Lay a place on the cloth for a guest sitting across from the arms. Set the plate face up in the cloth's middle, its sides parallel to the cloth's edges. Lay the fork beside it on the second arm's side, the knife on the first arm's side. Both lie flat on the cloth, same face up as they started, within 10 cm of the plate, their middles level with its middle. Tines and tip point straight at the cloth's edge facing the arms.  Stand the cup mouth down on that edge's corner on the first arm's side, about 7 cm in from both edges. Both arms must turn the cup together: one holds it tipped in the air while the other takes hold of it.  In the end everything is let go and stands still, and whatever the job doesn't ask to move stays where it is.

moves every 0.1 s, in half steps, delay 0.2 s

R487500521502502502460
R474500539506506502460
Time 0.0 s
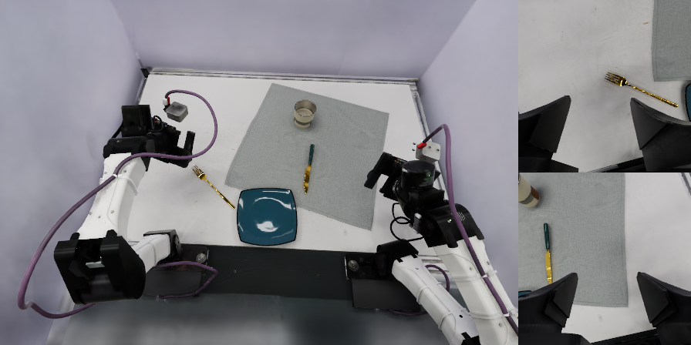C563 R587663334516559579595513471077 L439670357523576561593501463082

R437512575504502502463
R406518604504498502490
R391526619502498500494
R385524623502498500500
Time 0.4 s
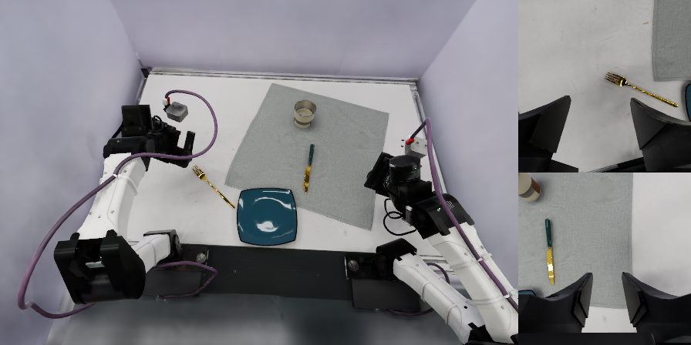C563 R579669340514564575596510474034 L439670357523576561593501463082

R384506629506498502500
R382494631510498502500
R380496635510498502500
R380506631508496502500
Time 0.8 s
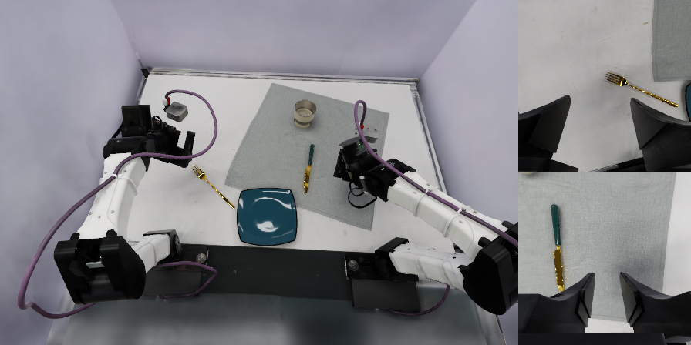C563 R563681355514573567598501479034 L439670357523576561593501463082

R403516606510498502500
R426522583510500504500
R458516548512502503500
R475506531510504502500
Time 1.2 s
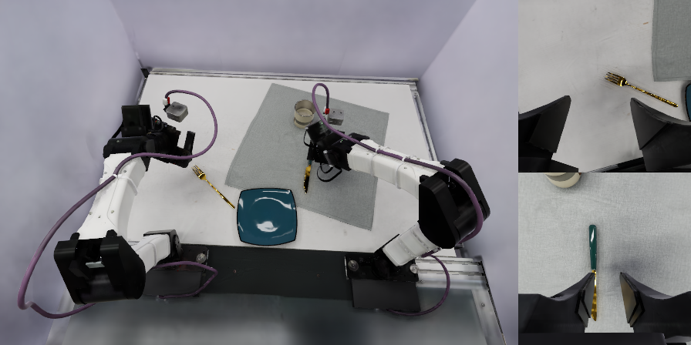C563 R548689369513576564598498483034 L439670357523576561593501463082

R483488525512504503500
R485480521512504503500
R487478519512504501500
R487478519512504501500
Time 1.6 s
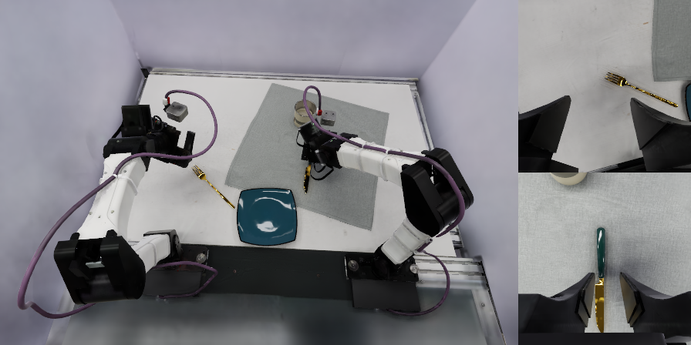C563 R546693371513576564598498483034 L439670357523576561593501463082

R489478517512502501500
R489480519512502501500
R491480516510502502500
R495484514508502502500
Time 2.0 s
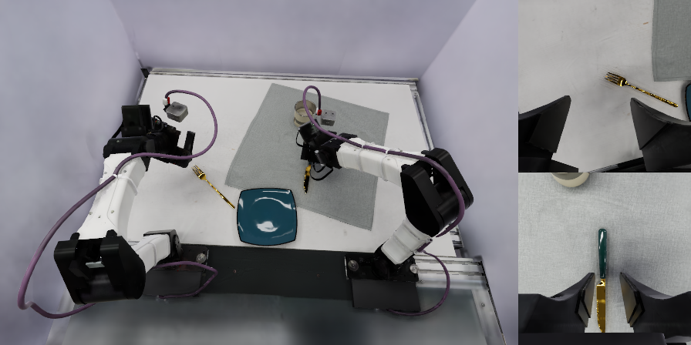C563 R546692372513575565598498483034 L439670357523576561593501463082

R496488510
R498492506
R498496502
hold
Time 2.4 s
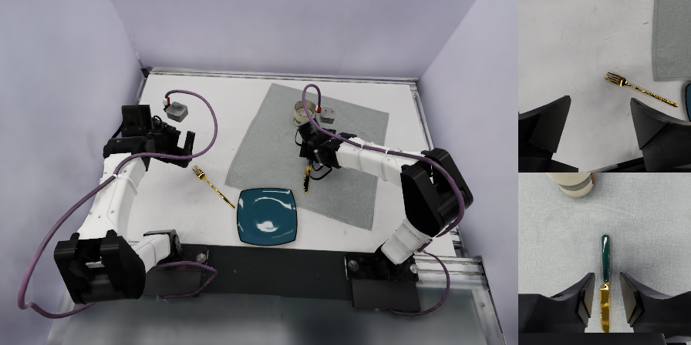C563 R545690374513572568598499482034 L439670357523576561593501463082

hold
hold
hold
hold
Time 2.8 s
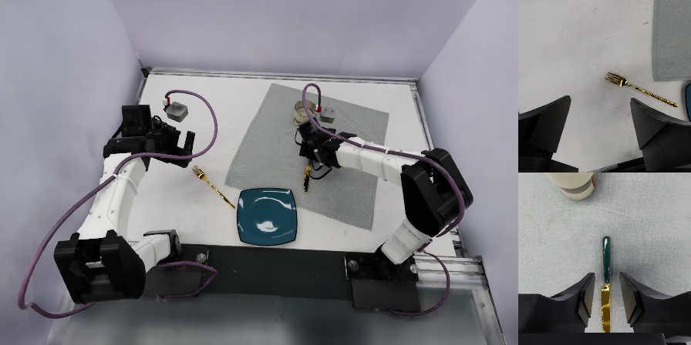C563 R544690374513572569598501481034 L439670357523576561593501463082

R494516500502502502500
R488534505504504504500
R490554500
R498574492498504500500
R509572484494502496500
R515558481494502494500
R513538485496502494500
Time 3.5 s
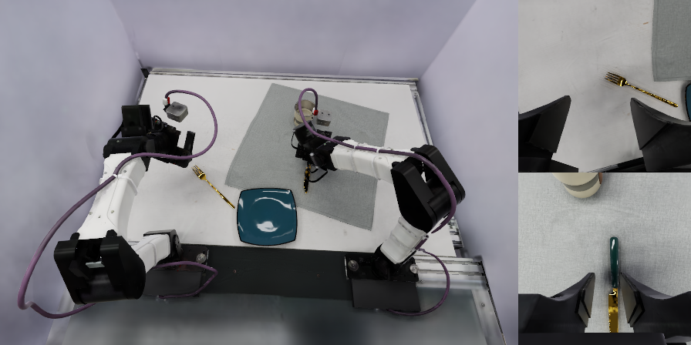C563 R542697374513572568598502480034 L439670357523576561593501463082

R511526485
R511522487
R513522485
R513522485496500496500
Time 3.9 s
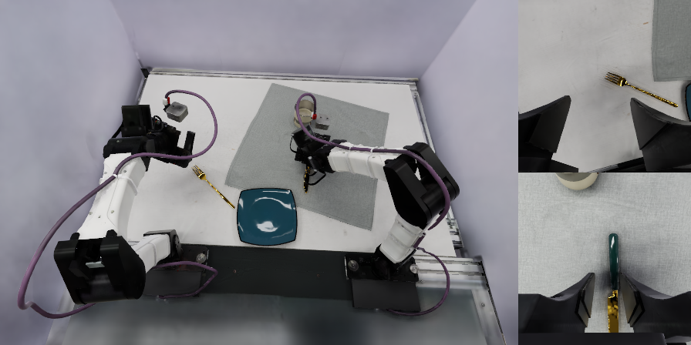C563 R542698374513571569598501480034 L439670357523576561593501463082

R513522485496500496500
R513520487496500496500
R510512492
R506506498
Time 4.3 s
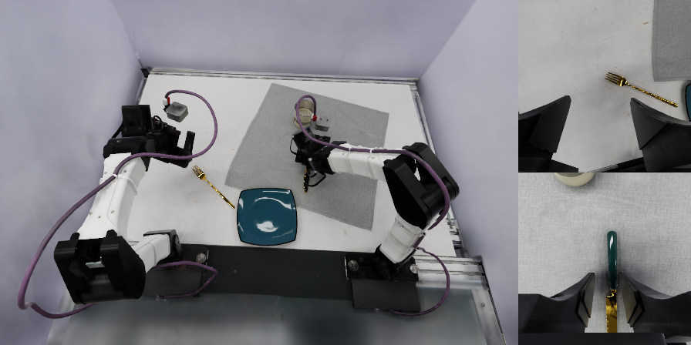C563 R543700373514572568598500480034 L439670357523576561593501463082

hold
hold
hold
R502500500498500498466
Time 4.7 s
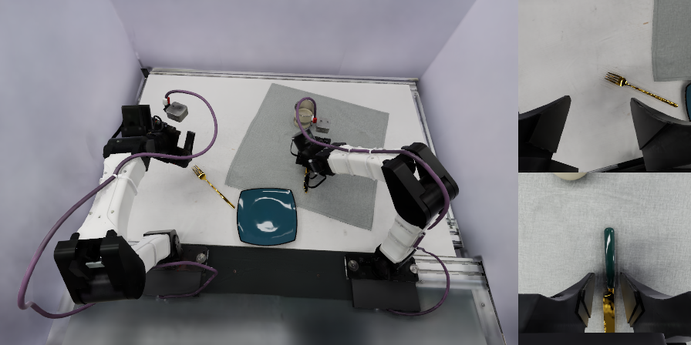C563 R544701373514572568598500480034 L439670357523576561593501463082

R502500500498500500466
R502500500498500500477
R502502498
R500502498
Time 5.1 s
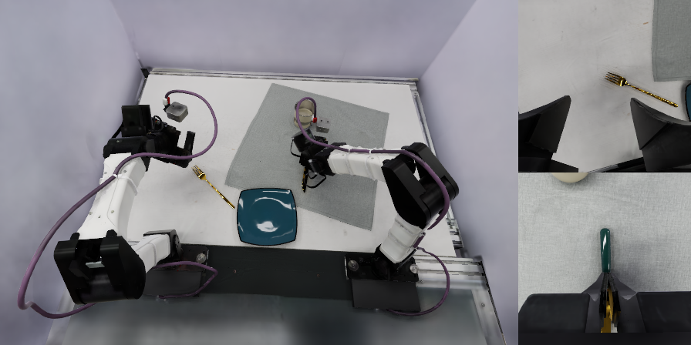C563 R544701373514572568598500480000 L439670357523576561593501463082

R500502496
R503486488492498496500
R511470477488498493500
R515424473486498491500
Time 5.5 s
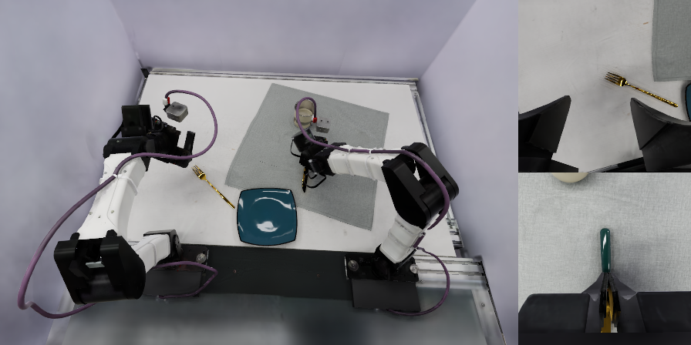C563 R544701373515572568598499480000 L439670357523576561593501463082

R517376471486500493500
R494326506500502502500
R474300535510504510500
R445352572515510511500
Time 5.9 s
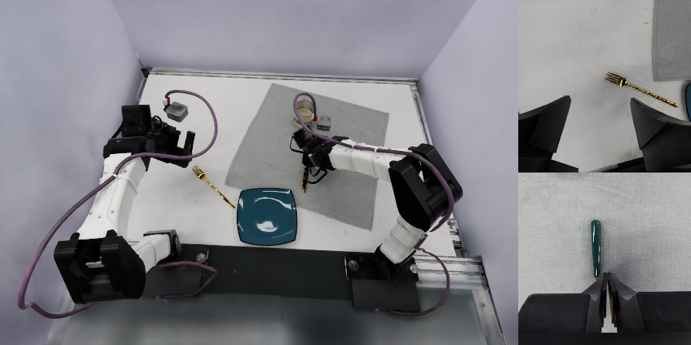C563 R545686372518575563598494480000 L439670357523576561593501463082

R430412595513514511500
R421474606506516506500
R421510606502516502500
R424506599504516502500
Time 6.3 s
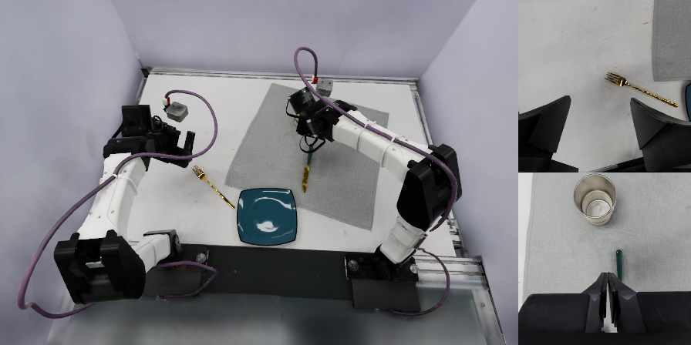C563 R533672388516572567597502476000 L439670357523576561593501463082

R424488595510514506500
R432504583512512505500
R439532571510510504500
R460566540504508498500
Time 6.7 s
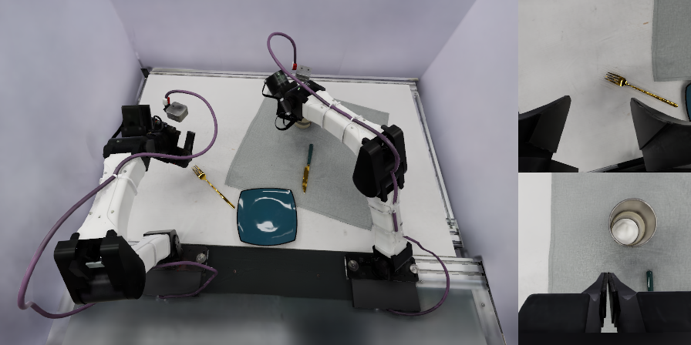C563 R521676405517571568595505471000 L439670357523576561593501463082

R475582523502506496500
R486582507500504494500
R488574507502504496500
R488564507
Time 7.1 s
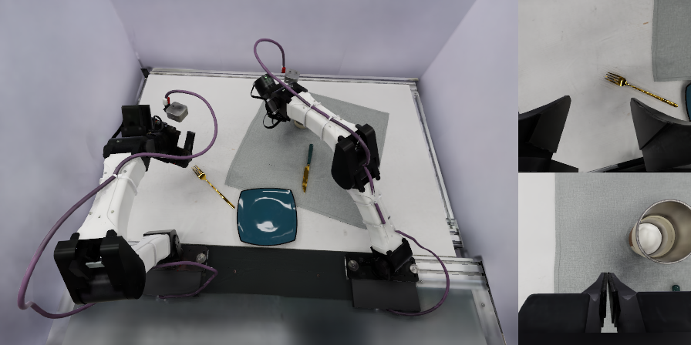C563 R519689408520573565595501469000 L439670357523576561593501463082

R490560502504502498500
R492540500
R490518502508502500500
R488502507508502502500
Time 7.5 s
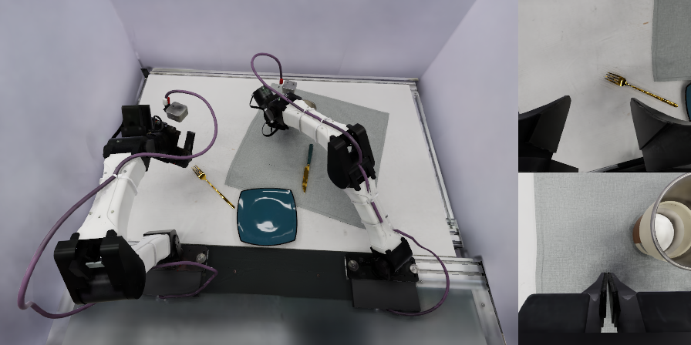C563 R519701407523575562595497469000 L439670357523576561593501463082

R488496507508502502500
R488494505508502500500
R490494504508502500500
R490494504508502500500
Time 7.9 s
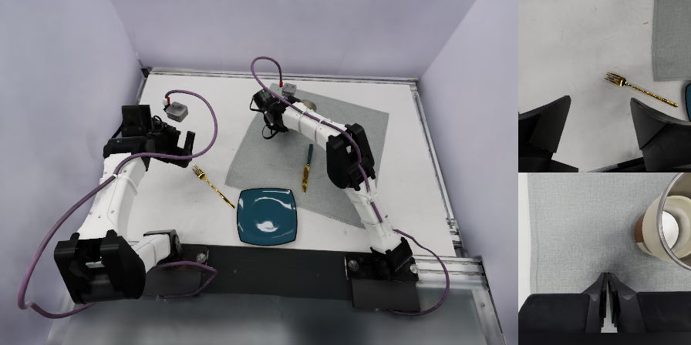C563 R519701407522575563595498469000 L439670357523576561593501463082

R490494504508502500500
R490494504508502502500
R492496502
hold
hold
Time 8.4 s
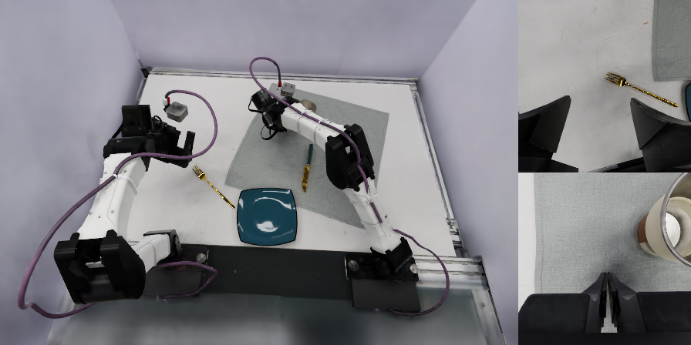C563 R517701407522573565595499469000 L439670357523576561593501463082

hold
hold
hold
hold
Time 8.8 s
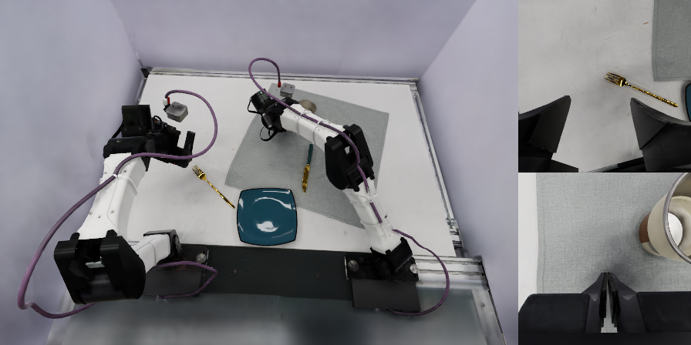C563 R517701408523572565595499468000 L439670357523576561593501463082

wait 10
R502496500498500500534
R502494498498500500534
R504472496498500498529
R504450496496500498500
R511414485500498500500
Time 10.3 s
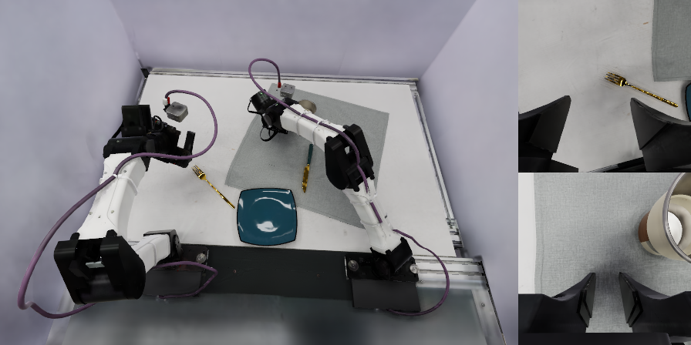C563 R518701407524573564595497468033 L439670357523576561593501463082

R515378477504494504500
R528394457508492508500
R536410446512490509500
R547442426510486510500
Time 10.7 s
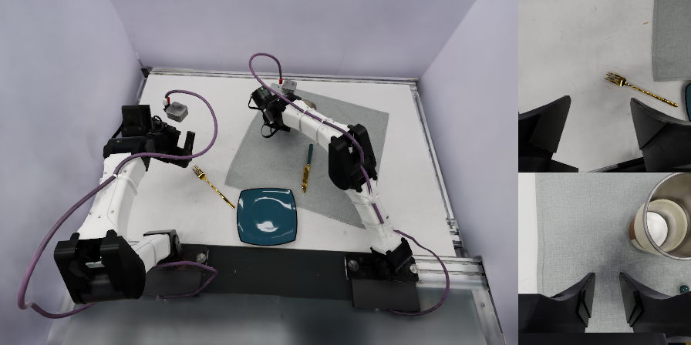C563 R521692403524573564595497468033 L439670357523576561593501463082

R549466422510484510500
R558482407508484508500
R564480399508484510500
R554494414508486510500
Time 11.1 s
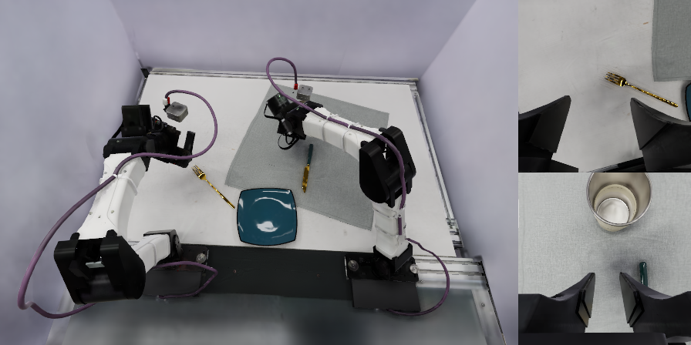C563 R533687387521573565596496472033 L439670357523576561593501463082

R541508432508486510500
R519522467504490508500
R505536486500492502500
R492522502500494502500
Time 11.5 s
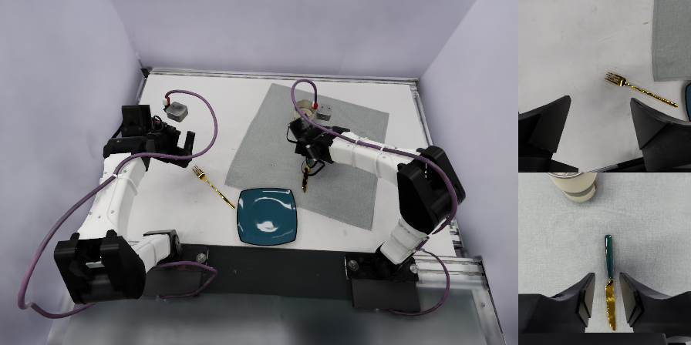C563 R543689371518572567597498476033 L439670357523576561593501463082

R488510509502494504500
R490508508
R492508504
R492508504
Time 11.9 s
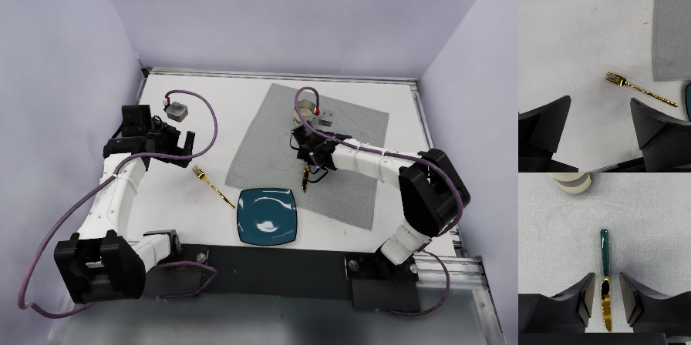C563 R543690371517572568597499477033 L439670357523576561593501463082

R492508502
R494508502
R496508500
R498508500
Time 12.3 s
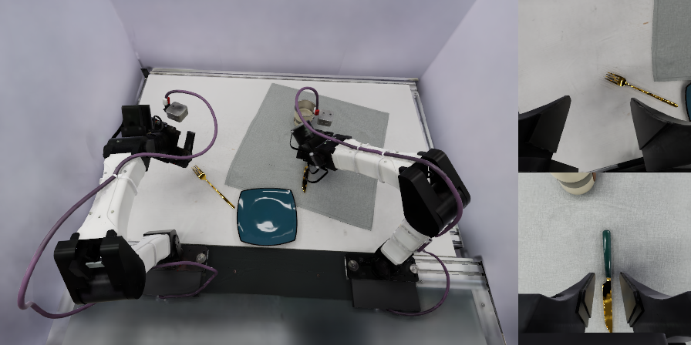C563 R542690372515572568598500479033 L439670357523576561593501463082

R500508500
R500508498
R502506498
R502502500
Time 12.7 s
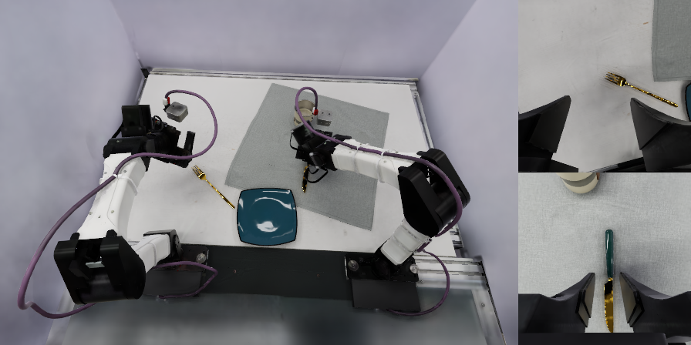C563 R542691372514572568598500480033 L439670357523576561593501463082

hold
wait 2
R496516508502500502500
R495532516506502504500
R499554512
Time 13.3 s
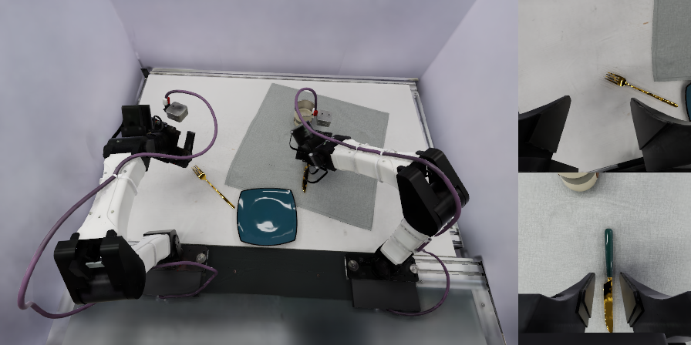C563 R542691372514572568598500480033 L439670357523576561593501463082

R502564506502502502500
R504548502500500500500
R500530504500500500500
R498510506
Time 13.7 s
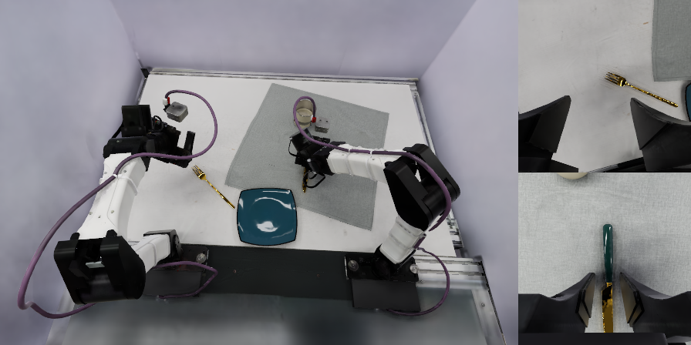C563 R543702371515573567598499479033 L439670357523576561593501463082

R498502504
hold
hold
hold
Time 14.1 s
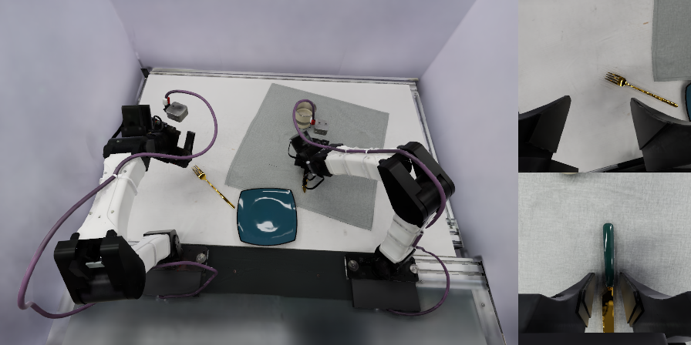C563 R543703372515573567598499479033 L439670357523576561593501463082

R500502500500500500466
R500502500500500500466
R500502498500500500477
R502500498500500500490
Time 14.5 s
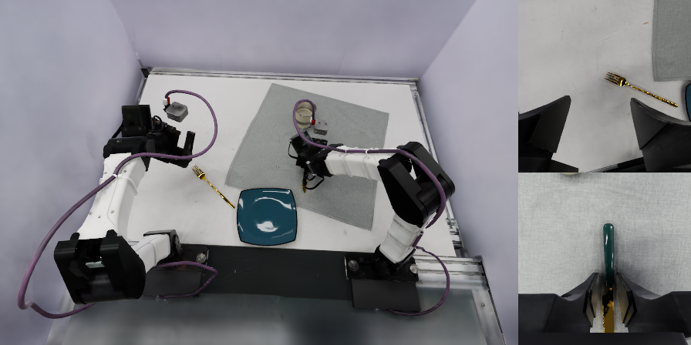C563 R543703372515572567598500479011 L439670357523576561593501463082

R502502498500500500490
R502500498500500500490
hold
hold
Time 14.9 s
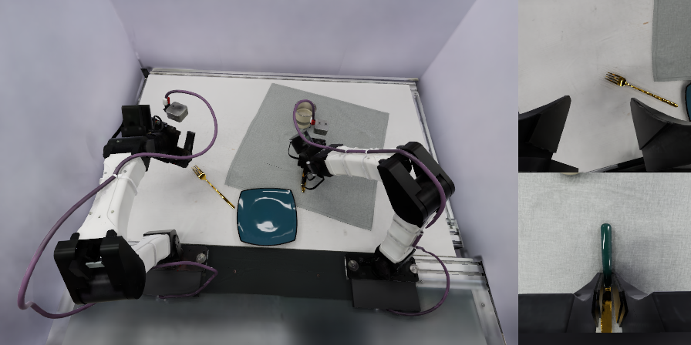C563 R543703372515572568598500479011 L439670357523576561593501463082

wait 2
R508484490494500496490
R515468481490500492490
R519422475488500491490
R521376473485500489490
R496328506498502498490
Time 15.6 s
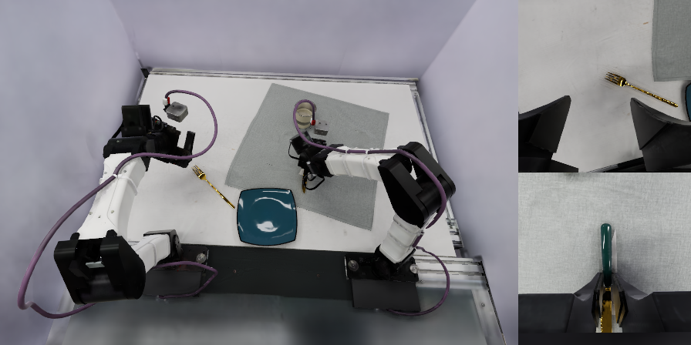C563 R545703370517575564598496479011 L439670357523576561593501463082

R472300537510504508490
R443342577515510511490
R426398599512514509490
R419456612508516506490
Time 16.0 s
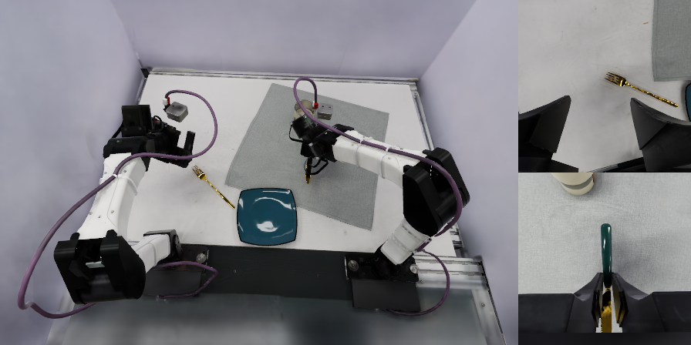C563 R539675377515573567598500479011 L439670357523576561593501463082

R421498614504518502490
R426504603506518502490
R426486603512516505490
R434500591514514505490
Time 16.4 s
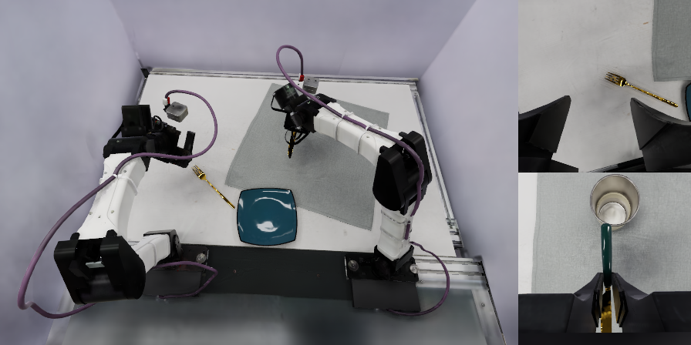C563 R526678395517573566596502474011 L439670357523576561593501463082

R441524577514512503490
R464556546506510498490
R477574523502508496490
R486572511502506496490
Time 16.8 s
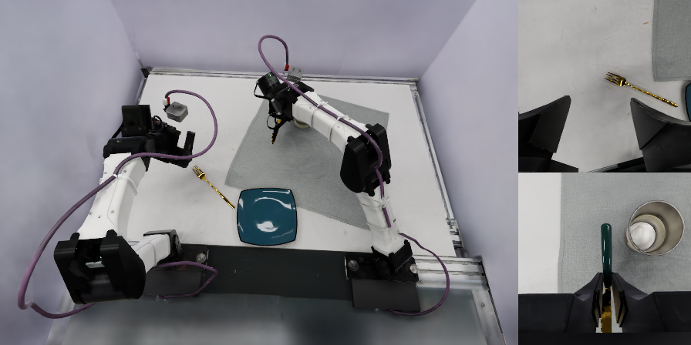C563 R518684406518572567595504470011 L439670357523576561593501463082

R486562511506506498490
R486550509508504498490
R488546507508504498490
R490530504508504498490
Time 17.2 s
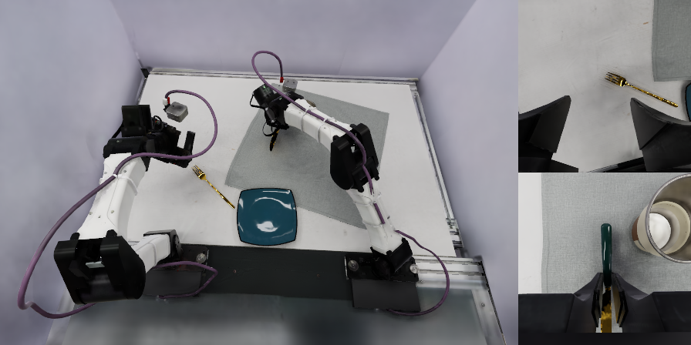C563 R518698406521575563595499470011 L439670357523576561593501463082

R490512506508504500490
R488498509510504500490
R490496506508504500490
R490496504508504500490
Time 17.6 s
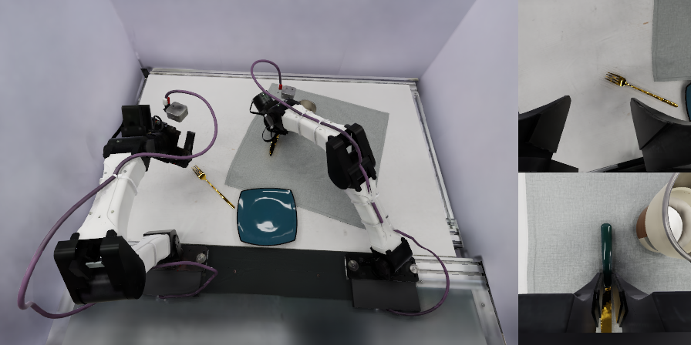C563 R518703406521575563595498470011 L439670357523576561593501463082

R490496504508504500490
R492496504508504500490
R492496502506504500490
R492496502506504500490
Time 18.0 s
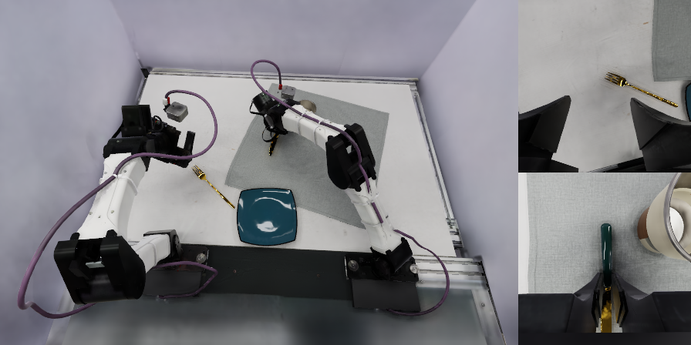C563 R518703406521574563595499470011 L439670357523576561593501463082

R494496502
R494494504
R496494504
R496494504
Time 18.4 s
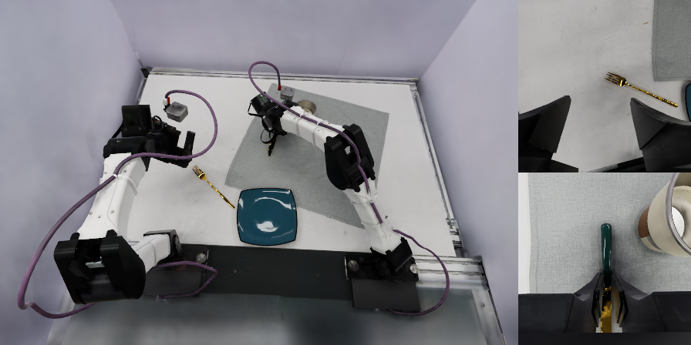C563 R518703406523573565595498468011 L439670357523576561593501463082

R498494504
R498494504
R498494502
R498494502
R498494502
R498496502
hold
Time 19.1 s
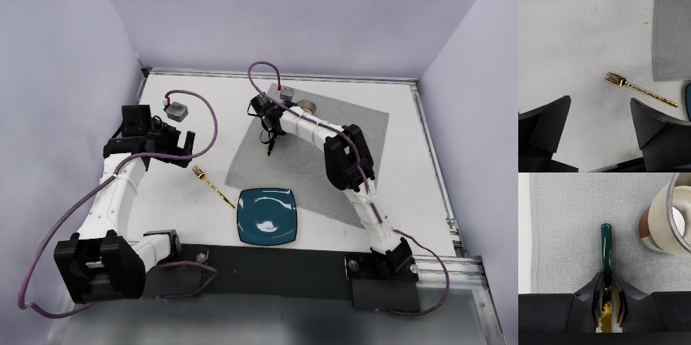C563 R518703406523573565595499468011 L439670357523576561593501463082

hold
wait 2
R502500498500500500522
R502500498500500500522
R502500498498500500520
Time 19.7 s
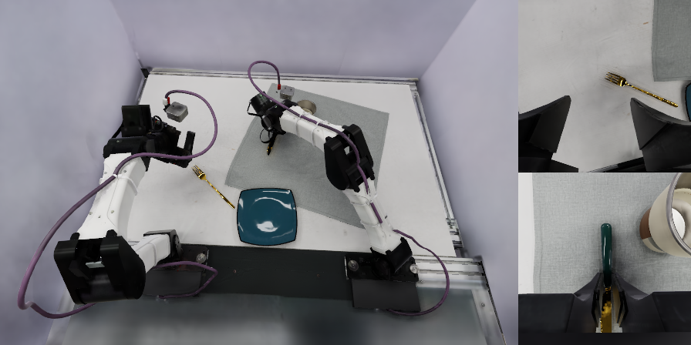C563 R517702406523572565595499468011 L439670357523576561593501463082

hold
hold
hold
hold
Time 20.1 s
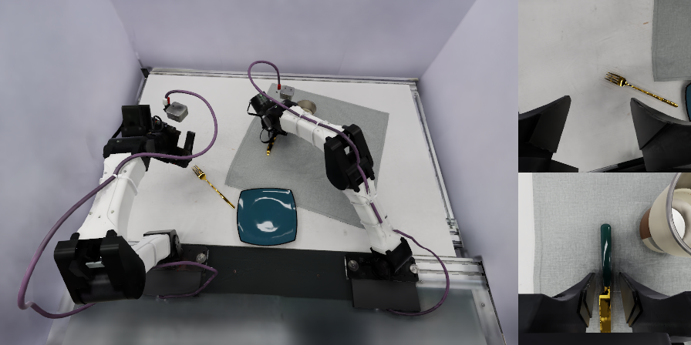C563 R517702406523572565595499468032 L439670357523576561593501463082

R504482496
R506464494
R508418490
R508374490504500502500
R502328502510496510500
R498296510519494517500
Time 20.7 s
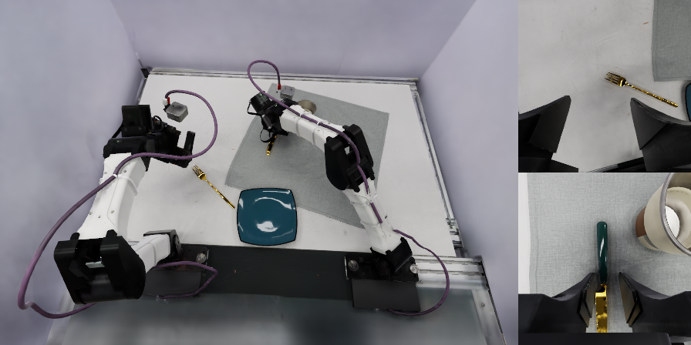C563 R518697405524574563595496468032 L439670357523576561593501463082

R539324518505470516500
R587372520486446509500
R641432524470440499500
R676472534466444495500
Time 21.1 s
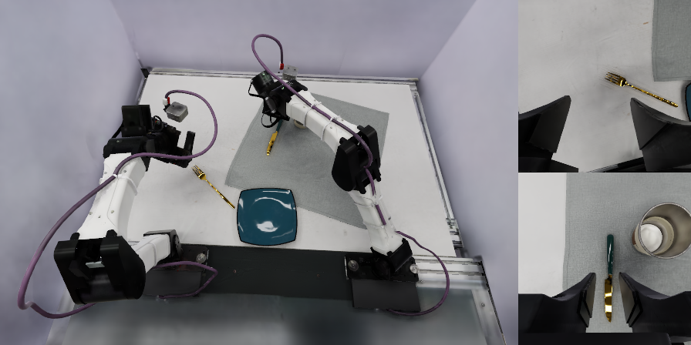C563 R522674408511574567598505479032 L439670357523576561593501463082

R647510528468456493500
R603528514472464495500
R538524506482472497500
R498528504490480498500
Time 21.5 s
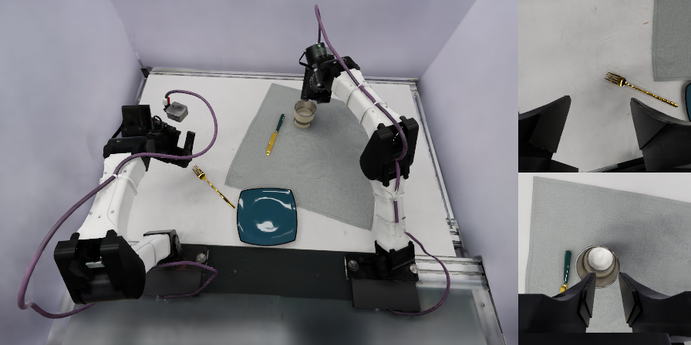C563 R549674415506582557599501488032 L439670357523576561593501463082

R488530501492486498500
R492524498494490500500
R492514498496492500500
R492510498498494500500
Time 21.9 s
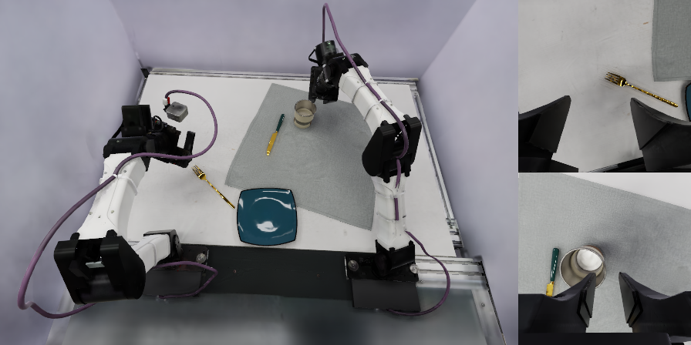C563 R550676415503584554600500494032 L439670357523576561593501463082

R494508500498494500500
R494508500498494500500
R494508500
R496506500
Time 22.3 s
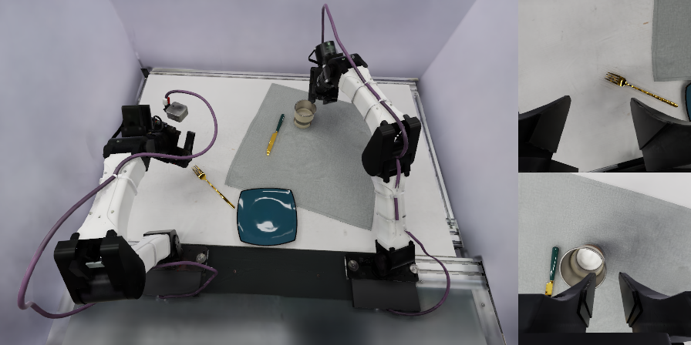C563 R550676415503584554600500495032 L439670357523576561593501463082

R496502500
hold
hold
hold
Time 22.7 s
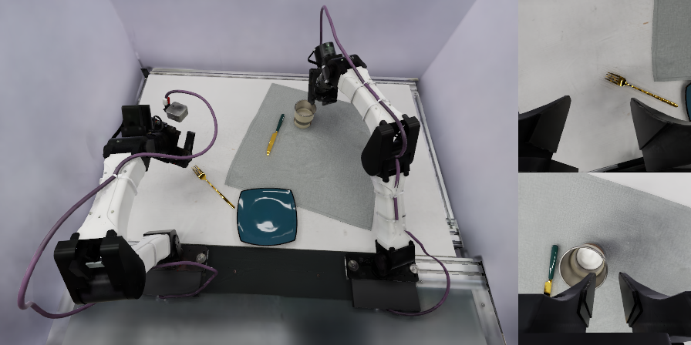C563 R549678415502585553600500497032 L439670357523576561593501463082

R494506506506500502500
R491516512510500504500
R492540506508500504500
R494550498506500502500
R494536498508500504500
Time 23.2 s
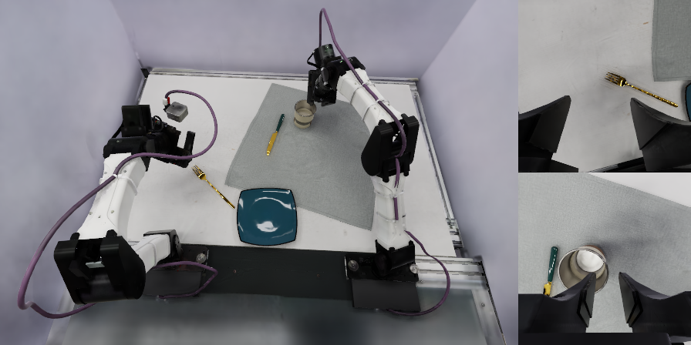C563 R549686415502586551600499497032 L439670357523576561593501463082

R494514500510500504500
R494492504512500503500
R496480502510502504500
R498472500508502504500
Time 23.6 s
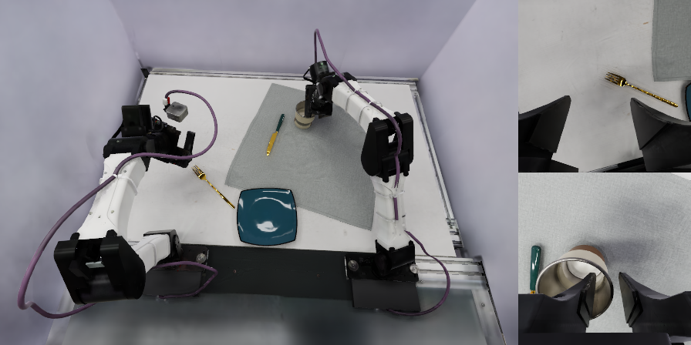C563 R549695414502587550600499497032 L439670357523576561593501463082

R498468500508502504500
R500468498508502502500
R500468496506502502500
R500468496506502502500
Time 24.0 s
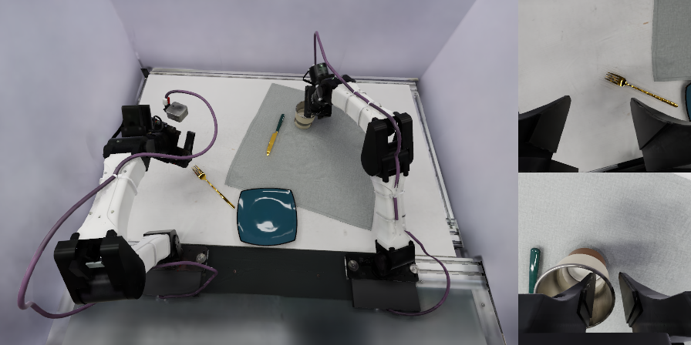C563 R549695414502586551600499497032 L439670357523576561593501463082

R500468496506502502500
R500468496506502502500
R500474498
R500484502
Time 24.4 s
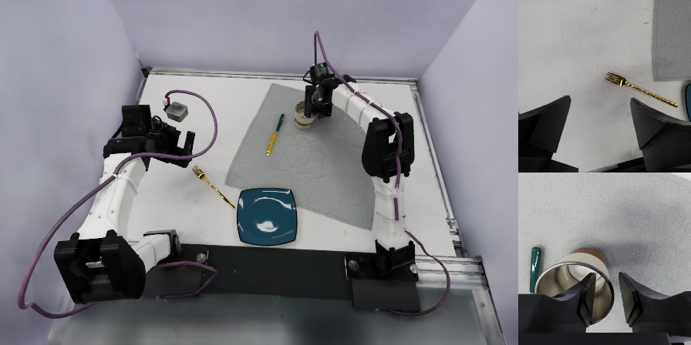C563 R549693413502586551600500498032 L439670357523576561593501463082

hold
R502510502
R502510502
R502510502
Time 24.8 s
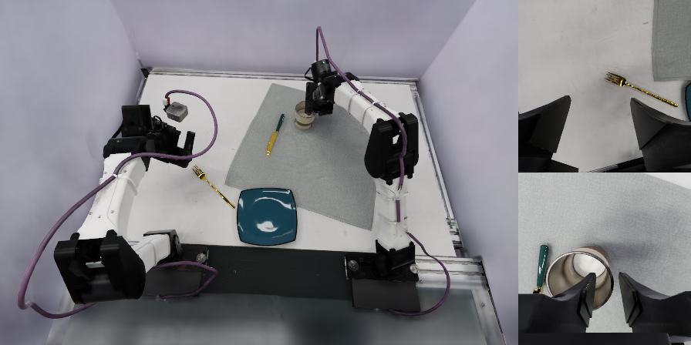C563 R549690413501585553600500498032 L439670357523576561593501463082

R502510500
R502510500
R502510500
R502510500
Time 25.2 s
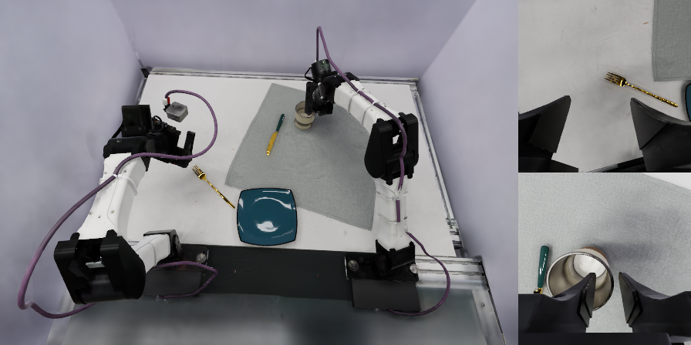C563 R549690414501584554600501497032 L439670357523576561593501463082

R500508500
R502510500
R500508500
R500508500
R500508500
R500508500
R500508500
R500508500
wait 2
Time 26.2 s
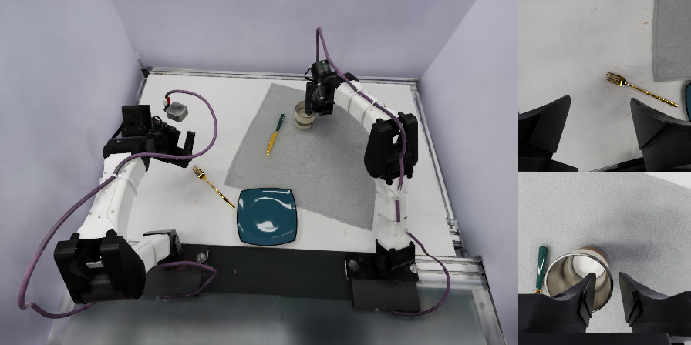C563 R549691414502585553600500497032 L439670357523576561593501463082

hold
R500496500
R500496500500498500468
R500496500500498500468
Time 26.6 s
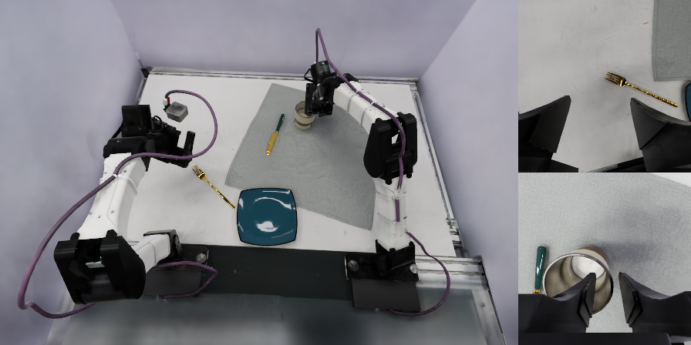C563 R549691414502585553600500497032 L439670357523576561593501463082

R500496500500498500479
R500496500500500500494
R500496500500500500494
R500496500500500500494
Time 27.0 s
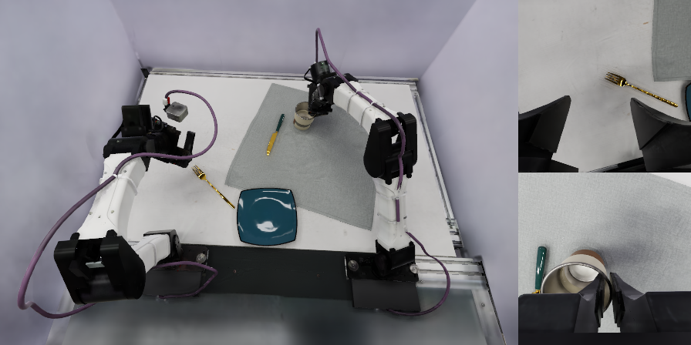C563 R549691414502585553600500497007 L439670357523576561593501463082

hold
hold
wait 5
R500496502
R500496504
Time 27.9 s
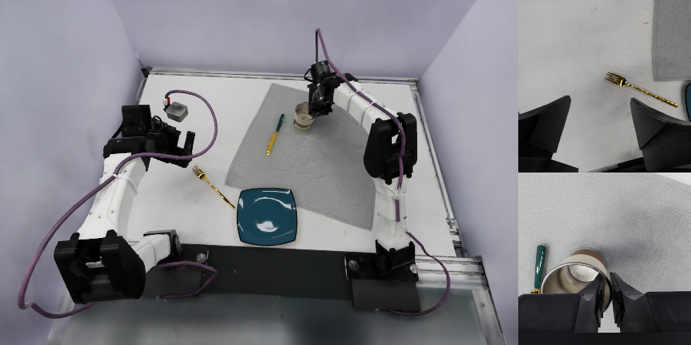C563 R549691413502585552600500497007 L439670357523576561593501463082

R500496504
R500496504
R500498504
R500498504
R500496504
R500498504
R500498504
R500498504
R500498504
R500498504
R498496504
R500498502
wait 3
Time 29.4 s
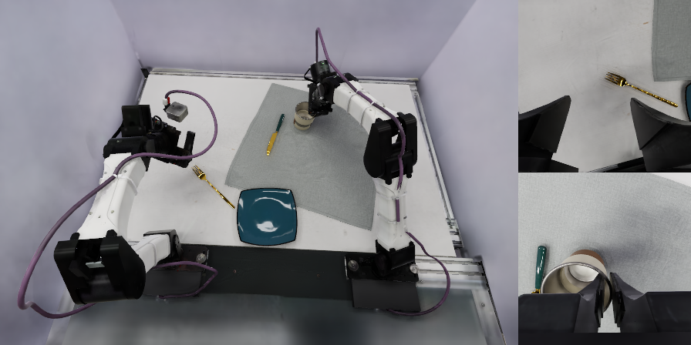C563 R549691414502585553600500497007 L439670357523576561593501463082

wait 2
R500480498
R502460496
R485420487505504522494
R473392471508510544494
R464388462517512565494 L524488507512508489500
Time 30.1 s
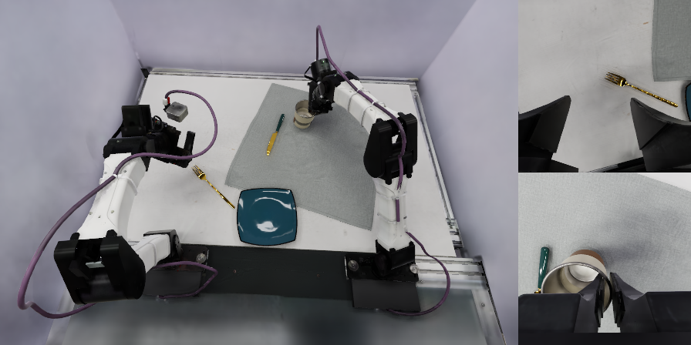C563 R548687415501584555600501497007 L439670357523576561593501463082

R456376460530512581494 L551476514521518479500
R458390458534512589494 L597454520540538460500
R454408456532508593494 L637430524556554446500
R450424444528502597494 L657422519559566439500
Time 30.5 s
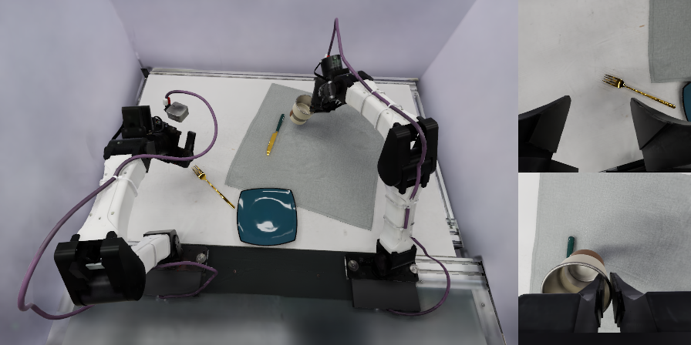C563 R545675406479576562594533491007 L445668358534569564590496456082

R447430432524496601494 L661418513559572437500
R449424422523490603494 L650424507554574444500
R450414418523486603494 L642430500550576448500
R452410414522478599494 L634434496544576456500
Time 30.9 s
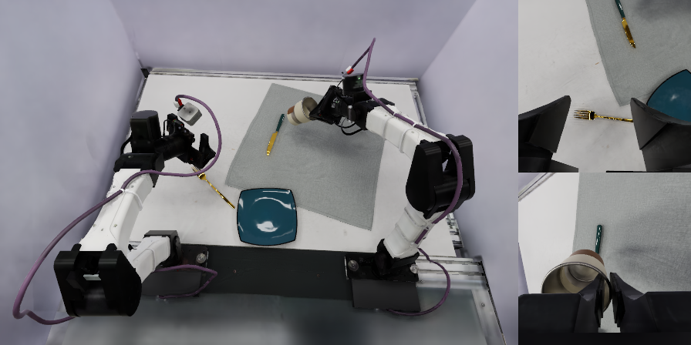C563 R543673395458561567576564489007 L464662360565543563573488433082

R456412408520472593494 L626440493540574460500
R458418404518466585494 L622442487538576464500
R461424398515462579494 L617448483537576466500
R465432395511458570494 L619458485533576473500
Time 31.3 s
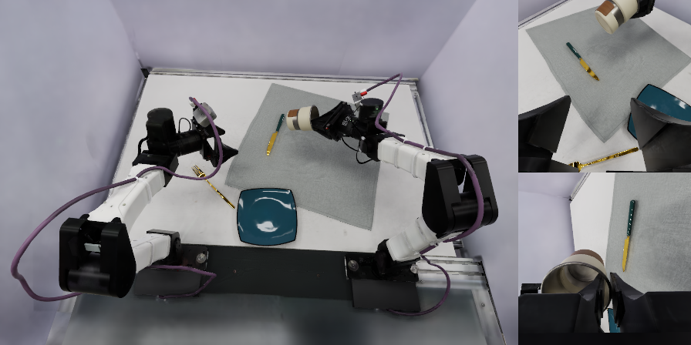C563 R539668382432533566539592495007 L486657360591517537539488409082

R469438393509456564494 L624456491531574475500
R474450403506458550494 L614452501529560481500
R478468413502460540494 L598458502523544485500
R485492435497470526494 L566468497516526491500
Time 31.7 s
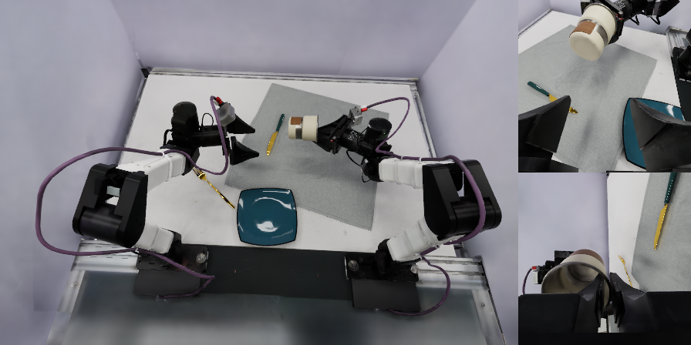C563 R536662369417510555513599501007 L505656360600505505505494400082

R492510450493478516494 L544478496510514496500
R496512464492486510494 L522486497504506498500
R499508474494490506494 L512492501
R499510478494492504494 L506494504
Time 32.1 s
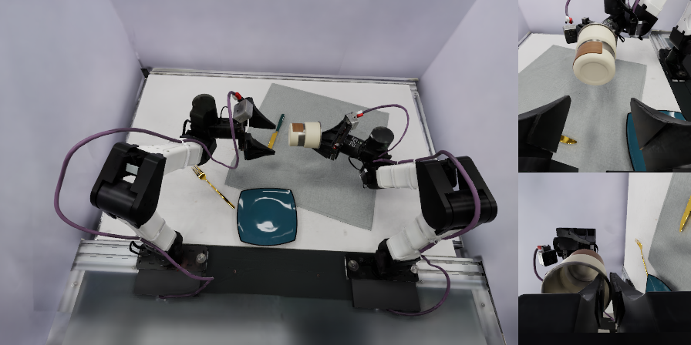C563 R534661365412503548504600501007 L511653358600503497497498400082

R499512480494494502494 L506494506
R499514482494494500494 L506494506
R501516482492494500494 L504494506
R501514484494496500494 L504494506
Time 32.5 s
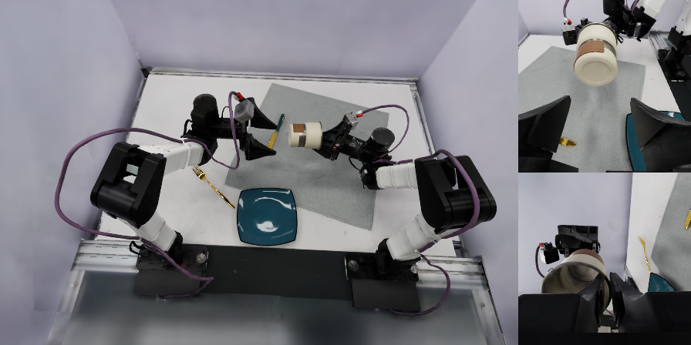C563 R534661364412502547503600501007 L512653359600503497497498400082

R500512490494496500494 L502496504
R500506496 L502498502
hold
hold
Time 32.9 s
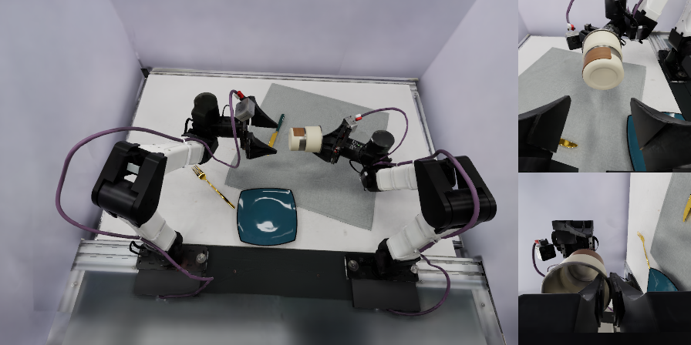C563 R534663362411503545503600498007 L512652359600502496496498400082

hold
hold
L514500505500490500500
L528502509500480500500
L550502502500480500500
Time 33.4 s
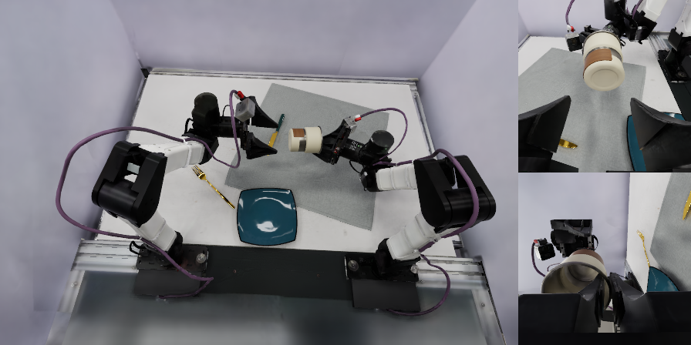C563 R534663362411503545503600498007 L513652359600502497497499400082

L564502497500482500500
L560504497500488500500
L552504504500492500500
L535500513500494500500
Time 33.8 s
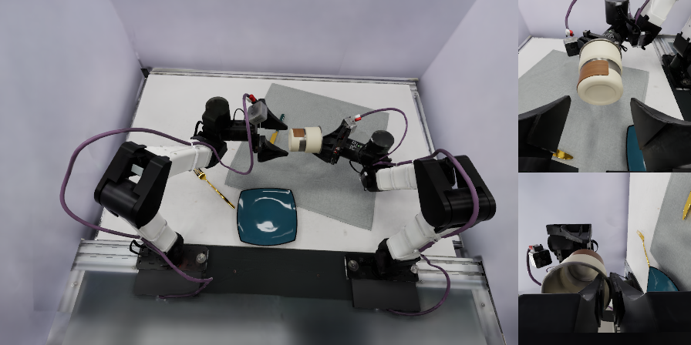C563 R534663362411503545503600498007 L523653356600503500500498400082

L523496511
L510494510
L504496506
L502498506
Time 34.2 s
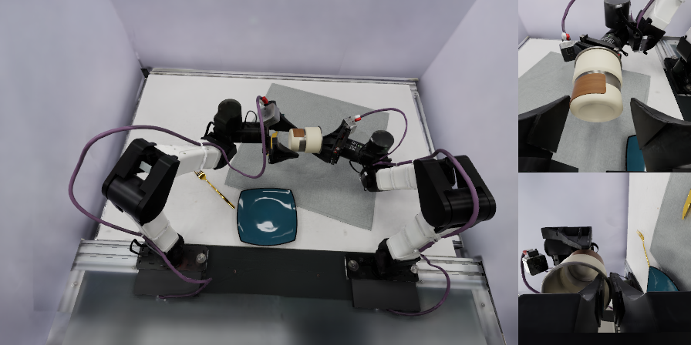C563 R534663362411504545503600498007 L527653357600503501501499400082

L500498506
L500498506
L500498506
L500498504
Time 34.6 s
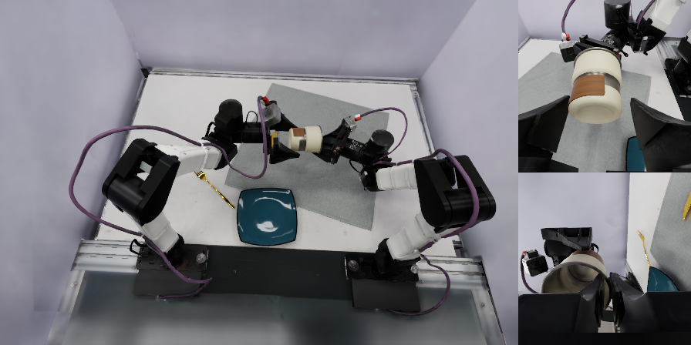C563 R534663362411504545503600498007 L527653357600503501501499400082

hold
hold
L500500500500500500472
L500500500500500500472
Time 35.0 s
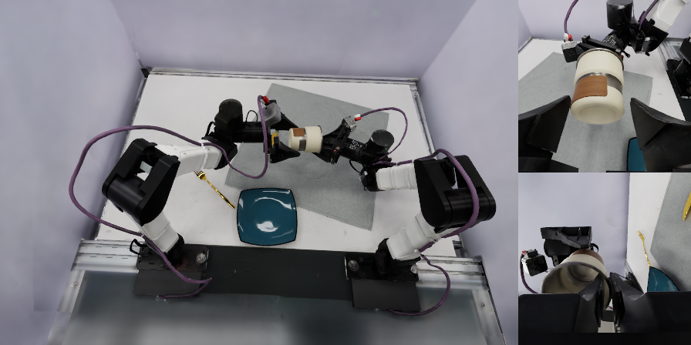C563 R534663362411504545503600498007 L527653357600503503503499400082

L500500500500500500479
L500500498500502500489
L500500498500502500489
L500500498500502500489
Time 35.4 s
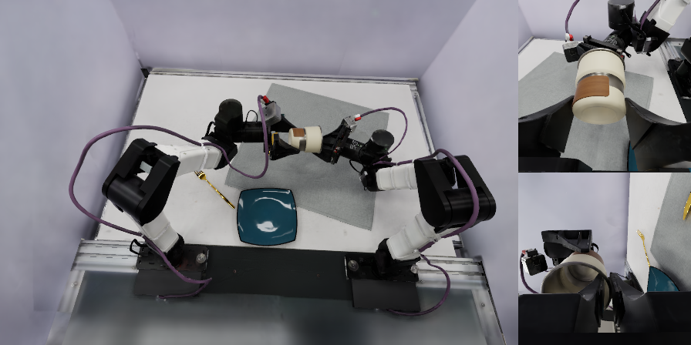C563 R534663362410504544503600498007 L527653358600503503503499400065

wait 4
R500500500500500500520
R500500500500500500520
R500500498500500500518
hold
L498496498
L498496500
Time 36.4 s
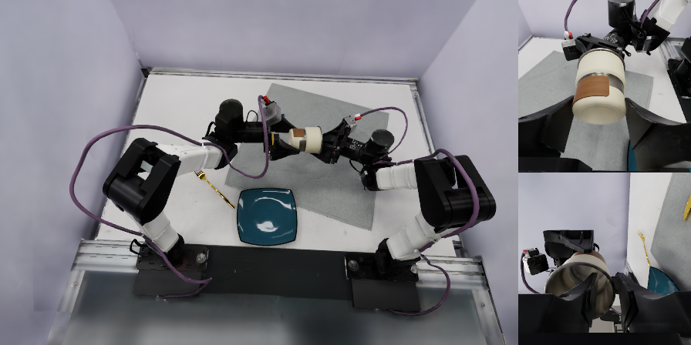C563 R534662362410503544503600498025 L527654358600503503503498400065

L500496498
R513502485500498500500 L500496498
R527502471500494500500 L500496498
R560498445498492500500 L498496498
R583498418496490500500 L500496498
R578488403494492500500 L490512500502494510490
R562482397492494500500 L482528505505488520490
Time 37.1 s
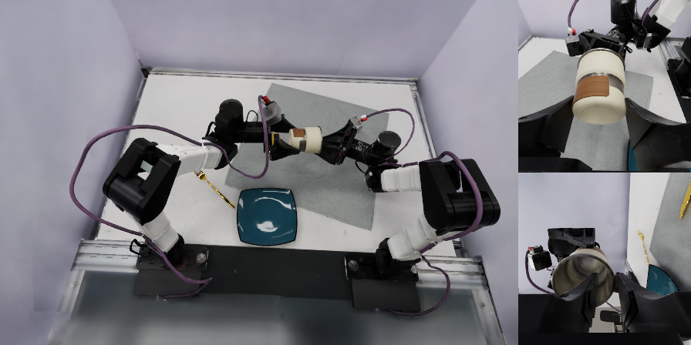C563 R545660358412502547502600499025 L527654358600503503503498400065

R534488416494494500500 L462550504508480538490
R517496437494494500500 L444562502514474551490
R507514466492494500500 L432564499519476561490
R501524480488496501500 L426568495521480569490
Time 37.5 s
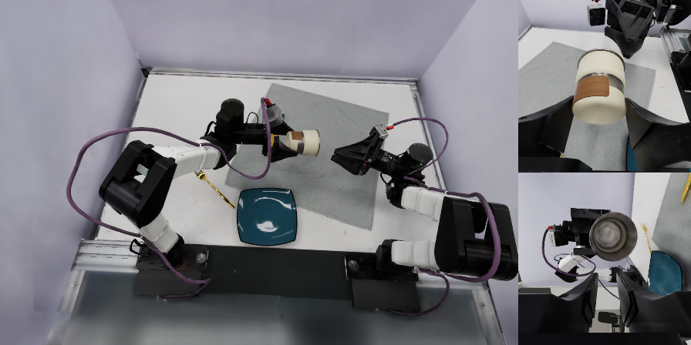C563 R552654348412500547502600504025 L523658358598517510510502401065

R497524486488496501500 L424570493521488577490
R497524488490498500500 L424564493524496581490
R497522488492498500500 L418556492526506587490
R497522488492498500500 L411554488526514591490
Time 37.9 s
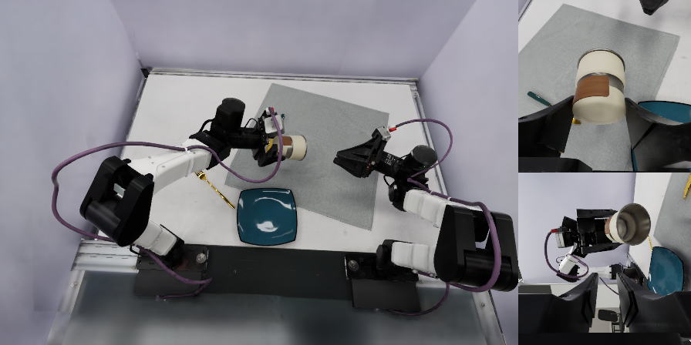C563 R552654347412501547502600502025 L515665358587545519513515402065

R498518490494498498500 L405552484526528599490
R498512494 L403550482523538603490
R500506498 L403554484517550605490
L403562482511556608490
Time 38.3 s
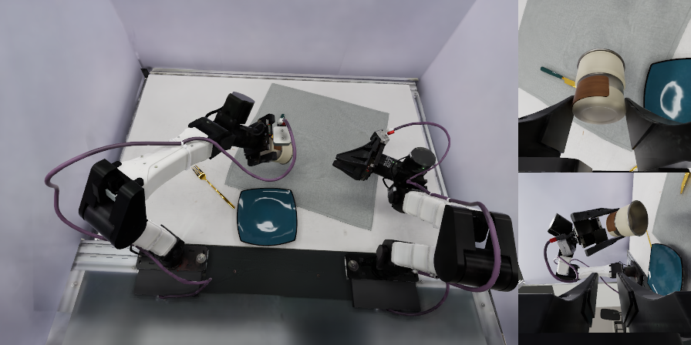C563 R552657346411502546502600499025 L506667358565573520494531405065

L403562480505564606490
L405554480501570604490
L419550490496572594490
L430548499496572586490
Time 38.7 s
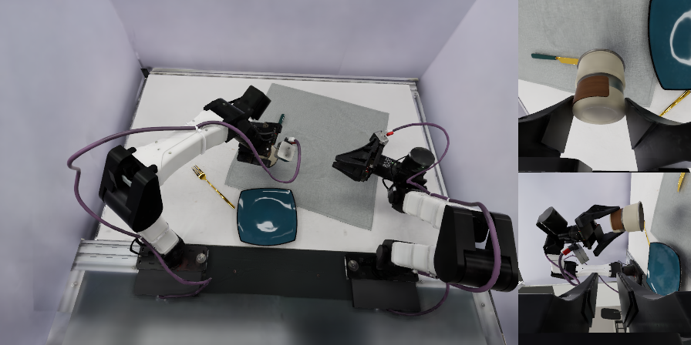C563 R552657345411503546502600498025 L498673359532594511456525414065

L446568498493558568490
L456586494490546552490
L461584488490528536490
L465578482489516526490
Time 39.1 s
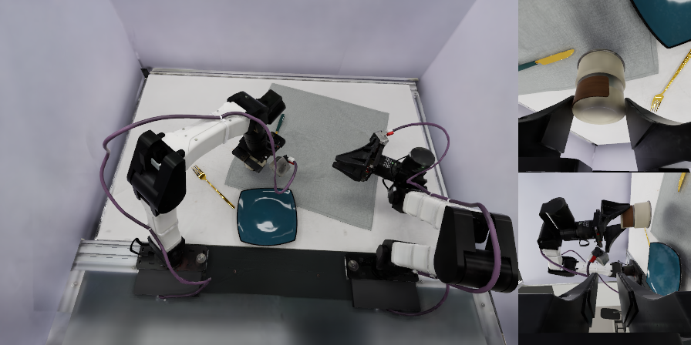C563 R552657345411503546502600499025 L494681361508600506431509428065

L467560477491510520490
L471544479491508516490
L475532481493506514490
L477526483493506514490
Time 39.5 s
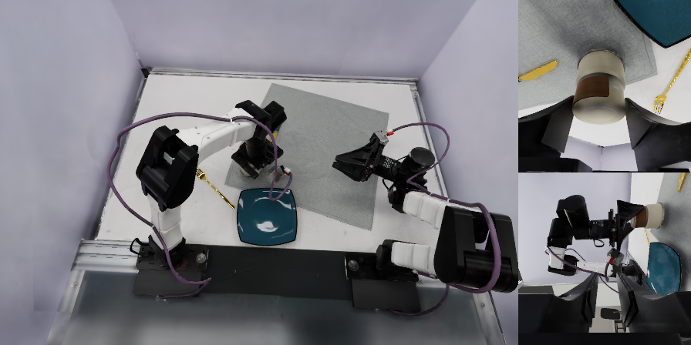C563 R552657345411503546502600499025 L492688360504600503429505430065

L475524481493506514490
L475524481493506514490
L475524481491506514490
L475522479491506514490
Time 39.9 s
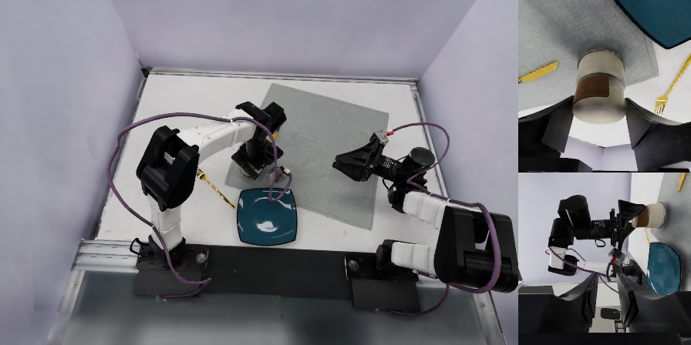C563 R552657345411503546502600499025 L493688360504600504428505430065

L477520481493504512490
L481512485494502510490
L487504489496502506490
L492500492
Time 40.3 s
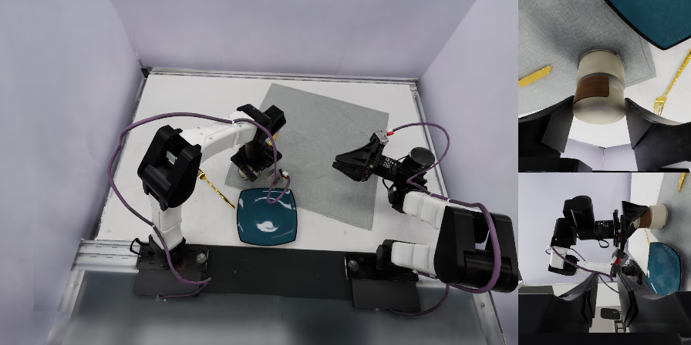C563 R552657345411503546502600499025 L491691359500600502427501432065

L494500494
L496500496
hold
hold
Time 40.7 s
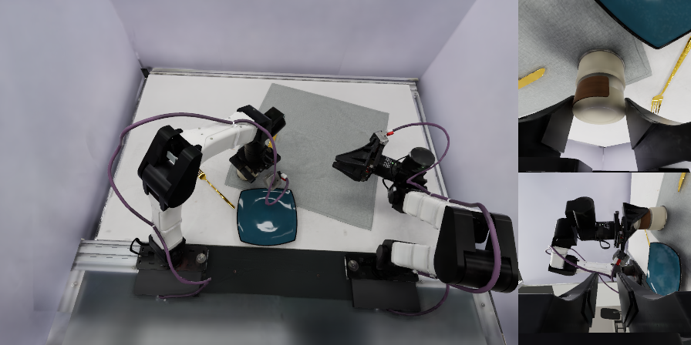C563 R552657345411503546502600499025 L490691358498600501426499432065

hold
L498500500498498500518
L500500500500498500518
L500500500500500500516
hold
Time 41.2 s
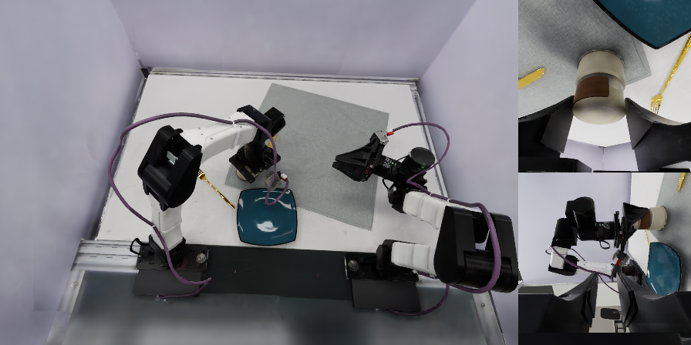C563 R552657345411503546502600499025 L490691357498600500426499432081

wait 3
R498512492496496498500 L498488498498500502500
R495524484494492494500 L494476492496500502500
R493538472491486488500 L489446486494500506500
R490550462491482484500 L489418486492500506500
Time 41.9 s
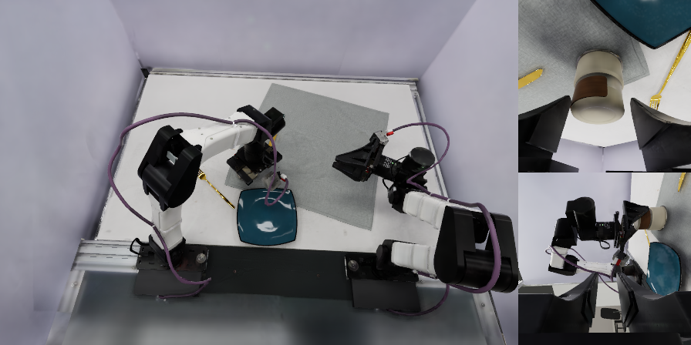C563 R552658345411504545503600498025 L489691357497600499426497432082

R488552456491478482500 L490386496500500500500
R486554453491478482500 L486372503508500494500
R484554449489476480500 L443416480508500494500
R482552445491474480500 L404454462510500492500
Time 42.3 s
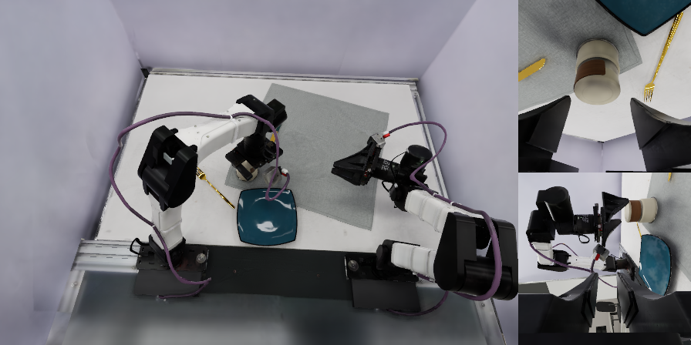C563 R551662342409511539511599497025 L489680357496600498426496432082

R481554439491472478500 L378488447506496496500
R483558435491472476500 L384506453504496496500
R483572431489468470500 L427506475506498496500
R485582431486464465500 L453506488506500496500
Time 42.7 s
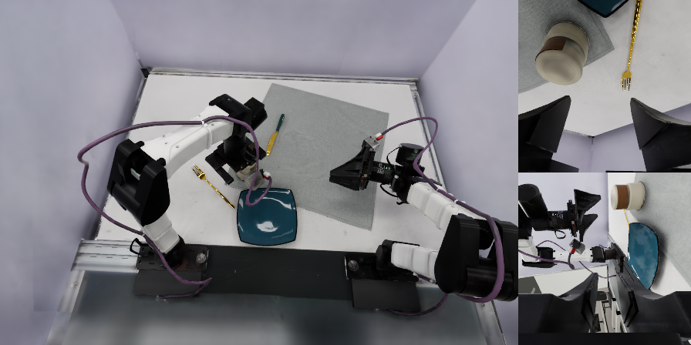C563 R549667337407521529521598499025 L471676348495600498428495430082

R477600427486458461500 L482500501508500496500
R471610421488454456500 L494496506508500496500
R467606427489460466500 L500492510508500494500
R469594443489472474500 L502490510508500494500
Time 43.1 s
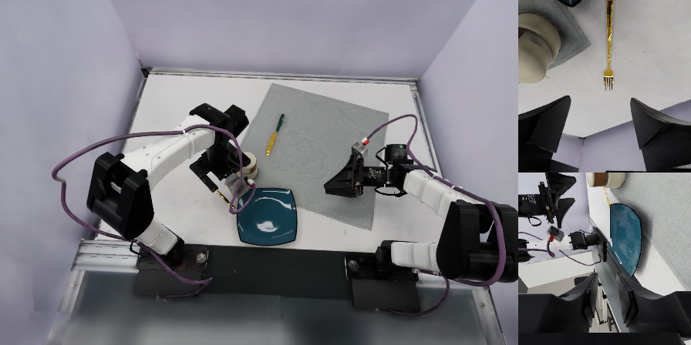C563 R544680328408539509539592501025 L466678345495600497429495430082

R482572459489484486500 L500490508508500496500
R490556462488490493500 L500490508508500496500
R497540466486496495500 L500492508506500496500
R499528470488496497500 L500494506
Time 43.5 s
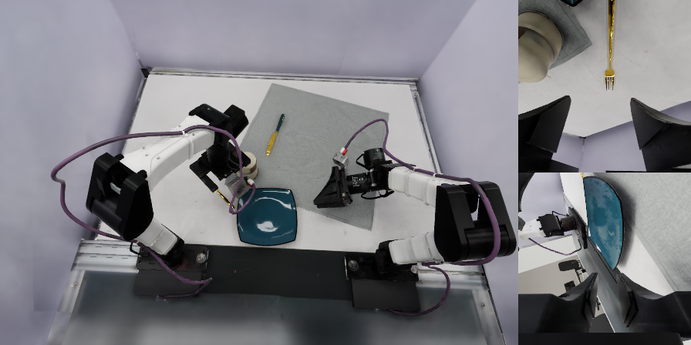C563 R541688324411545500545589504025 L466677346496600499429497430082

R499522470488496497500 L500498504
R499520470488496499500
R499520470488498499500
R499520468486498499500
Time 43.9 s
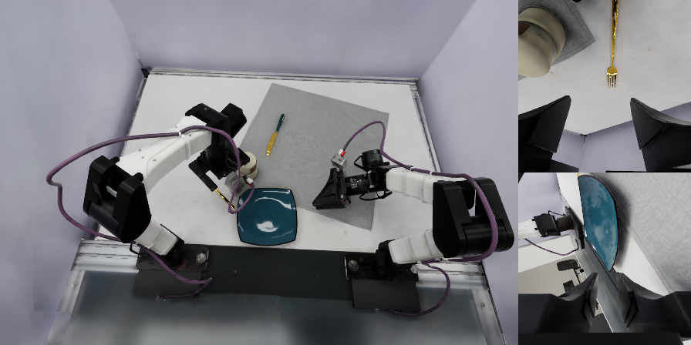C563 R541689324411546500546589504025 L466677346498600501429499430082

R499516472488498499500
R499508484492498498500
R500502492
R502500494
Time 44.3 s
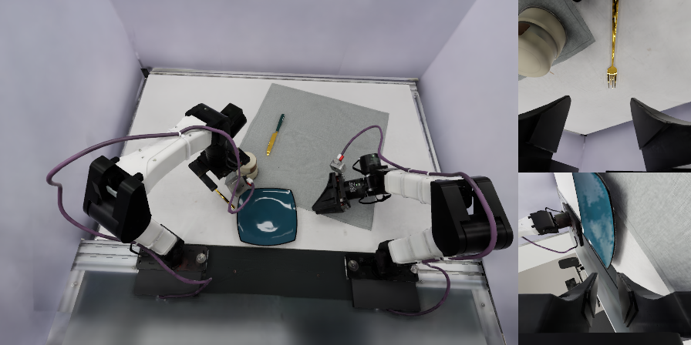C563 R541691321411546497546589501025 L466677346498600501429499430082

R502500496
R502500496
hold
hold
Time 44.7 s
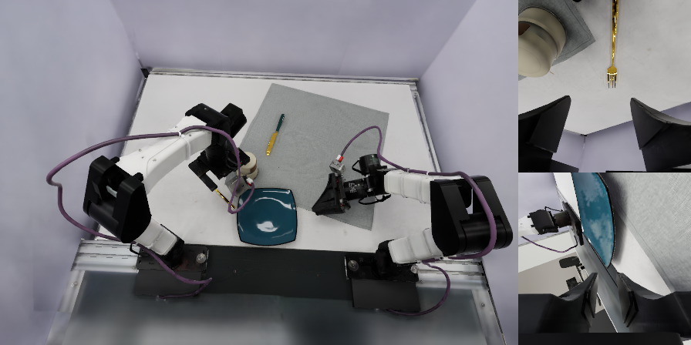C563 R541691321411546496546589500025 L466677346498600501429499430082

hold
hold
hold
hold
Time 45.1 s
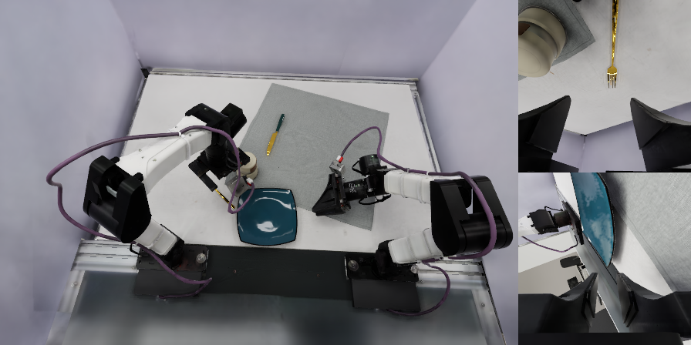C563 R541691320412546496547589499025 L466677346498600501429499430082

R491510514506504502500
R479520529510506502500
R465540530510508502500
R453554530510508502500
R447546522506508502500
R445532520506508502500
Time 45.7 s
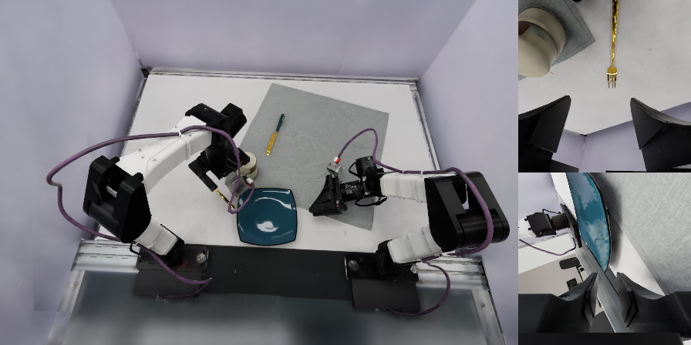C563 R538697320412547496547588499025 L466677346498600501429499430082

R443508523508506504500
R445498522508506504500
R451496518506504504500
R459496514504504504500
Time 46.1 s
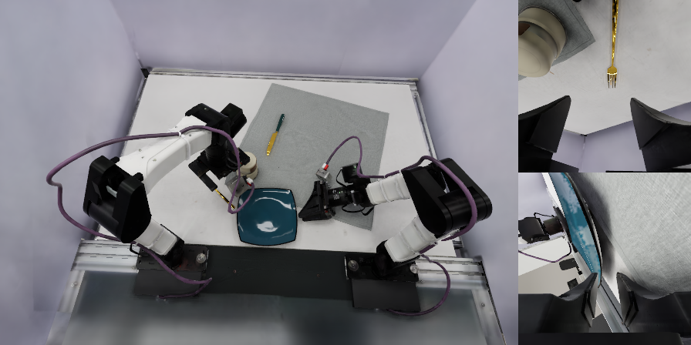C563 R530702319412548496548588498025 L466677346498600501429499430082

R470498509
R478498507504502502500
R484496509
R488496511
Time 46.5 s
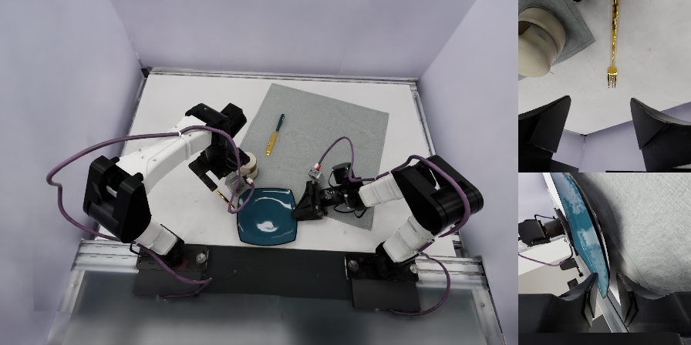C563 R526702319412548495548588498025 L466676346498600501429499430082

R492496510
R493496512506502502500
R493496512506502502500
R493496512506502504500
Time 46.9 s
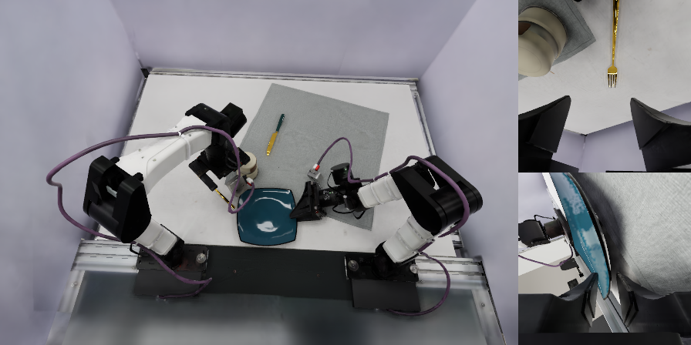C563 R525702319412548495548588498025 L466676347498600501429499430082

R494496510
R496496508
R498496504
hold
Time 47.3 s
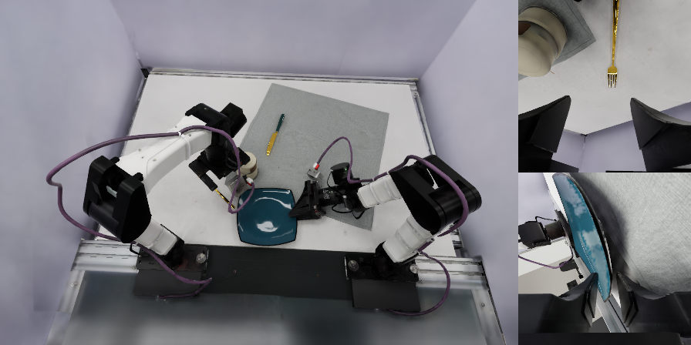C563 R525702320412547497547588499025 L466676347498600501429499430082

hold
hold
hold
hold
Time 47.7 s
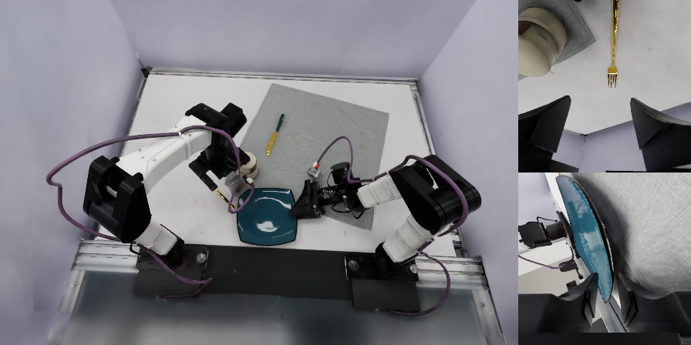C563 R524702321412547498547588500025 L466676347498600501429499430082

R500500498500498500474
R500500498500498500474
R500500498498500500484
hold
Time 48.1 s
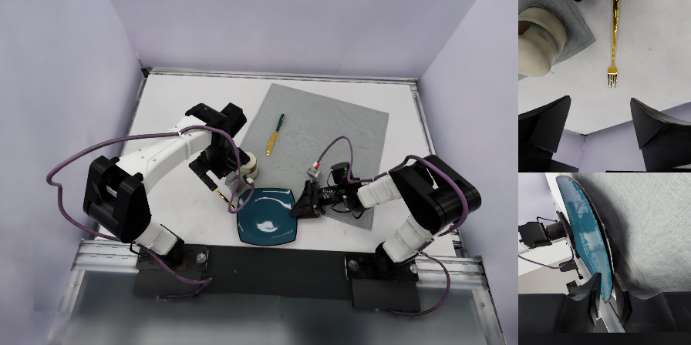C563 R524702321412547498547588500005 L466676347498600501429499430082

hold
hold
hold
hold
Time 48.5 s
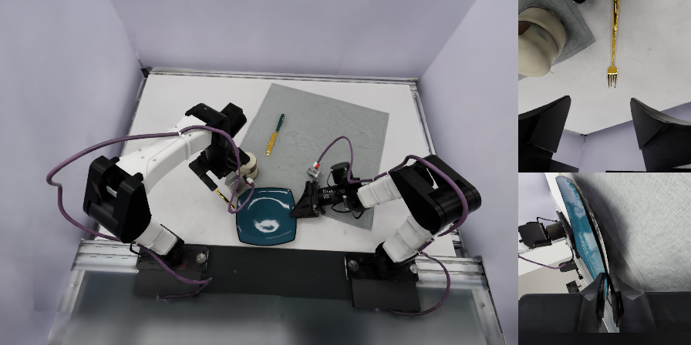C563 R524702321412547498547588500005 L466676346498600501429499430082

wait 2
R504488490492498496496
R507476482486498493496
R513438475482498491496
R515402471479498489496
R534382489492498498496
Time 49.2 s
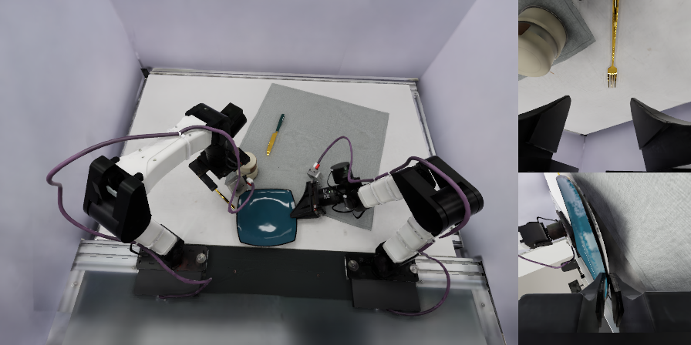C563 R526699318413550495550586493005 L466676346498600501429499430082

R550374502502494510496
R585400530513498517496
R610426547517502523496
R615442571515508525496
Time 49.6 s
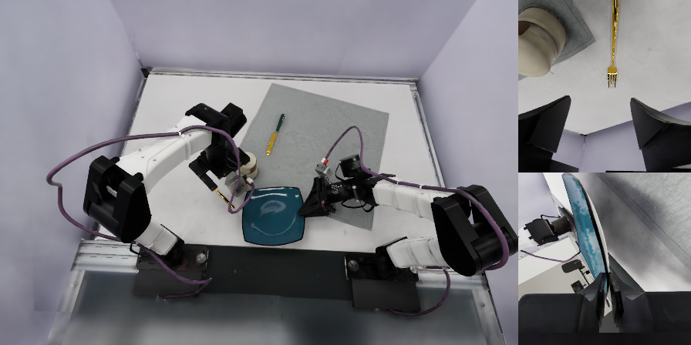C563 R533688320416554498554584491005 L466676346498600501429499430082

R608448589513510527496
R587448616511512530496
R570446635513514531496
R548442644513516533496
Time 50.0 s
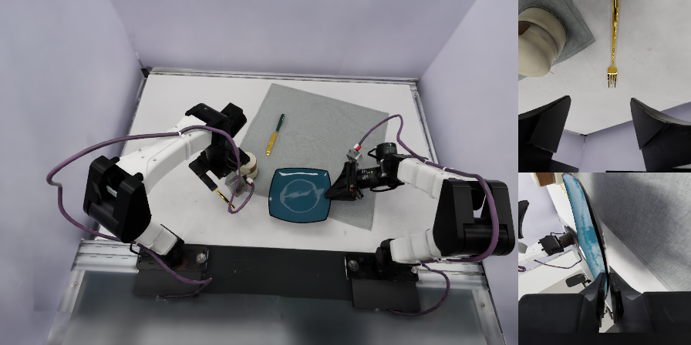C563 R556687339417555512553583486005 L466676346498600501429499430082

R535442649511518534496
R525440651511518534496
R521440659513518533496
R521454655517516531496
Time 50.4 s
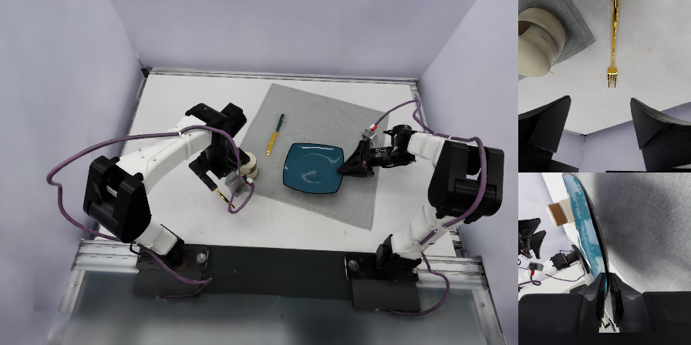C563 R564688358417553519550585484005 L466676346498600501429499430082

R520468647521512531496
R512498598519506529496
R505522558517502527496
R495522524513500525496
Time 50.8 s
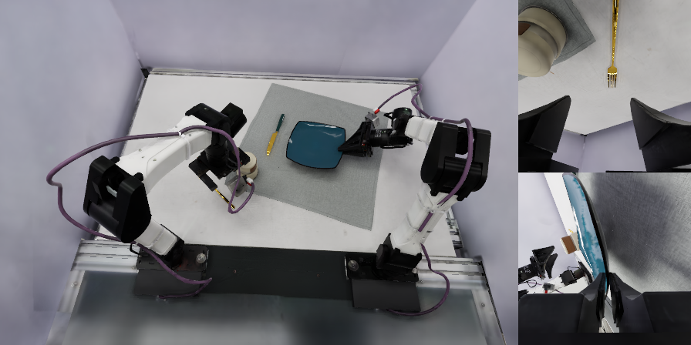C563 R568692379418550527547587483005 L466676346498600501429499430082

R491516512511498526496
R490510506509498524496
R492516502507498518496
R496514498503498516496
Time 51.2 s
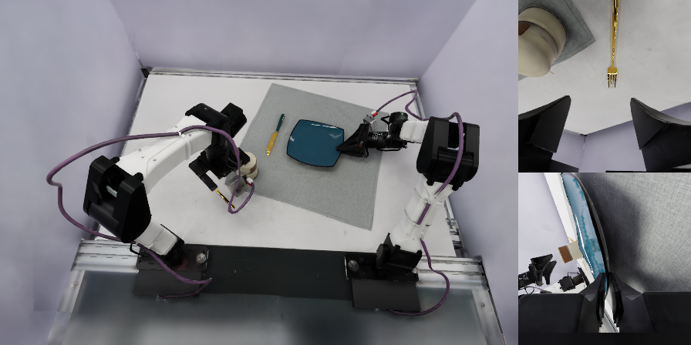C563 R568700381415544529541590485005 L466676346498600501429499430082

R498512494500500510496
R500508494498500508496
R500504494
R502504494
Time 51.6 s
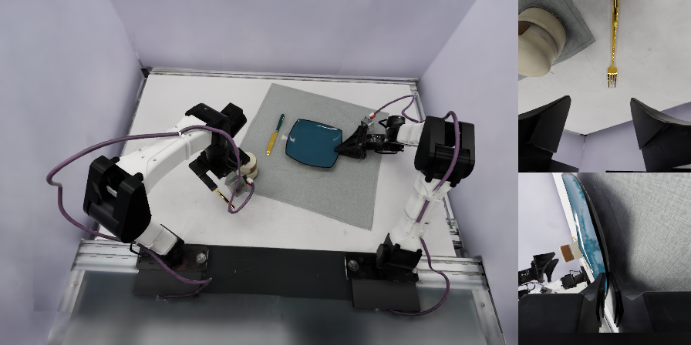C563 R567701381413540530538592487005 L466676346498600501429499430082

R502504494
R502504494
R502502494
R502502494
R500502494
R500500494
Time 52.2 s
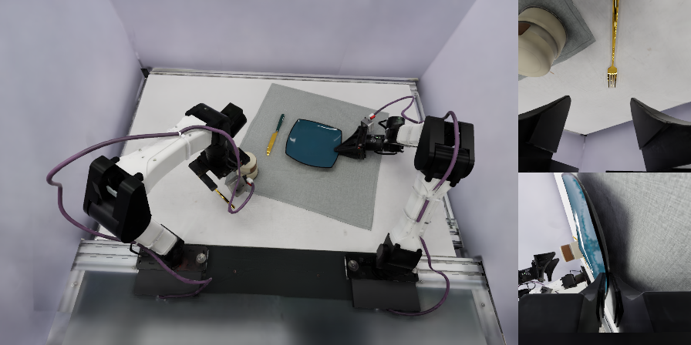C563 R567702381413539530537592487005 L466676346498600501429499430082

R500500494
R500500496
hold
hold
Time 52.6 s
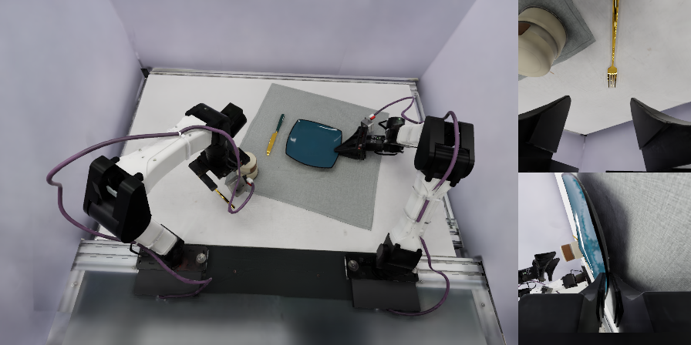C563 R568702381413539530536592487005 L466676346498600501429499430082

R500500498498500500520 L500502500500500500460
R500500498498500500520 L500502500500500500460
R500500500500500500518 L500500500500500500460
L500500500500500500485
R502502504 L500500500500500500490
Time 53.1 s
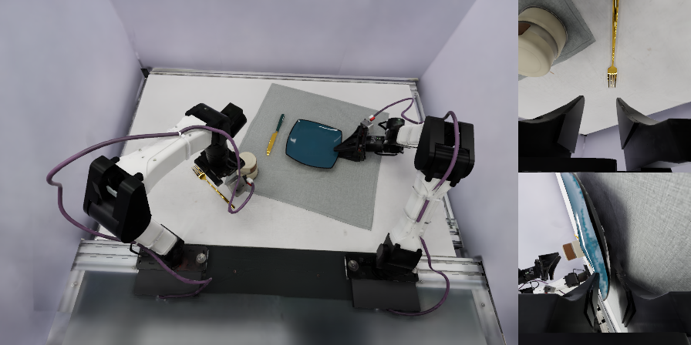C563 R567702380412538529535592484023 L466676346498600501429499430035

R502502504
R502502504
R502502504
R502502504
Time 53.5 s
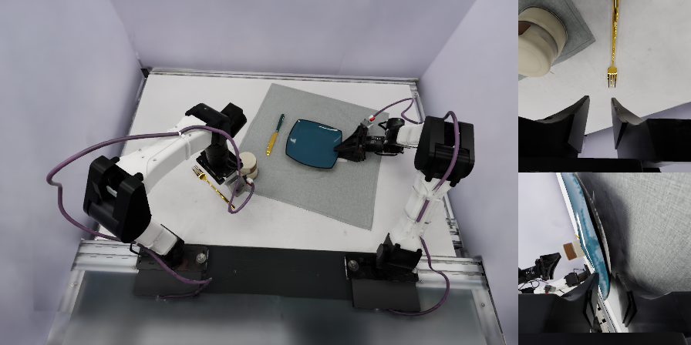C563 R567702380412538529535592484023 L466676346498600501429499430029

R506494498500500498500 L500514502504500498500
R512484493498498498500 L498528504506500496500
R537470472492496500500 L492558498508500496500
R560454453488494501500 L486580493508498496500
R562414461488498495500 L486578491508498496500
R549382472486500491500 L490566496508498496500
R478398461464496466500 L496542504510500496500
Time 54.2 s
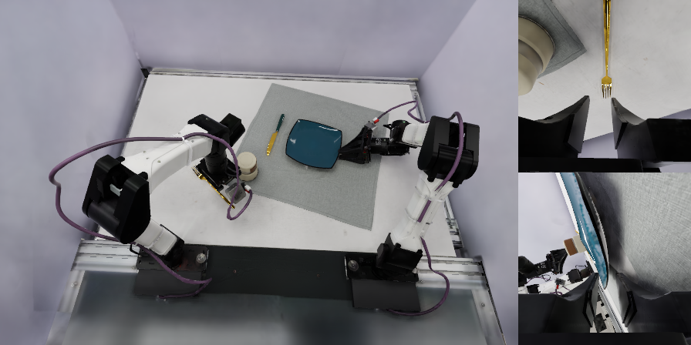C563 R575699377412539528534592479023 L463688343496600498429496429029

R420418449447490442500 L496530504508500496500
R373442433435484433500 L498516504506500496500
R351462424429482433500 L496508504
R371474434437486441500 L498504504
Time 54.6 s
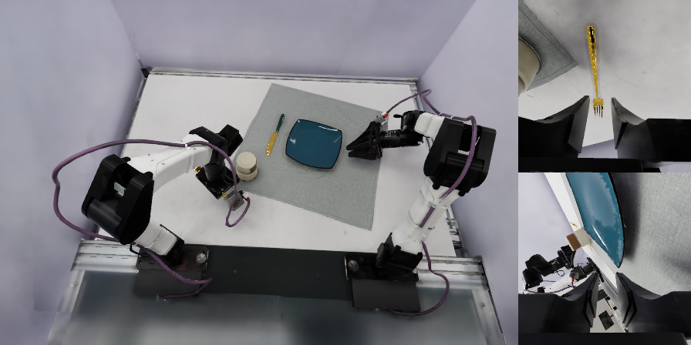C563 R563687369422561510555576465023 L462694342497600499430497429029

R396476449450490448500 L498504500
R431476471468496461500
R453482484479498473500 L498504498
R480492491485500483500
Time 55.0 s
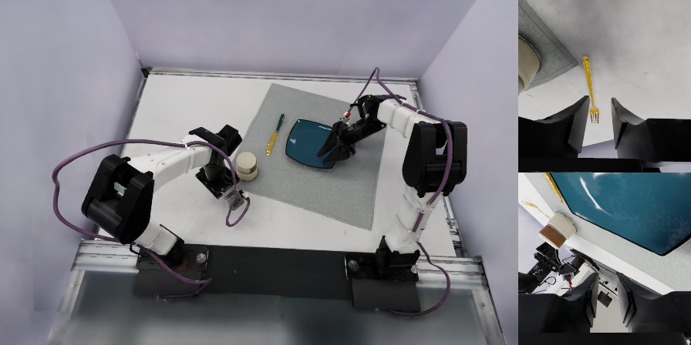C563 R545684362436576489573555459023 L462694342497600500430497429029

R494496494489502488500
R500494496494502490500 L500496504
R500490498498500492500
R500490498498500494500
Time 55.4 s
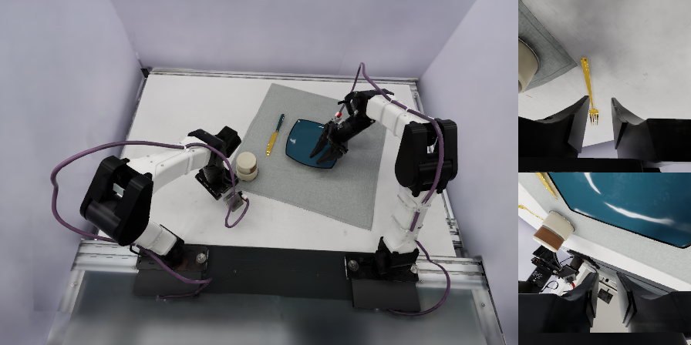C563 R543685361439578486574550456023 L462694343498600501430499429029

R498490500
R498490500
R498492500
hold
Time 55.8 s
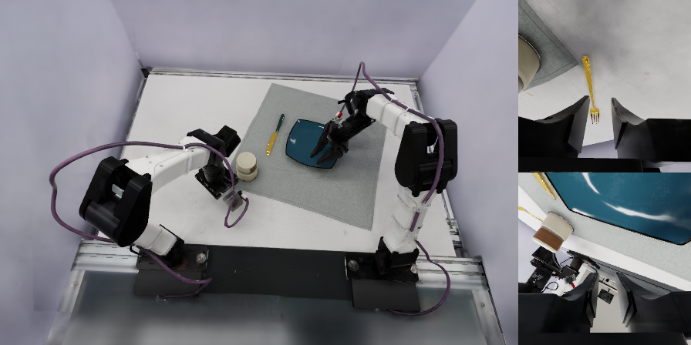C563 R543684362440579485575548455023 L462694343498600501429499429029

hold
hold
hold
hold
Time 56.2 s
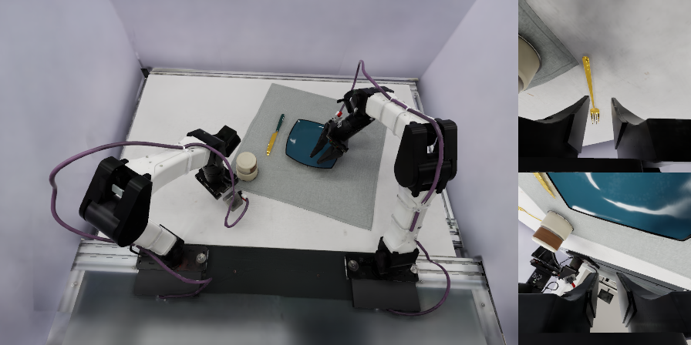C563 R543684361441579484576547455023 L462694343498600501429499429029

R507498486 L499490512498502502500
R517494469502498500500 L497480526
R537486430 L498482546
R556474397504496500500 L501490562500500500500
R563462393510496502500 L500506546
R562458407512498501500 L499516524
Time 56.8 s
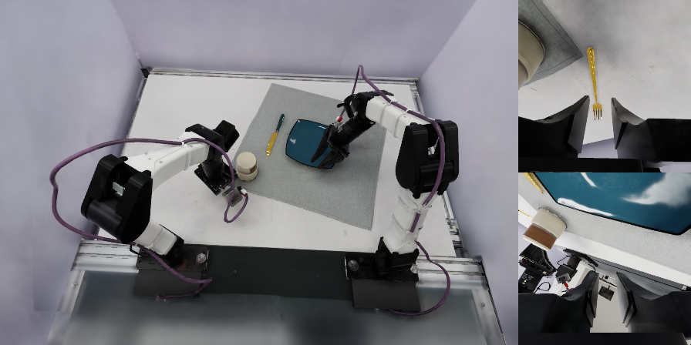C563 R546685352442579480577544453023 L461692348498600502430500429029

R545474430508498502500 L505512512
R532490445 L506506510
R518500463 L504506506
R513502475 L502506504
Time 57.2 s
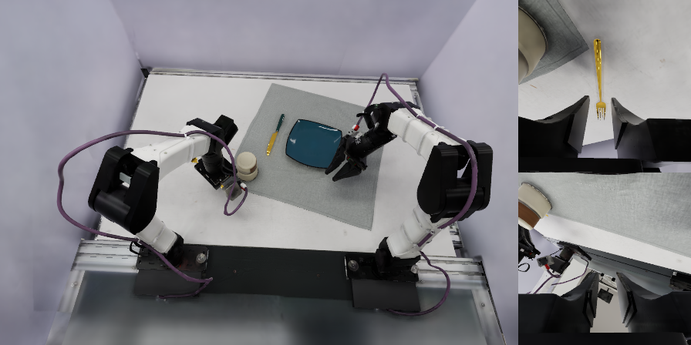C563 R553679342441580485575547454023 L461693350498600501430499429029

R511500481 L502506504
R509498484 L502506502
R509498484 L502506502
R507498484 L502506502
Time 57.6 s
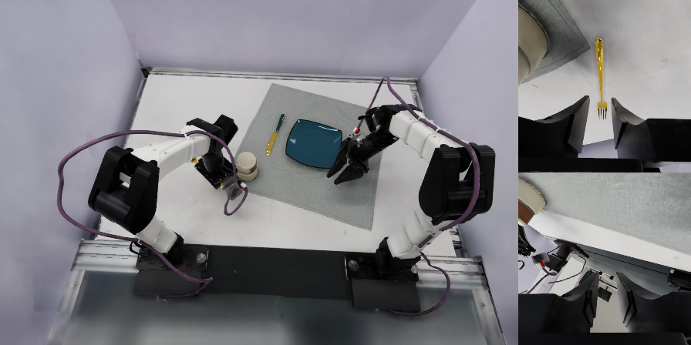C563 R554679341442579484576547455023 L461693351498600501430500429029

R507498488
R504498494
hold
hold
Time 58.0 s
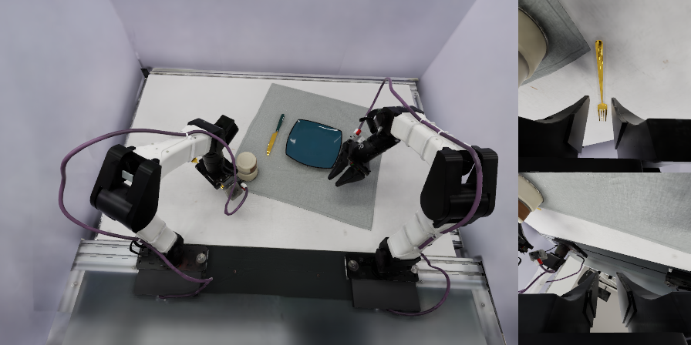C563 R554679339441579484576547456023 L461694351498600501429499429029

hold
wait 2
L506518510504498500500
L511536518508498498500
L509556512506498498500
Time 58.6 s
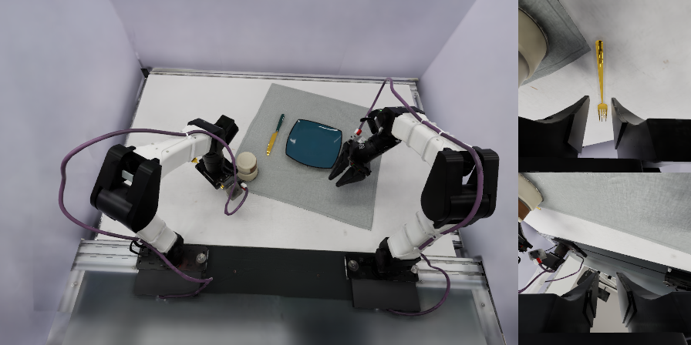C563 R555679339441579484576548456023 L461695351498600501429500429029

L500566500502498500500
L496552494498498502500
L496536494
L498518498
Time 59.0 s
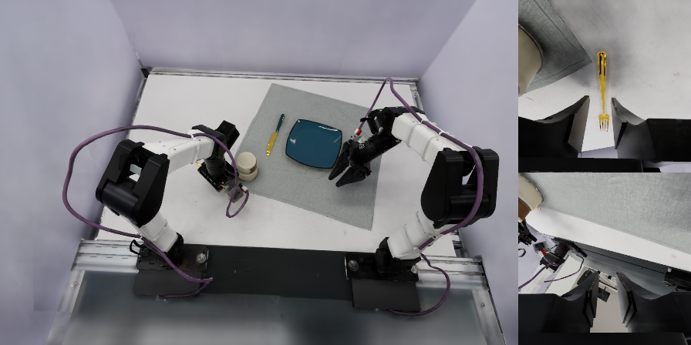C563 R555679339441579484576548456023 L461704351498600501429499429029

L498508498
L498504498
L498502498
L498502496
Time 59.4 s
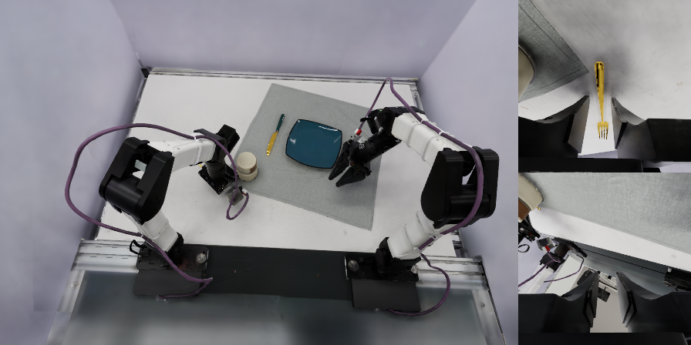C563 R555679339441579484576548456023 L461705351498600501429500429029

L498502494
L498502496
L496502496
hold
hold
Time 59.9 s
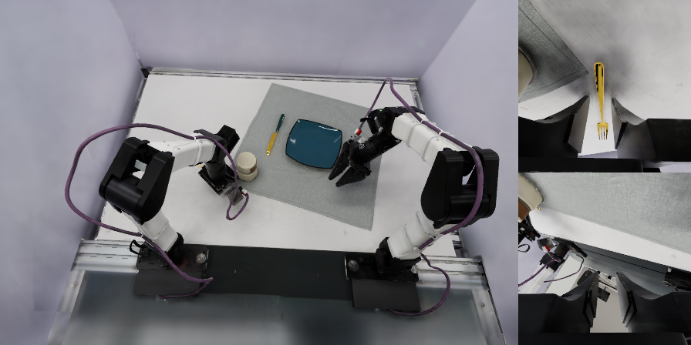C563 R555679339441579484576548456023 L461705351498600501430499429029

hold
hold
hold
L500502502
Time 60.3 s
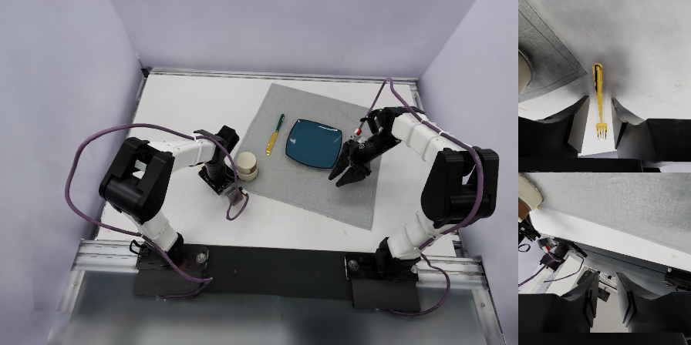C563 R555679339441579484576548456023 L461705351498600501430499429029

L500504502
L500508500
L498510500
L498510500
L500510502
L500500500
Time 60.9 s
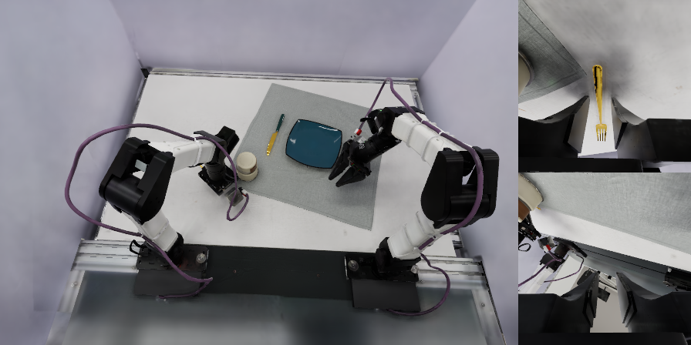C563 R555679339441579484576547456023 L461706351498600501430500428029

L500500500
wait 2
L500500502502500500471
L500500502502500500471
L500500502500500500482
L500500502500500500494
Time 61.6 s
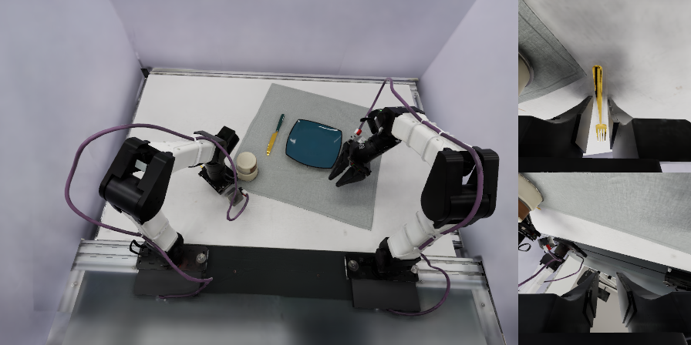C563 R555679339441579484576547456023 L461706351498600502430500428007

L500500500500500500494
L500500500500500500494
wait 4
L493476486492500504494
L485452473486500509494
L493410468490480506494
L505372472498460502494
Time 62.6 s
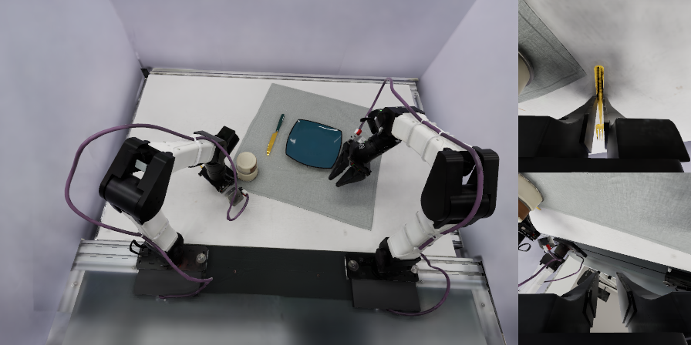C563 R555679339441579484576547456023 L460705350497600499430497428007

L526386457506426500494
L535418436508402500494
L538464410500390500494
L536484404496384502494
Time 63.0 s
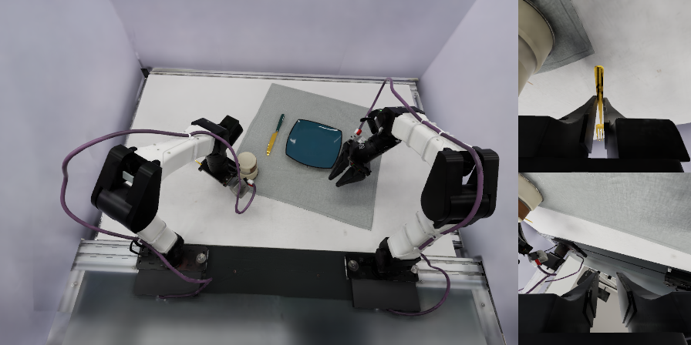C563 R555679339441579484576548456023 L465690347499600502448501414007

L546488416498384502494
L555486426500384502494
L573486441500384502494
L590486458500384502494
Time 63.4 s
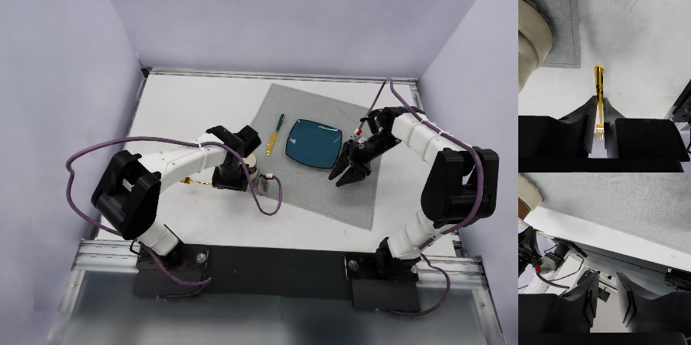C563 R555679339441579484576548456023 L474690333497600499501499400007

L607490479500384502494
L618490489500384504494
L630492504502388502494
L641492514502390500494
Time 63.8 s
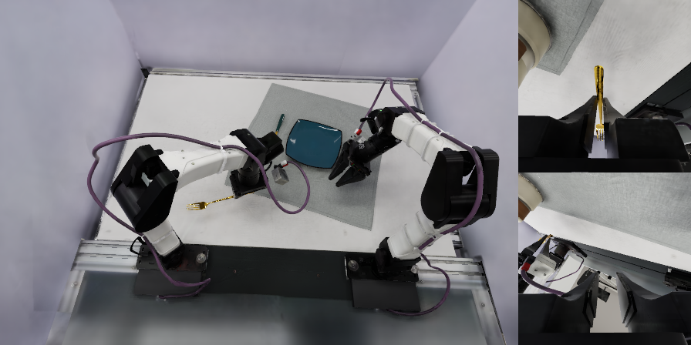C563 R555679339441579484576548456023 L488690330497600498543500410007

L637512522504408496494
L629530524504422494494
L581556514502450496494
L544572508502474496494
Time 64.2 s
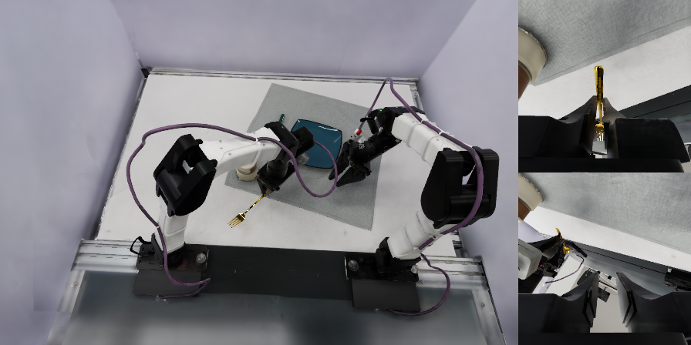C563 R555679339441579484576548456023 L510692333499600499578500437007

L516564503502488498494
L502554500500494498494
L502538500500498500494
L502526500
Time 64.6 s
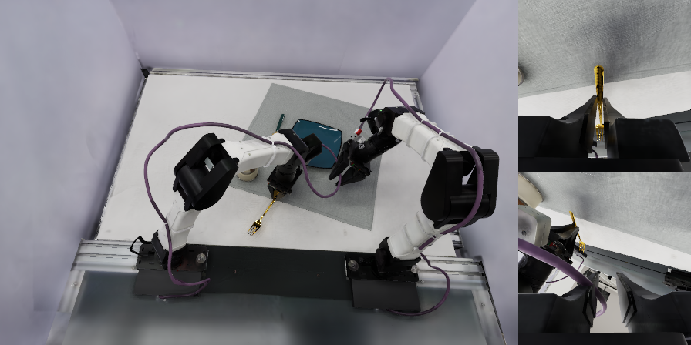C563 R555679339441579484576548456023 L513703333497600497584501446007

L502514500
L502508502
L502506500
L502502502
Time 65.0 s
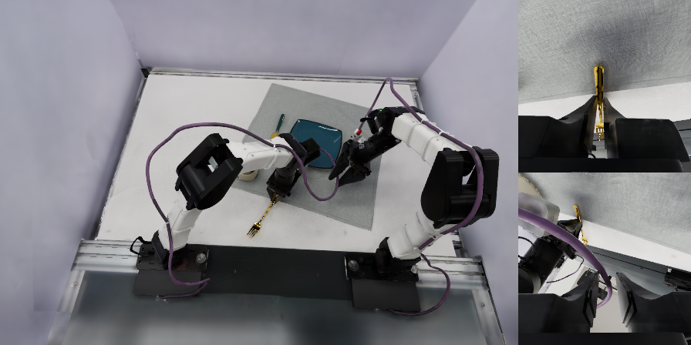C563 R555679339441579484576548456023 L513705333498600497584501446007

hold
hold
hold
hold
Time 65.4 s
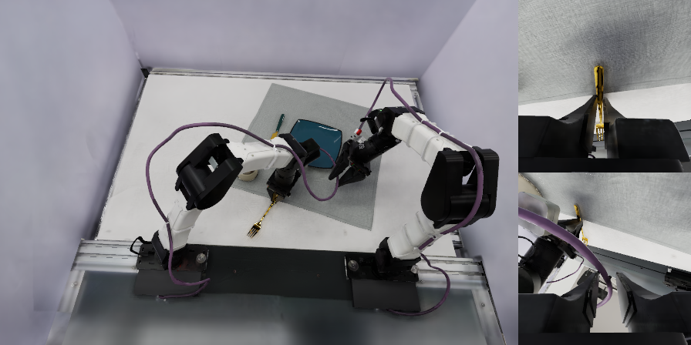C563 R555679339441579484576548456023 L513705333498600498584500446007

hold
hold
hold
hold
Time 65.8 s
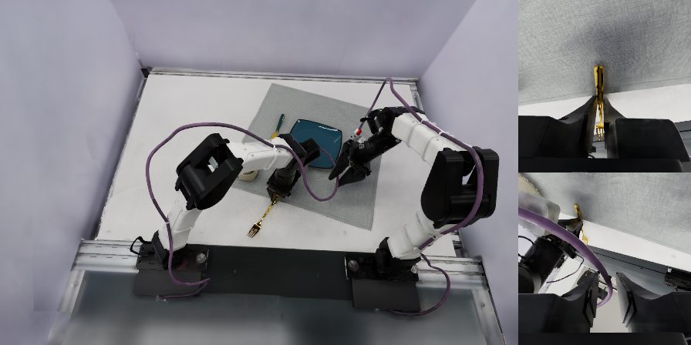C563 R555679339441579484576548456023 L513705333498600498584500446007

hold
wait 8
L500500500500500500518
L500500500500498500518
L500500500500500500516
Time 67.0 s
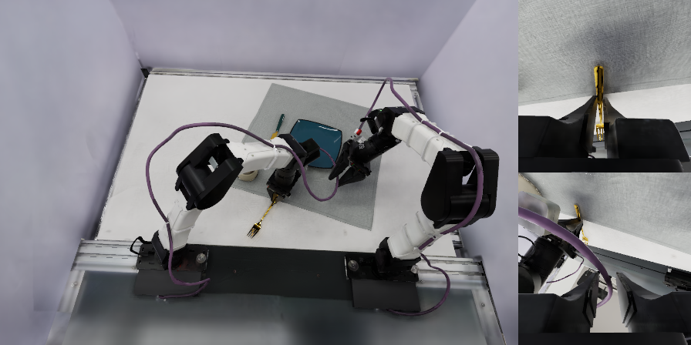C563 R555679339441579484576548456023 L513705333498600498584500446008

hold
hold
hold
hold
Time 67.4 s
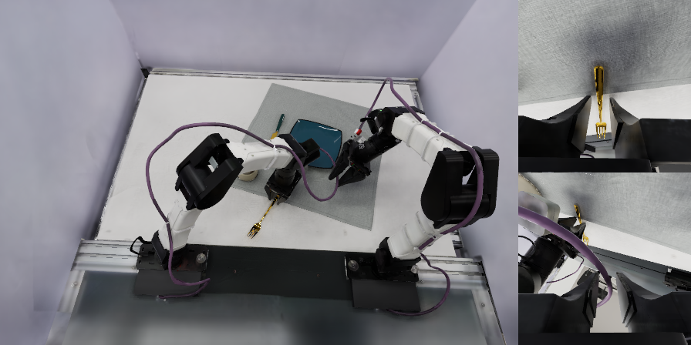C563 R555679339441579484576548456023 L513705333498600498584500446024

L492480494496500504500
L485462489494500508500
L486420497496500504500
L490378504500500500500
R484506507506512490500 L457372524508496494500
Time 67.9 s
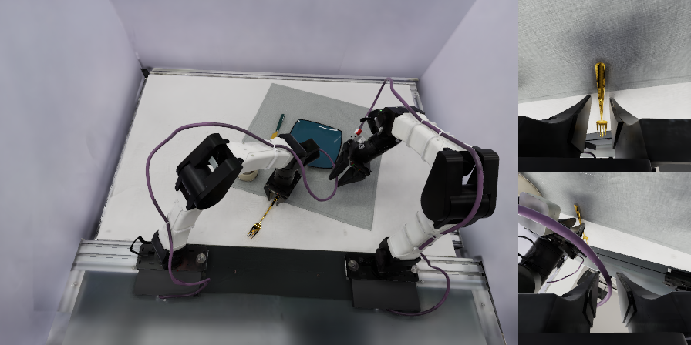C563 R555679339441579484576548456023 L512704332495600496584502446024

R469514513511522477500 L419376536515494487500
R440522503520534455500 L368398542516490489500
R414518492529538437500 L342422543516488493500
R401512482537540430500 L338440541516490495500
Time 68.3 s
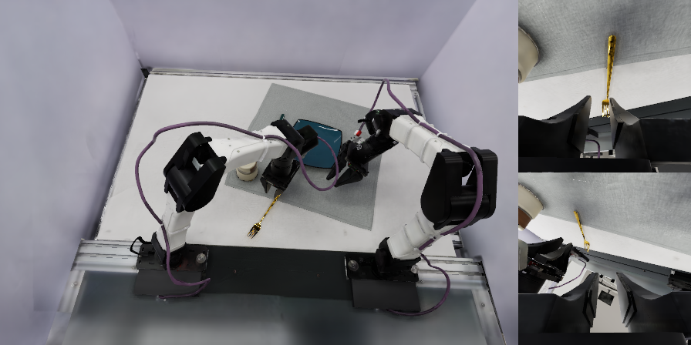C563 R549682338451586489579539452023 L501687337501600500588499452024

R403512482539542430500 L341450537514492497500
R411518482539544428500 L348450539516492495500
R415520480541542424500 L350450541518492495500
R395512487545536430500 L365456534516492497500
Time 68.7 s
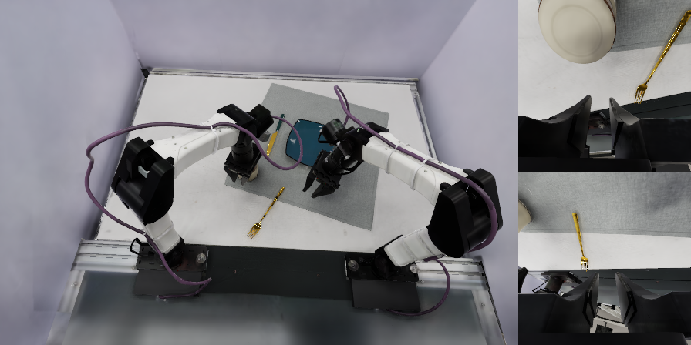C563 R533684329477597502585521451023 L479681342503600504592499461024

R379510487547530434500 L381460529514492497500
R394522493540522450500 L415470518510496500500
R418534494532514463500 L440478511508498500500
R470532503523510475500 L470486501
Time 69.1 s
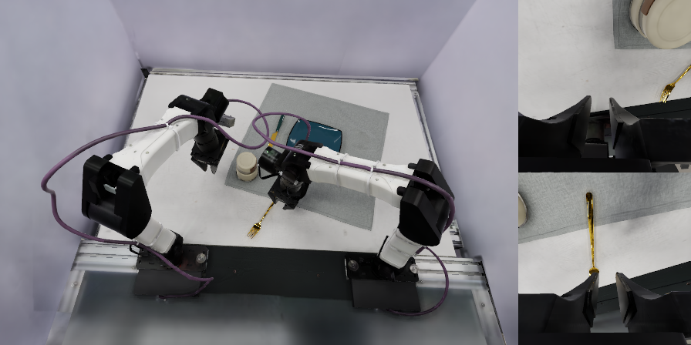C563 R508689322509598520586503449023 L459675347503599512596500471024

R498520510517506483500 L484488499
R511502516514504491500 L492488498
R509490512512500493500 L494488498
R508492510510500494500 L494488498
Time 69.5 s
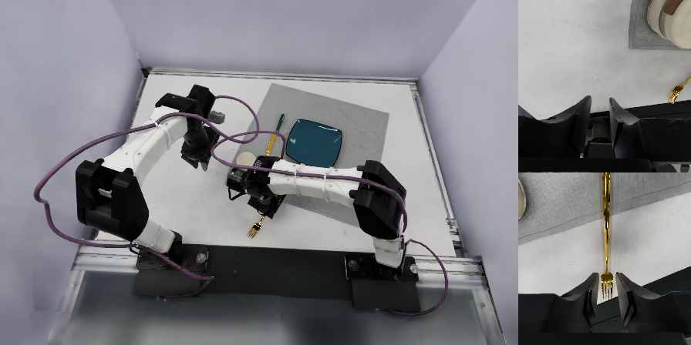C563 R505694322516596523584499445023 L456675348503599512595501470024

R508490510510498494500 L494488498
R508492510510498494500 L494490498
R508492510510498494500 L496492498
R506492508508498496500
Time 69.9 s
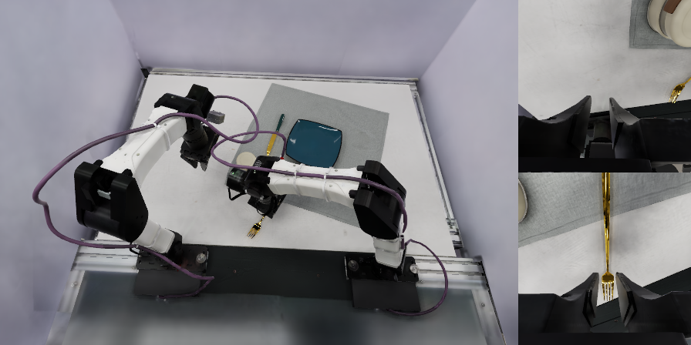C563 R505694322517596524583499445023 L456674348504599514595501470024

R504492504506498498500
R500492502
R498494500
R496494500
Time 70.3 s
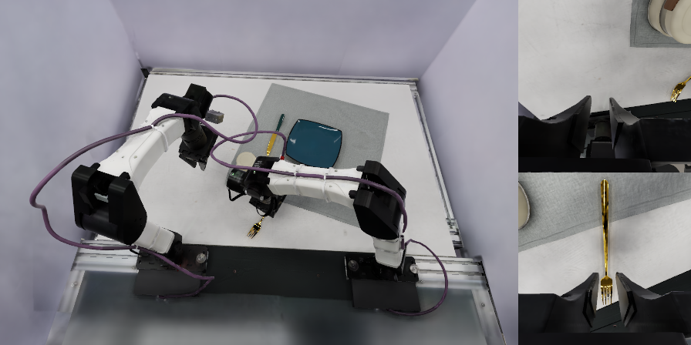C563 R506694323519594527584499446023 L456673347504599514595501469024

R496494500
R496494500
R498496500
R498496500
R498496500
R498496500
R498496500
R498496500
R498496500
R498496500
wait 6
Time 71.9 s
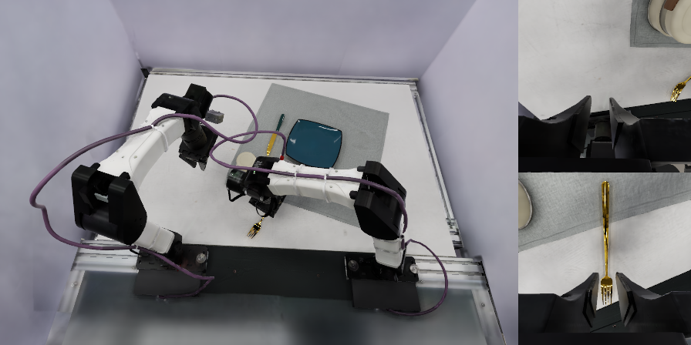C563 R506693323519594528584499446023 L456673347504599514595501469024

hold
R490522502500500504500
R482542509502502506500
R488562507
R502580500498502498500
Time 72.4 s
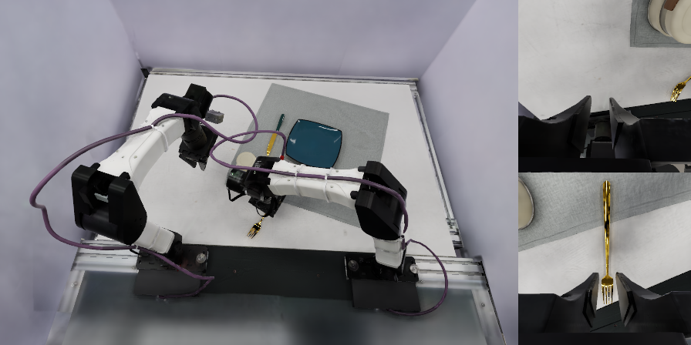C563 R505693324516594529584502446023 L456673347504599514595501469024

R518580493496500490500
R520570493495500488500
R518558493495500488500
R520552493495502488500
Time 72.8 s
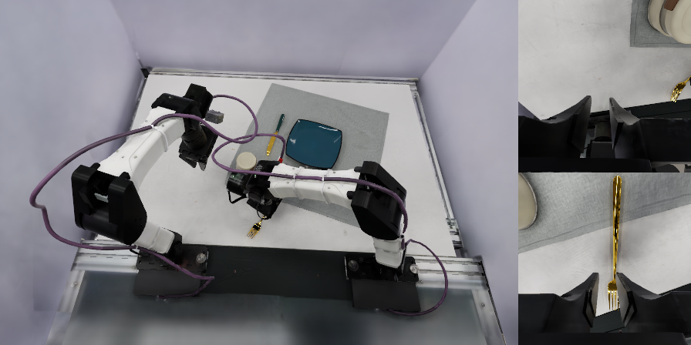C563 R503698324514594530584505446023 L456673347504599514595501469024

R520546493495502488500
R522546493493502488500
R522546493493500488500
R522546491493500488500
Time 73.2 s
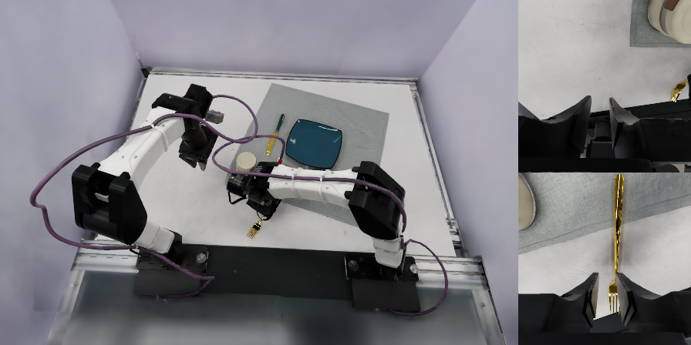C563 R503699324513594530584505446023 L456673347503599514595501469024

R520540493495500488500
R512524495496502492500
R504506500
hold
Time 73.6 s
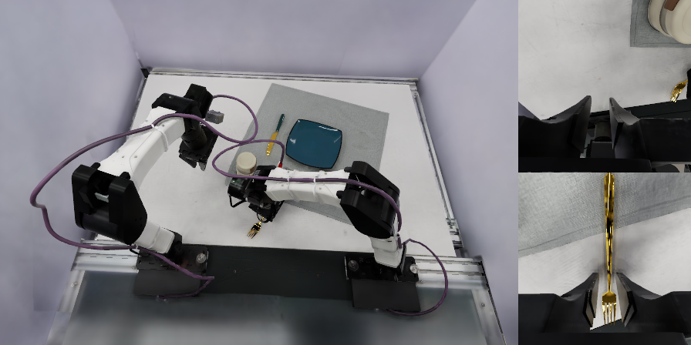C563 R506705323519594527584499446023 L456673347503599514595501469024

R498496502
R498496500
R498494500
R498494500
R498496500
R498494500
R498494500
R498496502
R498496502
R498496502
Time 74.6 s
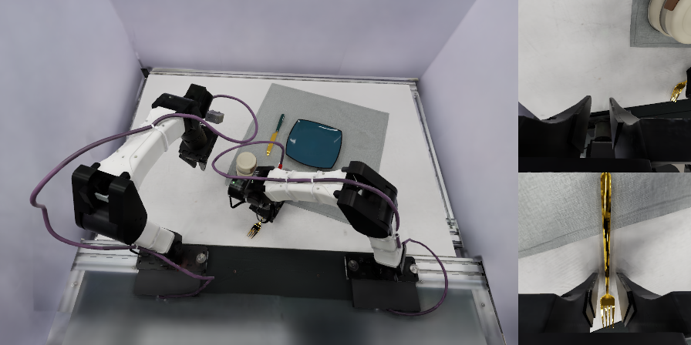C563 R506705323519594527584499445023 L456673347503599514595501469024

R498496500
hold
hold
hold
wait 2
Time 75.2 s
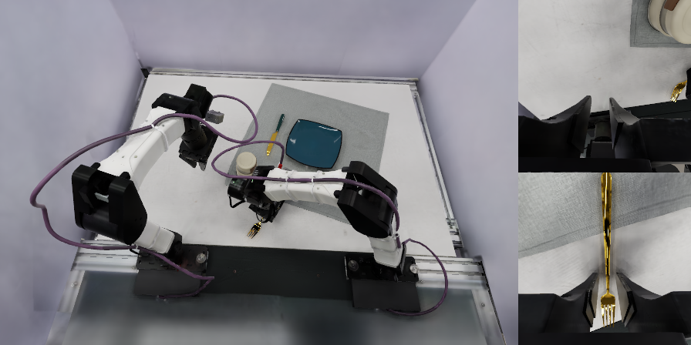C563 R506705323519594527584499445023 L456673347503599514595501469024

R498498500502498502476
R500498500502500502476
R500498502502500502485
hold
hold
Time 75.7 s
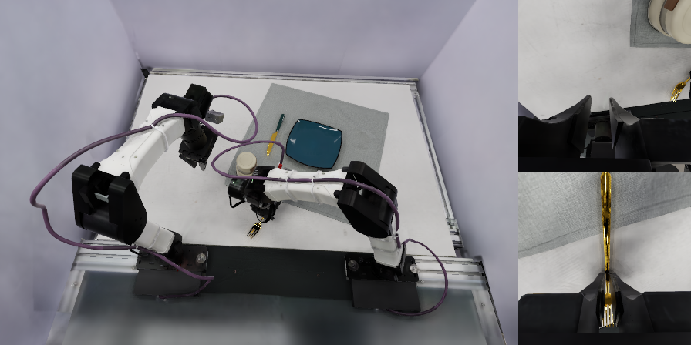C563 R506705323519594527584499445005 L456673347503599514595501469024

hold
hold
hold
hold
hold
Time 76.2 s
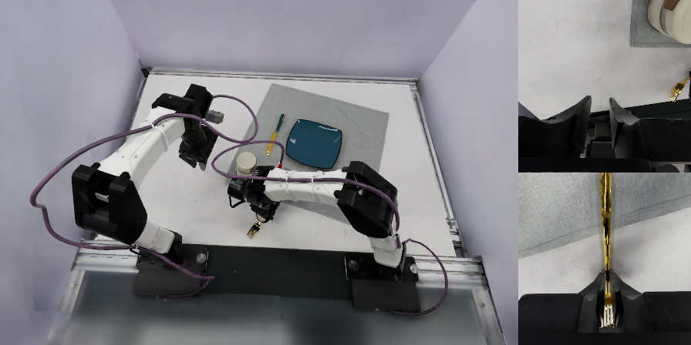C563 R506705323518594527584500445005 L456673347503599514595501469024

hold
R512478495498500494496
R522456491496500490496
R524414507498494494496
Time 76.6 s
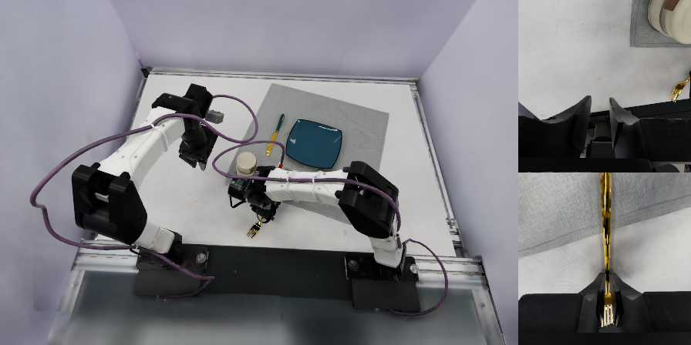C563 R506704323519594527584499445005 L456673347504599514595501469024

R521376525500490500496
R549390558502480506496
R586422582502472504496
R626468591500468496496
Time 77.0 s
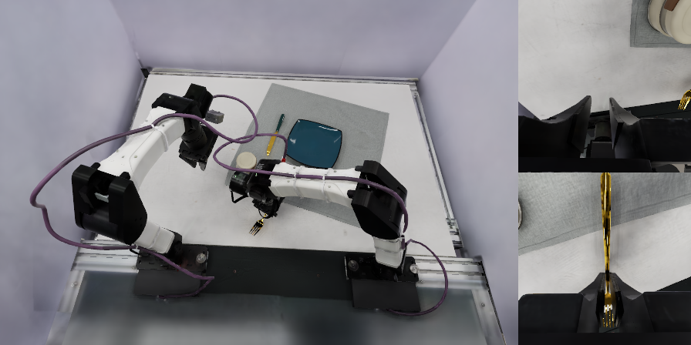C563 R508691326516595528584502446005 L456673347504599514595501469024

R638498590498466490496
R630508588498464492496
R620506591498464494496
R616502591498464498496
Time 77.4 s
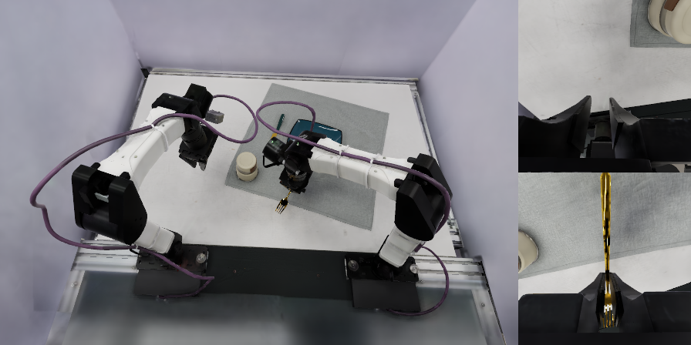C563 R534687342516594529588499452005 L456673347504599514595501469024

R614500593498464500496
R614502591498464502496
R616504591498464502496
R614502597502466502496
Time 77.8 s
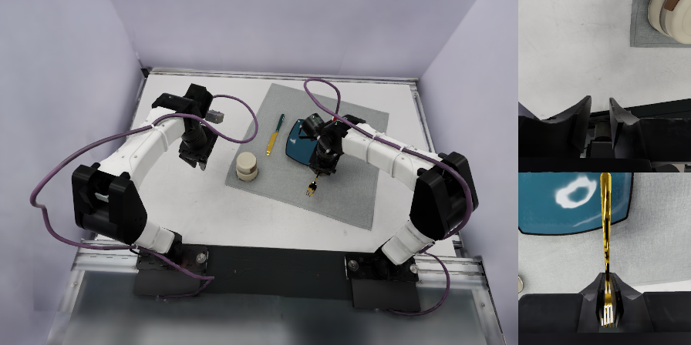C563 R553686354515595529590498457005 L456673347504599514595501469024

R611502603504468504496
R597518606508474504496
R583534614510478504496
R546568586508482504496
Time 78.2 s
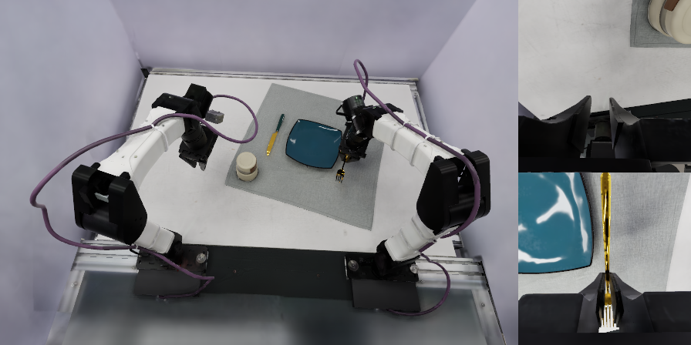C563 R575686366513595529592499461005 L456673347504599514595501469024

R513588560506486504496
R491584534504488504496
R487580515498490504496
R486562511498490504496
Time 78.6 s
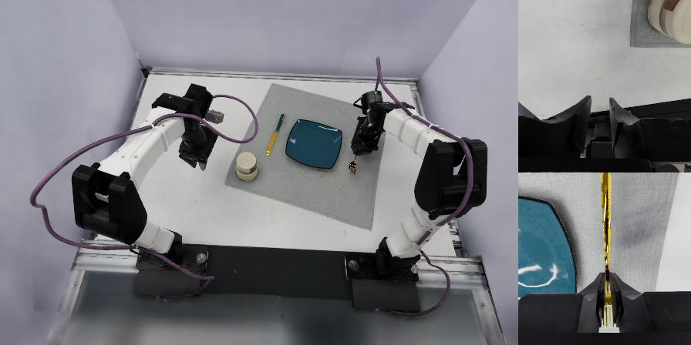C563 R582696373513594531593499464005 L456673347504599514595501469024

R486548511498492504496
R486536511498492504496
R488528511498492504496
R488526509498492504496
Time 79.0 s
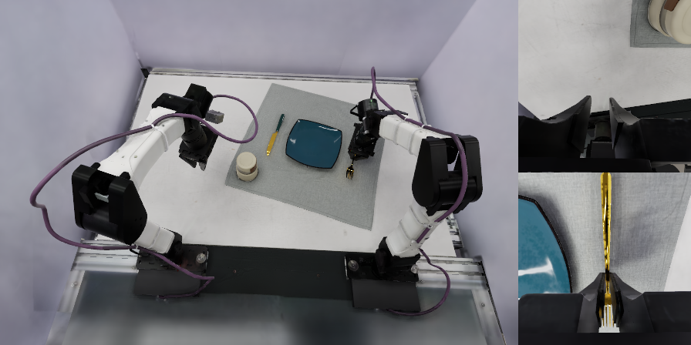C563 R582700373512594531593499464005 L456673347504599514595501469024

R488526509496492504496
R488526507496492504496
R488526507496492504496
R490522506498494502496
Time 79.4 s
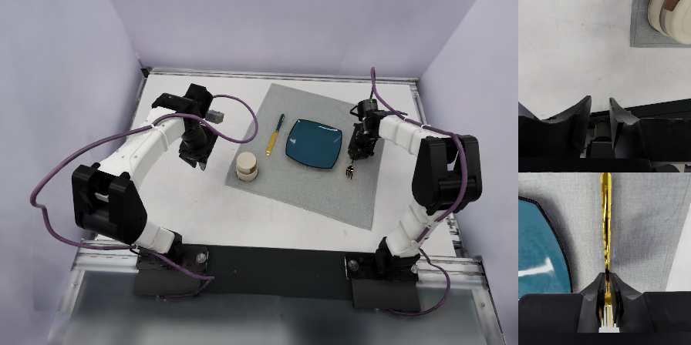C563 R582701374511595530594500465005 L456673347504599514595501469024

R492510508
R494500506
R496498504
R496498502
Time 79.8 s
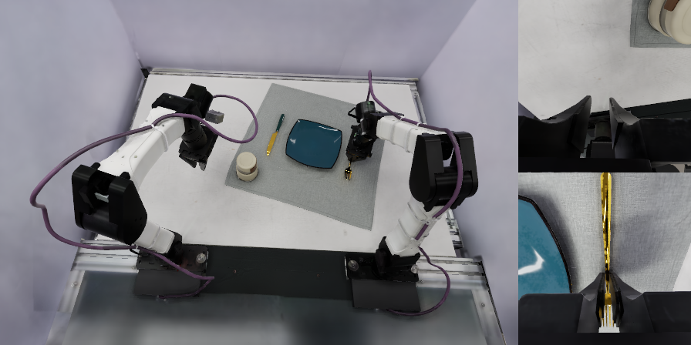C563 R581704374510595530594500467005 L456673347504599514595501469024

hold
hold
hold
hold
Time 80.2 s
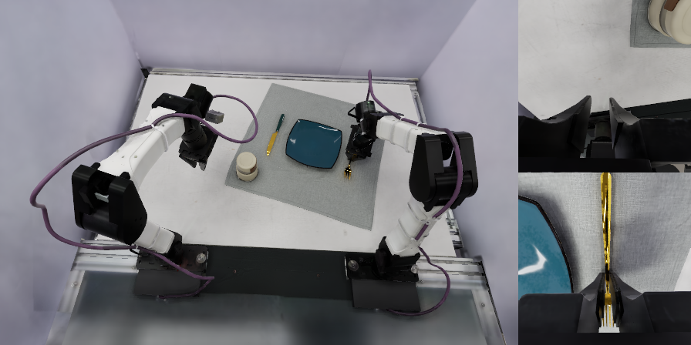C563 R581704374510595530595501468005 L456673347504599514595501469024

hold
hold
R502500500498500500520 L500500500500498500540
R502498500500500500520 L500500500500498500540
R502498500500500500518 L500500500500498500540
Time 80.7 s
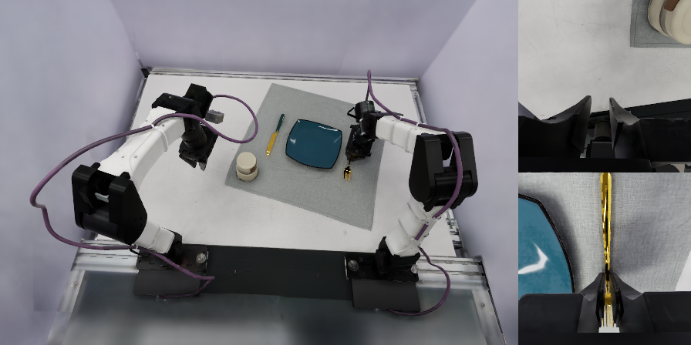C563 R581704374510595530595501468014 L456673347504599514595501469049

L500500500500498498520
L500500500500500498515
L500500500500500500506
hold
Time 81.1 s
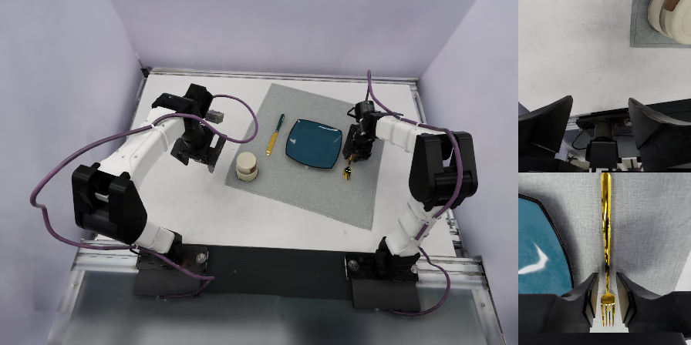C563 R581704374510595530595501468024 L456673347504599514595501469082

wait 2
R502482490494500500500
R503464478490500498500
R509422472488500501500
R515382467488498501500
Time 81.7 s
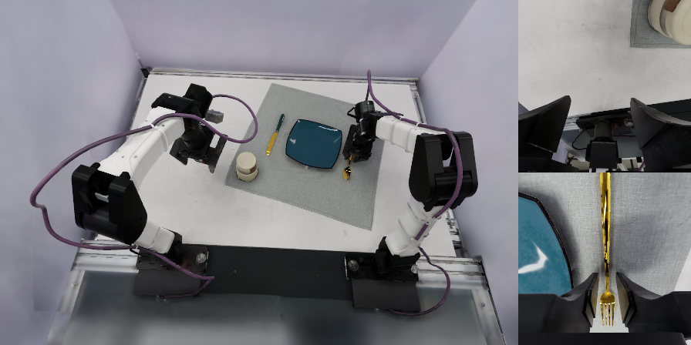C563 R581702373510596527595499468024 L455673348504599514595501470082

R550372450488490505500
R581376430486484509500
R614404405480486509500
R624424395476488509500
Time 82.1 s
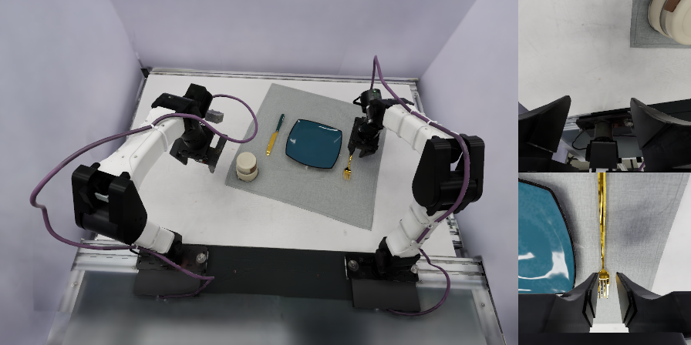C563 R585688370508597525596500471024 L455673348504599514595501470082

R604440409480490509500
R589444424486492509500
R560452449494494506500
R541460468498496504500
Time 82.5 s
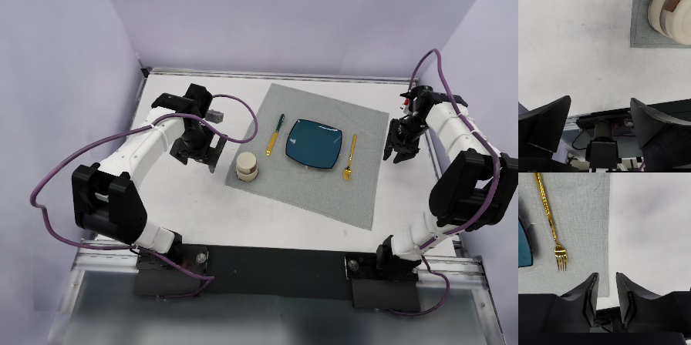C563 R606679358505599514595500469024 L455673348504599514595501470082

R517470483
R504478492
R498482494
R498484496
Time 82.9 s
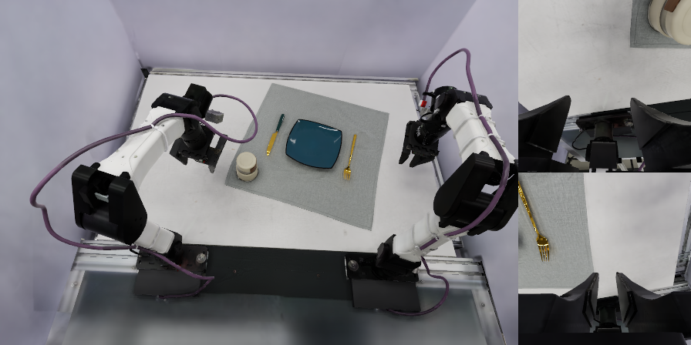C563 R611676354504599512595500470024 L455673348504599514595501470082

R498484498
R498484498
R500486500
R500488500
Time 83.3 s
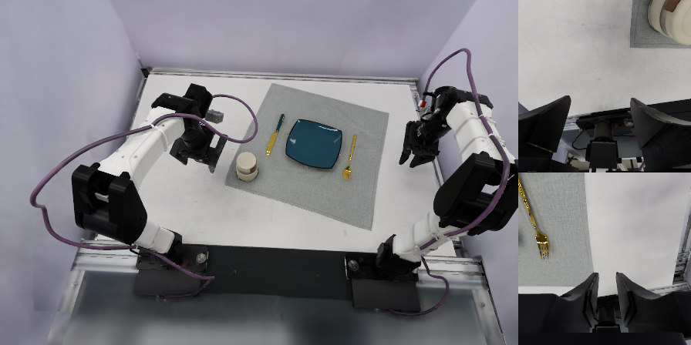C563 R611675354503599512596501471024 L455673348504599514595501470082

R500492500
hold
hold
hold
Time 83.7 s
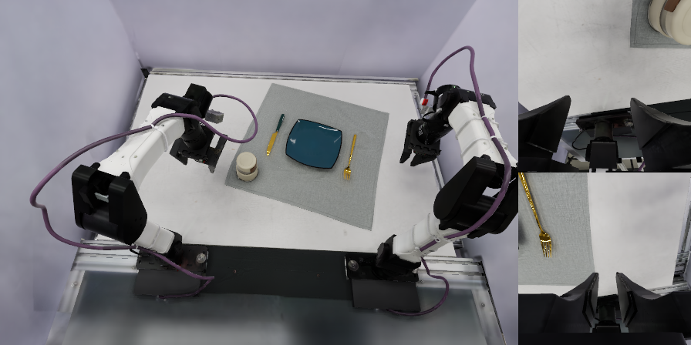C563 R611674354503599514596501471024 L455673348504599514595501470082

hold
R500502500500500500540
R500502500500500500540
R500502500500500500540
R500502500500500500520
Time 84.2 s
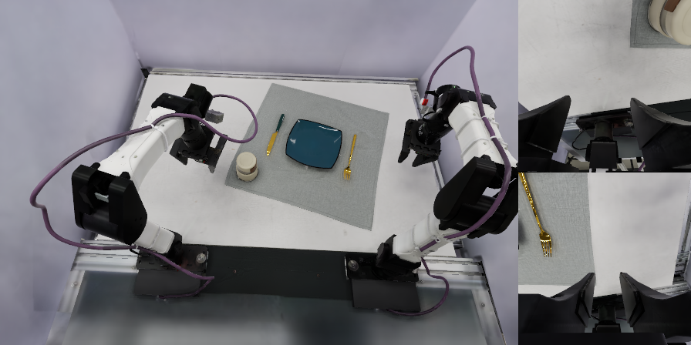C563 R611674354503599514596501471062 L455673348504599514595501470082

R500502500500500500515
R500502500500500500506
hold
hold
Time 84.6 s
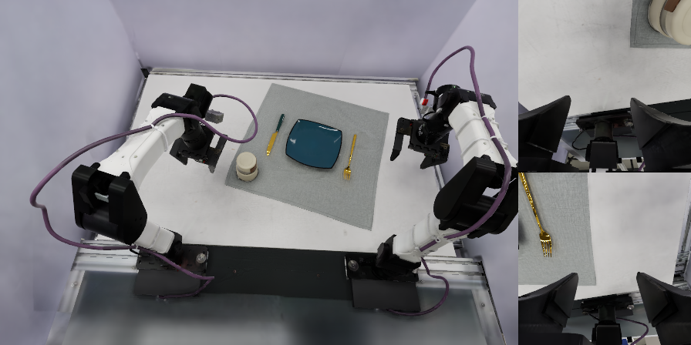C563 R611674354503599514596501471081 L455673348504599514595501470082

hold
hold
hold
hold
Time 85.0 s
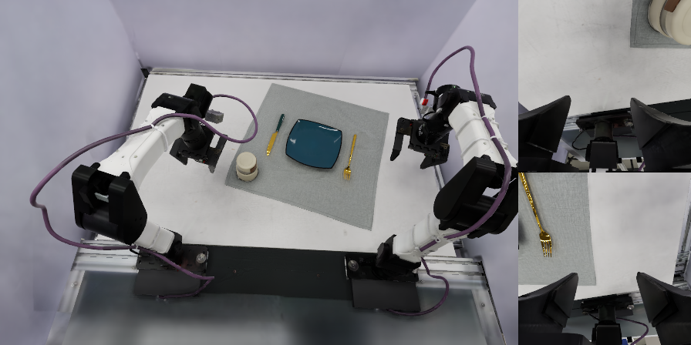C563 R611674354503599514596501471081 L455673348504599514595501470082

hold
hold
hold
hold
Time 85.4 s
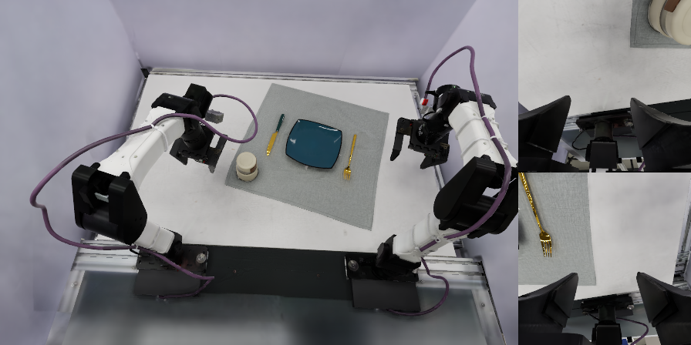C563 R611674354503599514596501471081 L455673348504599514595501470082

hold
hold
hold
hold
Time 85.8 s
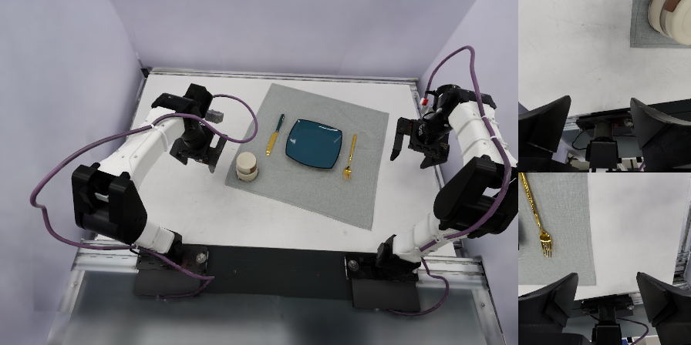C563 R611674354503599514596501471081 L455673348504599514595501470082

done
